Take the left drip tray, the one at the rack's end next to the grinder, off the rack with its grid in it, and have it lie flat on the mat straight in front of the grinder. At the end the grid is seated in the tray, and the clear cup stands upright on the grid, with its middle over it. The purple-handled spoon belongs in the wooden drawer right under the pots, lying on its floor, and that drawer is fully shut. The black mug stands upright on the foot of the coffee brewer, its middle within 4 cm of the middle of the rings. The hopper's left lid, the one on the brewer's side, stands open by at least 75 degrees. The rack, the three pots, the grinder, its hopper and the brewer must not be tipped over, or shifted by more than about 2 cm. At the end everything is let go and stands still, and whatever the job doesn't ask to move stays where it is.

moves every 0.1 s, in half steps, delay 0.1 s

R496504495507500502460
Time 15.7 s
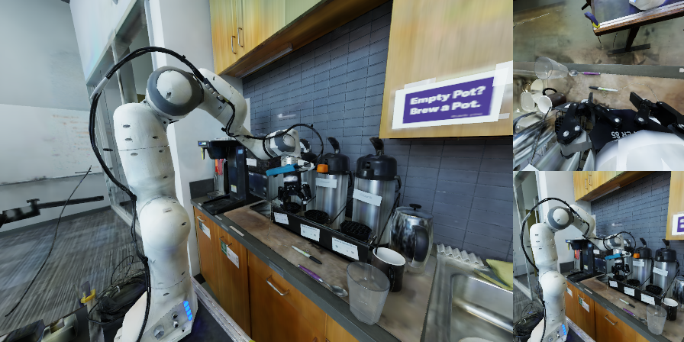C510 R540575407500593464432526569087e446472368

R491510489513502502460
R482520479527504506460
R474526470536504508460
R466526461546504510460
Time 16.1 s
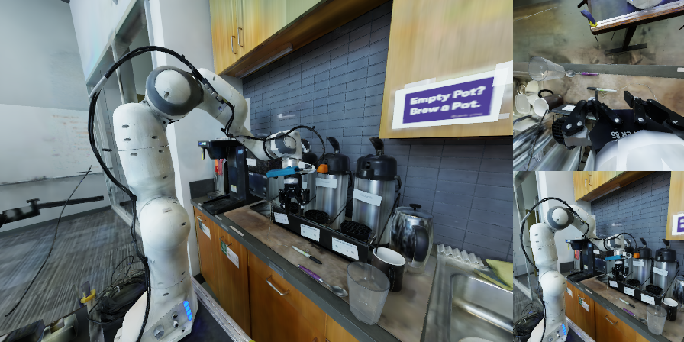C510 R539578406497595469433521571060e446471367

R460526458550504509460
R458524457552506508460
R453526458553506507466
R453526461553506507476
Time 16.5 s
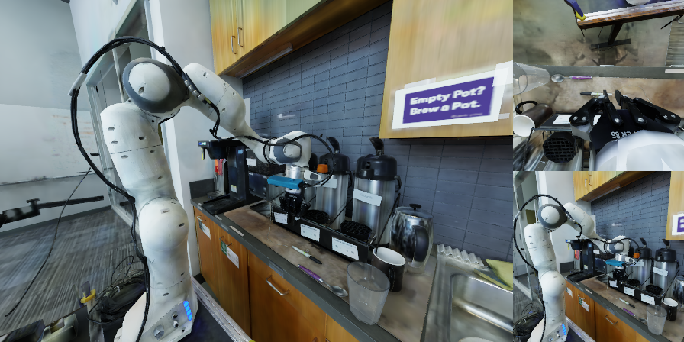C510 R535583399489599492435499576020e442471360

R453528464553506507485
R456530464555506505495
R457534466554506504500
R459540464552508502500
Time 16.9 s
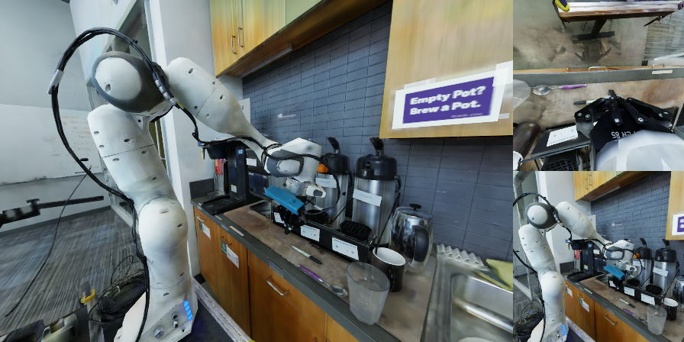C510 R530588393484598514438479576001e438471354

R461544465554508501500
R464554465551510498500
R467562465549512495500
R478552474534510494500
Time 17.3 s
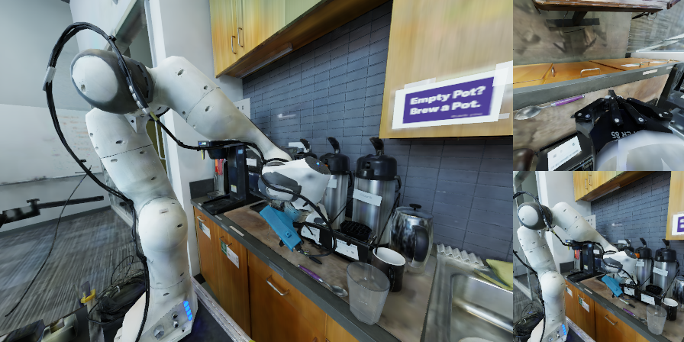C510 R524596387481590540443457570001e437471349

R485562476527512492500
R490572479525512489500
R492584478525514489500
R493592480521514487500
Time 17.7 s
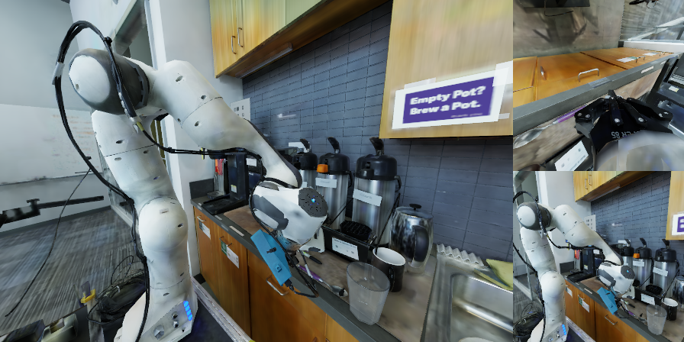C510 R520604383487581558447445564001e439472348

R500592482515512487500
R504584486509510486500
R505574488505506490500
R505558490505504493500
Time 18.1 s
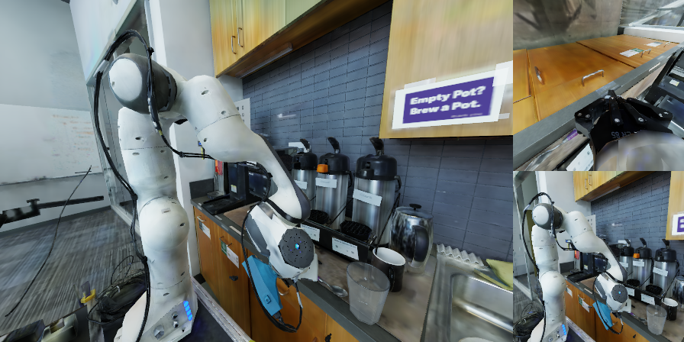C510 R518617381498573568448441562001e452473355

R507544496505502493500
R514532498505502493500
R517526501505502493500
R515522503505502493500
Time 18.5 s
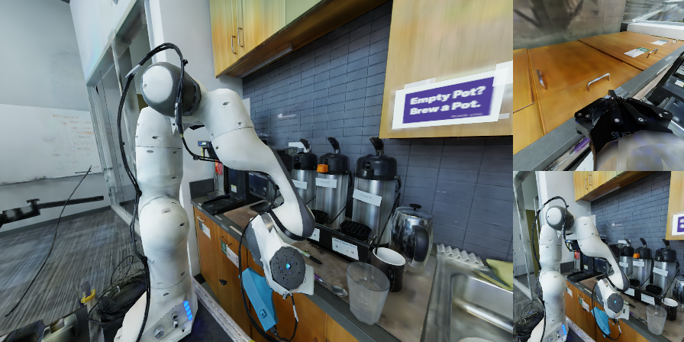C510 R517624380501572569448441562001e461475362

R514520504506502495500
R514520504505502496500
R515520503505502496500
R514514501505502496500
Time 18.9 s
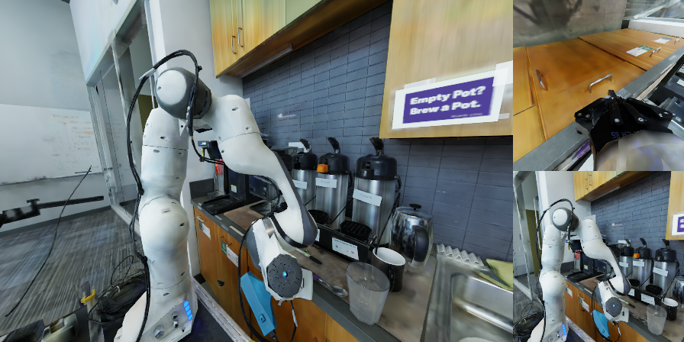C510 R518627380503571570448441562001e465477365

R514508501
R513504499
R514500501
R514498501
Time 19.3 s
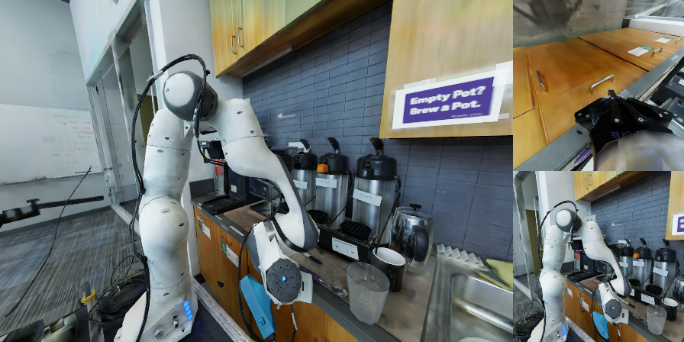C510 R518629380504571570449441562001e468478367

R513498502
R511498501
R507500499
hold
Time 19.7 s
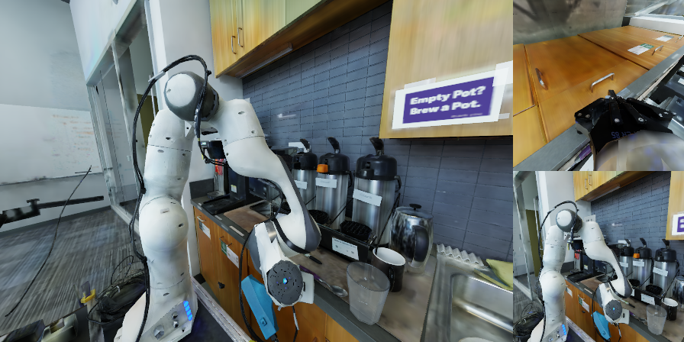C510 R519629381505570571448441562001e468478367

hold
hold
hold
hold
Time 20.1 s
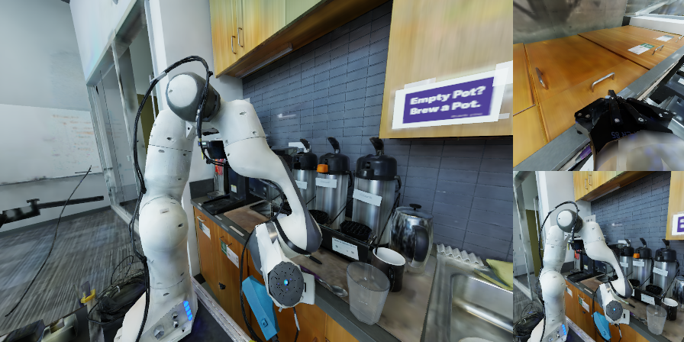C510 R520629380505570571448441561001e469479367

hold
R502518506502502496500
R504538510505506493500
R506554519506506492500
R504564523505506493500
R506564529505506493500
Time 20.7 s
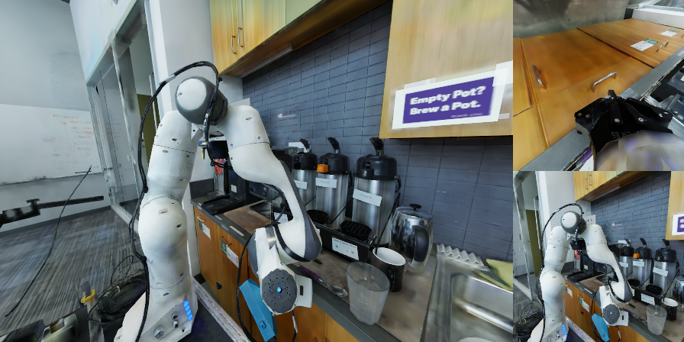C510 R521632383510567573448441561001e473481370

R509560532505504493500
R505552527
R503546521
R502540517
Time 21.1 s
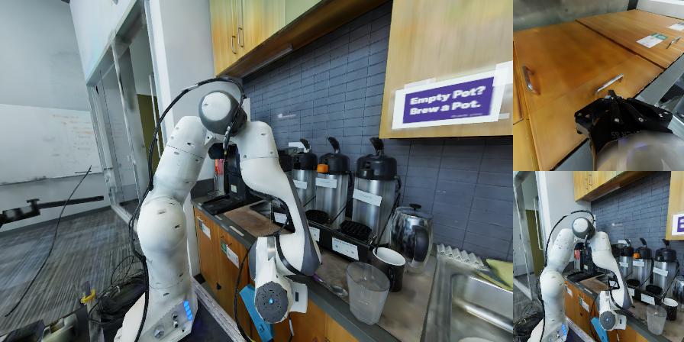C510 R522639388515565575447441561001e481487375

R502536517
R501524510
R500514506
R496510495495498504500
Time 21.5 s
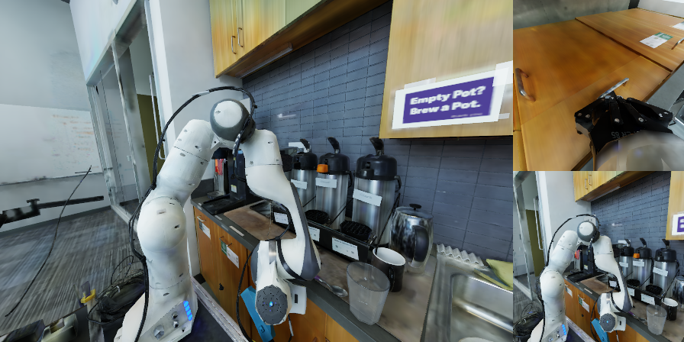C510 R522645391515564575447441561001e486492379

R491508489491494508500
R483510483483488514500
R473512478476480521500
R460512466466476525500
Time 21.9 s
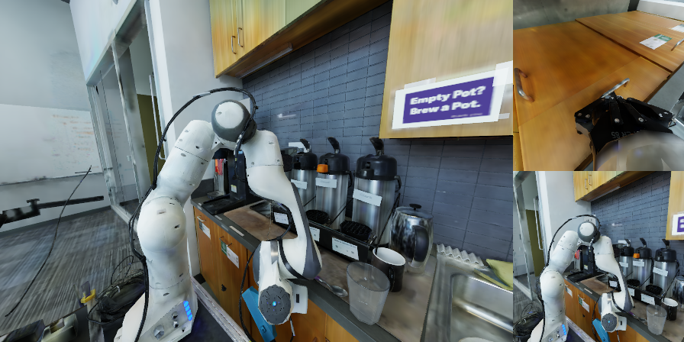C510 R522645392513565575446441560001e486492379

R448514452456474525500
R433512439447476522500
R424510428445478519500
R416504422444482512500
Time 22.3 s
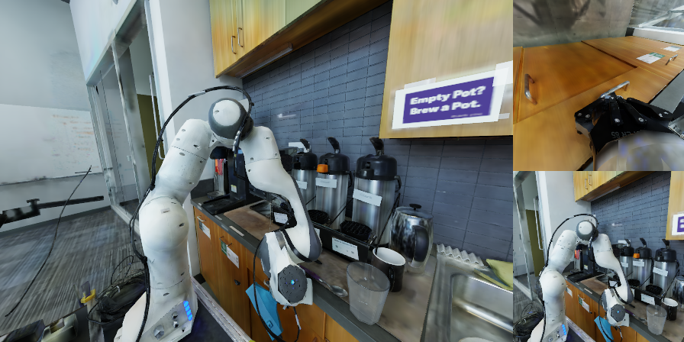C510 R518647389495576564444445562001e482490382

R411500419444486503500
R409494417449490499500
R408488421455494497500
R412484426466496498500
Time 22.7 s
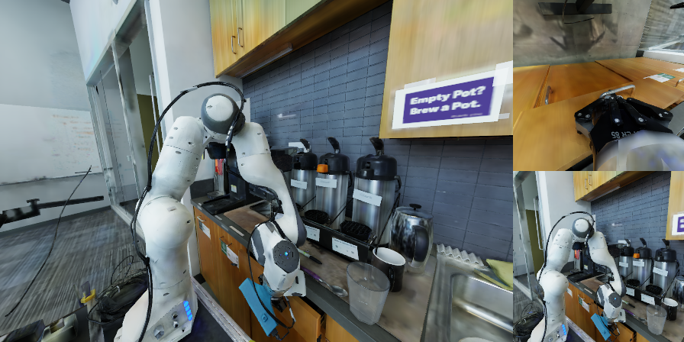C510 R510649380490590543439460569001e475486385

R420480435476498497500
R433480447485500497500
R442480455490498498500
R452482463493498498500
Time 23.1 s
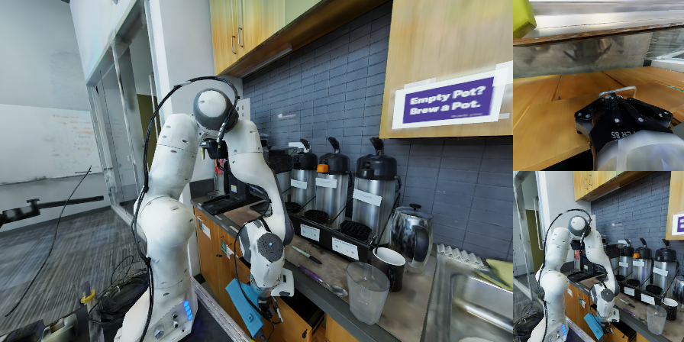C510 R501648372490594533439468573001e471483383

R458482467495498497500
R461484470495498497500
R469484477
R469486477
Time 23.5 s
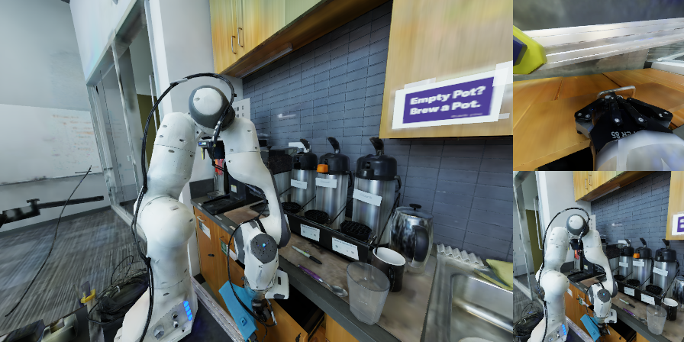C510 R497648369490594532439469573001e470482381

R471486475
R469488474
R468488472
R471488475
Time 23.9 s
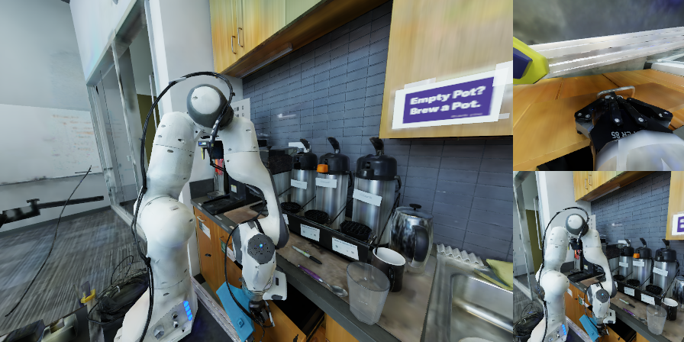C510 R496648368490594531438470573001e469481380

R473488478
R479488481
R481488485
R483488486
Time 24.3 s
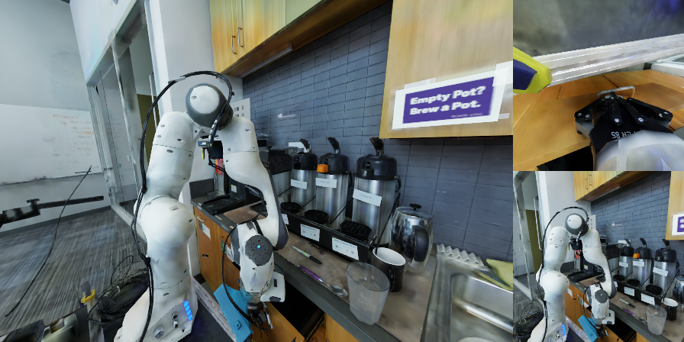C510 R494648367490594531438470573001e469481379

R483488486
R484488488
R486490491
R493494495
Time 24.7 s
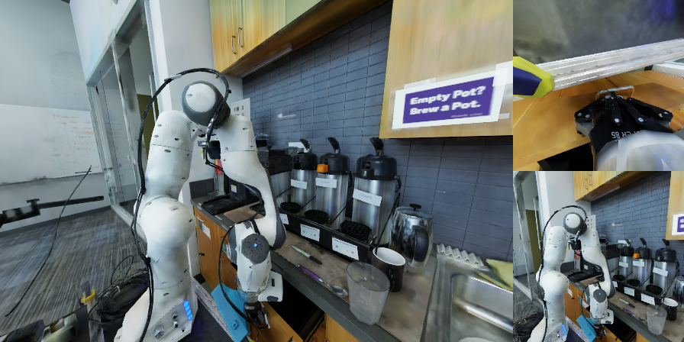C510 R493647366491595530438471573001e468480378

hold
hold
R504502502
R506504500
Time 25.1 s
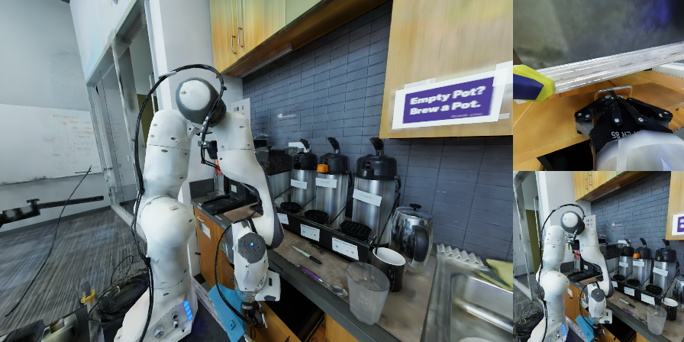C510 R491646365491595530438471573001e466478375

R506504500
R506504500
R506504500
R506504500
R506504500
R506504500
R507486496504500502500
R509468492507500502500
R512448487515504505500
R514434488522508507500
R514416488532510515500
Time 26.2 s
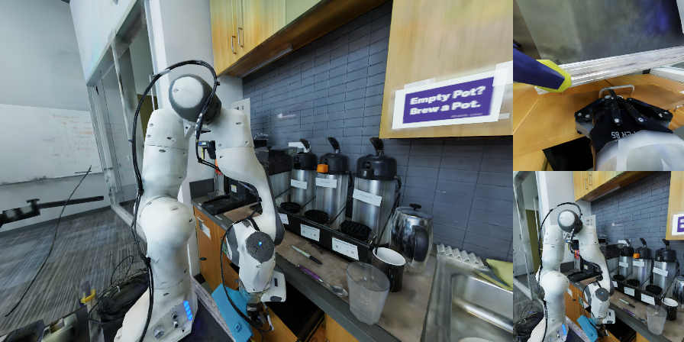C510 R493643361487595529436469571001e463477371

R518402493542510521500
R534384500541514526500
R553374497535516528500
R573372516512520526500
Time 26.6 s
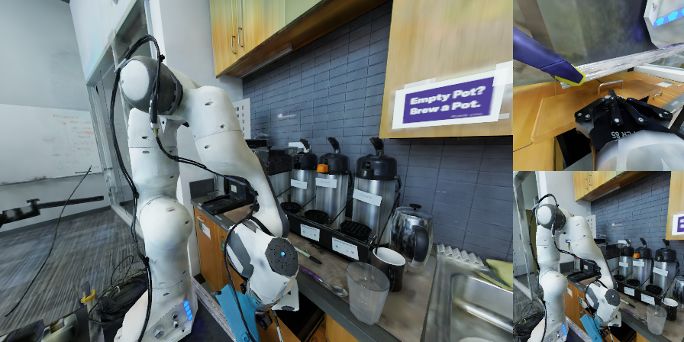C510 R495633357478588541441454567001e455473356

R585374534494522527500
R587384552480526523500
R585390558474530522500
R571408552473536518530
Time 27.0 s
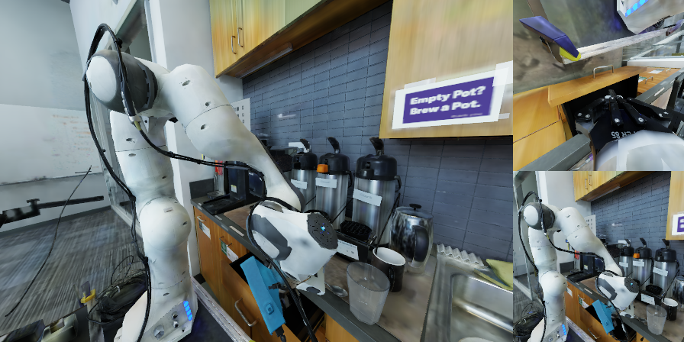C510 R509615360471586542456449573001e447472349

R561424540473542515530
R548442527475544511527
R540452521477546510518
R534460515478548508508
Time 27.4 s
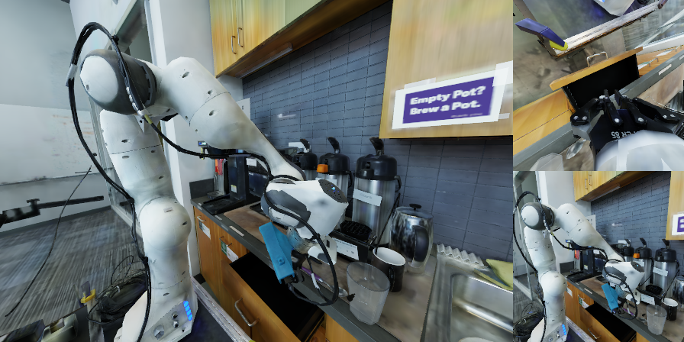C510 R519607366473590535471457586022e444472348

R533466514477548507500
R535472512477550504500
R536474511476550503500
R536474511474550501500
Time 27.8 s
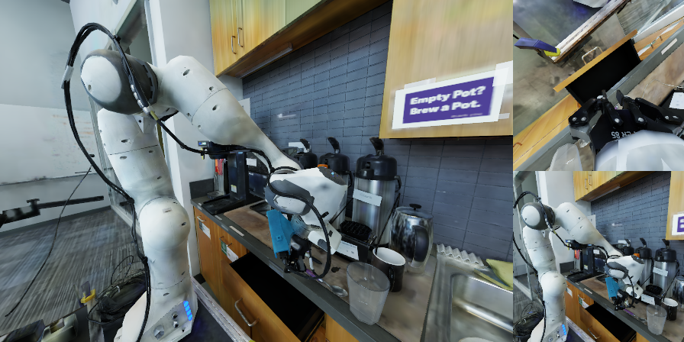C510 R524603368476592530493468594031e443472349

R538474510474548501500
R539474511476548500500
R539476511477550501500
R538482510477550501500
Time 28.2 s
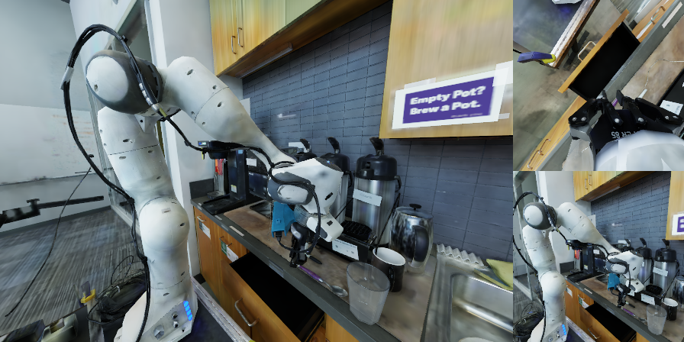C510 R530600370482596522516481597031e442471351

R538488507477552501500
R541498507479552503500
R542506506480552504500
R544514504481554503500
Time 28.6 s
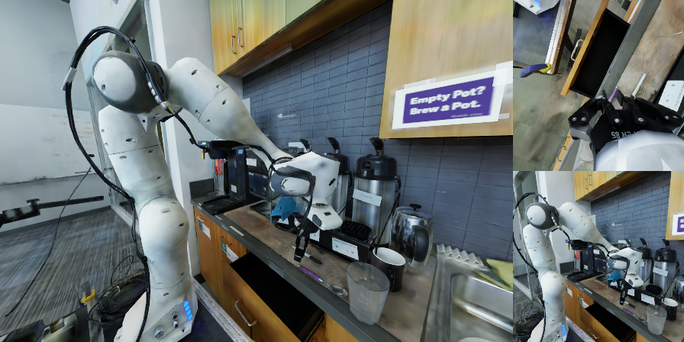C510 R536598373487598516542491590031e443471353

R542520503484550503500
R534518502489540502500
R528518502491534502500
R525516505496530501500
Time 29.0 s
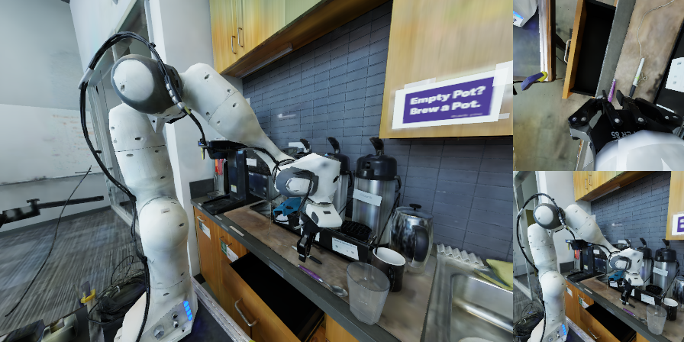C510 R541600374489599512559497581031e447472357

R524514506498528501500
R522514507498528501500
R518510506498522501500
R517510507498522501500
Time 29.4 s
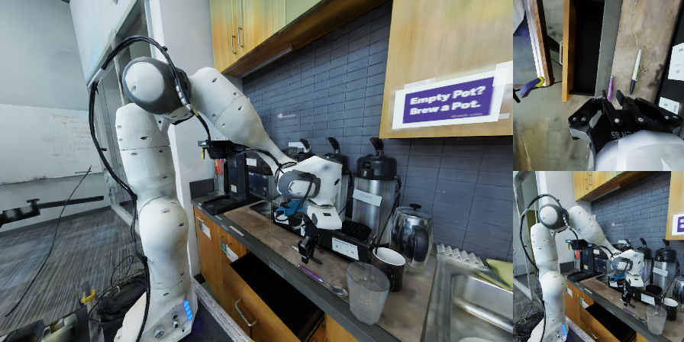C510 R544602375490599511569499572031e451472359

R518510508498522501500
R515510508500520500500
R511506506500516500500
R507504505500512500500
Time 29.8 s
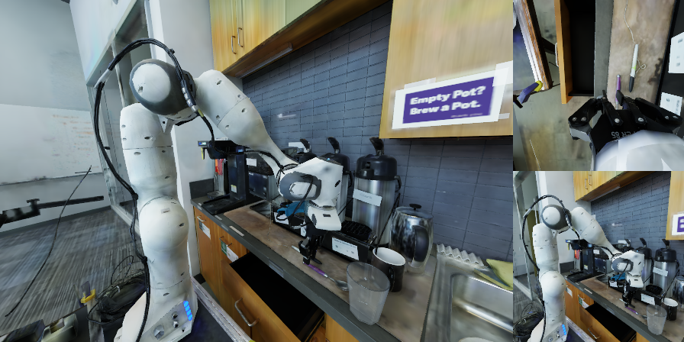C510 R545603375491599510574500567031e452472361

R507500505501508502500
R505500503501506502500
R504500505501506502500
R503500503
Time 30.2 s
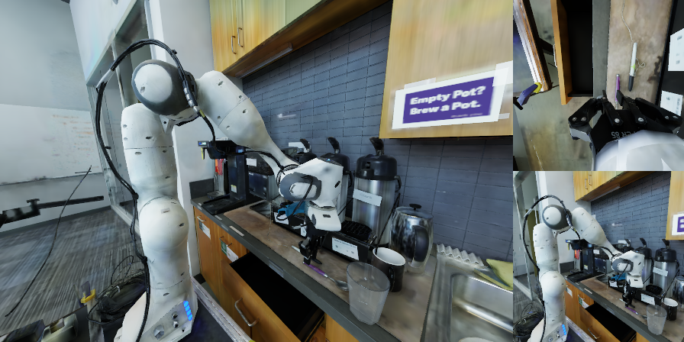C510 R546604375491599510576500565031e453473361

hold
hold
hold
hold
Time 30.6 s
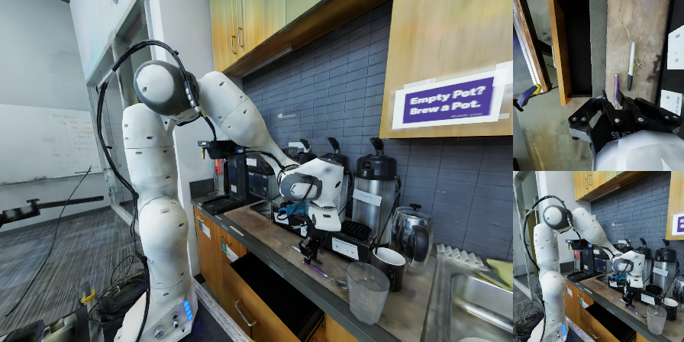C510 R546604376491599511577500563031e454473362

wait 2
R512498514
R526498527
R530516535
R527534535
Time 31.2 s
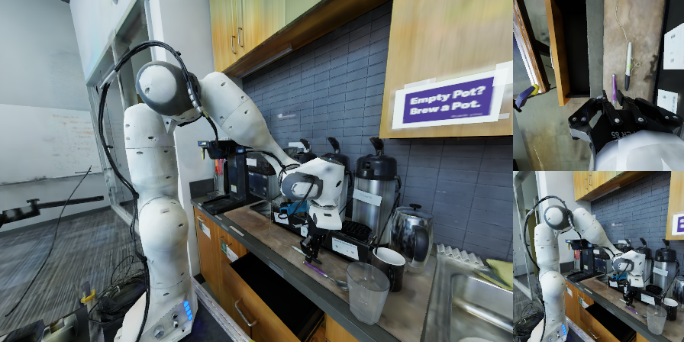C510 R548603378492599511578499563031e455473363

R515554524
R507564515
R505558506
R507550502499494496500
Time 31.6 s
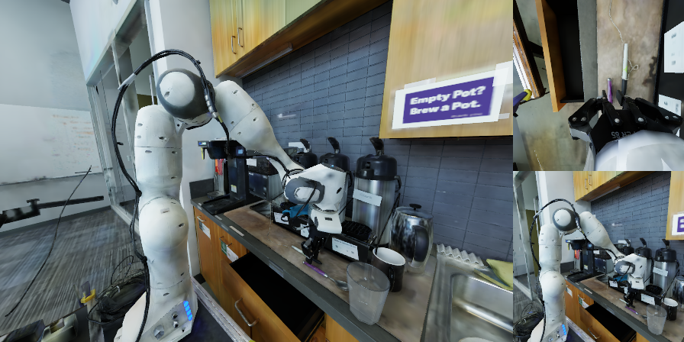C510 R550610382489599511578501562031e460475368

R507540502499494496500
R507536502500494494500
R506524500500496494500
R506514498500496494500
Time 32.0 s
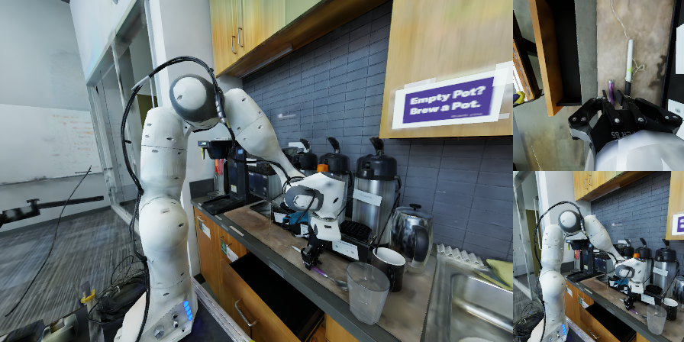C510 R550616383489599511578502562031e464477371

R506506498500496494470
R506502498500496494470
R506500498500496494473
R503502497500496494483
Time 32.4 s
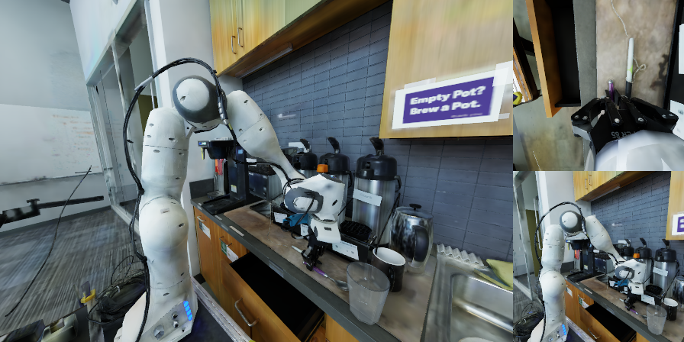C510 R550617383489599511578501562015e465478372

R502502499500496497488
R499502498500496497489
R496502498499498498489
R496502498
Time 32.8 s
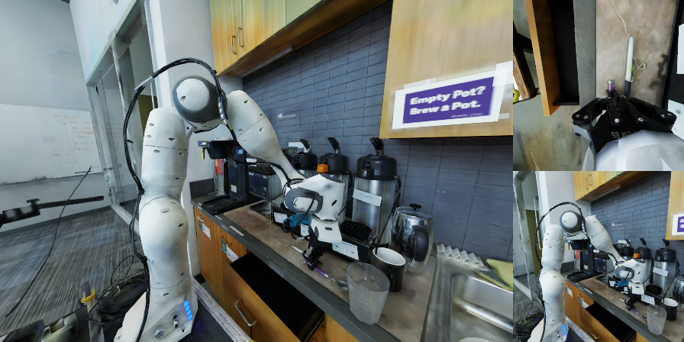C510 R551617382491599511577500564012e465478372

R496502498
R496502498
R496502498
R490488506
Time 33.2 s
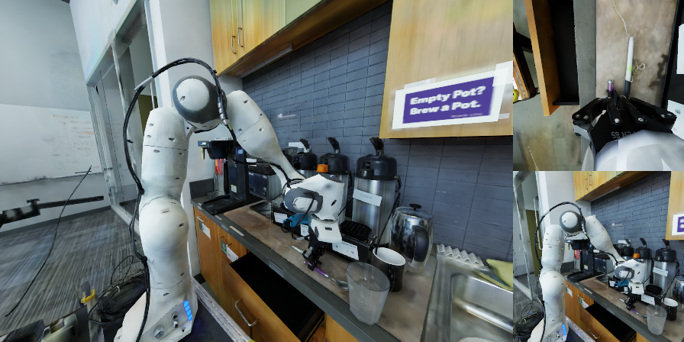C510 R551617382491599511577500564012e465477372

R482476513
R469454522
R460434527
R457420527
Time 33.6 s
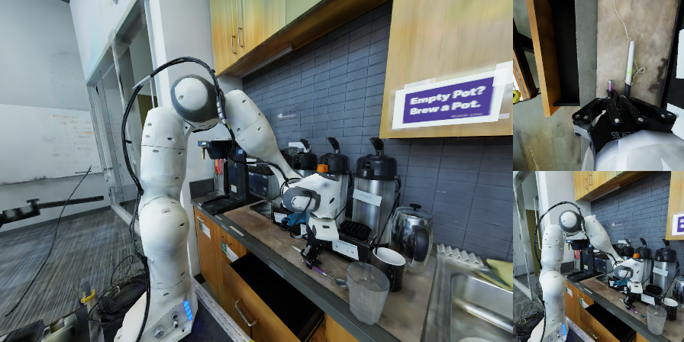C510 R549616384491599510576500565012e463477371

R456416522
R461432513504504505490
R470452505504504505490
R479468497501504504490
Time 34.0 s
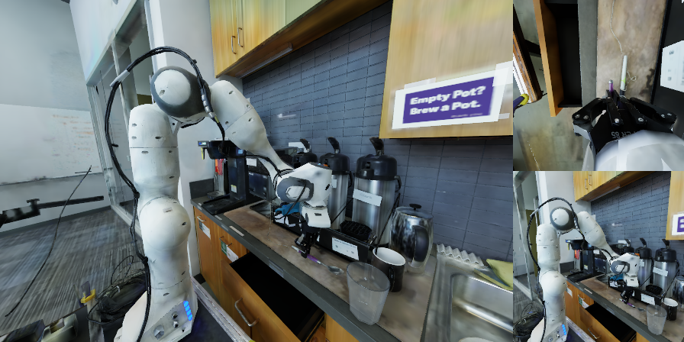C510 R546608388493599511576498565012e456474366

R483478493500502506490
R486482493498502507490
R489482494498502507490
R493482495
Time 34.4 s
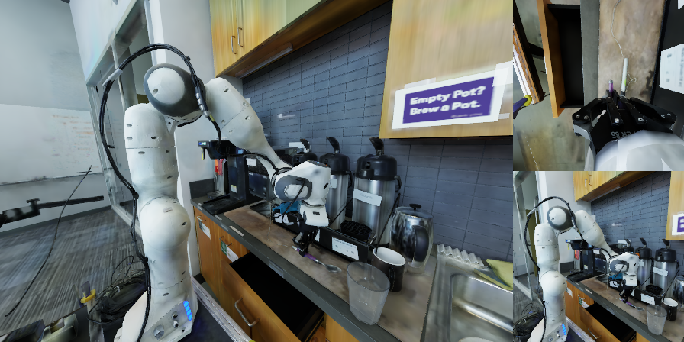C510 R544607388492599511576499565012e454473364

R499484498
R502488499
R504494499
R504500499
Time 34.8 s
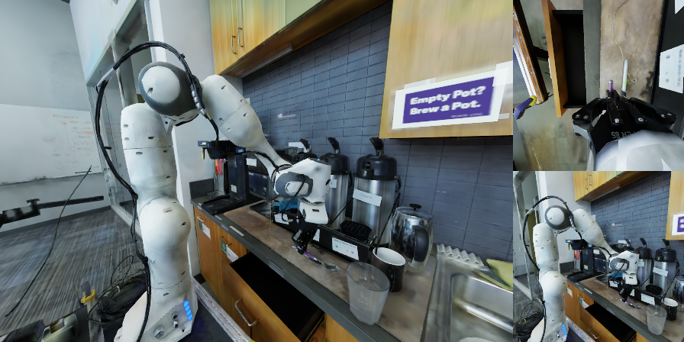C510 R543605388491599511577500564012e452473363

R504504499
R502504499
R502504499
R502504499
R503504500
R503504500
R503504500
R503504500
R503504500
hold
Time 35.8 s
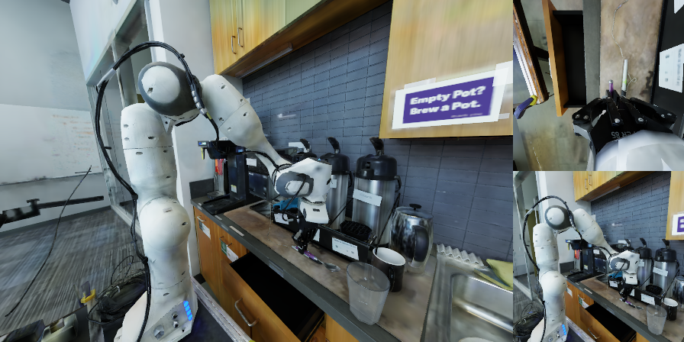C510 R543604388491599511577500564012e453473363

hold
hold
hold
hold
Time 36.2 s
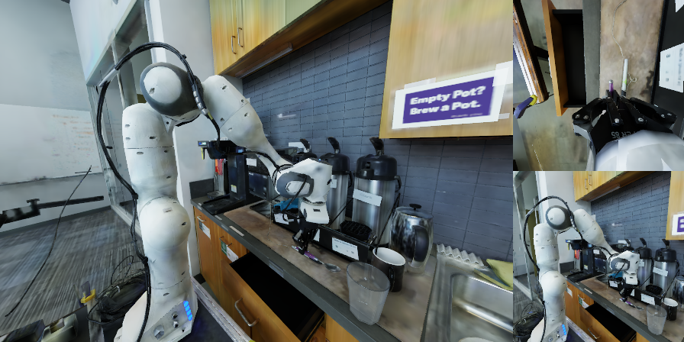C510 R543605388490599511577501564012e453473363

hold
R476492500503498500490
R452486497503496503490
R422478496505494506490
R400468494507492508490
R387460495509492508490
R380462496514492507490
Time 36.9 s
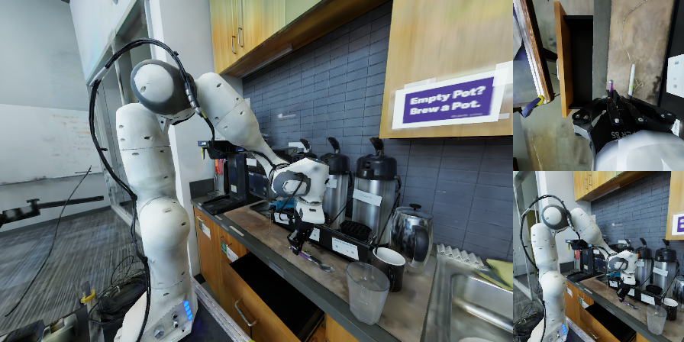C510 R536604386486598510574504567012e449472360

R377468496518492508490
R376474494518492508490
R404482496515492505490
R411504492522492504490
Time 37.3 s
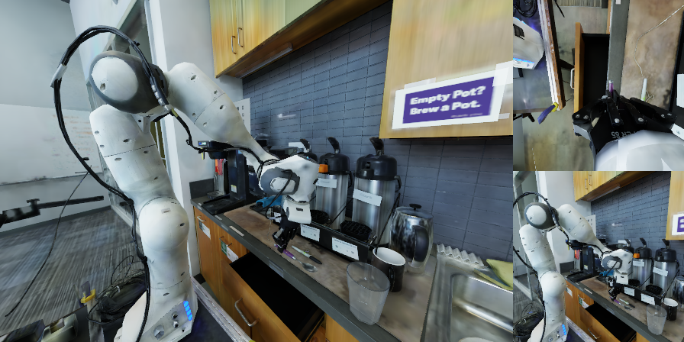C510 R523600385480597514572505569012e439471353

R413524488529492506490
R412538484532492509490
R421554489532492507490
R436566497530490503490
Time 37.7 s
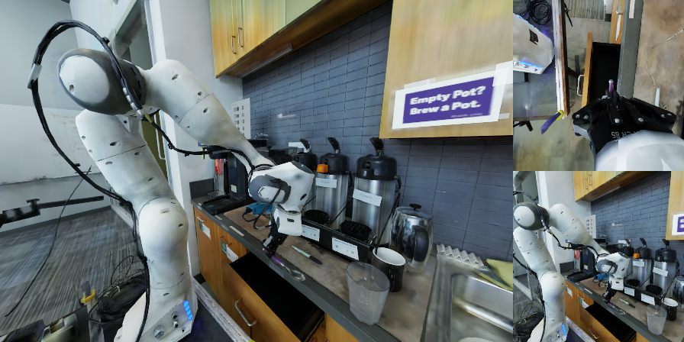C510 R511604381474594522569502572012e433471347

R458578507523490499490
R477590510517490496490
R489598509510486494490
R498602504506482492490
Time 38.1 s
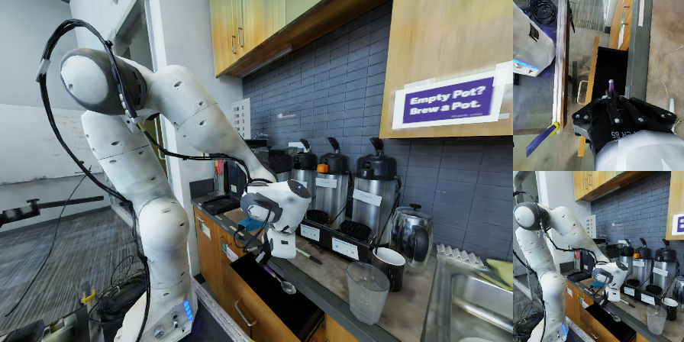C510 R505611381472591532566494574012e436472346

R503592497506472489490
R508578491508464485490
R515562487508458482490
R521548484509454479490
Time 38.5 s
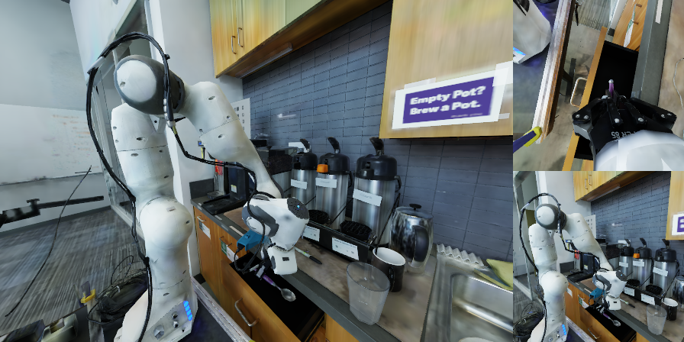C510 R504624382471589534554486583012e450472357

R522542486510454478490
R522538486511454480490
R521538487513454478490
R518538487511452480490
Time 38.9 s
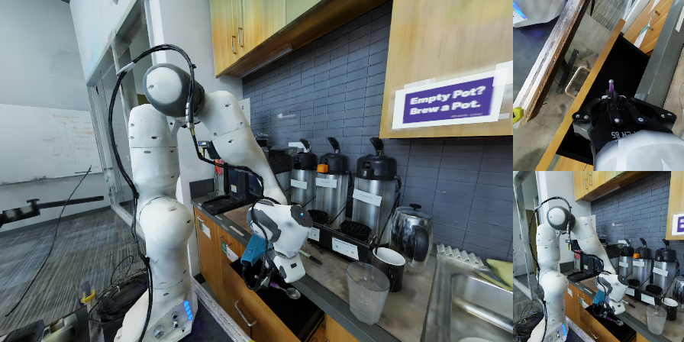C510 R506629381471590534532476592012e457474365

R516538488511452480490
R515536487511452480490
R515534487511454480490
R515534484511454480490
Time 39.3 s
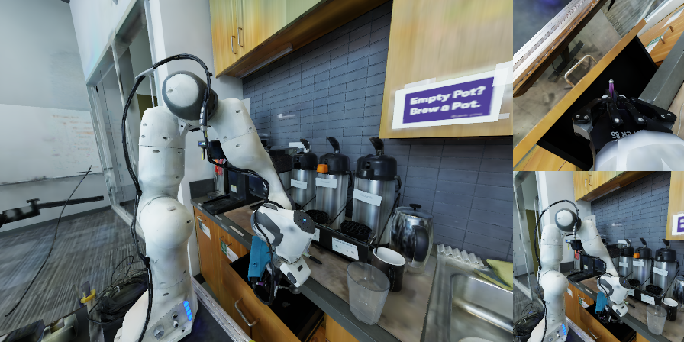C510 R508633380471590533506467594012e462476370

R515532484513454481490
R515532484514454480490
R517532486514454480490
R517532486514456480490
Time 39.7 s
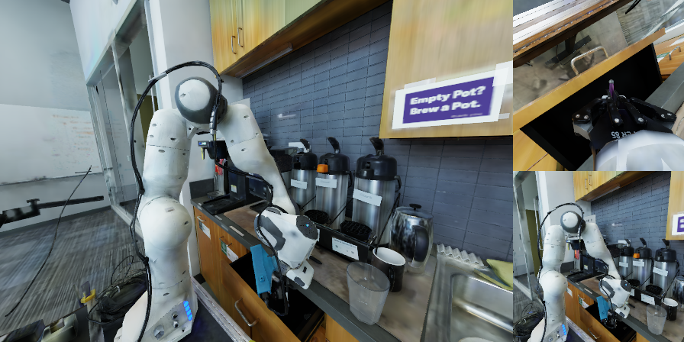C510 R509637379471590533481461590012e467479374

R514536488510464484490
R511536488507472486490
R509536489504480489490
R506532489502486490490
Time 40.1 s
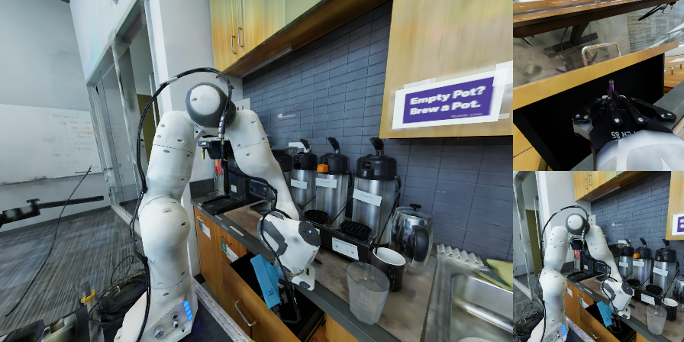C510 R511641379470590533462457582012e472481376

R508530488501492492490
R508528488499494493490
R508528488498496491490
R508524488498498491490
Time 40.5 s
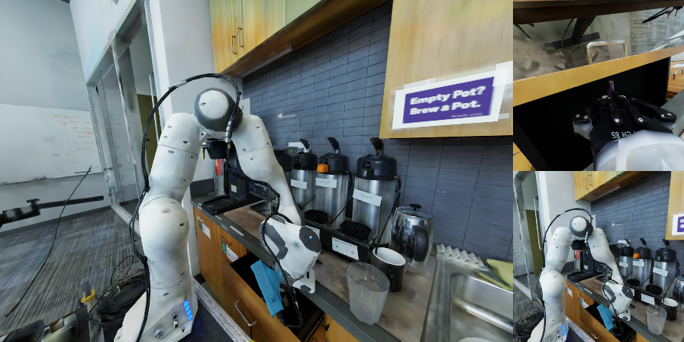C510 R510645379470589534457456579012e475484378

R508518488496498493490
R508512485496500493490
R508508485496500493515
R508506485496500493515
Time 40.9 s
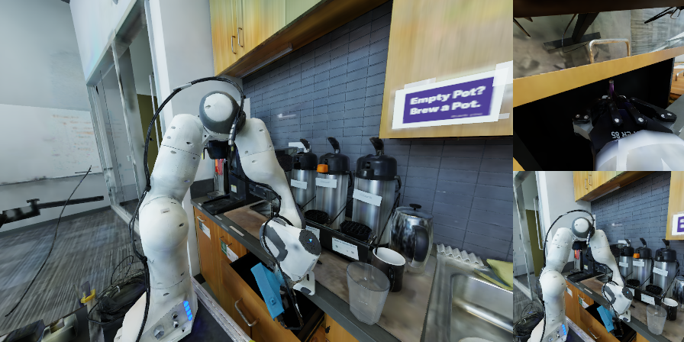C510 R510647379469589533456456578012e477485380

R508506485496500493515
R504504489498500494506
R499504493
R496502495
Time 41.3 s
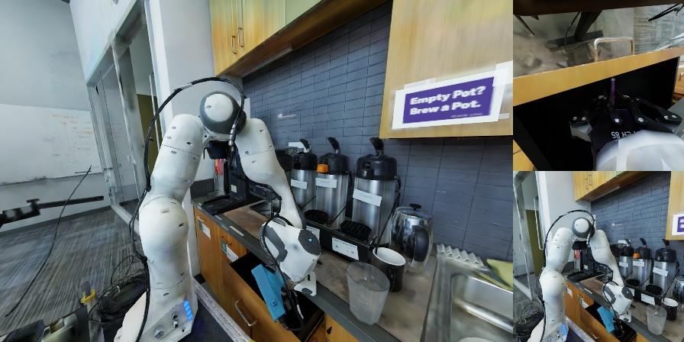C510 R512647378472590533455458579027e477485380

R493500498
R494500500
hold
hold
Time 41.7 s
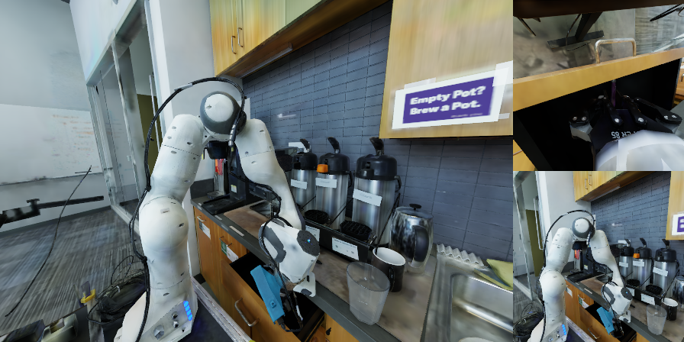C510 R511648377472591532455458579027e477485380

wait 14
R505474496
R506450492
R510418481503498500473
R510392475506498500473
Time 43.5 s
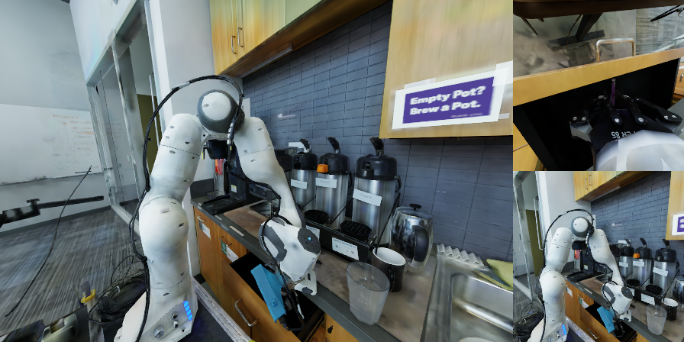C510 R512646377473591532454459579027e476485379

R515374463518490500476
R519364452528484499486
R510388433531484499500
R504416417530488501500
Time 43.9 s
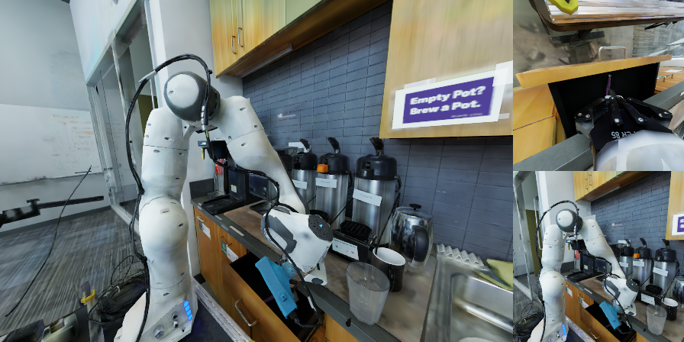C510 R517629370473589536448455572000e465477367

R497442408524488503500
R493468431515490505500
R492484430512492508500
R490492424512492511500
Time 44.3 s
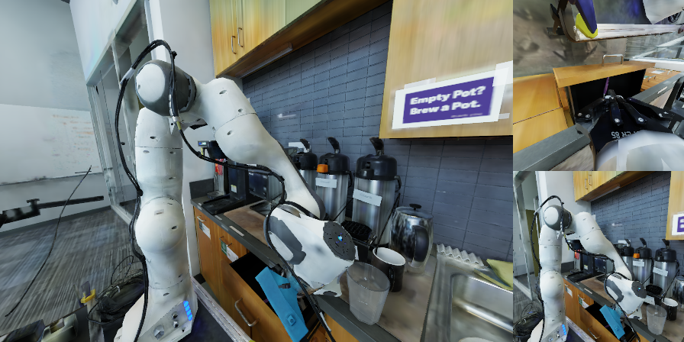C510 R517620359475584547444447564000e461475359

R485498407512492514500
R488504415509494513500
R489514411509494513500
R489524409512494514500
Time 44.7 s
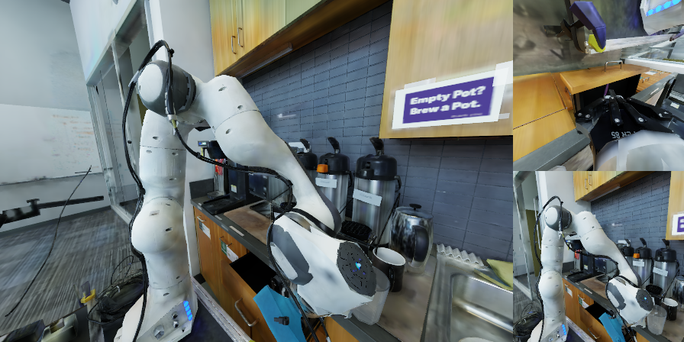C510 R516619349474581553444443560000e465477357

R492526417512494514500
R496548432513494515500
R501570449515494514500
R505588469515494514500
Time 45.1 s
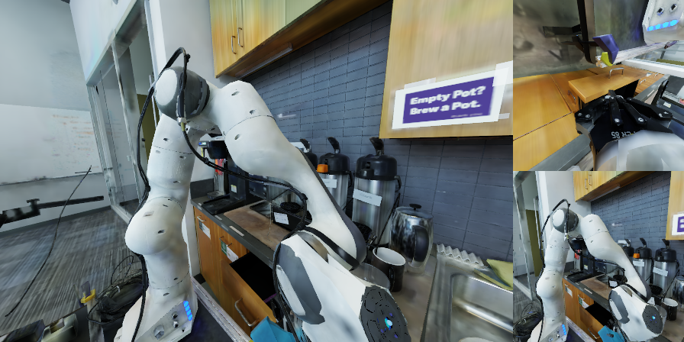C510 R515622339473577558444438556000e474482356

R506602479515494514500
R511592491512494514500
R516576500509494513500
R526552509509494511500
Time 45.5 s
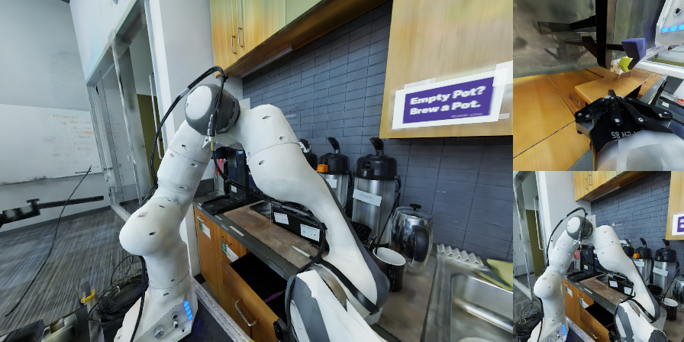C510 R516634337471573562445434552000e487491356

R533530516507496508500
R542520524510496499500
R551514535515498490500
R566516549520500477500
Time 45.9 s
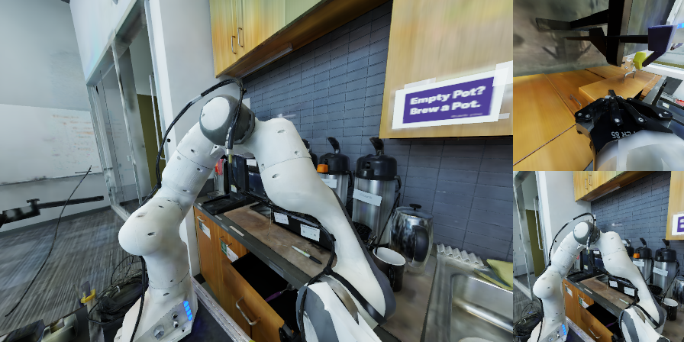C510 R519639339469572563444433549000e493496356

R578520559525500471500
R582526561526504466500
R582532561525506465500
R578542557524514466500
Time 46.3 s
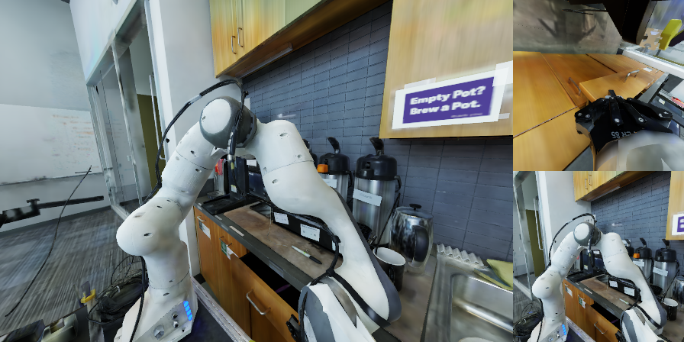C510 R529639347482568571434438542000e494497354

R573548553522518468500
R565552547522522470500
R557552541520522474500
R538544528514516485500
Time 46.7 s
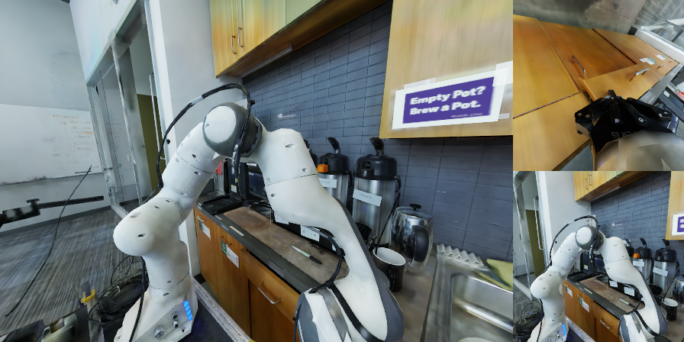C510 R539643356502560580427446543000e496500350

R531538523509510489500
R528532523508508493500
R526526520506504495500
R527524522506504498500
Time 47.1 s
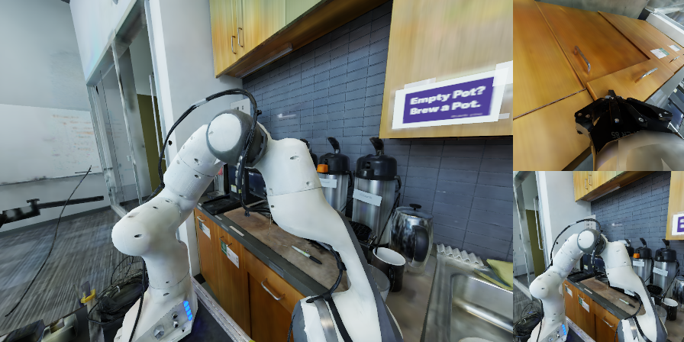C510 R543646358512556582427449545000e498503348

R527522522
R526524520503502500500
R521524519
R520524517
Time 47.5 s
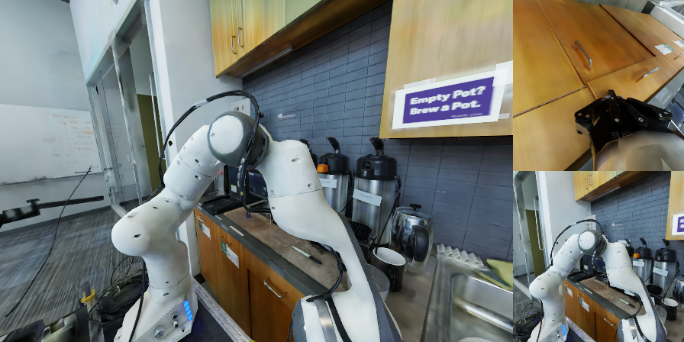C510 R546646361516554583427450546000e498504348

R520524517503500500500
R521524519
R524526519
R519526515
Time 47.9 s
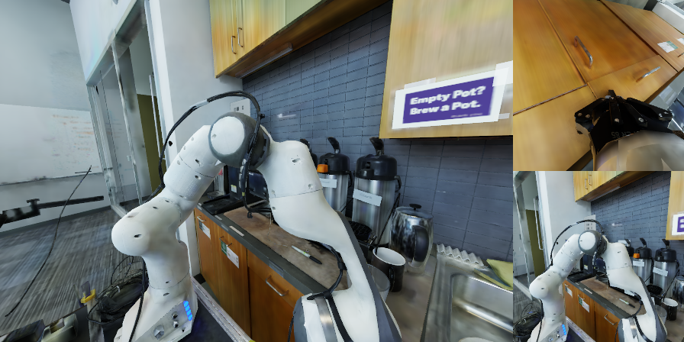C510 R547646362517553583427450547000e499504348

R516526512
R515524511
R515524511
R515524511
R515524511
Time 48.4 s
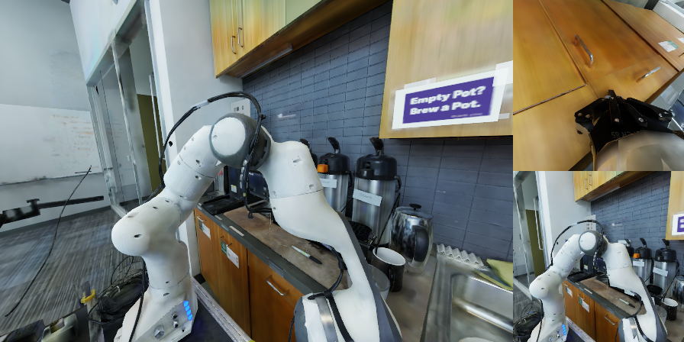C510 R548646363517553583427450547000e499504348

R513522512
R513516512
R512508514
R512500514
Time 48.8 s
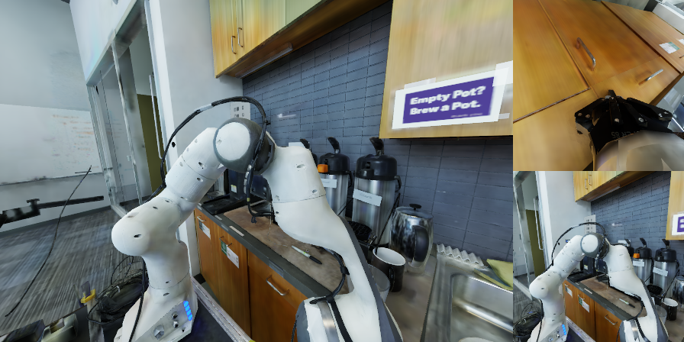C510 R548649362516554583427450547000e500507348

R512496514
R512494514
R512494514
R512494514
R512494514
R512494514
R512494514
R512494514
R497482500
R484470485
R467454468
R452436451500498497500
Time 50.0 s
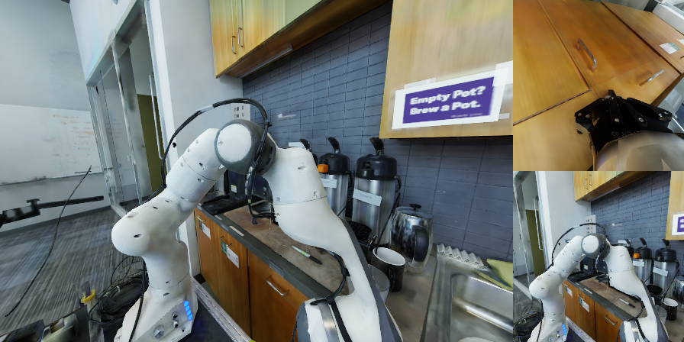C510 R548650362516554583427450547000e500507348

R442398445490490498500
R433366447480484499500
R437380467483488499500
R438364480474484501500
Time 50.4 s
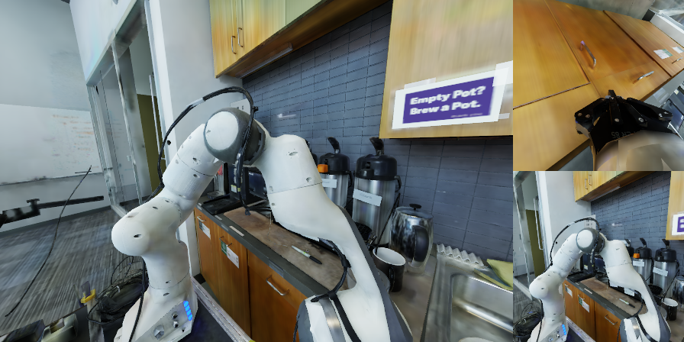C510 R547641355513558581424454546000e495500348

R432358485467480502500
R440348486465474496534
R453336488467470489534
R468344491476468481531
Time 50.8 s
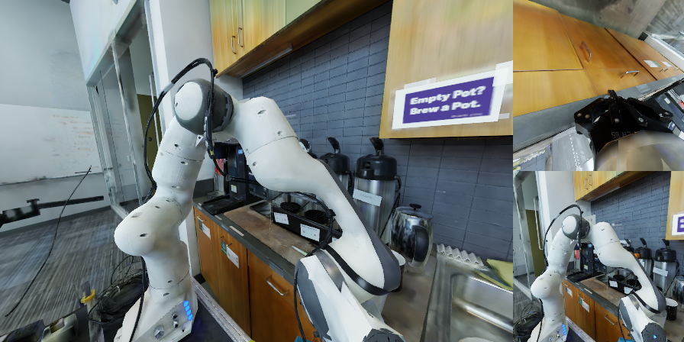C510 R545623352505569572417462542008e481486352

R477358491482468476522
R484376490486466472513
R487390488488464474500
R498394489489462472500
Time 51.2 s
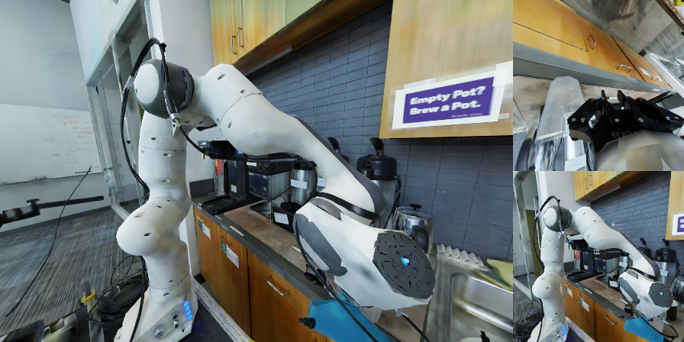C510 R548603352503575566408476531035e465477353

R508394488489460472500
R533398490492460475500
R555406490493462480500
R565434489495470488500
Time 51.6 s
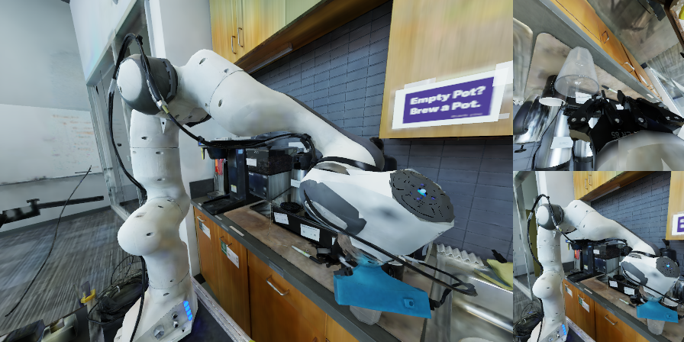C510 R557585352505579561401496513035e458474353

R568466486497478497500
R566492482497484503500
R543510479498488507500
R548516479499490508500
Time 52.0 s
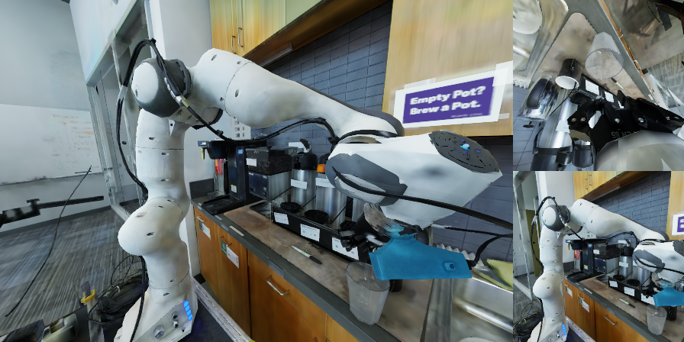C510 R570576353505580560400503504035e464476355

R554512480501492507500
R568506481501494507500
R547506478501496507500
R547516481501496507500
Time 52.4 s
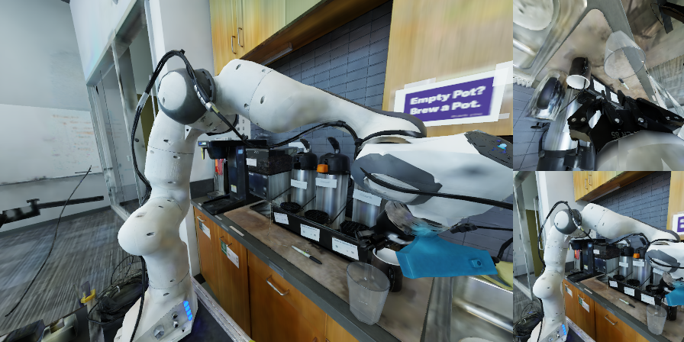C510 R582576355503580560400503501035e474481356

R541524483502498509500
R538526486502500509500
R534526484499500508500
R521520482499500508500
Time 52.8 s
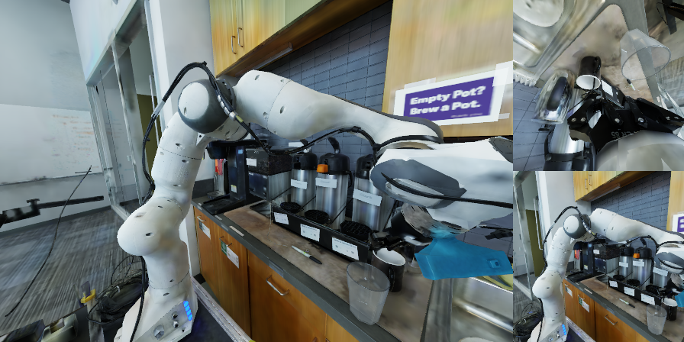C510 R590578357502580560400504499035e482486357

R513516481499500508500
R506514479501502510500
R499512477501502510500
R495512476501502510500
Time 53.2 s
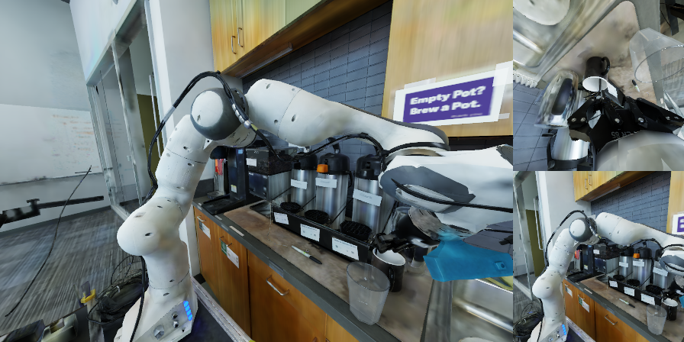C510 R596582359501580560400503498035e487491357

R495512476499502508500
R493510477501502507500
R493510477501502507500
R489508475501504507500
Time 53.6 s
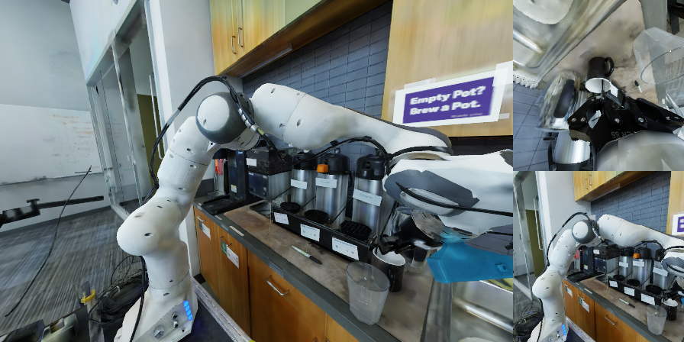C510 R599584360501580560400503498035e490493357

R486506472499504508500
R482502470499504508500
R481500469499502508500
R479500470499502508500
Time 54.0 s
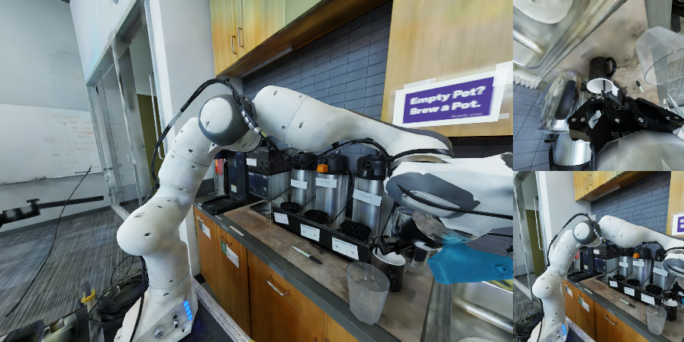C510 R600584360501580560400503498035e491494357

R478500469499502508500
R481500472498502507500
R483502478
R490502488
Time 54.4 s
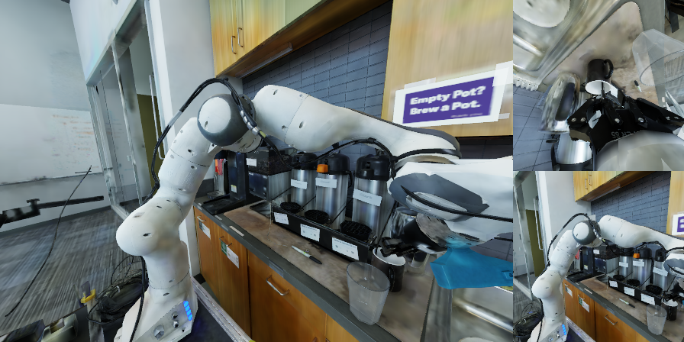C510 R598584357500579561400501499035e491494356

R493500498
hold
hold
hold
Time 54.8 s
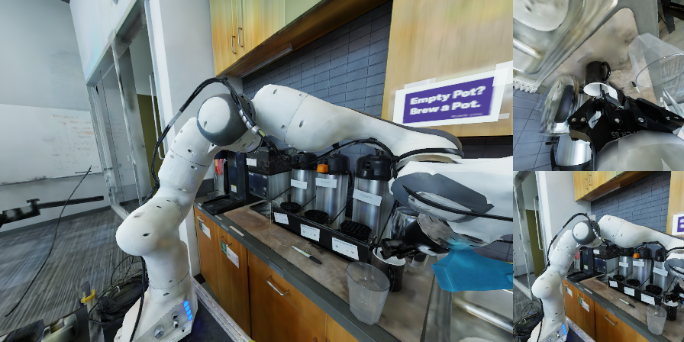C510 R597585356499580560400499499035e491494356

hold
hold
hold
hold
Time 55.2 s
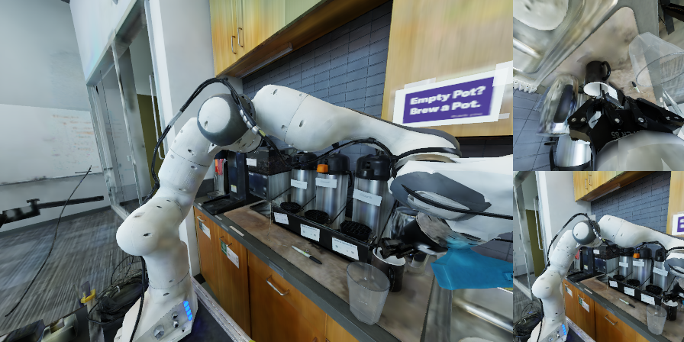C510 R597585357498580560400499499035e491494356

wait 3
R497516515
R497532530
R497552545
R499566554
R502566551
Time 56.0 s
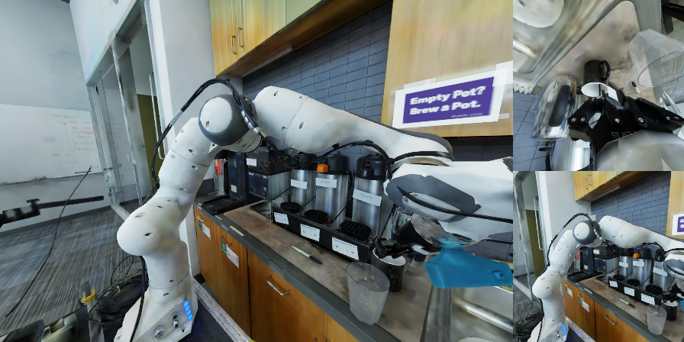C510 R596588360497580559400498498035e491494358

R504562544
R506556537503504495500
R508552533503504495500
R508538522503504495500
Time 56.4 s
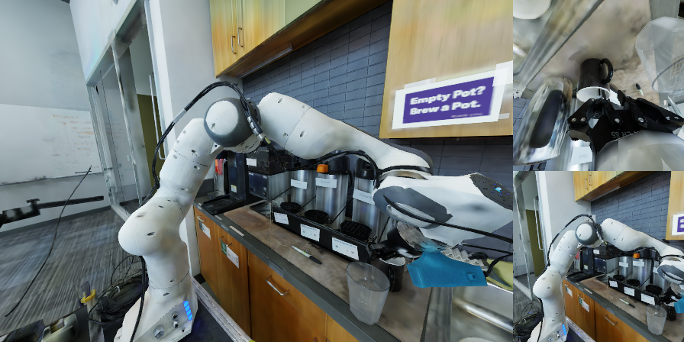C510 R595595367496581559400497498035e492495360

R509526513503502495500
R510516505502502493466
R510512502502502493466
R510512502502502493468
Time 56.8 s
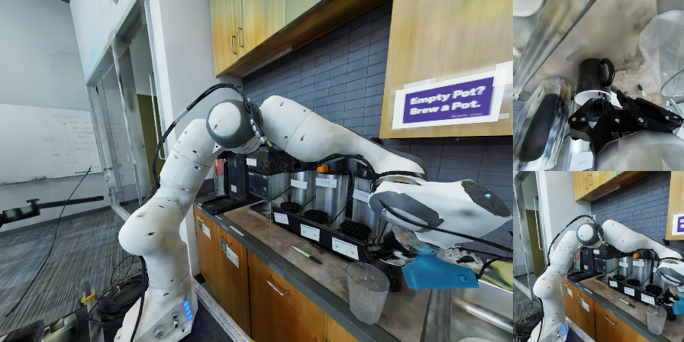C510 R595598369496581559400497498032e492495361

R508512503503502495479
R504512505503500495489
R503512503502500496490
R501512502503500497490
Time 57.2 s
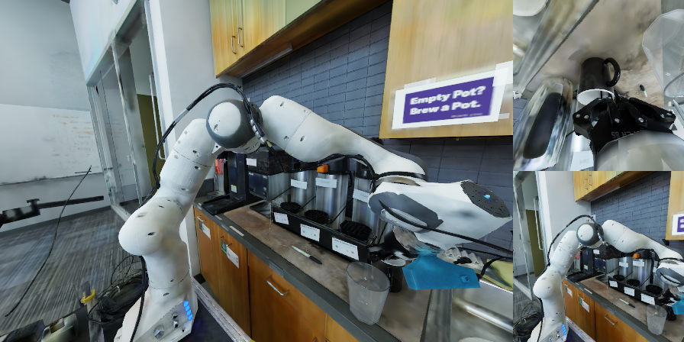C510 R596598369498580560400499499010e492495361

R500512503502500499490
R500512503
R498512501
R498512501
R498512501
R503510495
R505510488
R509508479
R512506474
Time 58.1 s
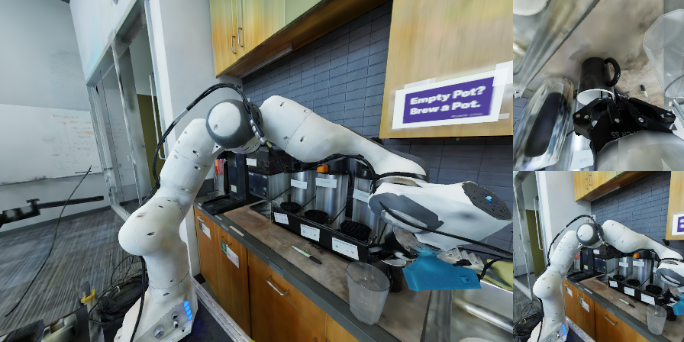C510 R597598369499580560400499499010e492495360

R512492471
R513476473
R513454475
R513430481
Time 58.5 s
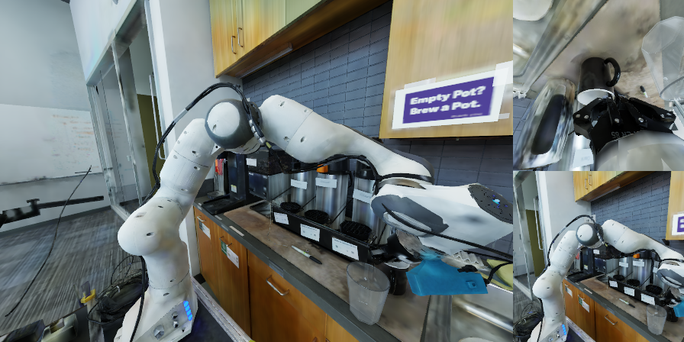C510 R597598366500580561400500500010e492495359

R511414485
R504404489
R498418491
R493436492
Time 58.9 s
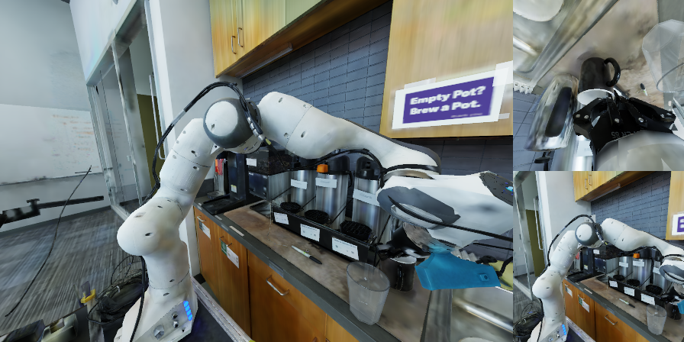C510 R600591365501580560400502499010e492495359

R492452494
R490464495500500506490
R490466495500500506490
R493468495
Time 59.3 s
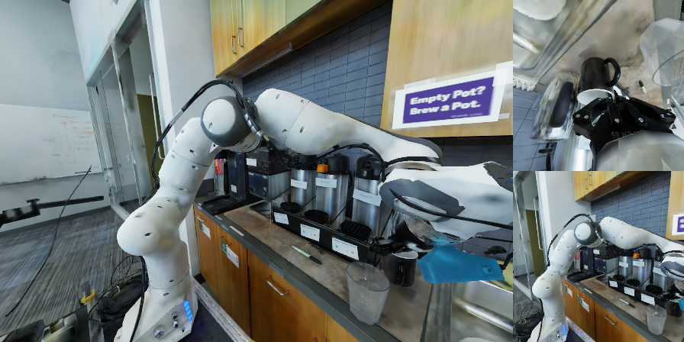C510 R600588364501580560400502499010e491494358

R495474497
R497486497
hold
R498504501
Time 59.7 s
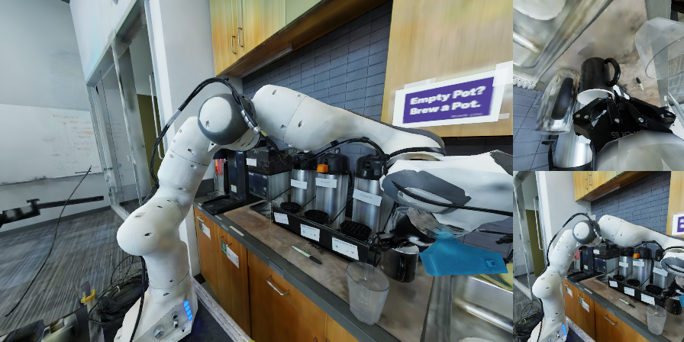C510 R599584363500580560400500499010e490493358

R500506503
R501506502
R501506502
R501506502
R501506502
R501506502
R501506502
R501504502
hold
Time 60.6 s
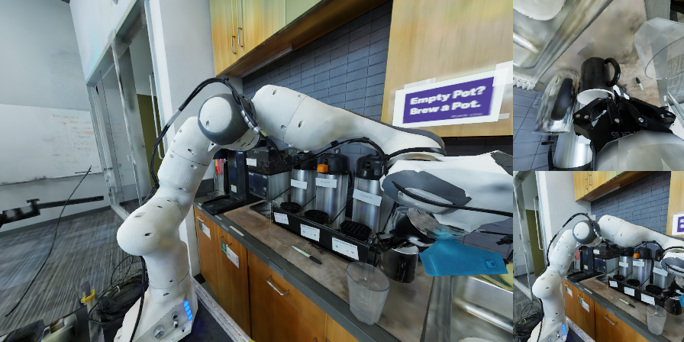C510 R598584363499580560400500499010e490493358

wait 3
R493476498
R485454495
R464414492500498500490
R444378490
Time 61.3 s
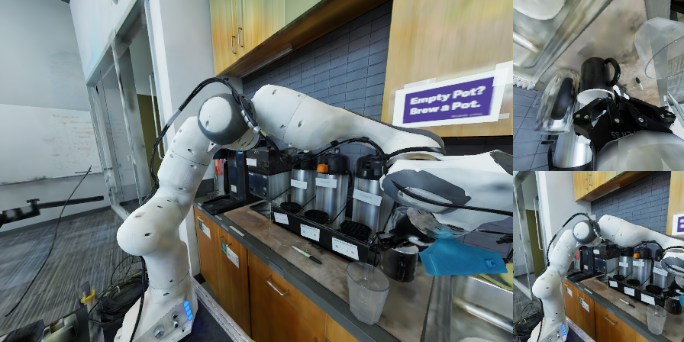C510 R598583363499580560400500499010e489492358

R422382504500492500490
R407402518500490500490
R396432532501486502490
R416464531501490502490
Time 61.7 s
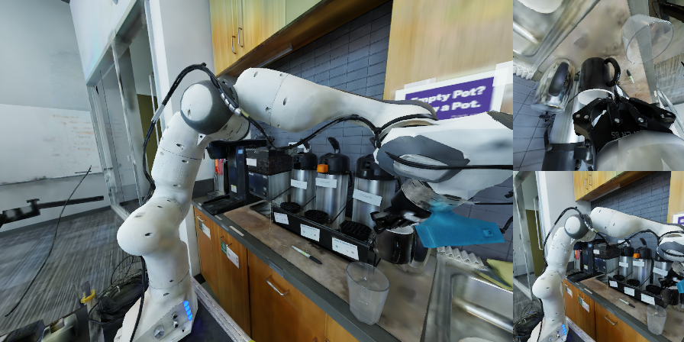C510 R592569363498580559400501495010e482486357

R417484538501488502490
R413494544501486502490
R406498550502482499490
R423496540502484499490
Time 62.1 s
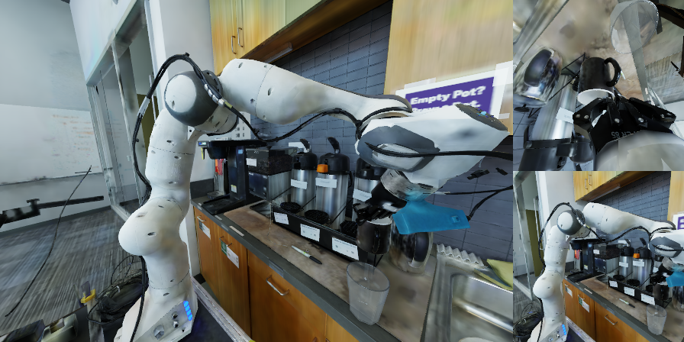C510 R582565368493580559401499490010e474481358

R421494540502484496490
R419492541500484494490
R409494547500482494490
R428494539500486494490
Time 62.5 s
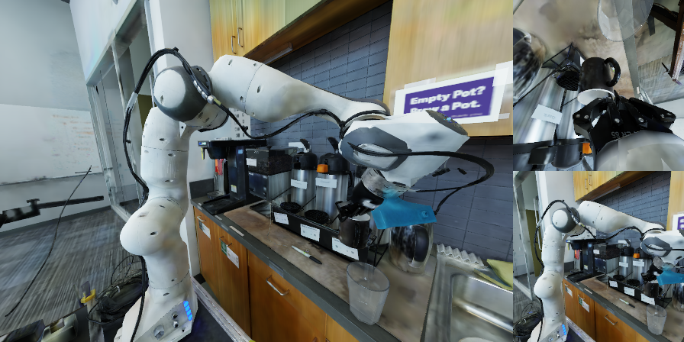C510 R570565376485580559402497480010e467477359

R428496542499486493490
R426498543501486492490
R419500550501486492490
R433500539501488492490
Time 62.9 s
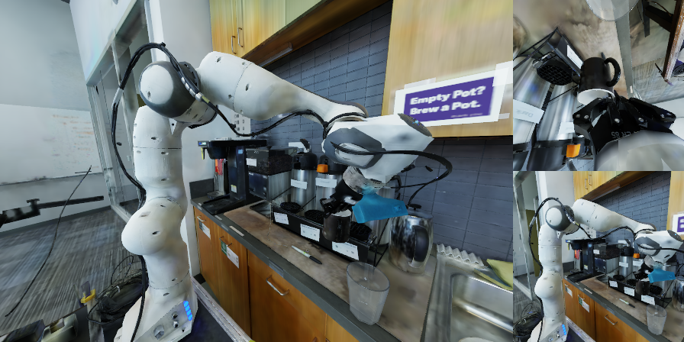C510 R560565383480579558404496473010e460475359

R433500545499490493490
R433502548499490493490
R427504556499490493490
R440504544499492493490
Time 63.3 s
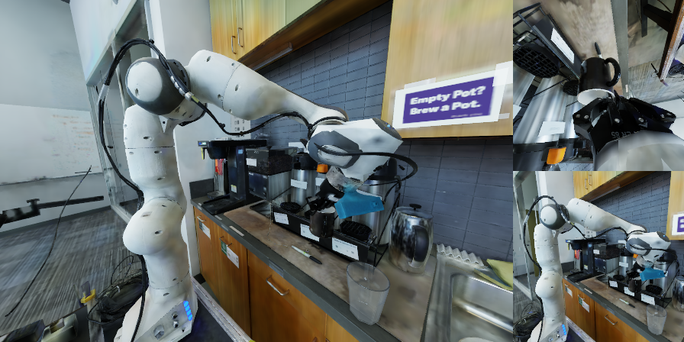C510 R551566390477579557406497467010e453473359

R439504545499494493490
R436504548499494493490
R429506556499494493490
R443502544500496494490
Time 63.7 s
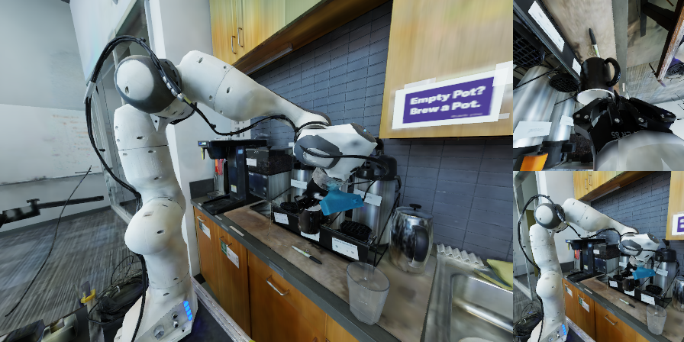C510 R542568398475579556408497461010e447471359

R441502548500498494490
R440504552500498494490
R433504561500496494490
R445502550
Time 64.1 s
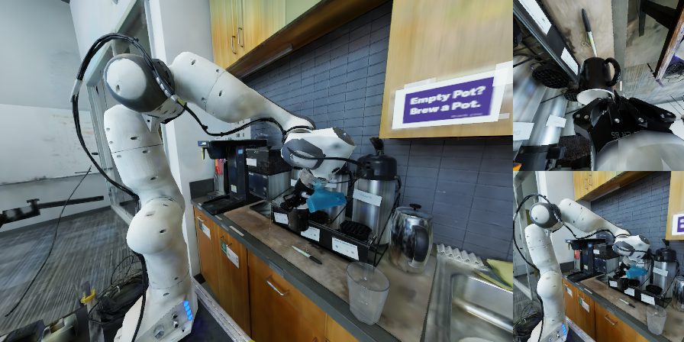C510 R534570406472580554410497457010e441471358

R445500553502500496490
R444500557503500495490
R437502565503498495490
R450500552503500495490
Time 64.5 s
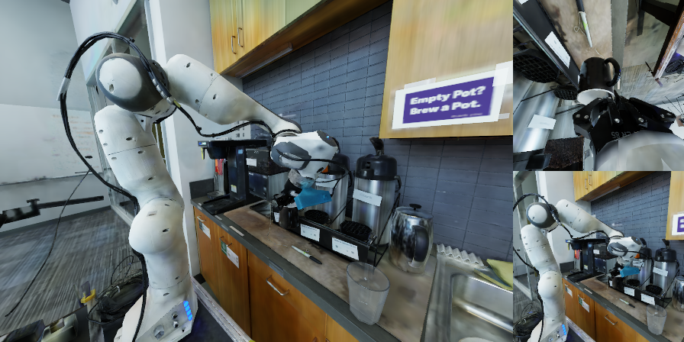C510 R525571414470580552412497454010e437470358

R447500554503500495490
R444500557503500495490
R436502564505498496490
R450500552
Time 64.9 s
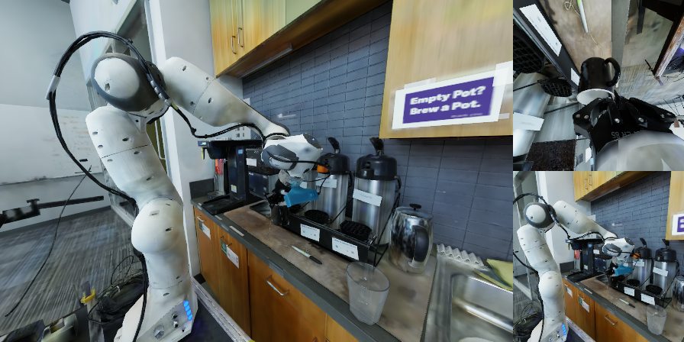C510 R517573423468580551413497450010e433470357

R448500553503500495490
R448500556503500495490
R439500564503498495490
R451498550
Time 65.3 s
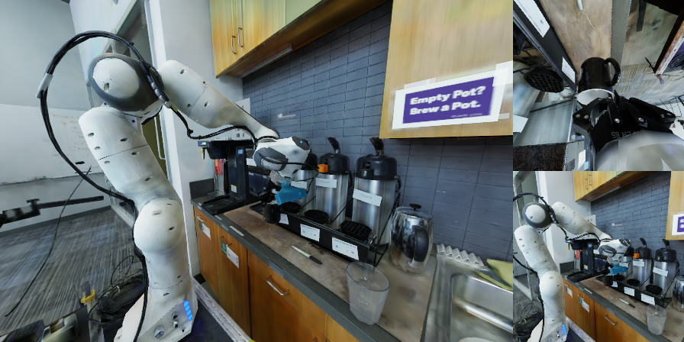C510 R510574430467580550415497448010e430470357

R451498553503500497490
R449498557505500496490
R444498567505500496490
R455498552
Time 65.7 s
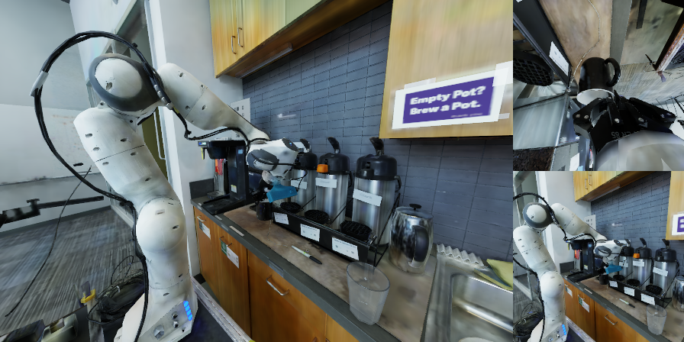C510 R501575439465580549417497444010e428471357

R452498555502500496490
R452496558
R446496568505500496490
R457494554
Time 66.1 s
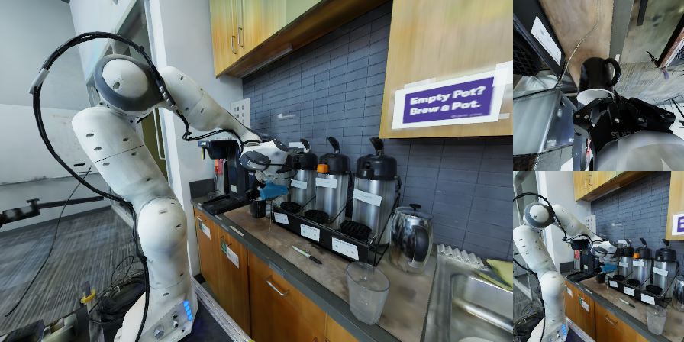C510 R493576448464580547419497442010e427471357

R455496555503500497490
R455496558503500497490
R450498567
R462498557
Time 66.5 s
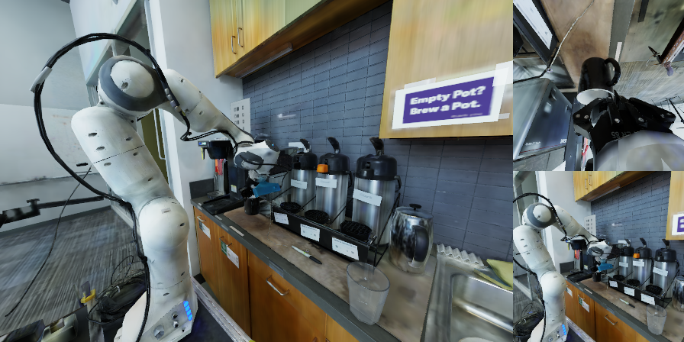C510 R486576456463580547420498440010e427471358

R459502559503500497490
R460504564503500497490
R454504575502498499490
R466504561
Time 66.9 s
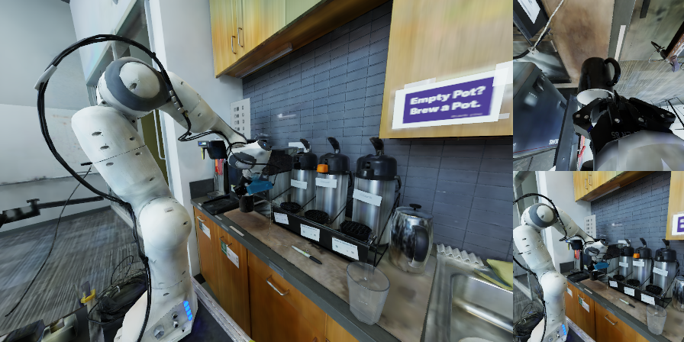C510 R477577465462580546422499438010e426471359

R465502570502500499490
R465500576503500500490
R458500586503498500490
R469498572
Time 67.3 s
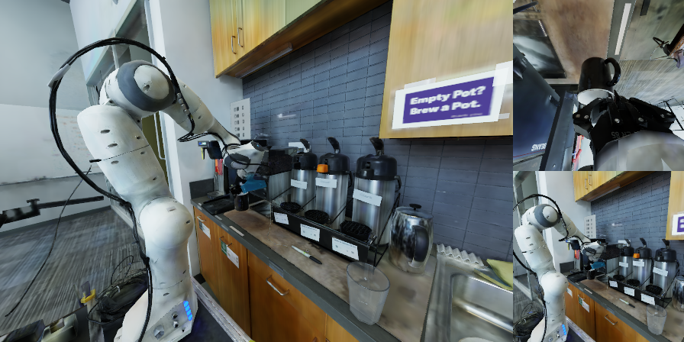C510 R469578473461581545423499436010e428471361

R468500576
R465500578503500500490
R457502588504500499490
R466500574
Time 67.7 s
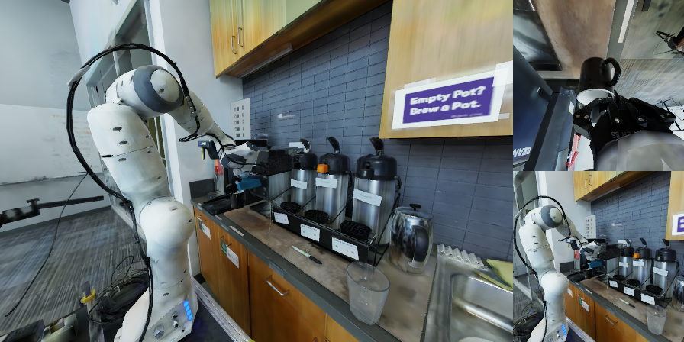C510 R463578480460581543425499434010e430470364

R465502578504500502490
R465504581
R460506591504500502490
R469506577
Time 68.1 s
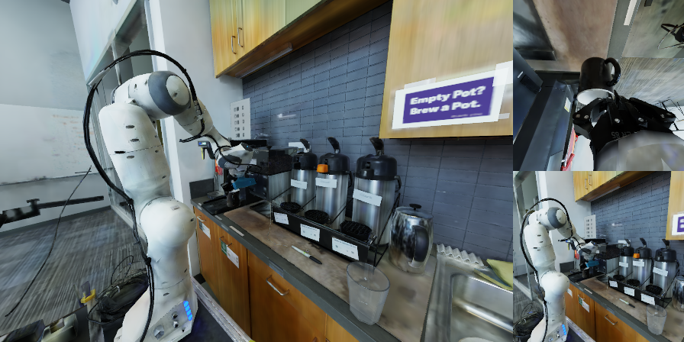C510 R455579491459581543427499432010e433471370

R466508580
R466510583
R461512592
R469510577
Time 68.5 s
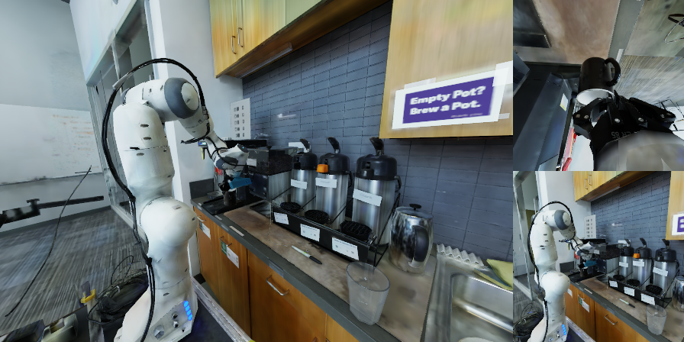C510 R448581500459580543428499431010e436472376

R467512581
R467514584
R462516594
R472514577
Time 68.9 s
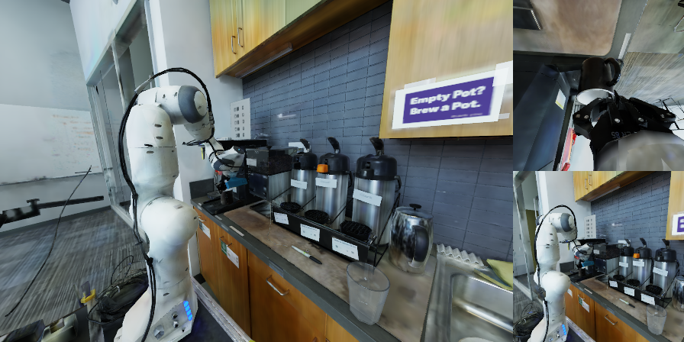C510 R441583509458580543427499431010e439474383

R469516580
R467516584
R461518592
R471514576
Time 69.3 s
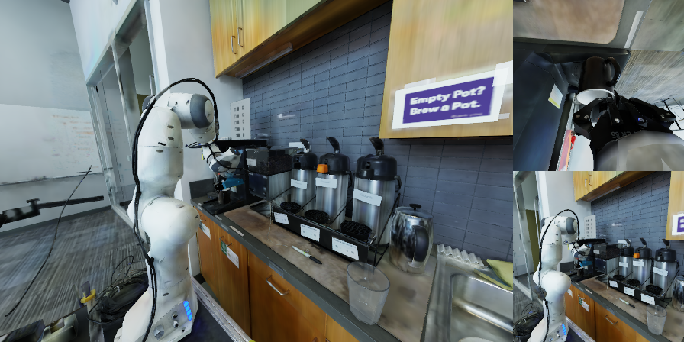C510 R435585518458580543427499431010e442476390

R474518573
R478522567
R481522564
R486526554
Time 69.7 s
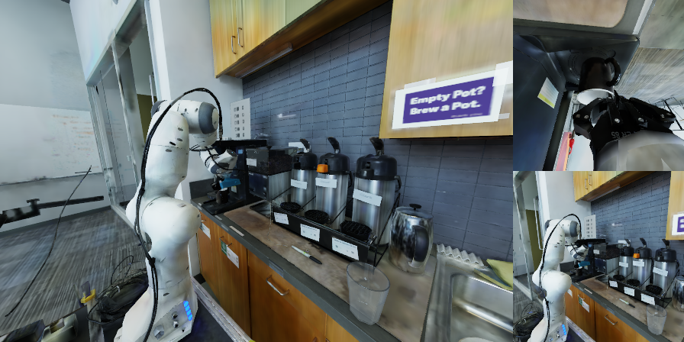C510 R429588526458580543427498431010e444480397

R491528545
R498528534
R501524528
R501520526
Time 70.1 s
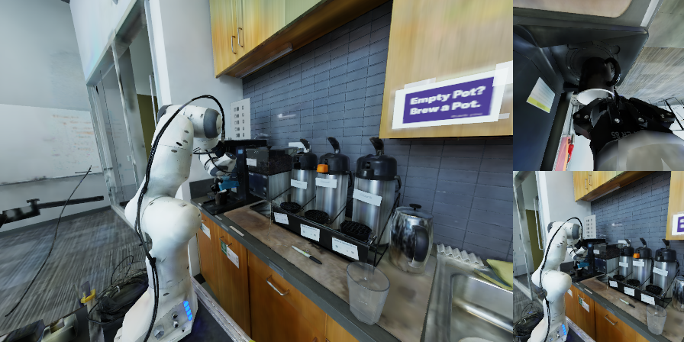C510 R427592530458580543427498432010e445483402

R503516524
R503516521
R504516520
R504514517
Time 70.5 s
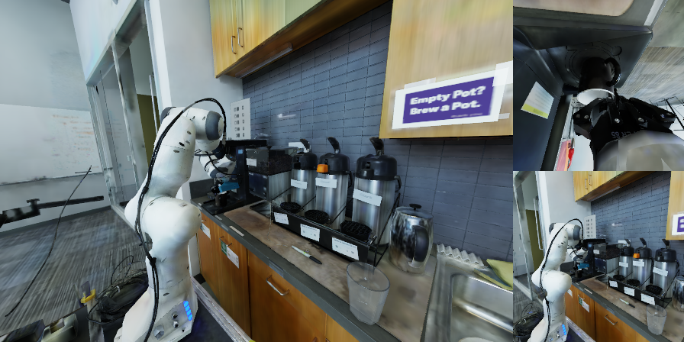C510 R427595531458580543426497432010e446484404

R504510517
R506510516
R506510516505500496526
R506510516505500496526
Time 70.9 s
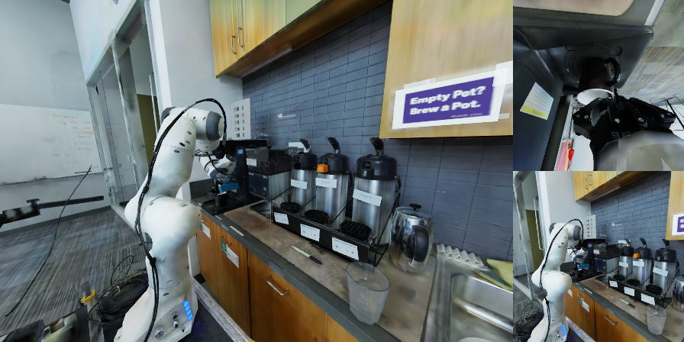C510 R427595531458580543426497432010e446484405

R505508515503500497526
R505508509500500497517
R501508502499498498507
R500506497
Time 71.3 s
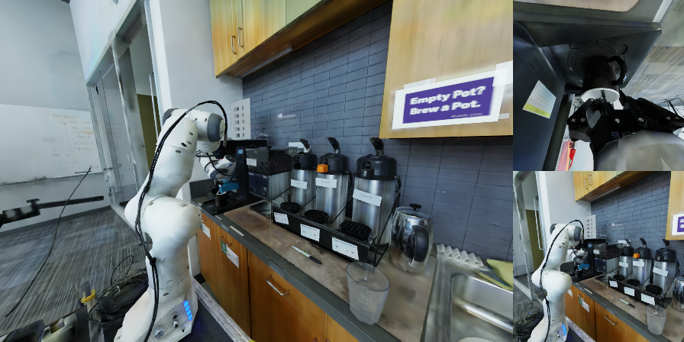C510 R427596534459580545426500433037e447485406

R500502494
R500500494
R502498496
R502498496
R502498496
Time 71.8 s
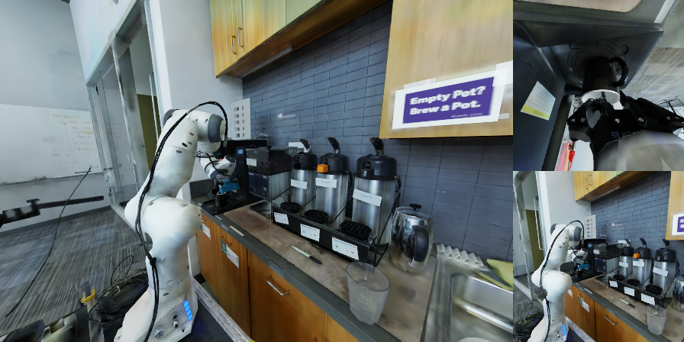C510 R427597534459580544427500432037e447486407

R499496496
R499496496
R499496496
R499496496
R499496496
R499496496
R499496496
R499496496
R499498496
R499500496
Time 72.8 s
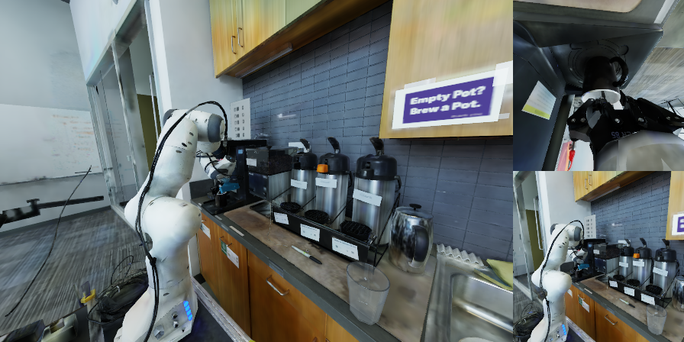C510 R427596534459580544426500432037e447486407

hold
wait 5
R509482486
R520464477
R539432456500502500522
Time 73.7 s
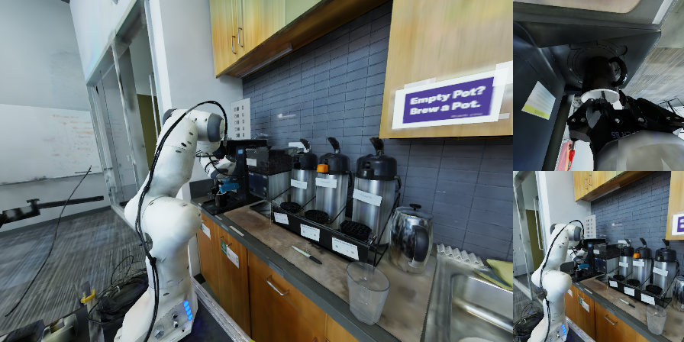C510 R427596533459580544427499432037e447485406

R554408437500504500522
R570400418500506500519
R578400403500508500509
R578408395500510500500
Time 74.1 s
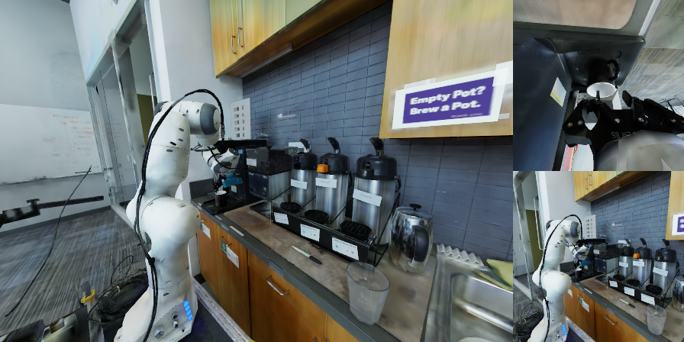C510 R434586528459580544426499433058e445480398

R577412391502512499500
R575412395502512499500
R571410399502510499500
R567398413502510499500
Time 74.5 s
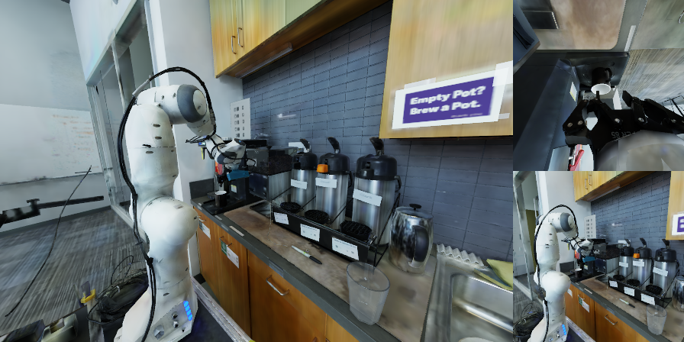C510 R449571512463581545422499437058e438473380

R565390425502510499500
R558378442502508499500
R554372456500508497500
R550366470500506497500
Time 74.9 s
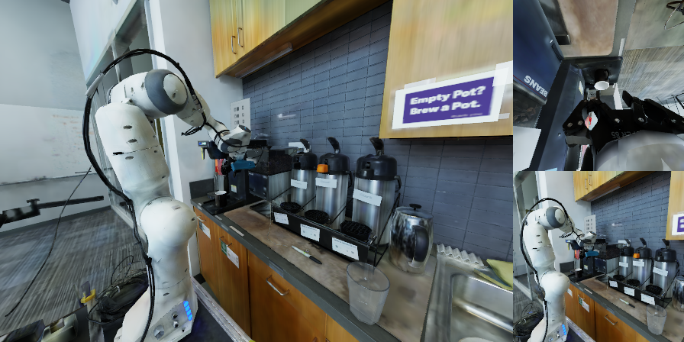C510 R459554500465581547419499441058e431471367

R551362482500506497500
R552360489502506499500
R553360494500506500500
R554360495500506500500
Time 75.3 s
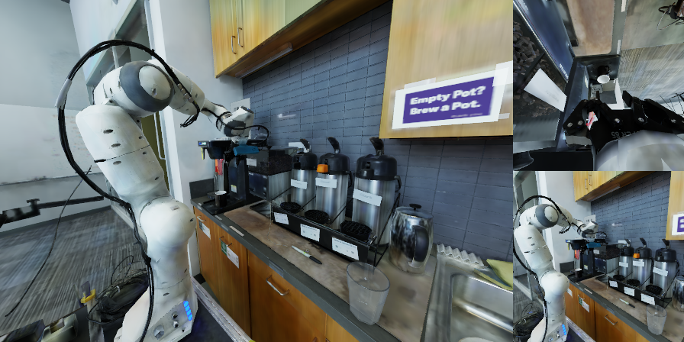C510 R466534494468582548417499445058e426471360

R557360498
R563362506500504500500
R571366515500504500500
R580394534
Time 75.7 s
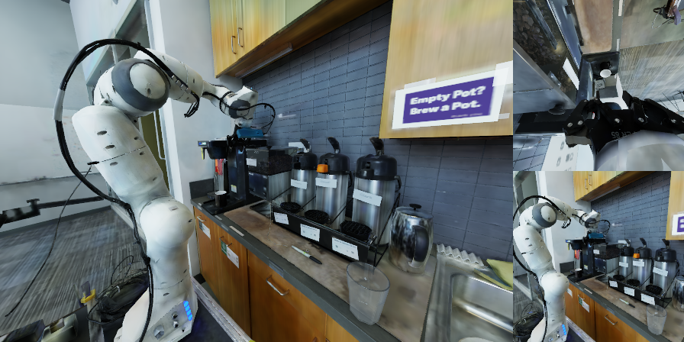C510 R473513490470582549415500448058e427471359

R587420554
R592444569498500501500
R592468582
R586482584
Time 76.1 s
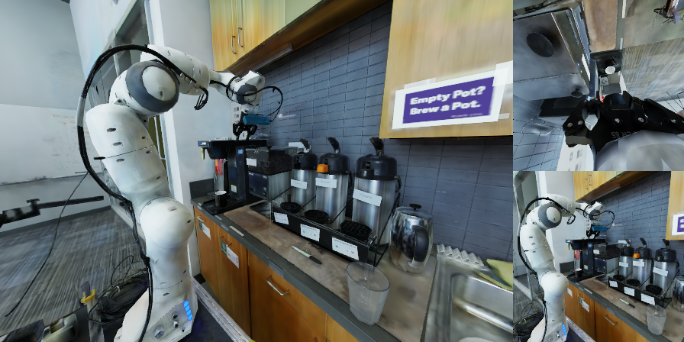C510 R483500492472582549413500450058e433470364

R577490579
R567492571
R555492561
R546492553
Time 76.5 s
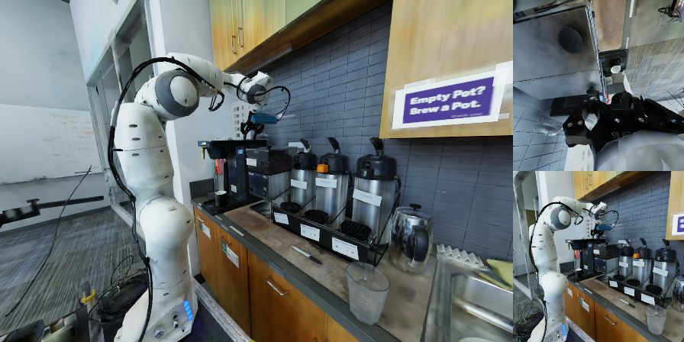C510 R493499499472583549413499451058e441472372

R539492548
R534494542
R533494541
R531496539
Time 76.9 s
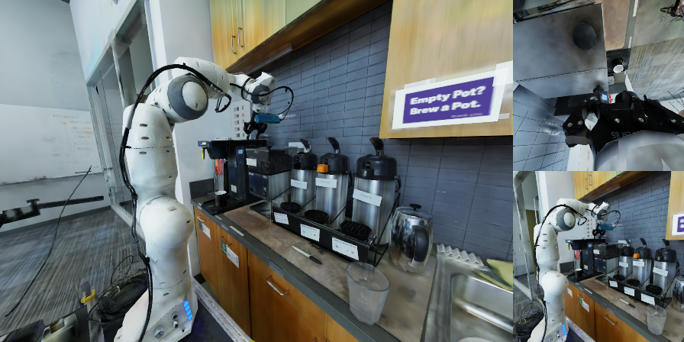C510 R496498502472583548413499451058e446473377

R531498539
R531500539
R527500535
R523500530
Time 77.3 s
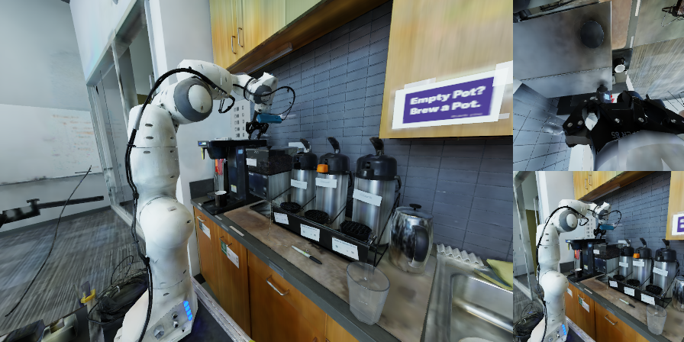C510 R499498504472583548413499451058e448474379

R518498527
R515498524
R513498524
R513500521
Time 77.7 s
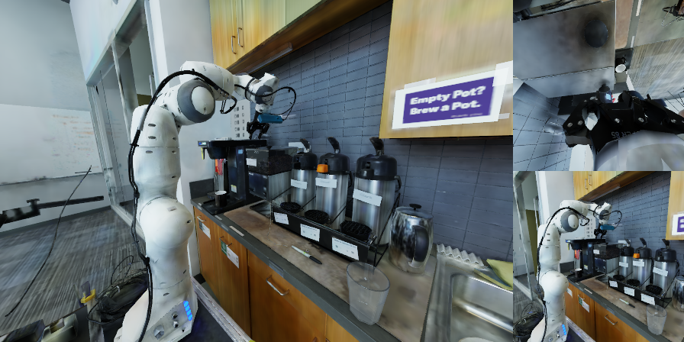C510 R500498505471583548413499450058e450474380

R509500516
R504498510
R500496506
R496496501
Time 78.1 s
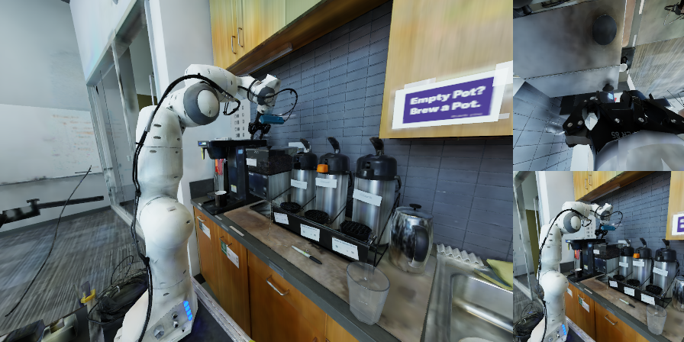C510 R502498508471582549413499450058e452475383

R496496498
R496500495
R499502496
R499502496
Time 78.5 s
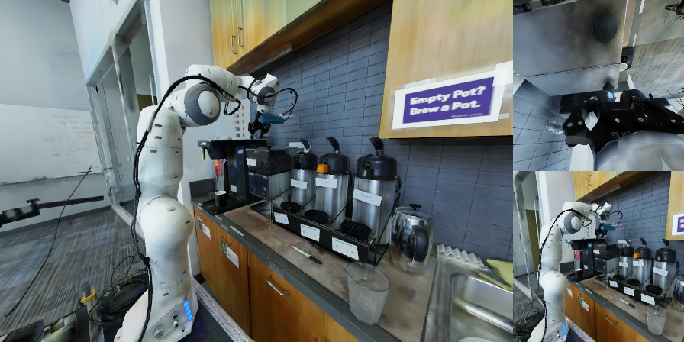C510 R502498508471582549414499450058e452476383

R497502497
R497502497
R497502497
R497502497
R488516508
R482530519
R475542529
R473548539
R479546540
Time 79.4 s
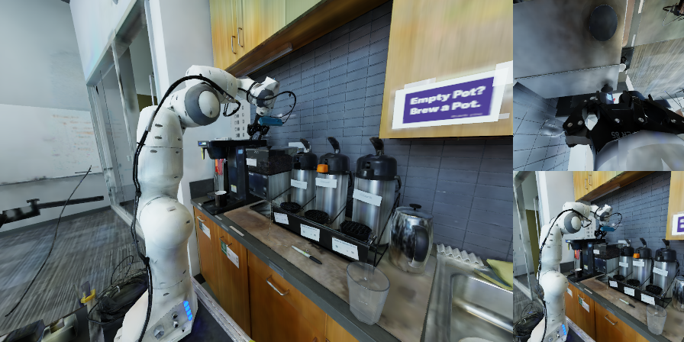C510 R499502510469582547415498448058e452476383

R483542536505504496500
R491538532505504496500
R492534528505504496500
R496524522
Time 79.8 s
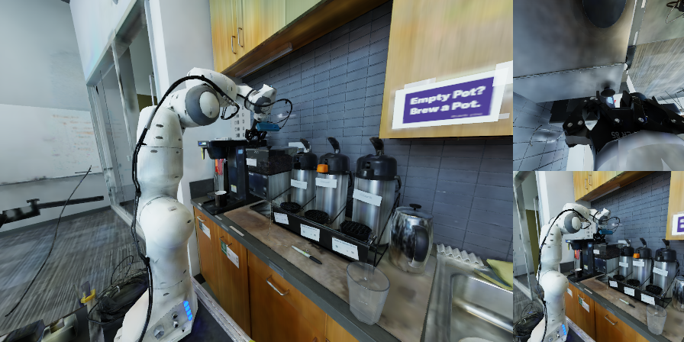C510 R496508514469582547415498448058e451476384

R499514517
R502504511503504497460
R504500510503504497460
R504500510505504496460
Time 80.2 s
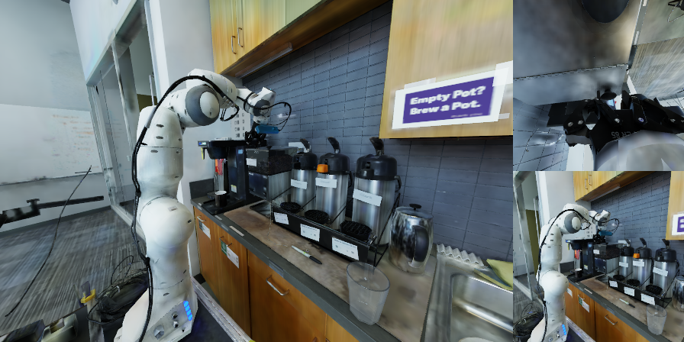C510 R495510515469582547415498448056e451476384

R502500509503502497460
R495502504502500499465
R495502504502500499465
R495502504502500499465
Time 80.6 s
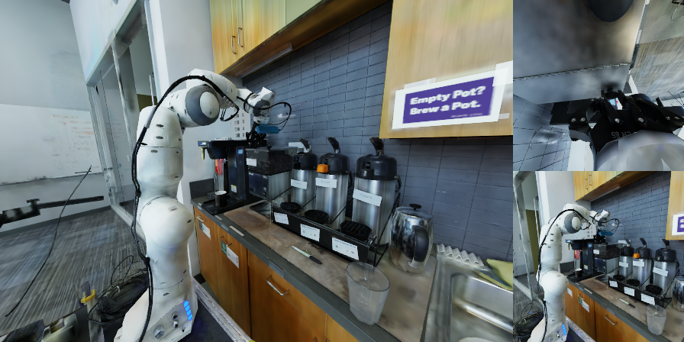C510 R496510516470582549414499449036e451476384

R495502504
R495502504
R495502504
R495502504
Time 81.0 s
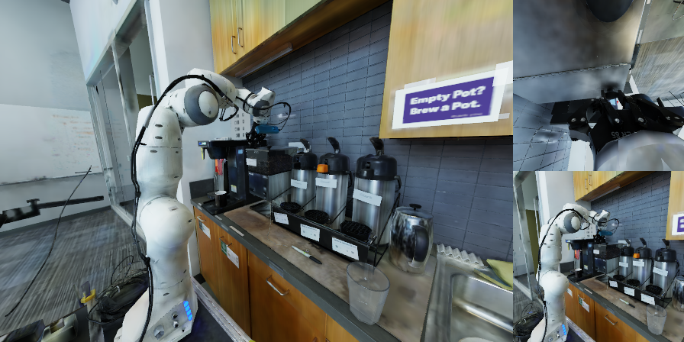C510 R496510516471582549414500450036e450475384

R498488501505498506490
R500472497513498512490
R506452489524498522490
R513432481535498528490
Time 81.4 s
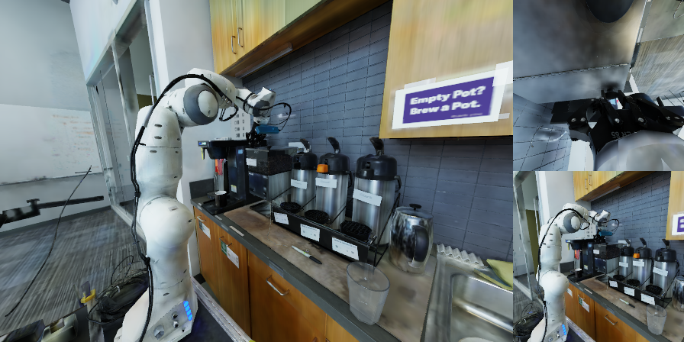C510 R496509516469580552414499449036e450475383

R521420469540498534490
R530414458543500534490
R541414446544500533490
R550416435543500531490
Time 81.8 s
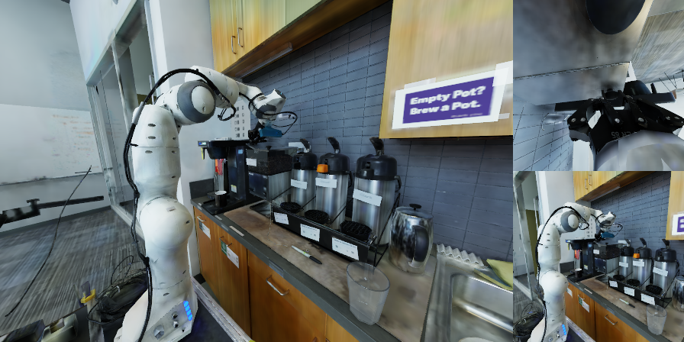C510 R497504515458565563415495448036e450474380

R556428425543500531490
R561440421541500528490
R553454433531500521490
R550468435526500517490
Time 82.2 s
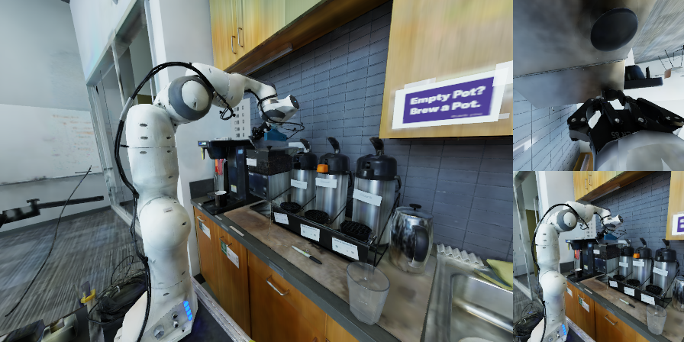C510 R502496508447539575416491446036e449473376

R547478441523500514490
R545482442522500513490
R544486444518500511490
R540490449514500507490
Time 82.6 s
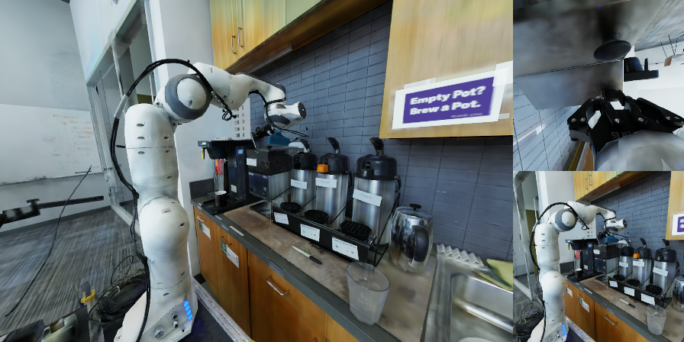C510 R505494504445526579417489446036e450473374

R537492452512500505490
R536496453512498505490
R534498454512498505490
R534498454511498506490
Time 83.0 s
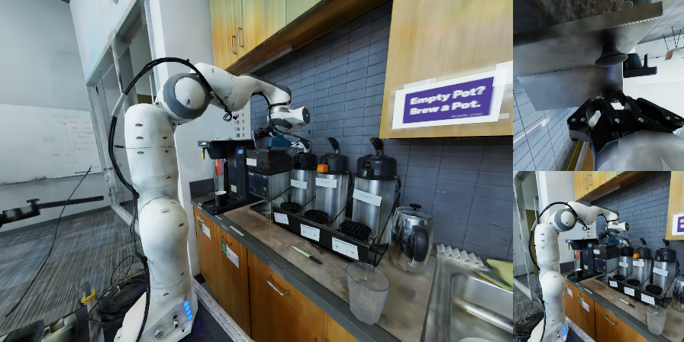C510 R507493501444519581417489445036e450473373

R533500458510498505490
R528500462507498502490
R525498468
R522498470503496500522
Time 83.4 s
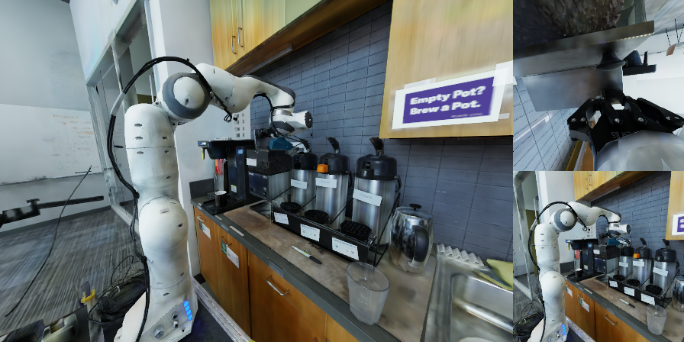C510 R509493499444513582417488445036e451473373

R519498473502496499522
R519498473502496499523
R513496478502496499516
R502492490502494499506
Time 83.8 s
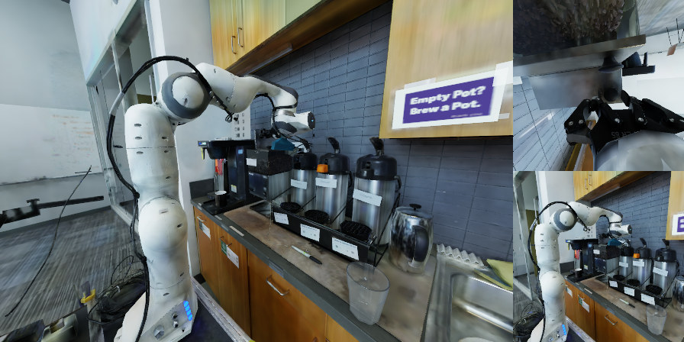C510 R512494496445513582417489446056e451473372

R494492502
R492494509
R496494511
R499496511
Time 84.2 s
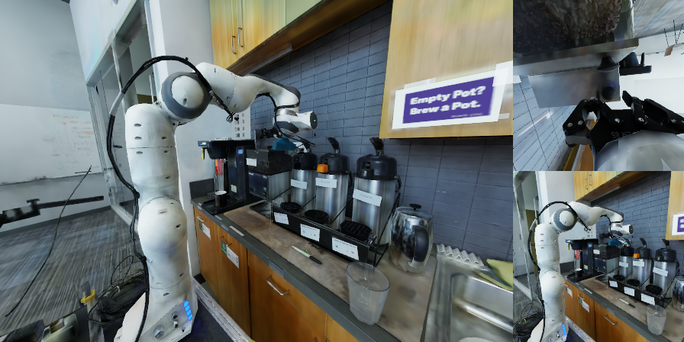C510 R512494494443513581418490444058e452473372

R501498507
R501498504
hold
hold
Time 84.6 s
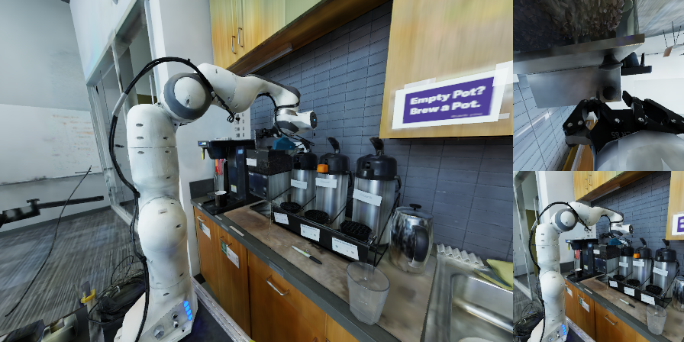C510 R512493495443513581418490444058e452473373

hold
hold
hold
R513498478
R526494459
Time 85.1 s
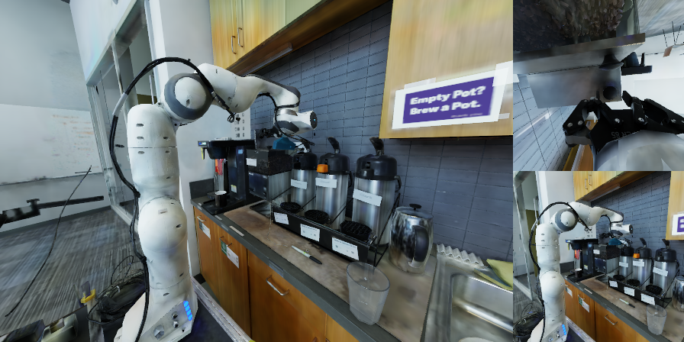C510 R512493496443513581418490444058e452473373

R533496431490510498464
R536500413482520494464
R521498426483518493467
R499500432481524490477
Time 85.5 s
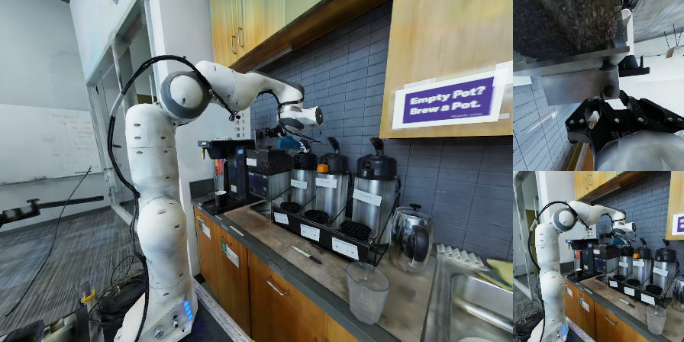C510 R518494488446518582416488447041e451473371

R486508438475530487487
R479520439470536487500
R475522434468540485500
R471524433467542484500
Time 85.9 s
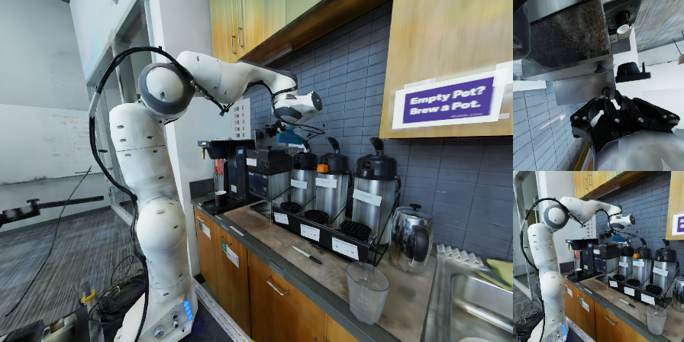C510 R519494480457532584410487459022e443471365

R471528433467542484500
R472532431467542484500
R478536432467544484500
R482542434467544486500
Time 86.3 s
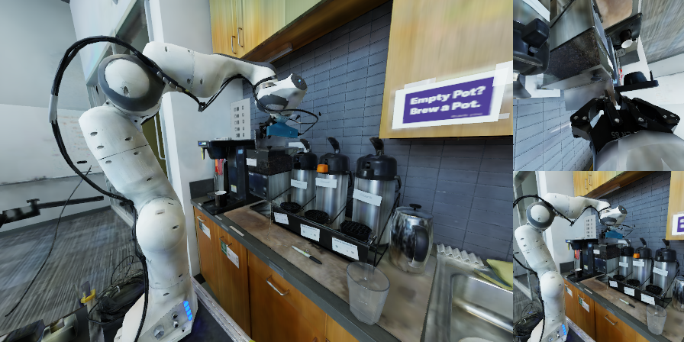C510 R516496472475550583403488478022e428471358

R485548434470546489500
R490554437471546494500
R494560439470548497500
R500566442472550501500
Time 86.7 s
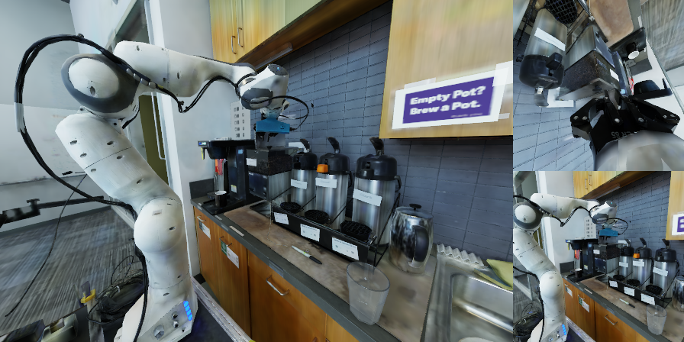C510 R515501464493565576401490499022e416472355

R505568445474550504500
R511574451478550508500
R514576456481550511500
R518580460483550514500
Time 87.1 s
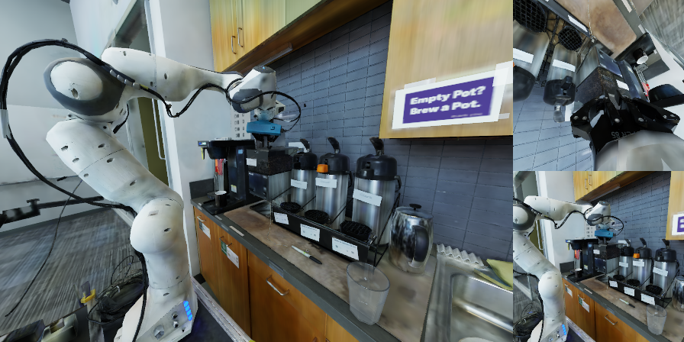C510 R515507459504574568403487520022e409474355

R521582463486550517500
R521582466486550517500
R521582466487550519500
R522580468487550519500
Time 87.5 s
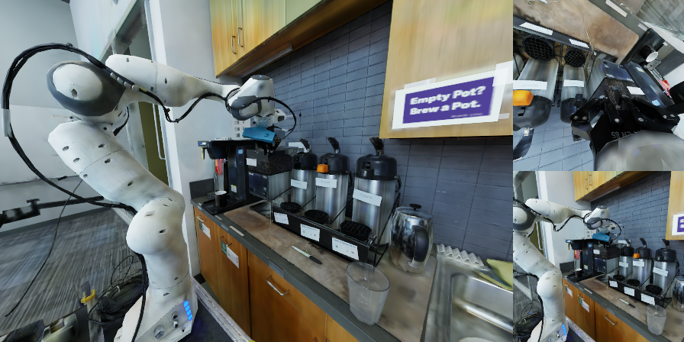C510 R518519455511581558414479545022e406475358

R522580468487550519500
R525580468487548519500
R528582471487548519500
R529584472487548519500
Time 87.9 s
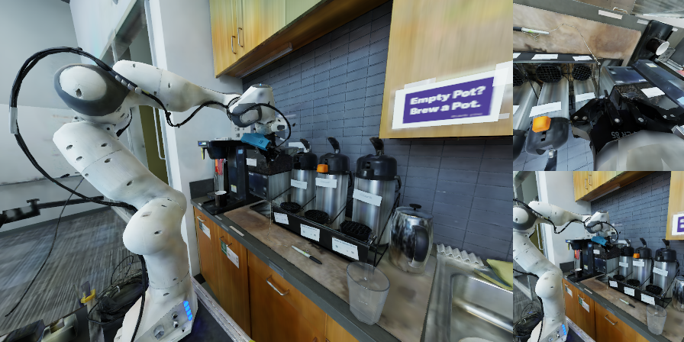C510 R520529451513586550430472565022e406475362

R530584474487548519500
R532584475487548519500
R533584477489548520500
R535586480490548519500
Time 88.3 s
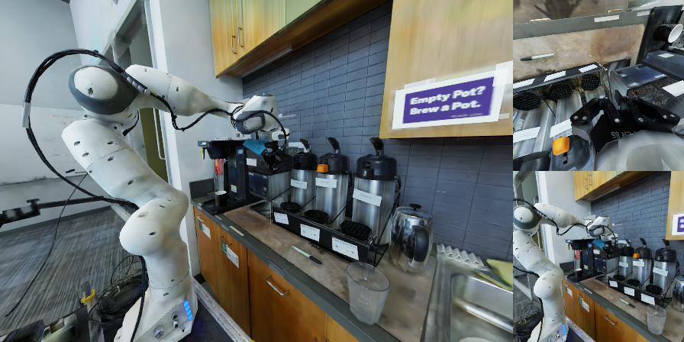C510 R523540448513590541450470581022e409474366

R537588481493550519500
R539590484494550518500
R541592486496550517500
R545592490499550517500
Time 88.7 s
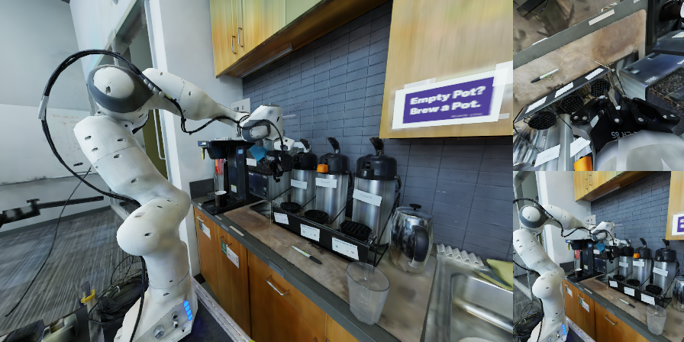C510 R528551447511593535475468591022e415473369

R544594493499550517500
R547594496502550517500
R546588498502546514500
R537570497502536509500
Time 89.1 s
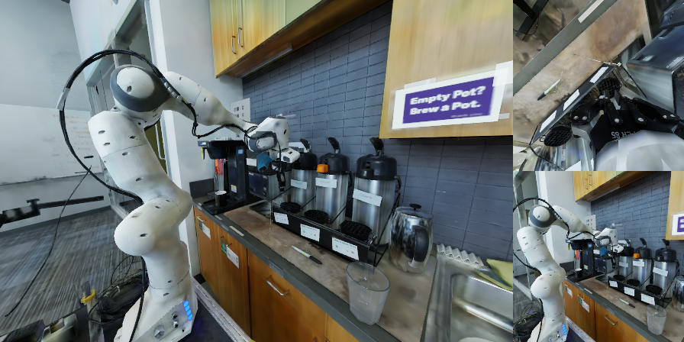C510 R533563447510594533501467594022e424472372

R533560498502530509500
R527552498502528506500
R524546497501526504500
R523540499501522504500
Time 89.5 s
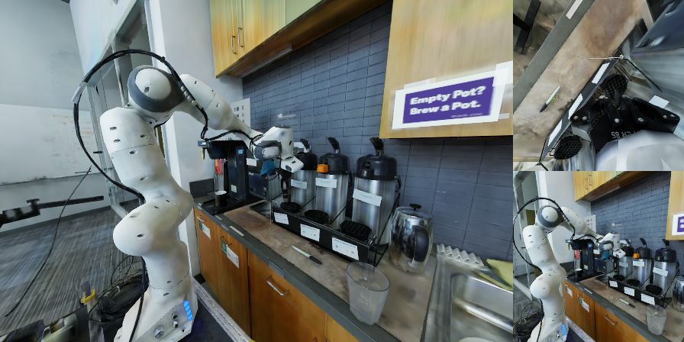C510 R538571447510594533518466592022e432471373

R519534497500518503500
R516528497501514502500
R516526497501514502500
R514524498501512502500
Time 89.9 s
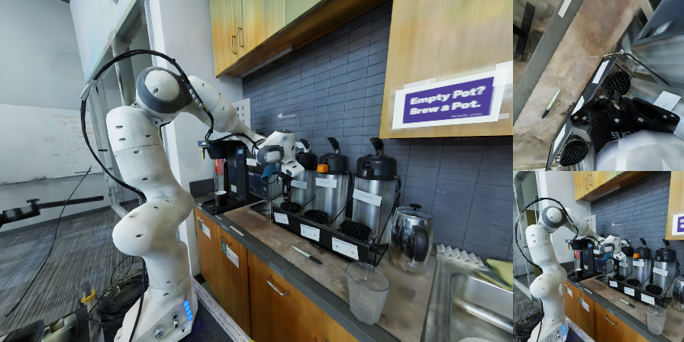C510 R540575447510594533526466590022e437471373

R514526498500512500500
R513524497500510500500
R510518496500508500500
R509514495
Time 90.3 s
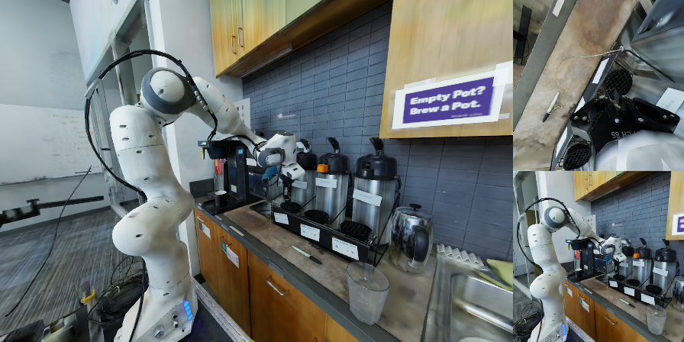C510 R541577448510594533531466589022e439471373

R506508495
R506508495
R503508495
R503508495
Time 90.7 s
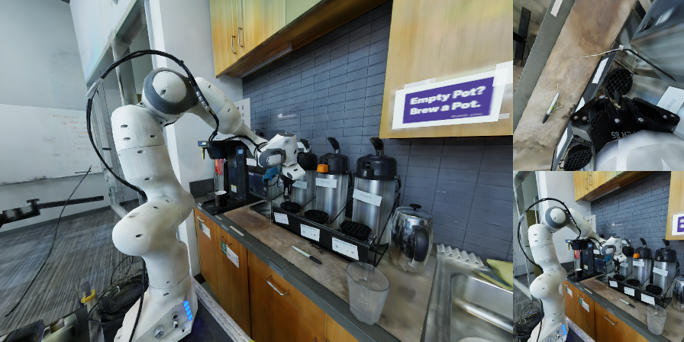C510 R542578448510594533532465588022e440471373

R502508493
R499508493
R499506493
R498504494
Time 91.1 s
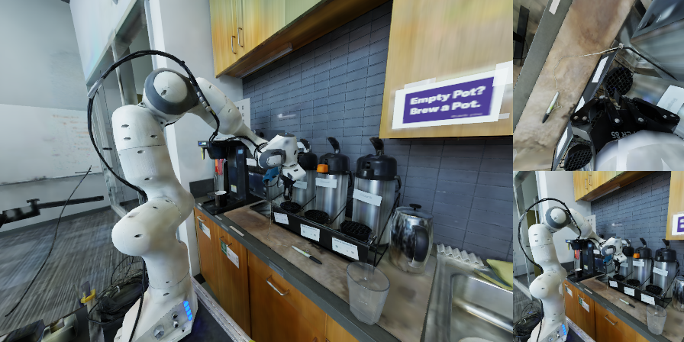C510 R543578448511594533533465588022e441472373

R496502495
R497500497
hold
hold
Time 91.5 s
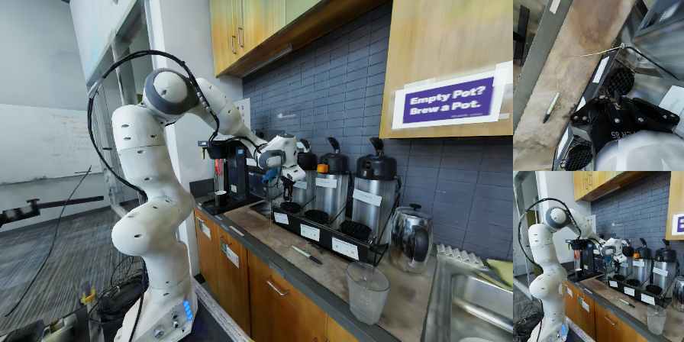C510 R542579447511594533533466588022e441472373

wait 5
R501498502499494498500
R504500502499488496500
R510502505500476494500
R515504511501464492500
R522506516501456492500
R527508519502452490500
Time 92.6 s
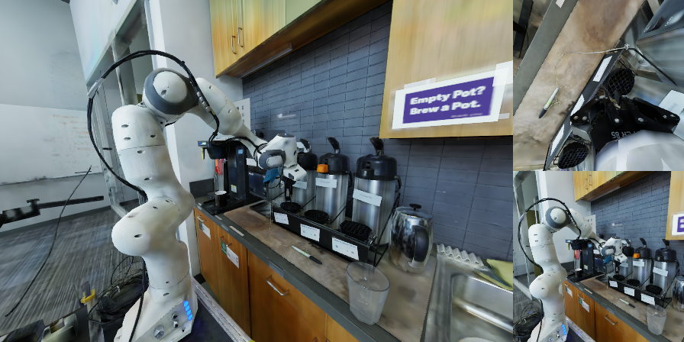C510 R543579447512594532522466591022e441472373

R534510524503450492500
R535512525503448492500
R535514528503448495500
R533514529503446495500
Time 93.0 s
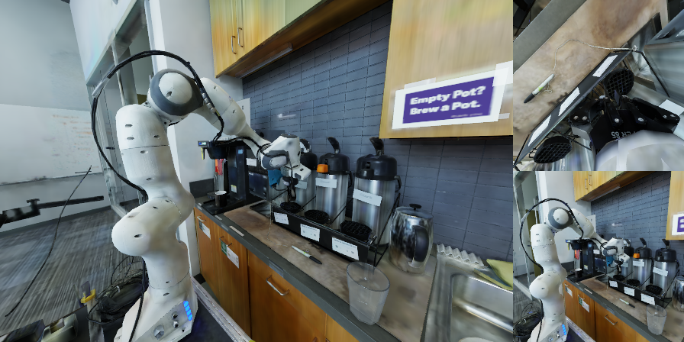C510 R546579448511594534498466594022e445472372

R528528529503454497500
R522540526503460500500
R516546521504474502500
R513548518503482503500
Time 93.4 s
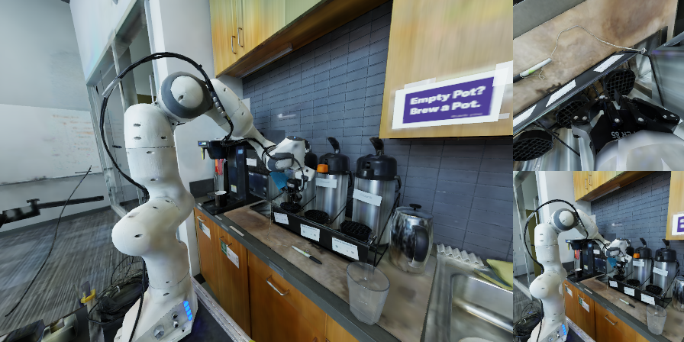C510 R549582450507593535478467592022e452473372

R514542517504490502500
R512536516504492502500
R512532514504494502500
R510532512503494500500
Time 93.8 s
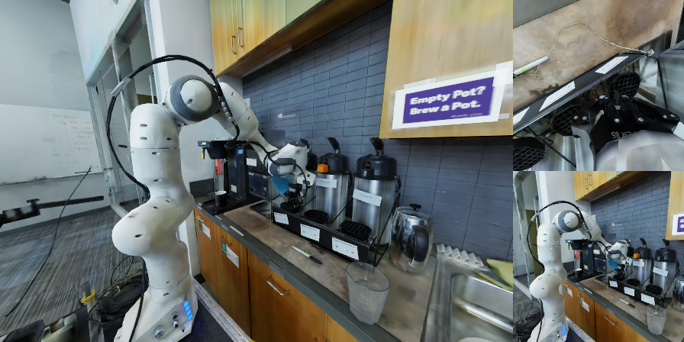C510 R549588450505593536475467591022e456474372

R511526509
R511522506
R511518504
R511516504
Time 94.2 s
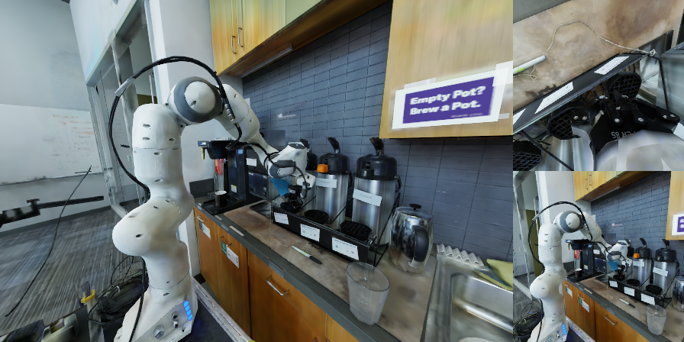C510 R549589452505593536474466591022e458475372

R513516502501496502479
R511514501501498502479
R511510501501498502481
R501512502500498503491
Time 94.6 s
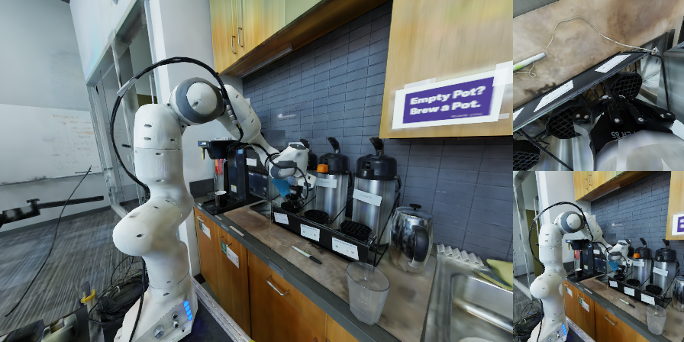C510 R551590452506593536473466590006e459475372

R495512504
R493512504
R491512502
R491512502
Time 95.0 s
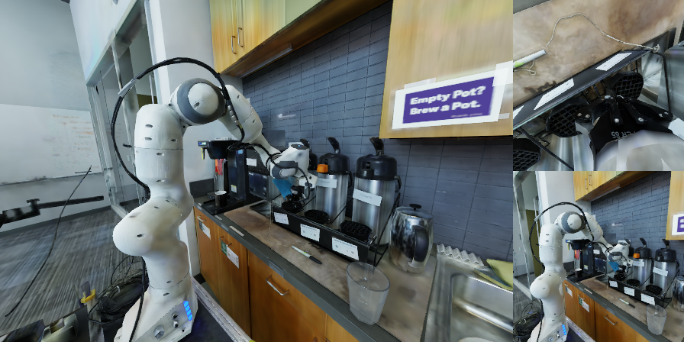C510 R552590452506593537473466590002e460475372

R491512502
R491512502
R491512502
R491494502
R490476504
R489454499
R486430496
R485412492
R483400486
R480416489
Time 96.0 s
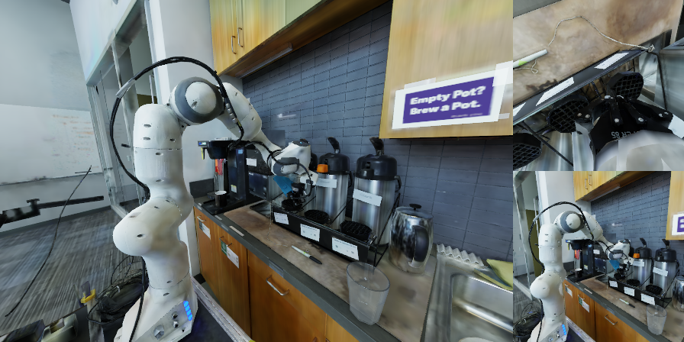C510 R552585451505593536473466590002e458475372

R479438491
R479458497
R480468499
R480472499
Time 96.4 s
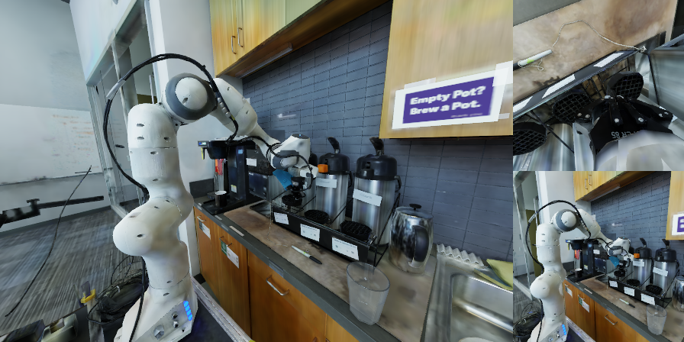C510 R552580450505593536472467590002e454474372

R480472499
R485474497
R489480496
R493488495
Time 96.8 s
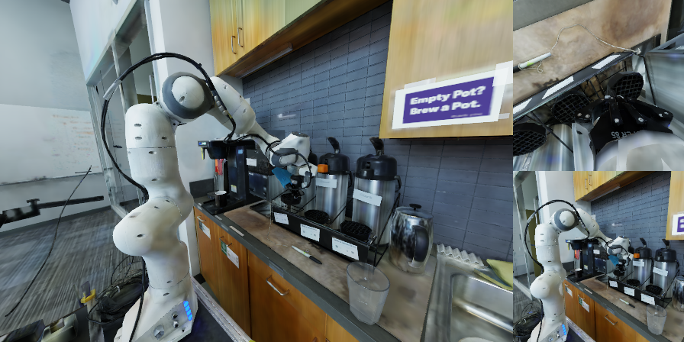C510 R550577451504593536473466590002e452473372

R498498494
R500506494
R500510497
R500508500
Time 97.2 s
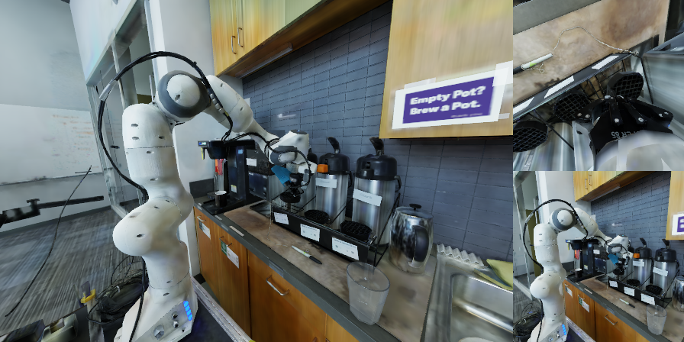C510 R549575450504593536473466590002e450473372

R503504503
R504502505
R504502505
R504502505
R504502505
R504500505
R504500505
R505500503
R505500503
R484500490
R460500479
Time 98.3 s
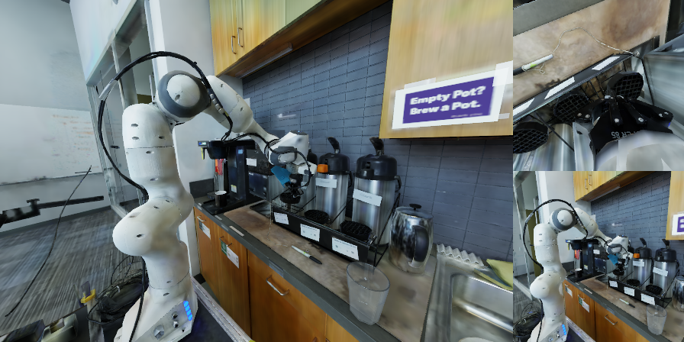C510 R549576450504593536473466590002e449473372

R436498463
R417494447
R405488437
R392486437
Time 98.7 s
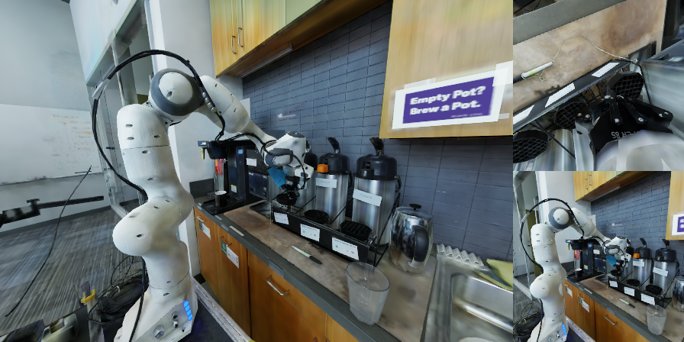C510 R544577448502592538473464589002e446472372

R384486442
R379486449
R406486459
R408490479
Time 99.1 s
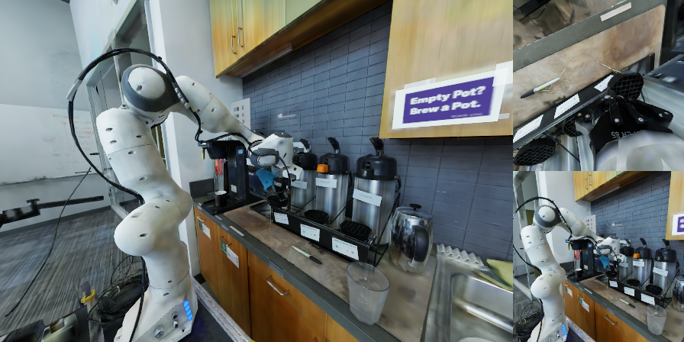C510 R529577442504593537473465590002e428471371

R406494499
R397498515
R418498510
R423500522
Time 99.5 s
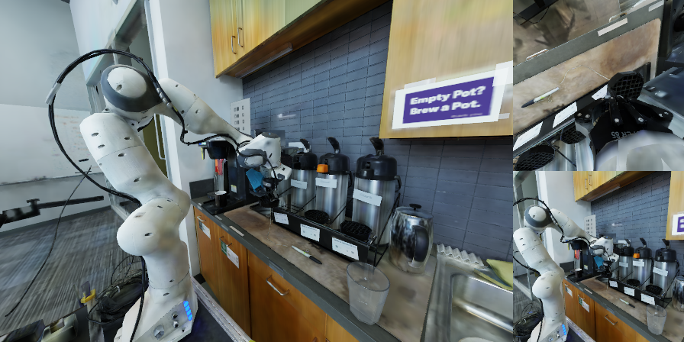C510 R518578443504593537472466590002e417472370

R427502535
R421506550
R439504540
R443508541502506499499
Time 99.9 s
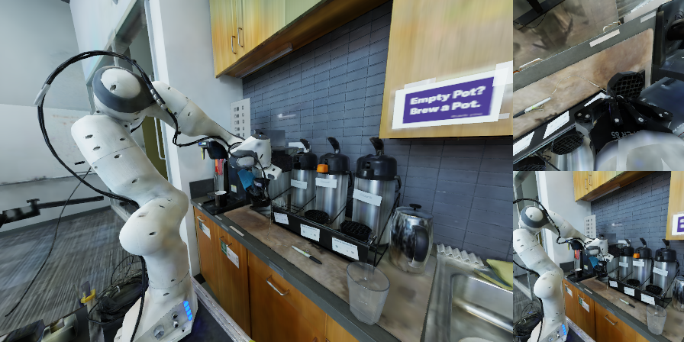C510 R508579449503593537471466589002e412474369

R445514543502506499499
R437520552502506499499
R450516540
R455532539
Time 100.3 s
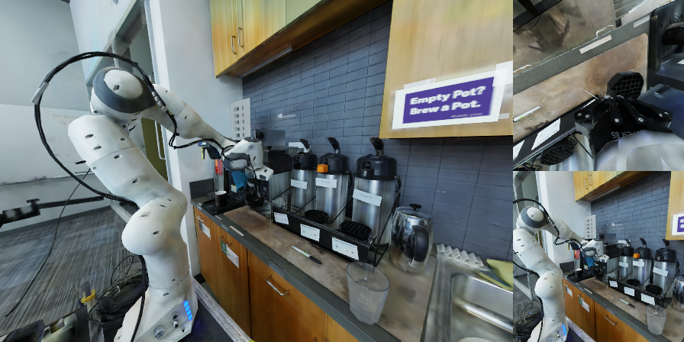C510 R500581456503593537471465589002e410474369

R459548538
R457564542
R466554534
R469562532
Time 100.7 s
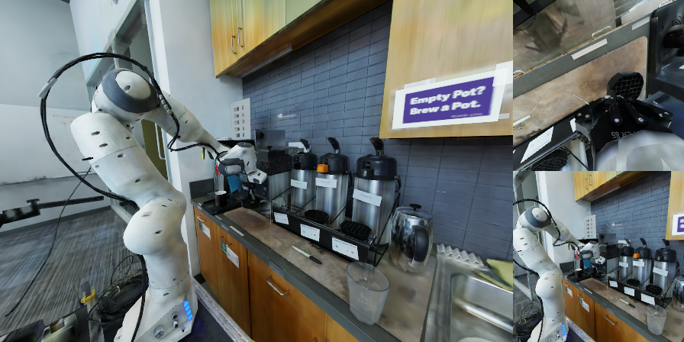C510 R494587462505593537471466590002e413474370

R475568532
R475576532
R478560524
R481556521
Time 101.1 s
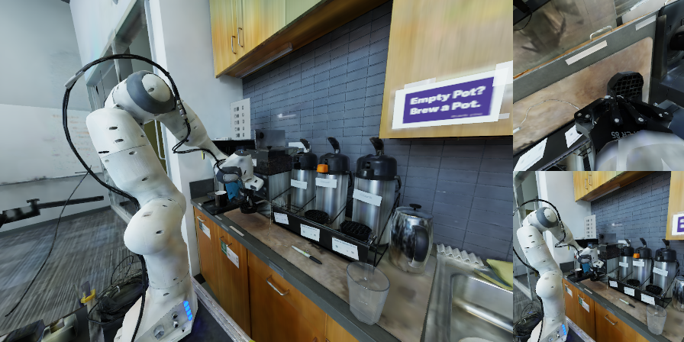C510 R491597466505593537471466590002e421472373

R486548517
R486544517
R488540513
R491536511
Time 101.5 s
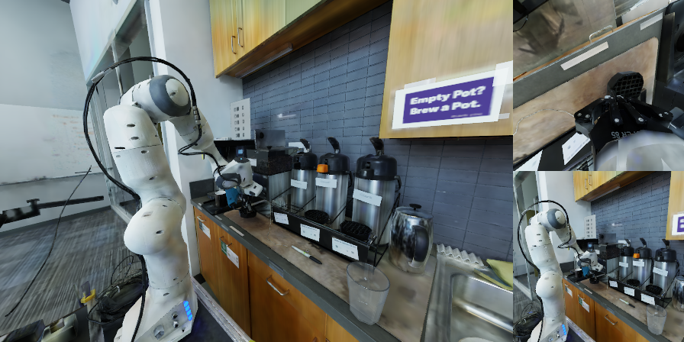C510 R489603467505593537472466590002e430472376

R494530508
R495528507
R495522507
R495520507
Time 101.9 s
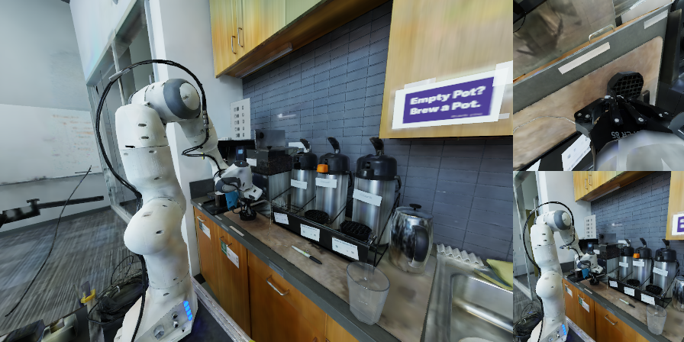C510 R489608468504593537474465590002e437472378

R497520505
R497518505
R495514504
R495508504
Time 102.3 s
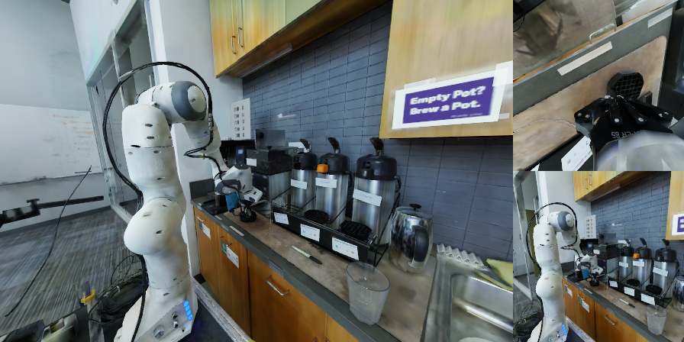C510 R489610468504593537474465590002e440473379

R495504504499500498515
R497502505499500498515
R497502505499500498513
R495502504
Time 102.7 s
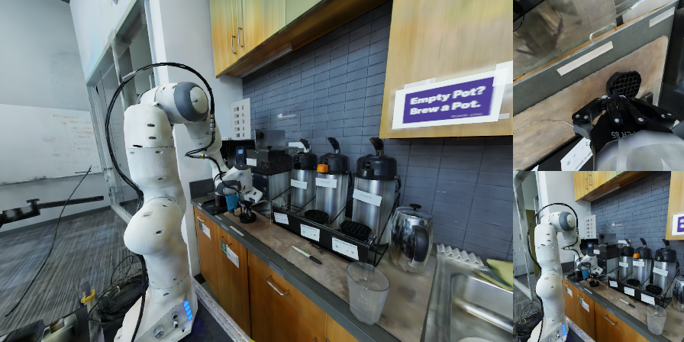C510 R489611468505593537473465590015e442473379

R496502501
hold
hold
hold
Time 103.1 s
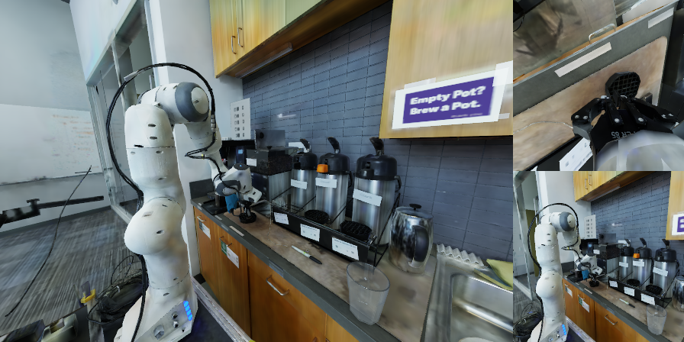C510 R488611469505593537473465590016e442473380

R502502496
hold
hold
hold
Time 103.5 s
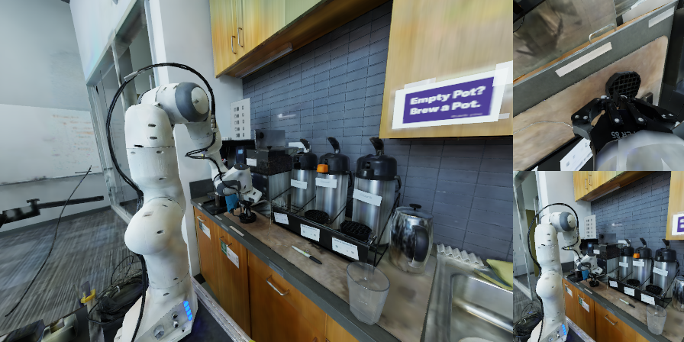C510 R488611469505593537474466590016e441473379

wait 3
R499480493
R498460486
R505436475
R507414465
R519384452
R527364440
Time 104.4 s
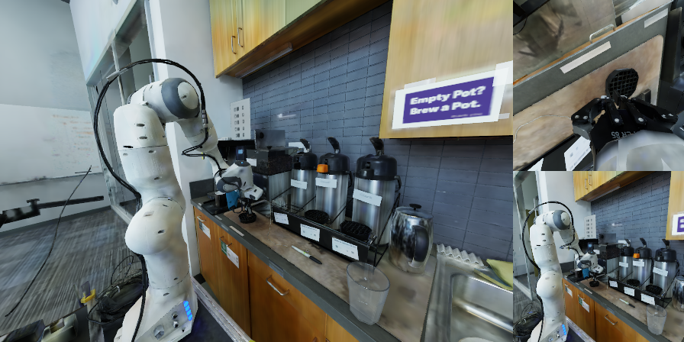C510 R490605466504593537475465590016e433472376

R539360423497498497524
R546366410493498495524
R548400403488500492522
R548434403482502492512
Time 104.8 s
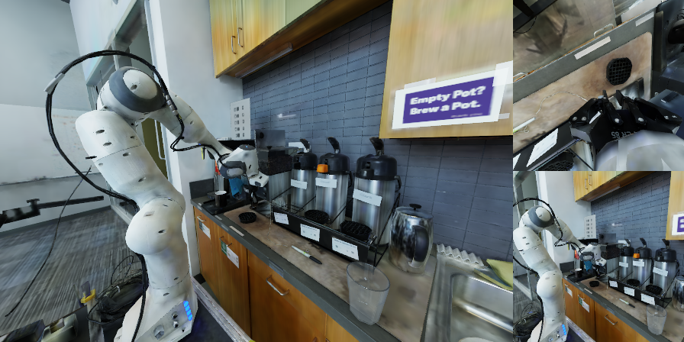C510 R497589459505593536475466591028e416473369

R546460404481504493500
R529480430485504497500
R530486431485504497500
R535488427483504496500
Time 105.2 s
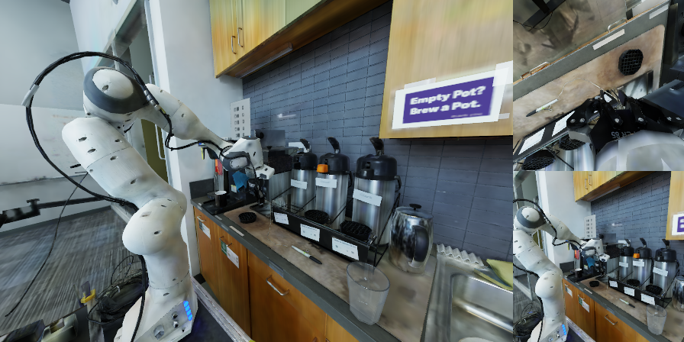C510 R506581446511595529475474593041e407475367

R544486419479506494500
R531488436485506497500
R533486434483506496500
R536486429483506496500
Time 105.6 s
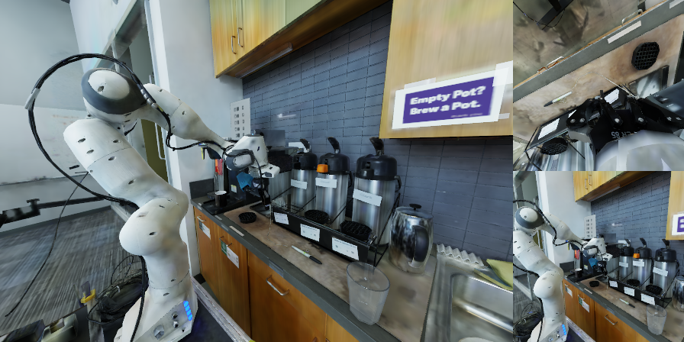C510 R512580437515596522476482595041e407475368

R544484419480506496500
R531484436485506497500
R536484434483506499500
R539482432482506497500
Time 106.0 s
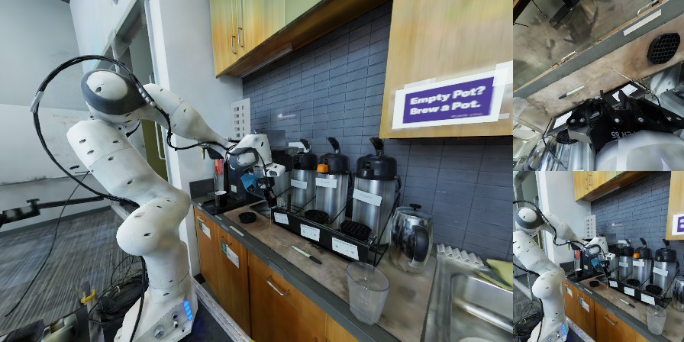C510 R520579427520597514478491597041e407475371

R548480424480508496500
R535482440485506497500
R538482440485506497500
R541482438485506497500
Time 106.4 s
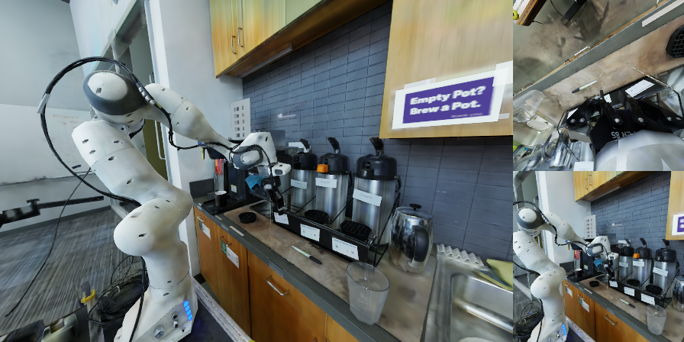C510 R527578417523597506480499598041e408475373

R551482427482506497500
R541484443486506499500
R542488442489506499500
R545492439490504501500
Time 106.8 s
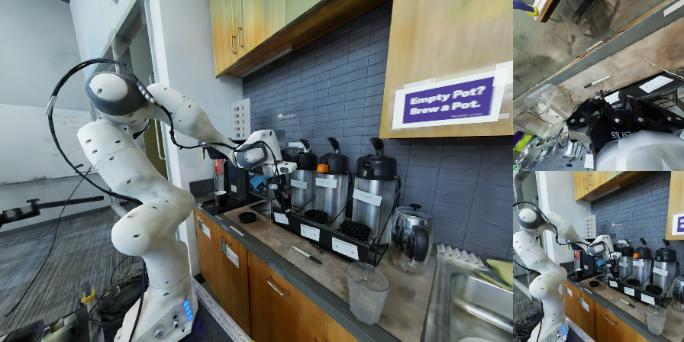C510 R533577408526596498483506598041e409475375

R553492430489504499500
R545494445493502501500
R548496442
R553498438498498501500
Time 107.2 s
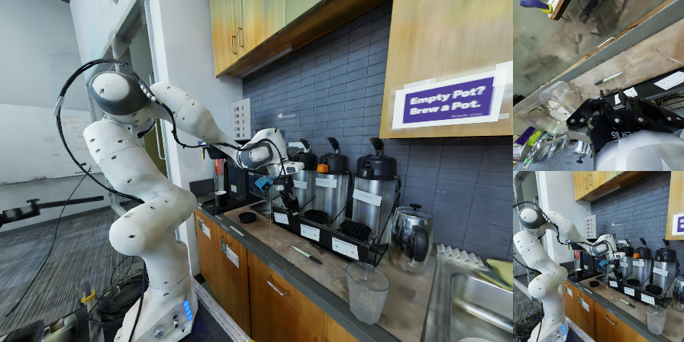C510 R539576398528596492486512598041e412475376

R559498428
R548498442
R550500441
R551498437
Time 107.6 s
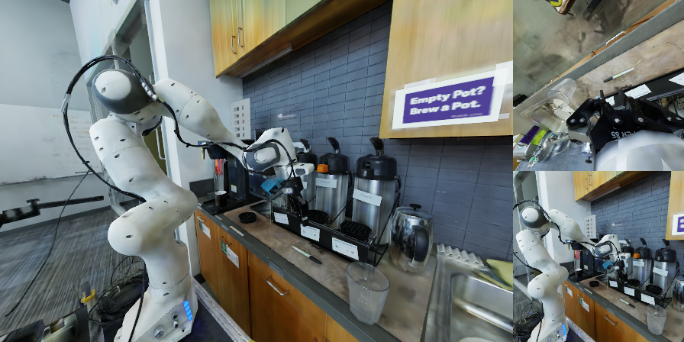C510 R545576388528596491487513598041e417473375

R558498426
R548498442
R551500440
R553500436
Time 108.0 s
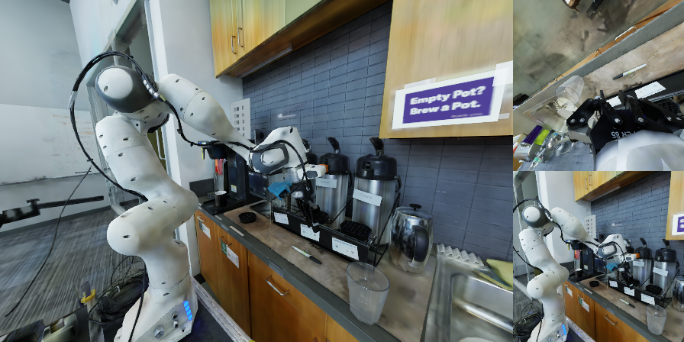C510 R550576379528596491487513598041e422472373

R559500425
R548498440
R551502440
R552504444
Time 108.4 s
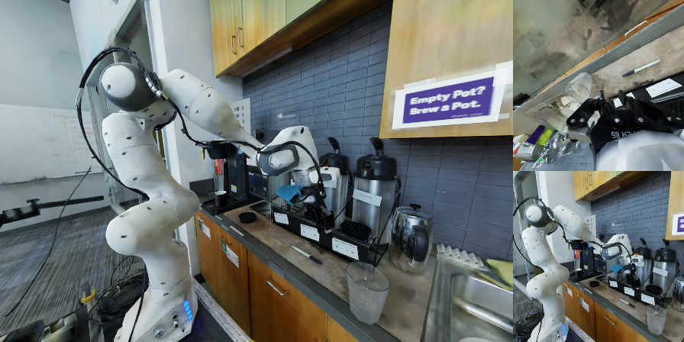C510 R557577368528596491487513598041e429471371

R552506444
R549506447
R540504457
R536504466
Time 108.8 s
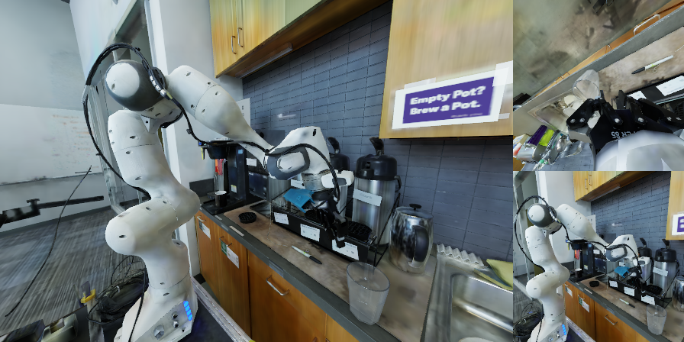C510 R562578361528596491487513598041e435471368

R532504472
R529504475
R526504478
R526504478
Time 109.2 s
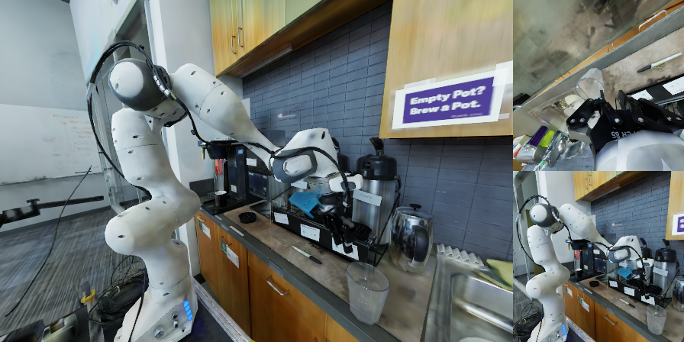C510 R565579357527596492487512598041e439471366

R523502478
R524502476
R521500479
R518498484
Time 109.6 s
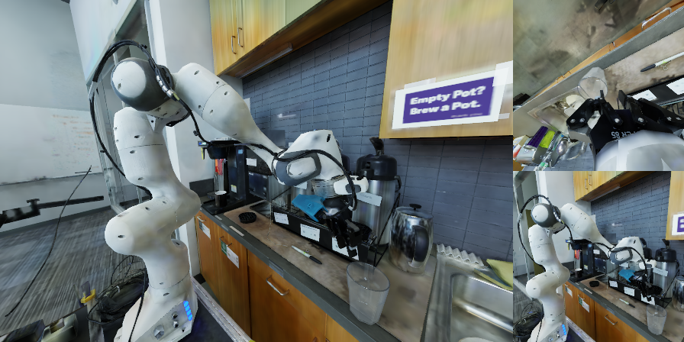C510 R566581356527596492487512598041e441471365

R515496490
R513494491
R511494491
R509496492
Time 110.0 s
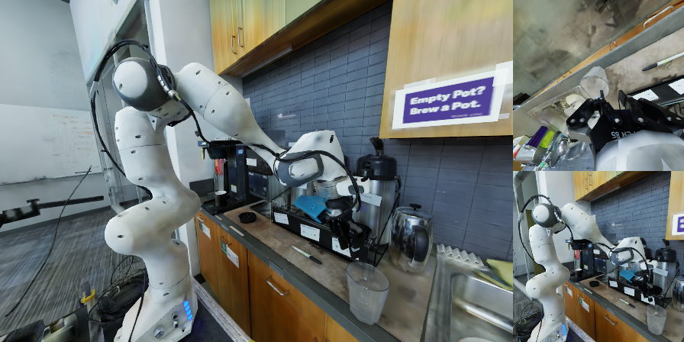C510 R568581354528596492486512598041e443471364

R506498495
hold
hold
R495500504
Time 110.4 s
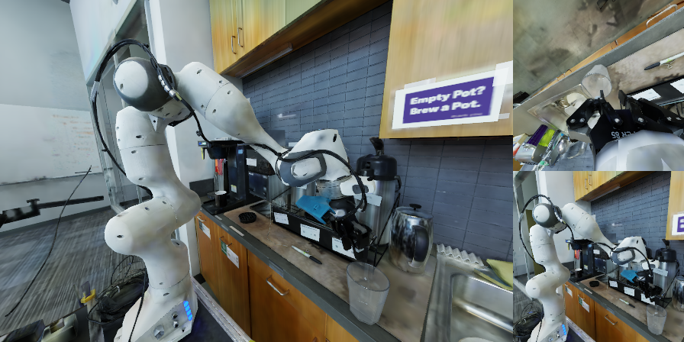C510 R569580353528596492485513598041e444471364

R495500504
R496500501
R494500500
R494500500
R494498500
R497498500
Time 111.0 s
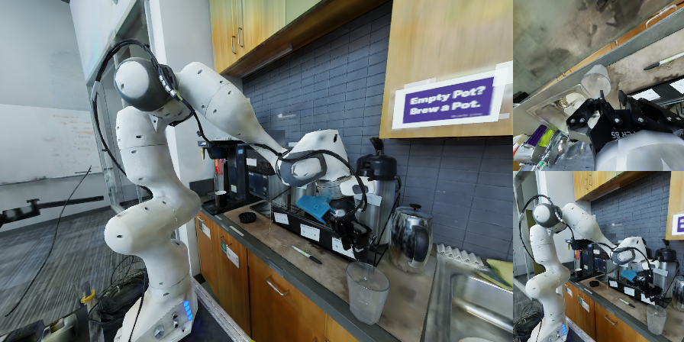C510 R569581354528596492485513598041e444471364

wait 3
R500520497
R502544496
R506562495
R510574494
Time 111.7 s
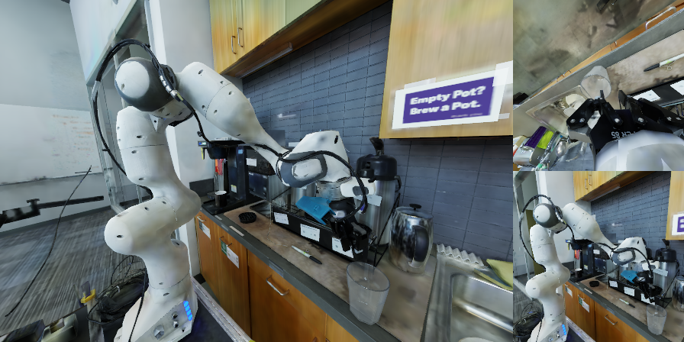C510 R569582353526596492484512598041e445471364

R517574496
R521572497
R520552499500502494500
R516532500499502493500
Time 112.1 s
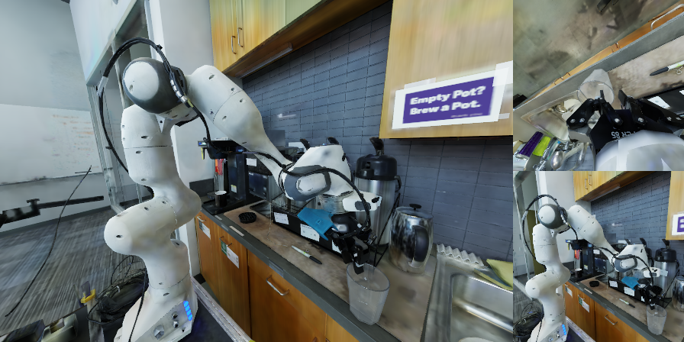C510 R569592352525596492484513598041e451472361

R513516502499502493460
R511506504499502493460
R510504502500502494463
R508504503500500494472
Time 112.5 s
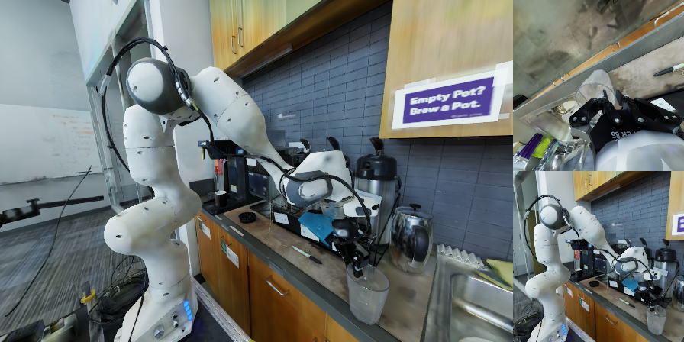C510 R570594352525596491485513598028e453473360

R505506503502500496482
R503508503500500497492
R500508503502500499493
R498508501500500500493
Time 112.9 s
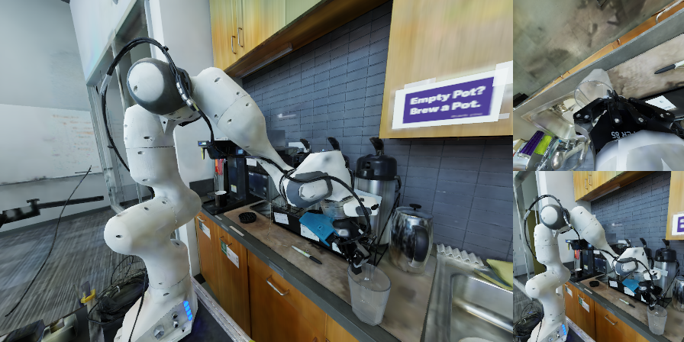C510 R572594352528596491486513598008e454473360

R496508501
R496508501
R496508501
R496508501
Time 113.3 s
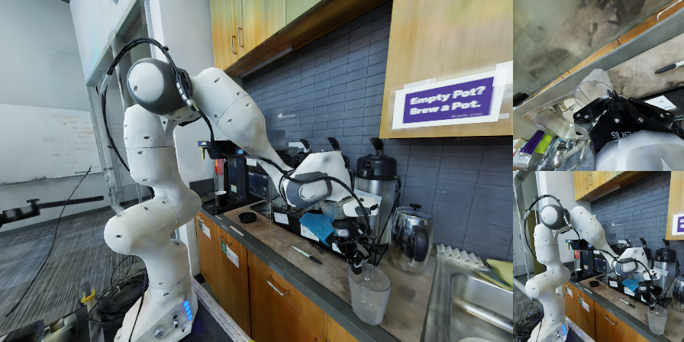C510 R572594352528596491486514598008e454473360

R496492501
R496476501
R496452501
R496428501
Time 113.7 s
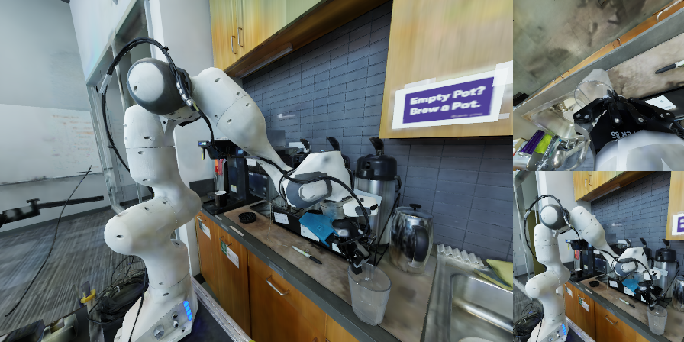C510 R572594352528596491486514598008e454473360

R496414501
R494404500
R494420500
R493440501
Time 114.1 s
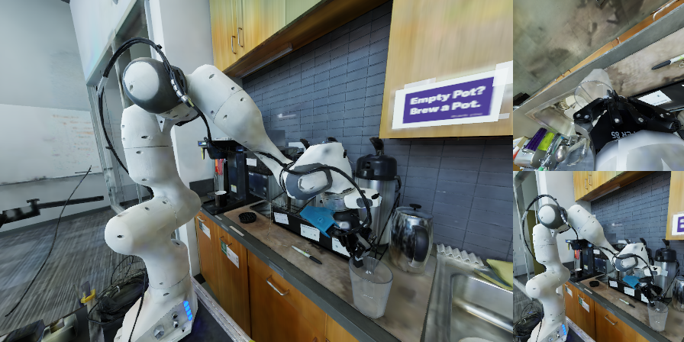C510 R572587352528595491487513598008e450472361

R491458502
R491468502
R493470501
R494472500
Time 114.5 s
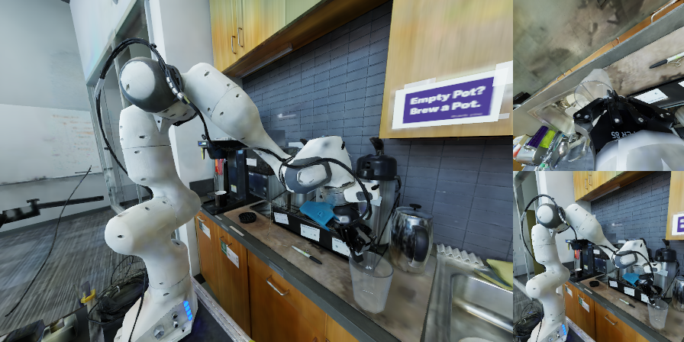C510 R572584352528596491486513598008e448472362

R496478501
R496488501
hold
R500504500
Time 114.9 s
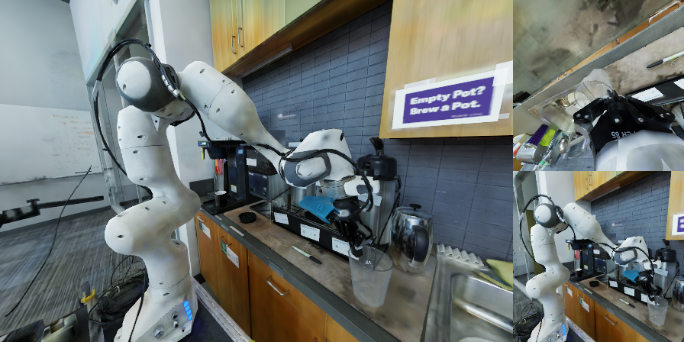C510 R571580352528596491485513598008e446471363

R502506499
R502506499
R502506499
R502506499
R502506499
R503506500
R503506500
R503504500
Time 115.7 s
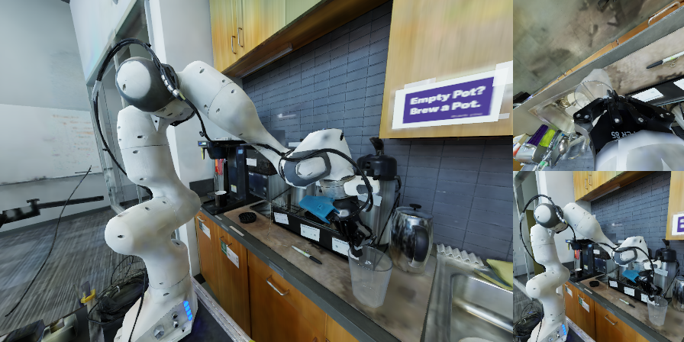C510 R571580352527596491485513598008e446471363

hold
hold
hold
hold
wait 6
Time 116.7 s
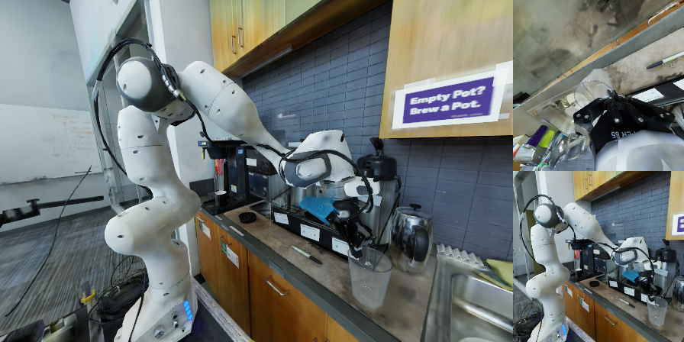C510 R571581352527596491485513598008e446471363

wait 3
R487496522
R473492542
R459488565
R443484581
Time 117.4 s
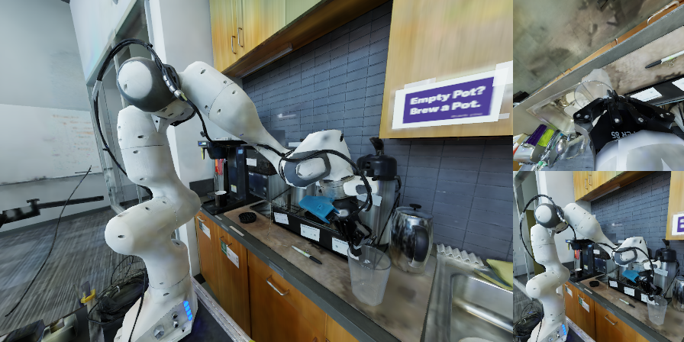C510 R571581354527596491485513598008e446471363

R430480587
R435482562
R431482558
R425482557
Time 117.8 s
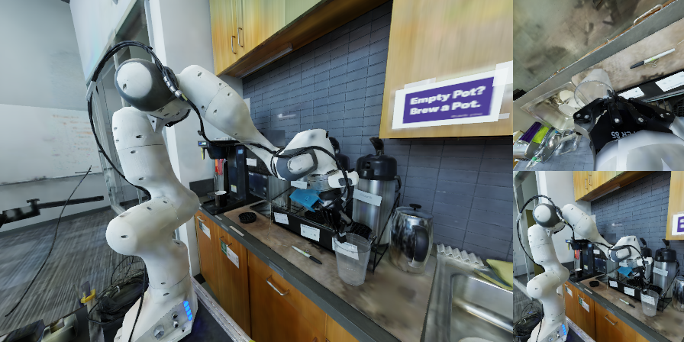C510 R567579367529595492483513598008e440471366

R421482568
R431486555
R427486556500502503493
R422488557
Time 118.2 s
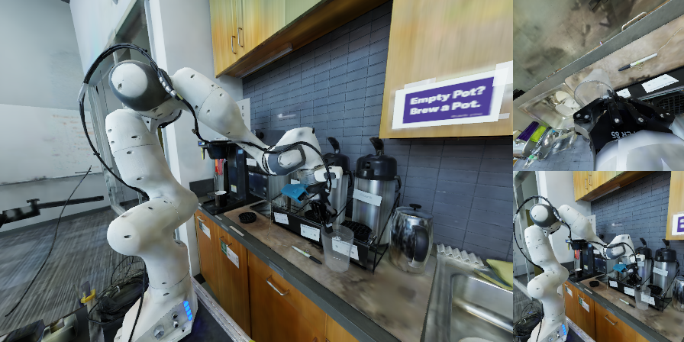C510 R561577377529595492483513598008e434471369

R417490566498500504493
R428492552
R425492551497500503493
R423494551498498501493
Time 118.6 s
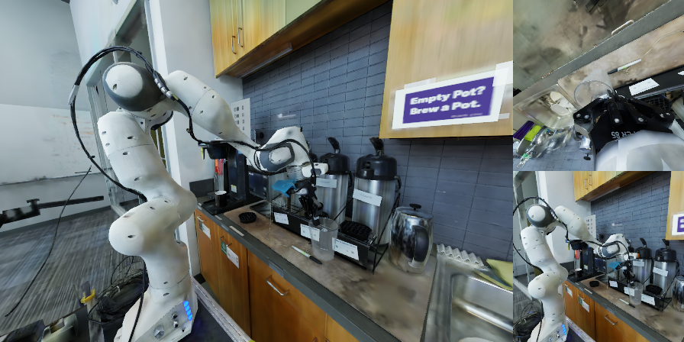C510 R554576387529595493481513597008e427471370

R416494559500496503493
R426496543
R423496546497496503493
R422498547497494503493
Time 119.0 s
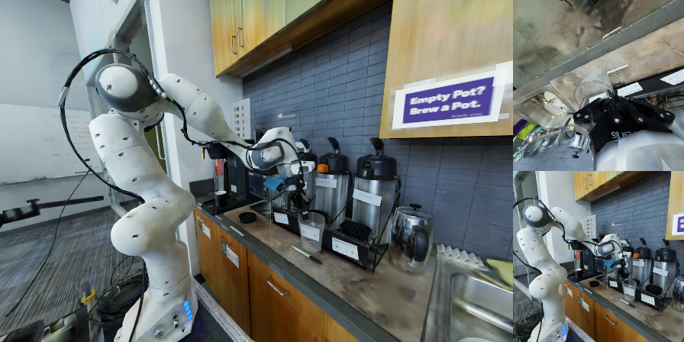C510 R547575397529595495477513596008e421472371

R414500556497492503493
R428500542
R425498541498496501493
R425498544500494503493
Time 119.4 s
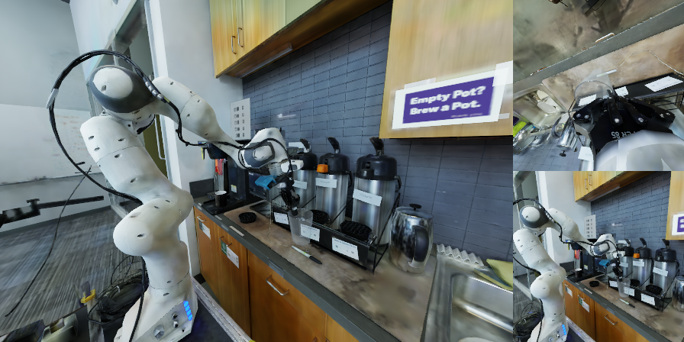C510 R539575406530595496471513595008e415473370

R417500554498492504493
R431500539497494503493
R429500540497494503493
R426500543498494501493
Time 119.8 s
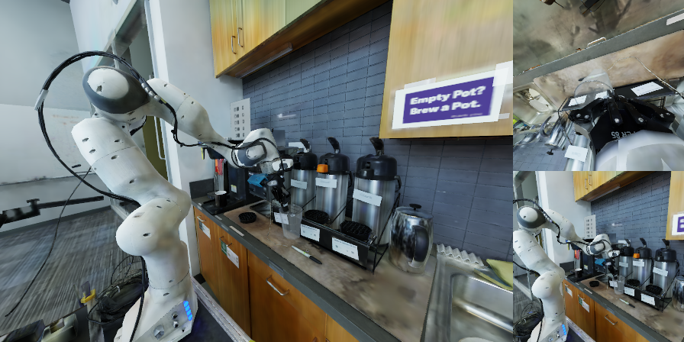C510 R532575415530595498465513593008e411474369

R418502552498492501493
R431500536
R429500538497496503493
R429500540497494503493
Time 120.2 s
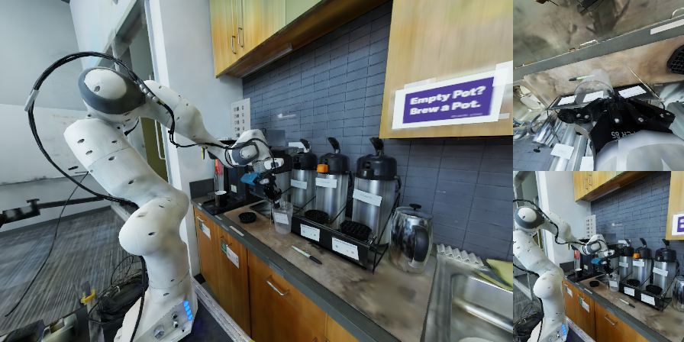C510 R524575425530595500460513591008e407475368

R424502550497492503493
R436502537
R435500538497496503493
R433498542498494504493
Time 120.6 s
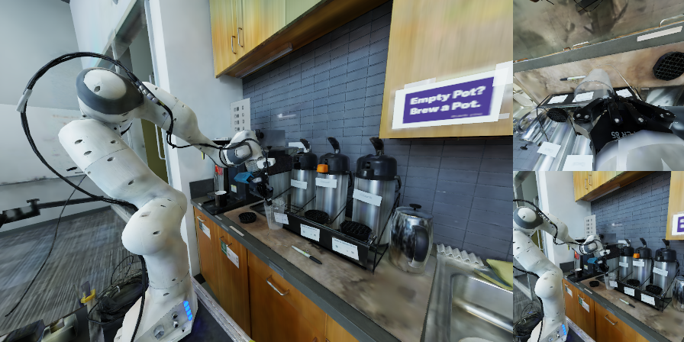C510 R516575433530595501454513588008e405476366

R427498553498492504493
R440496541
R440496547497496503493
R441498551497498503493
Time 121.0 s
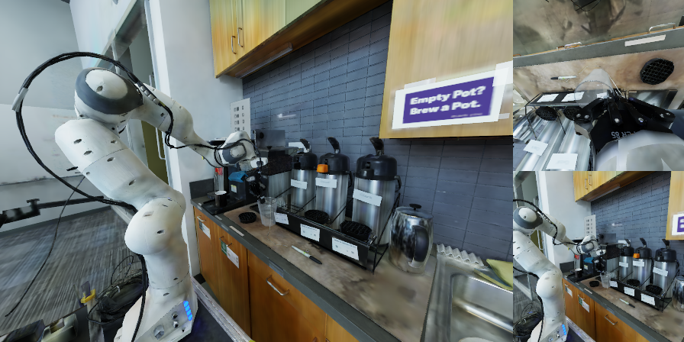C510 R508575442530595503449513585008e404476365

R435500562498496504493
R446502547
R448508553498500507493
R452510560498500507493
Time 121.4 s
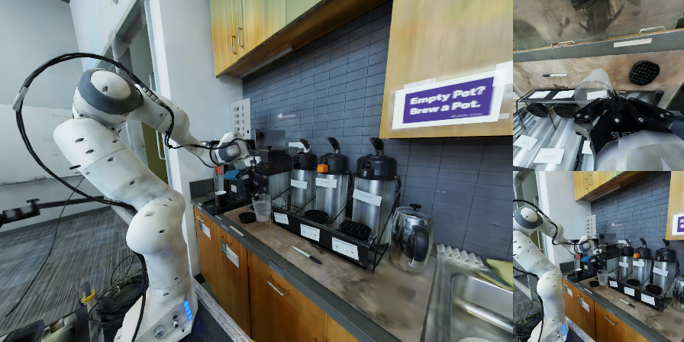C510 R501575450531595505446514583008e403476365

R447514573498500507493
R458512558497502505493
R463512561497502505493
R470514563495504504493
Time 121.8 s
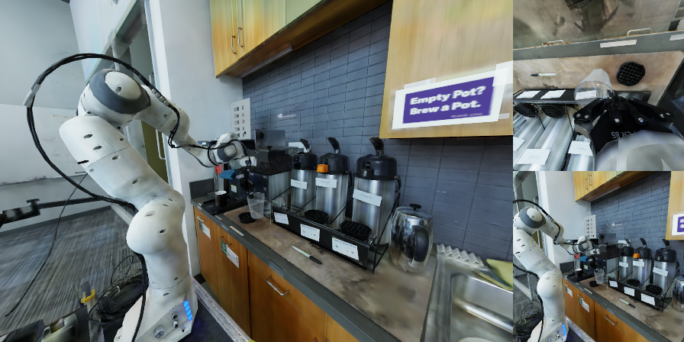C510 R495576460530595506444512582008e405476367

R469514574495504504493
R476514558495504504493
R474514562495504504493
R474514568495504504493
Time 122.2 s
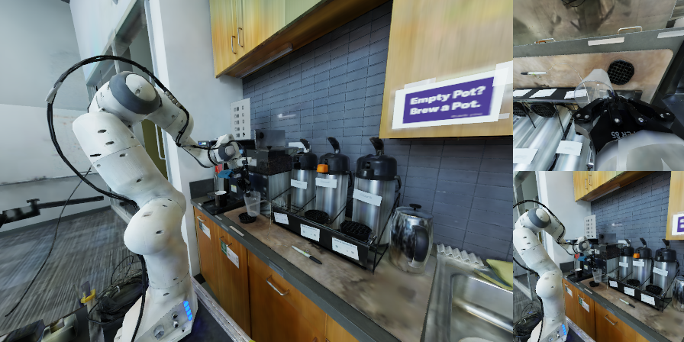C510 R490577470530595506444513582008e410474371

R469516577495504504493
R475512559495506504493
R476518552495506507493
R480520544495506507493
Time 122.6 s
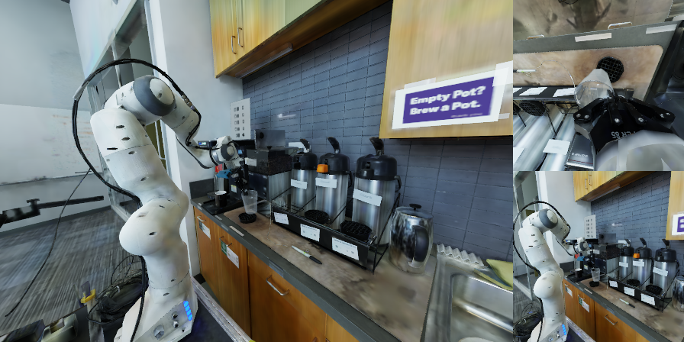C510 R485579482531595506444513582008e419473377

R480522541494504505493
R481528530495504507493
R485530519495504507493
R487530509495504507493
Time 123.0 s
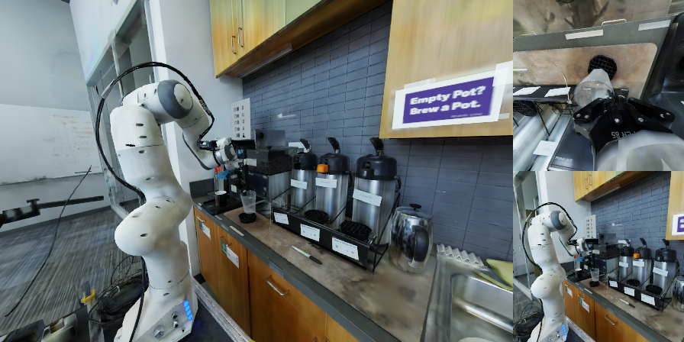C510 R483582488531595506444513582008e431473380

R490528504495504507493
R490522501497504505493
R492520497495504504493
R492520494494504502493e549508502
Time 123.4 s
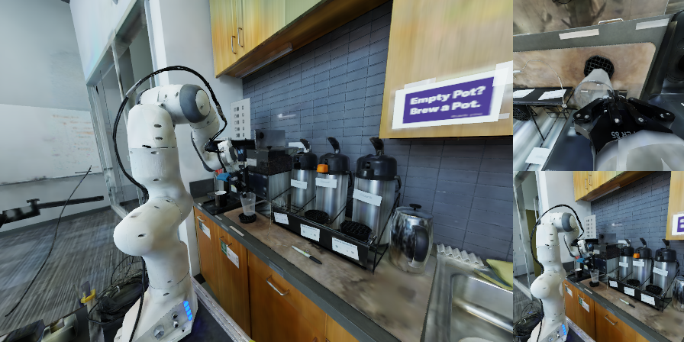C510 R482586490529595507444511582008e443473380

R492522491493504501493
R492518491493504501493
R494512490494504500493
R495510488494504500493
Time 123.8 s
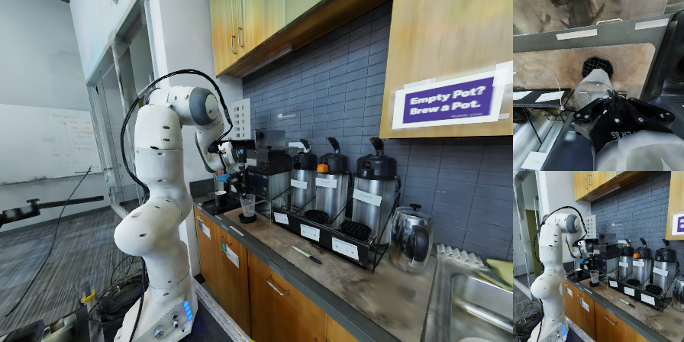C510 R482588491528596507444511582008e448474380

R495510485493504498525
R495510485493504498525
R495510485493504498524
R496506490494502500514
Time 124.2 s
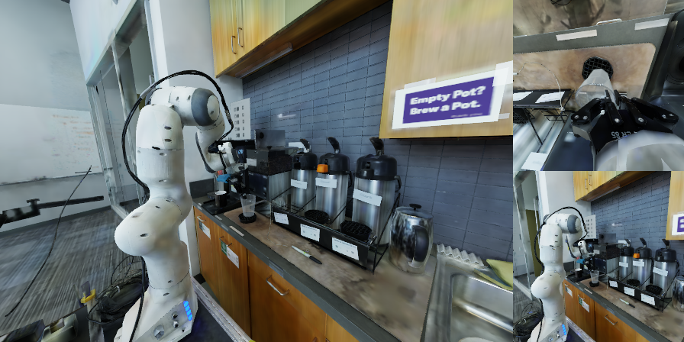C510 R481588491529596506445512583023e449474381

R499502493497502500505
hold
hold
hold
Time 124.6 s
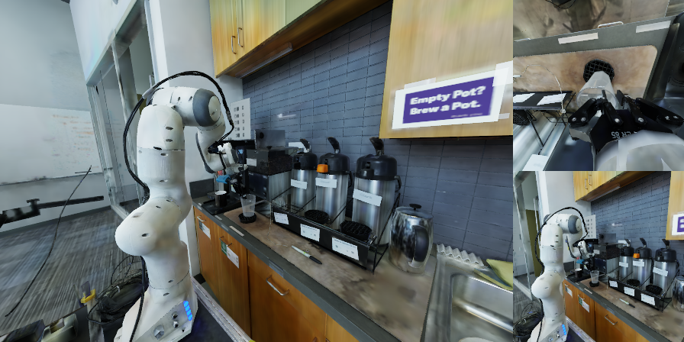C510 R481589490528596504446513583032e449474381

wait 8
R495480497
R489460496
R486432493
R491412487499496493500e303494493
R511396470498496486528
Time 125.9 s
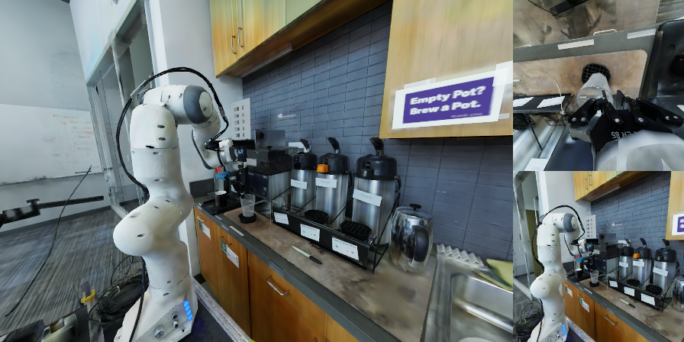C510 R478586490522597504446509584032e444473380

R525386452497496481528
R536382437500498484526
R543384428501498489516
R542406429499498493507
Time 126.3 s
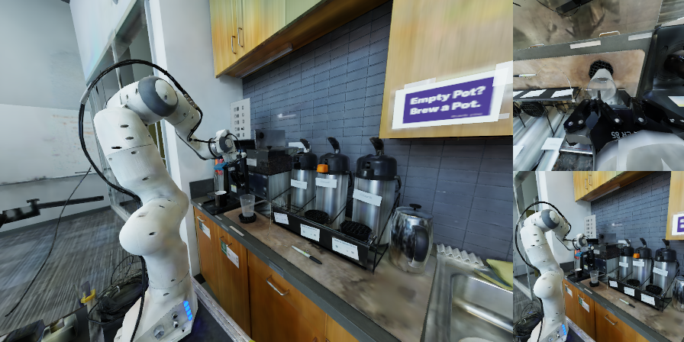C510 R479569485526596504446511583057e418473376

R537430436
R523464453
R513490470
R506506479
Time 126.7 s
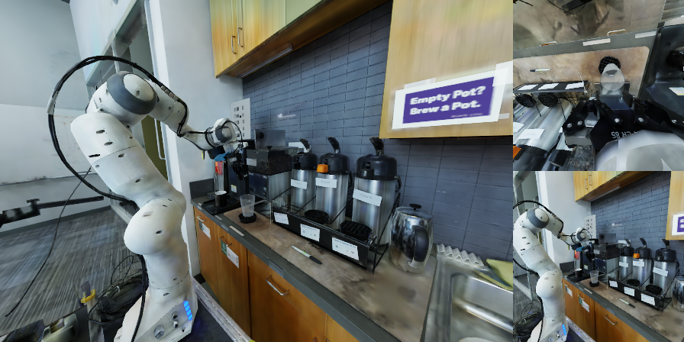C510 R484556478529596504446513583061e409475371

R504512483
R504512486
R505510488
R506508489
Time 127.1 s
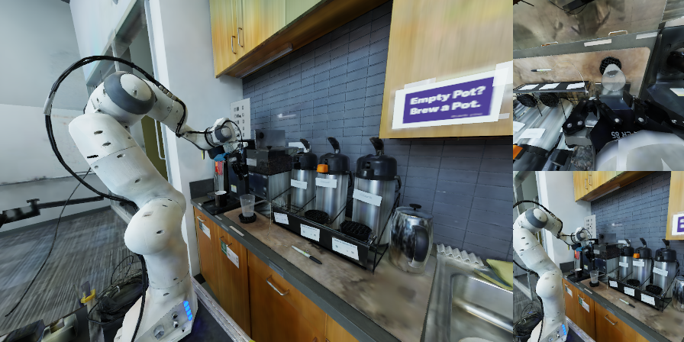C510 R484557477529596504446513583061e408475371

R505506493
R503502497
hold
hold
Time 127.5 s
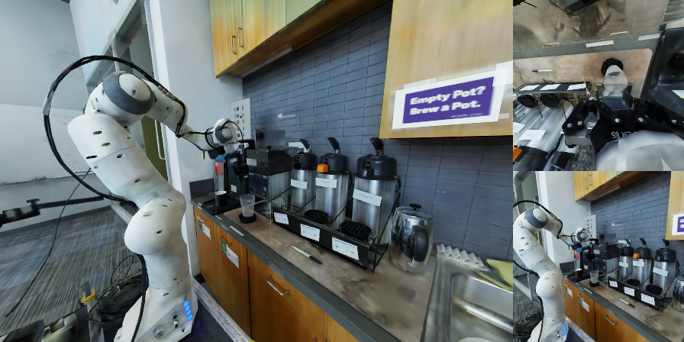C510 R484558475528596503446514583061e408475370

hold
hold
hold
hold
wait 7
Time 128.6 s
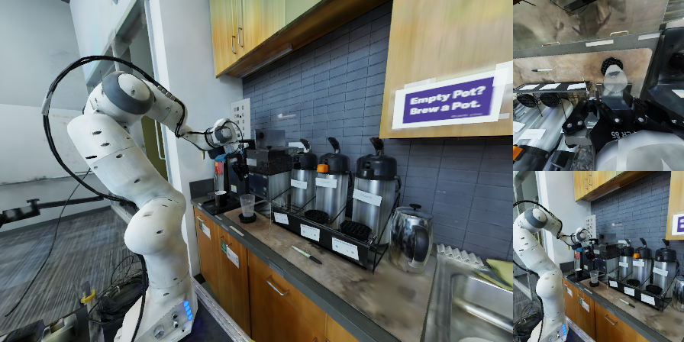C510 R484557476529596503445513583061e408475370

hold
hold
hold
hold
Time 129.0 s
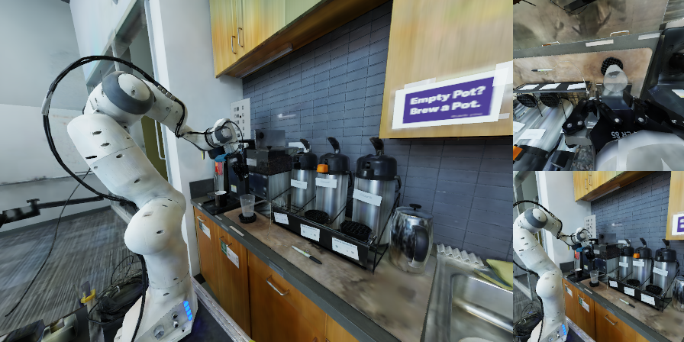C510 R485557476529596503445513583061e408475370

hold
hold
hold
hold
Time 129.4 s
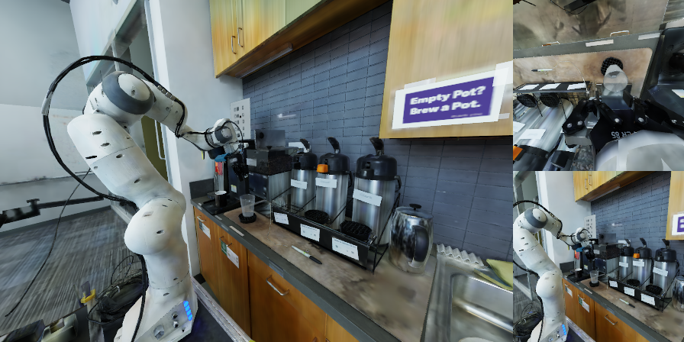C510 R485557476529596503445513583061e408475370

done
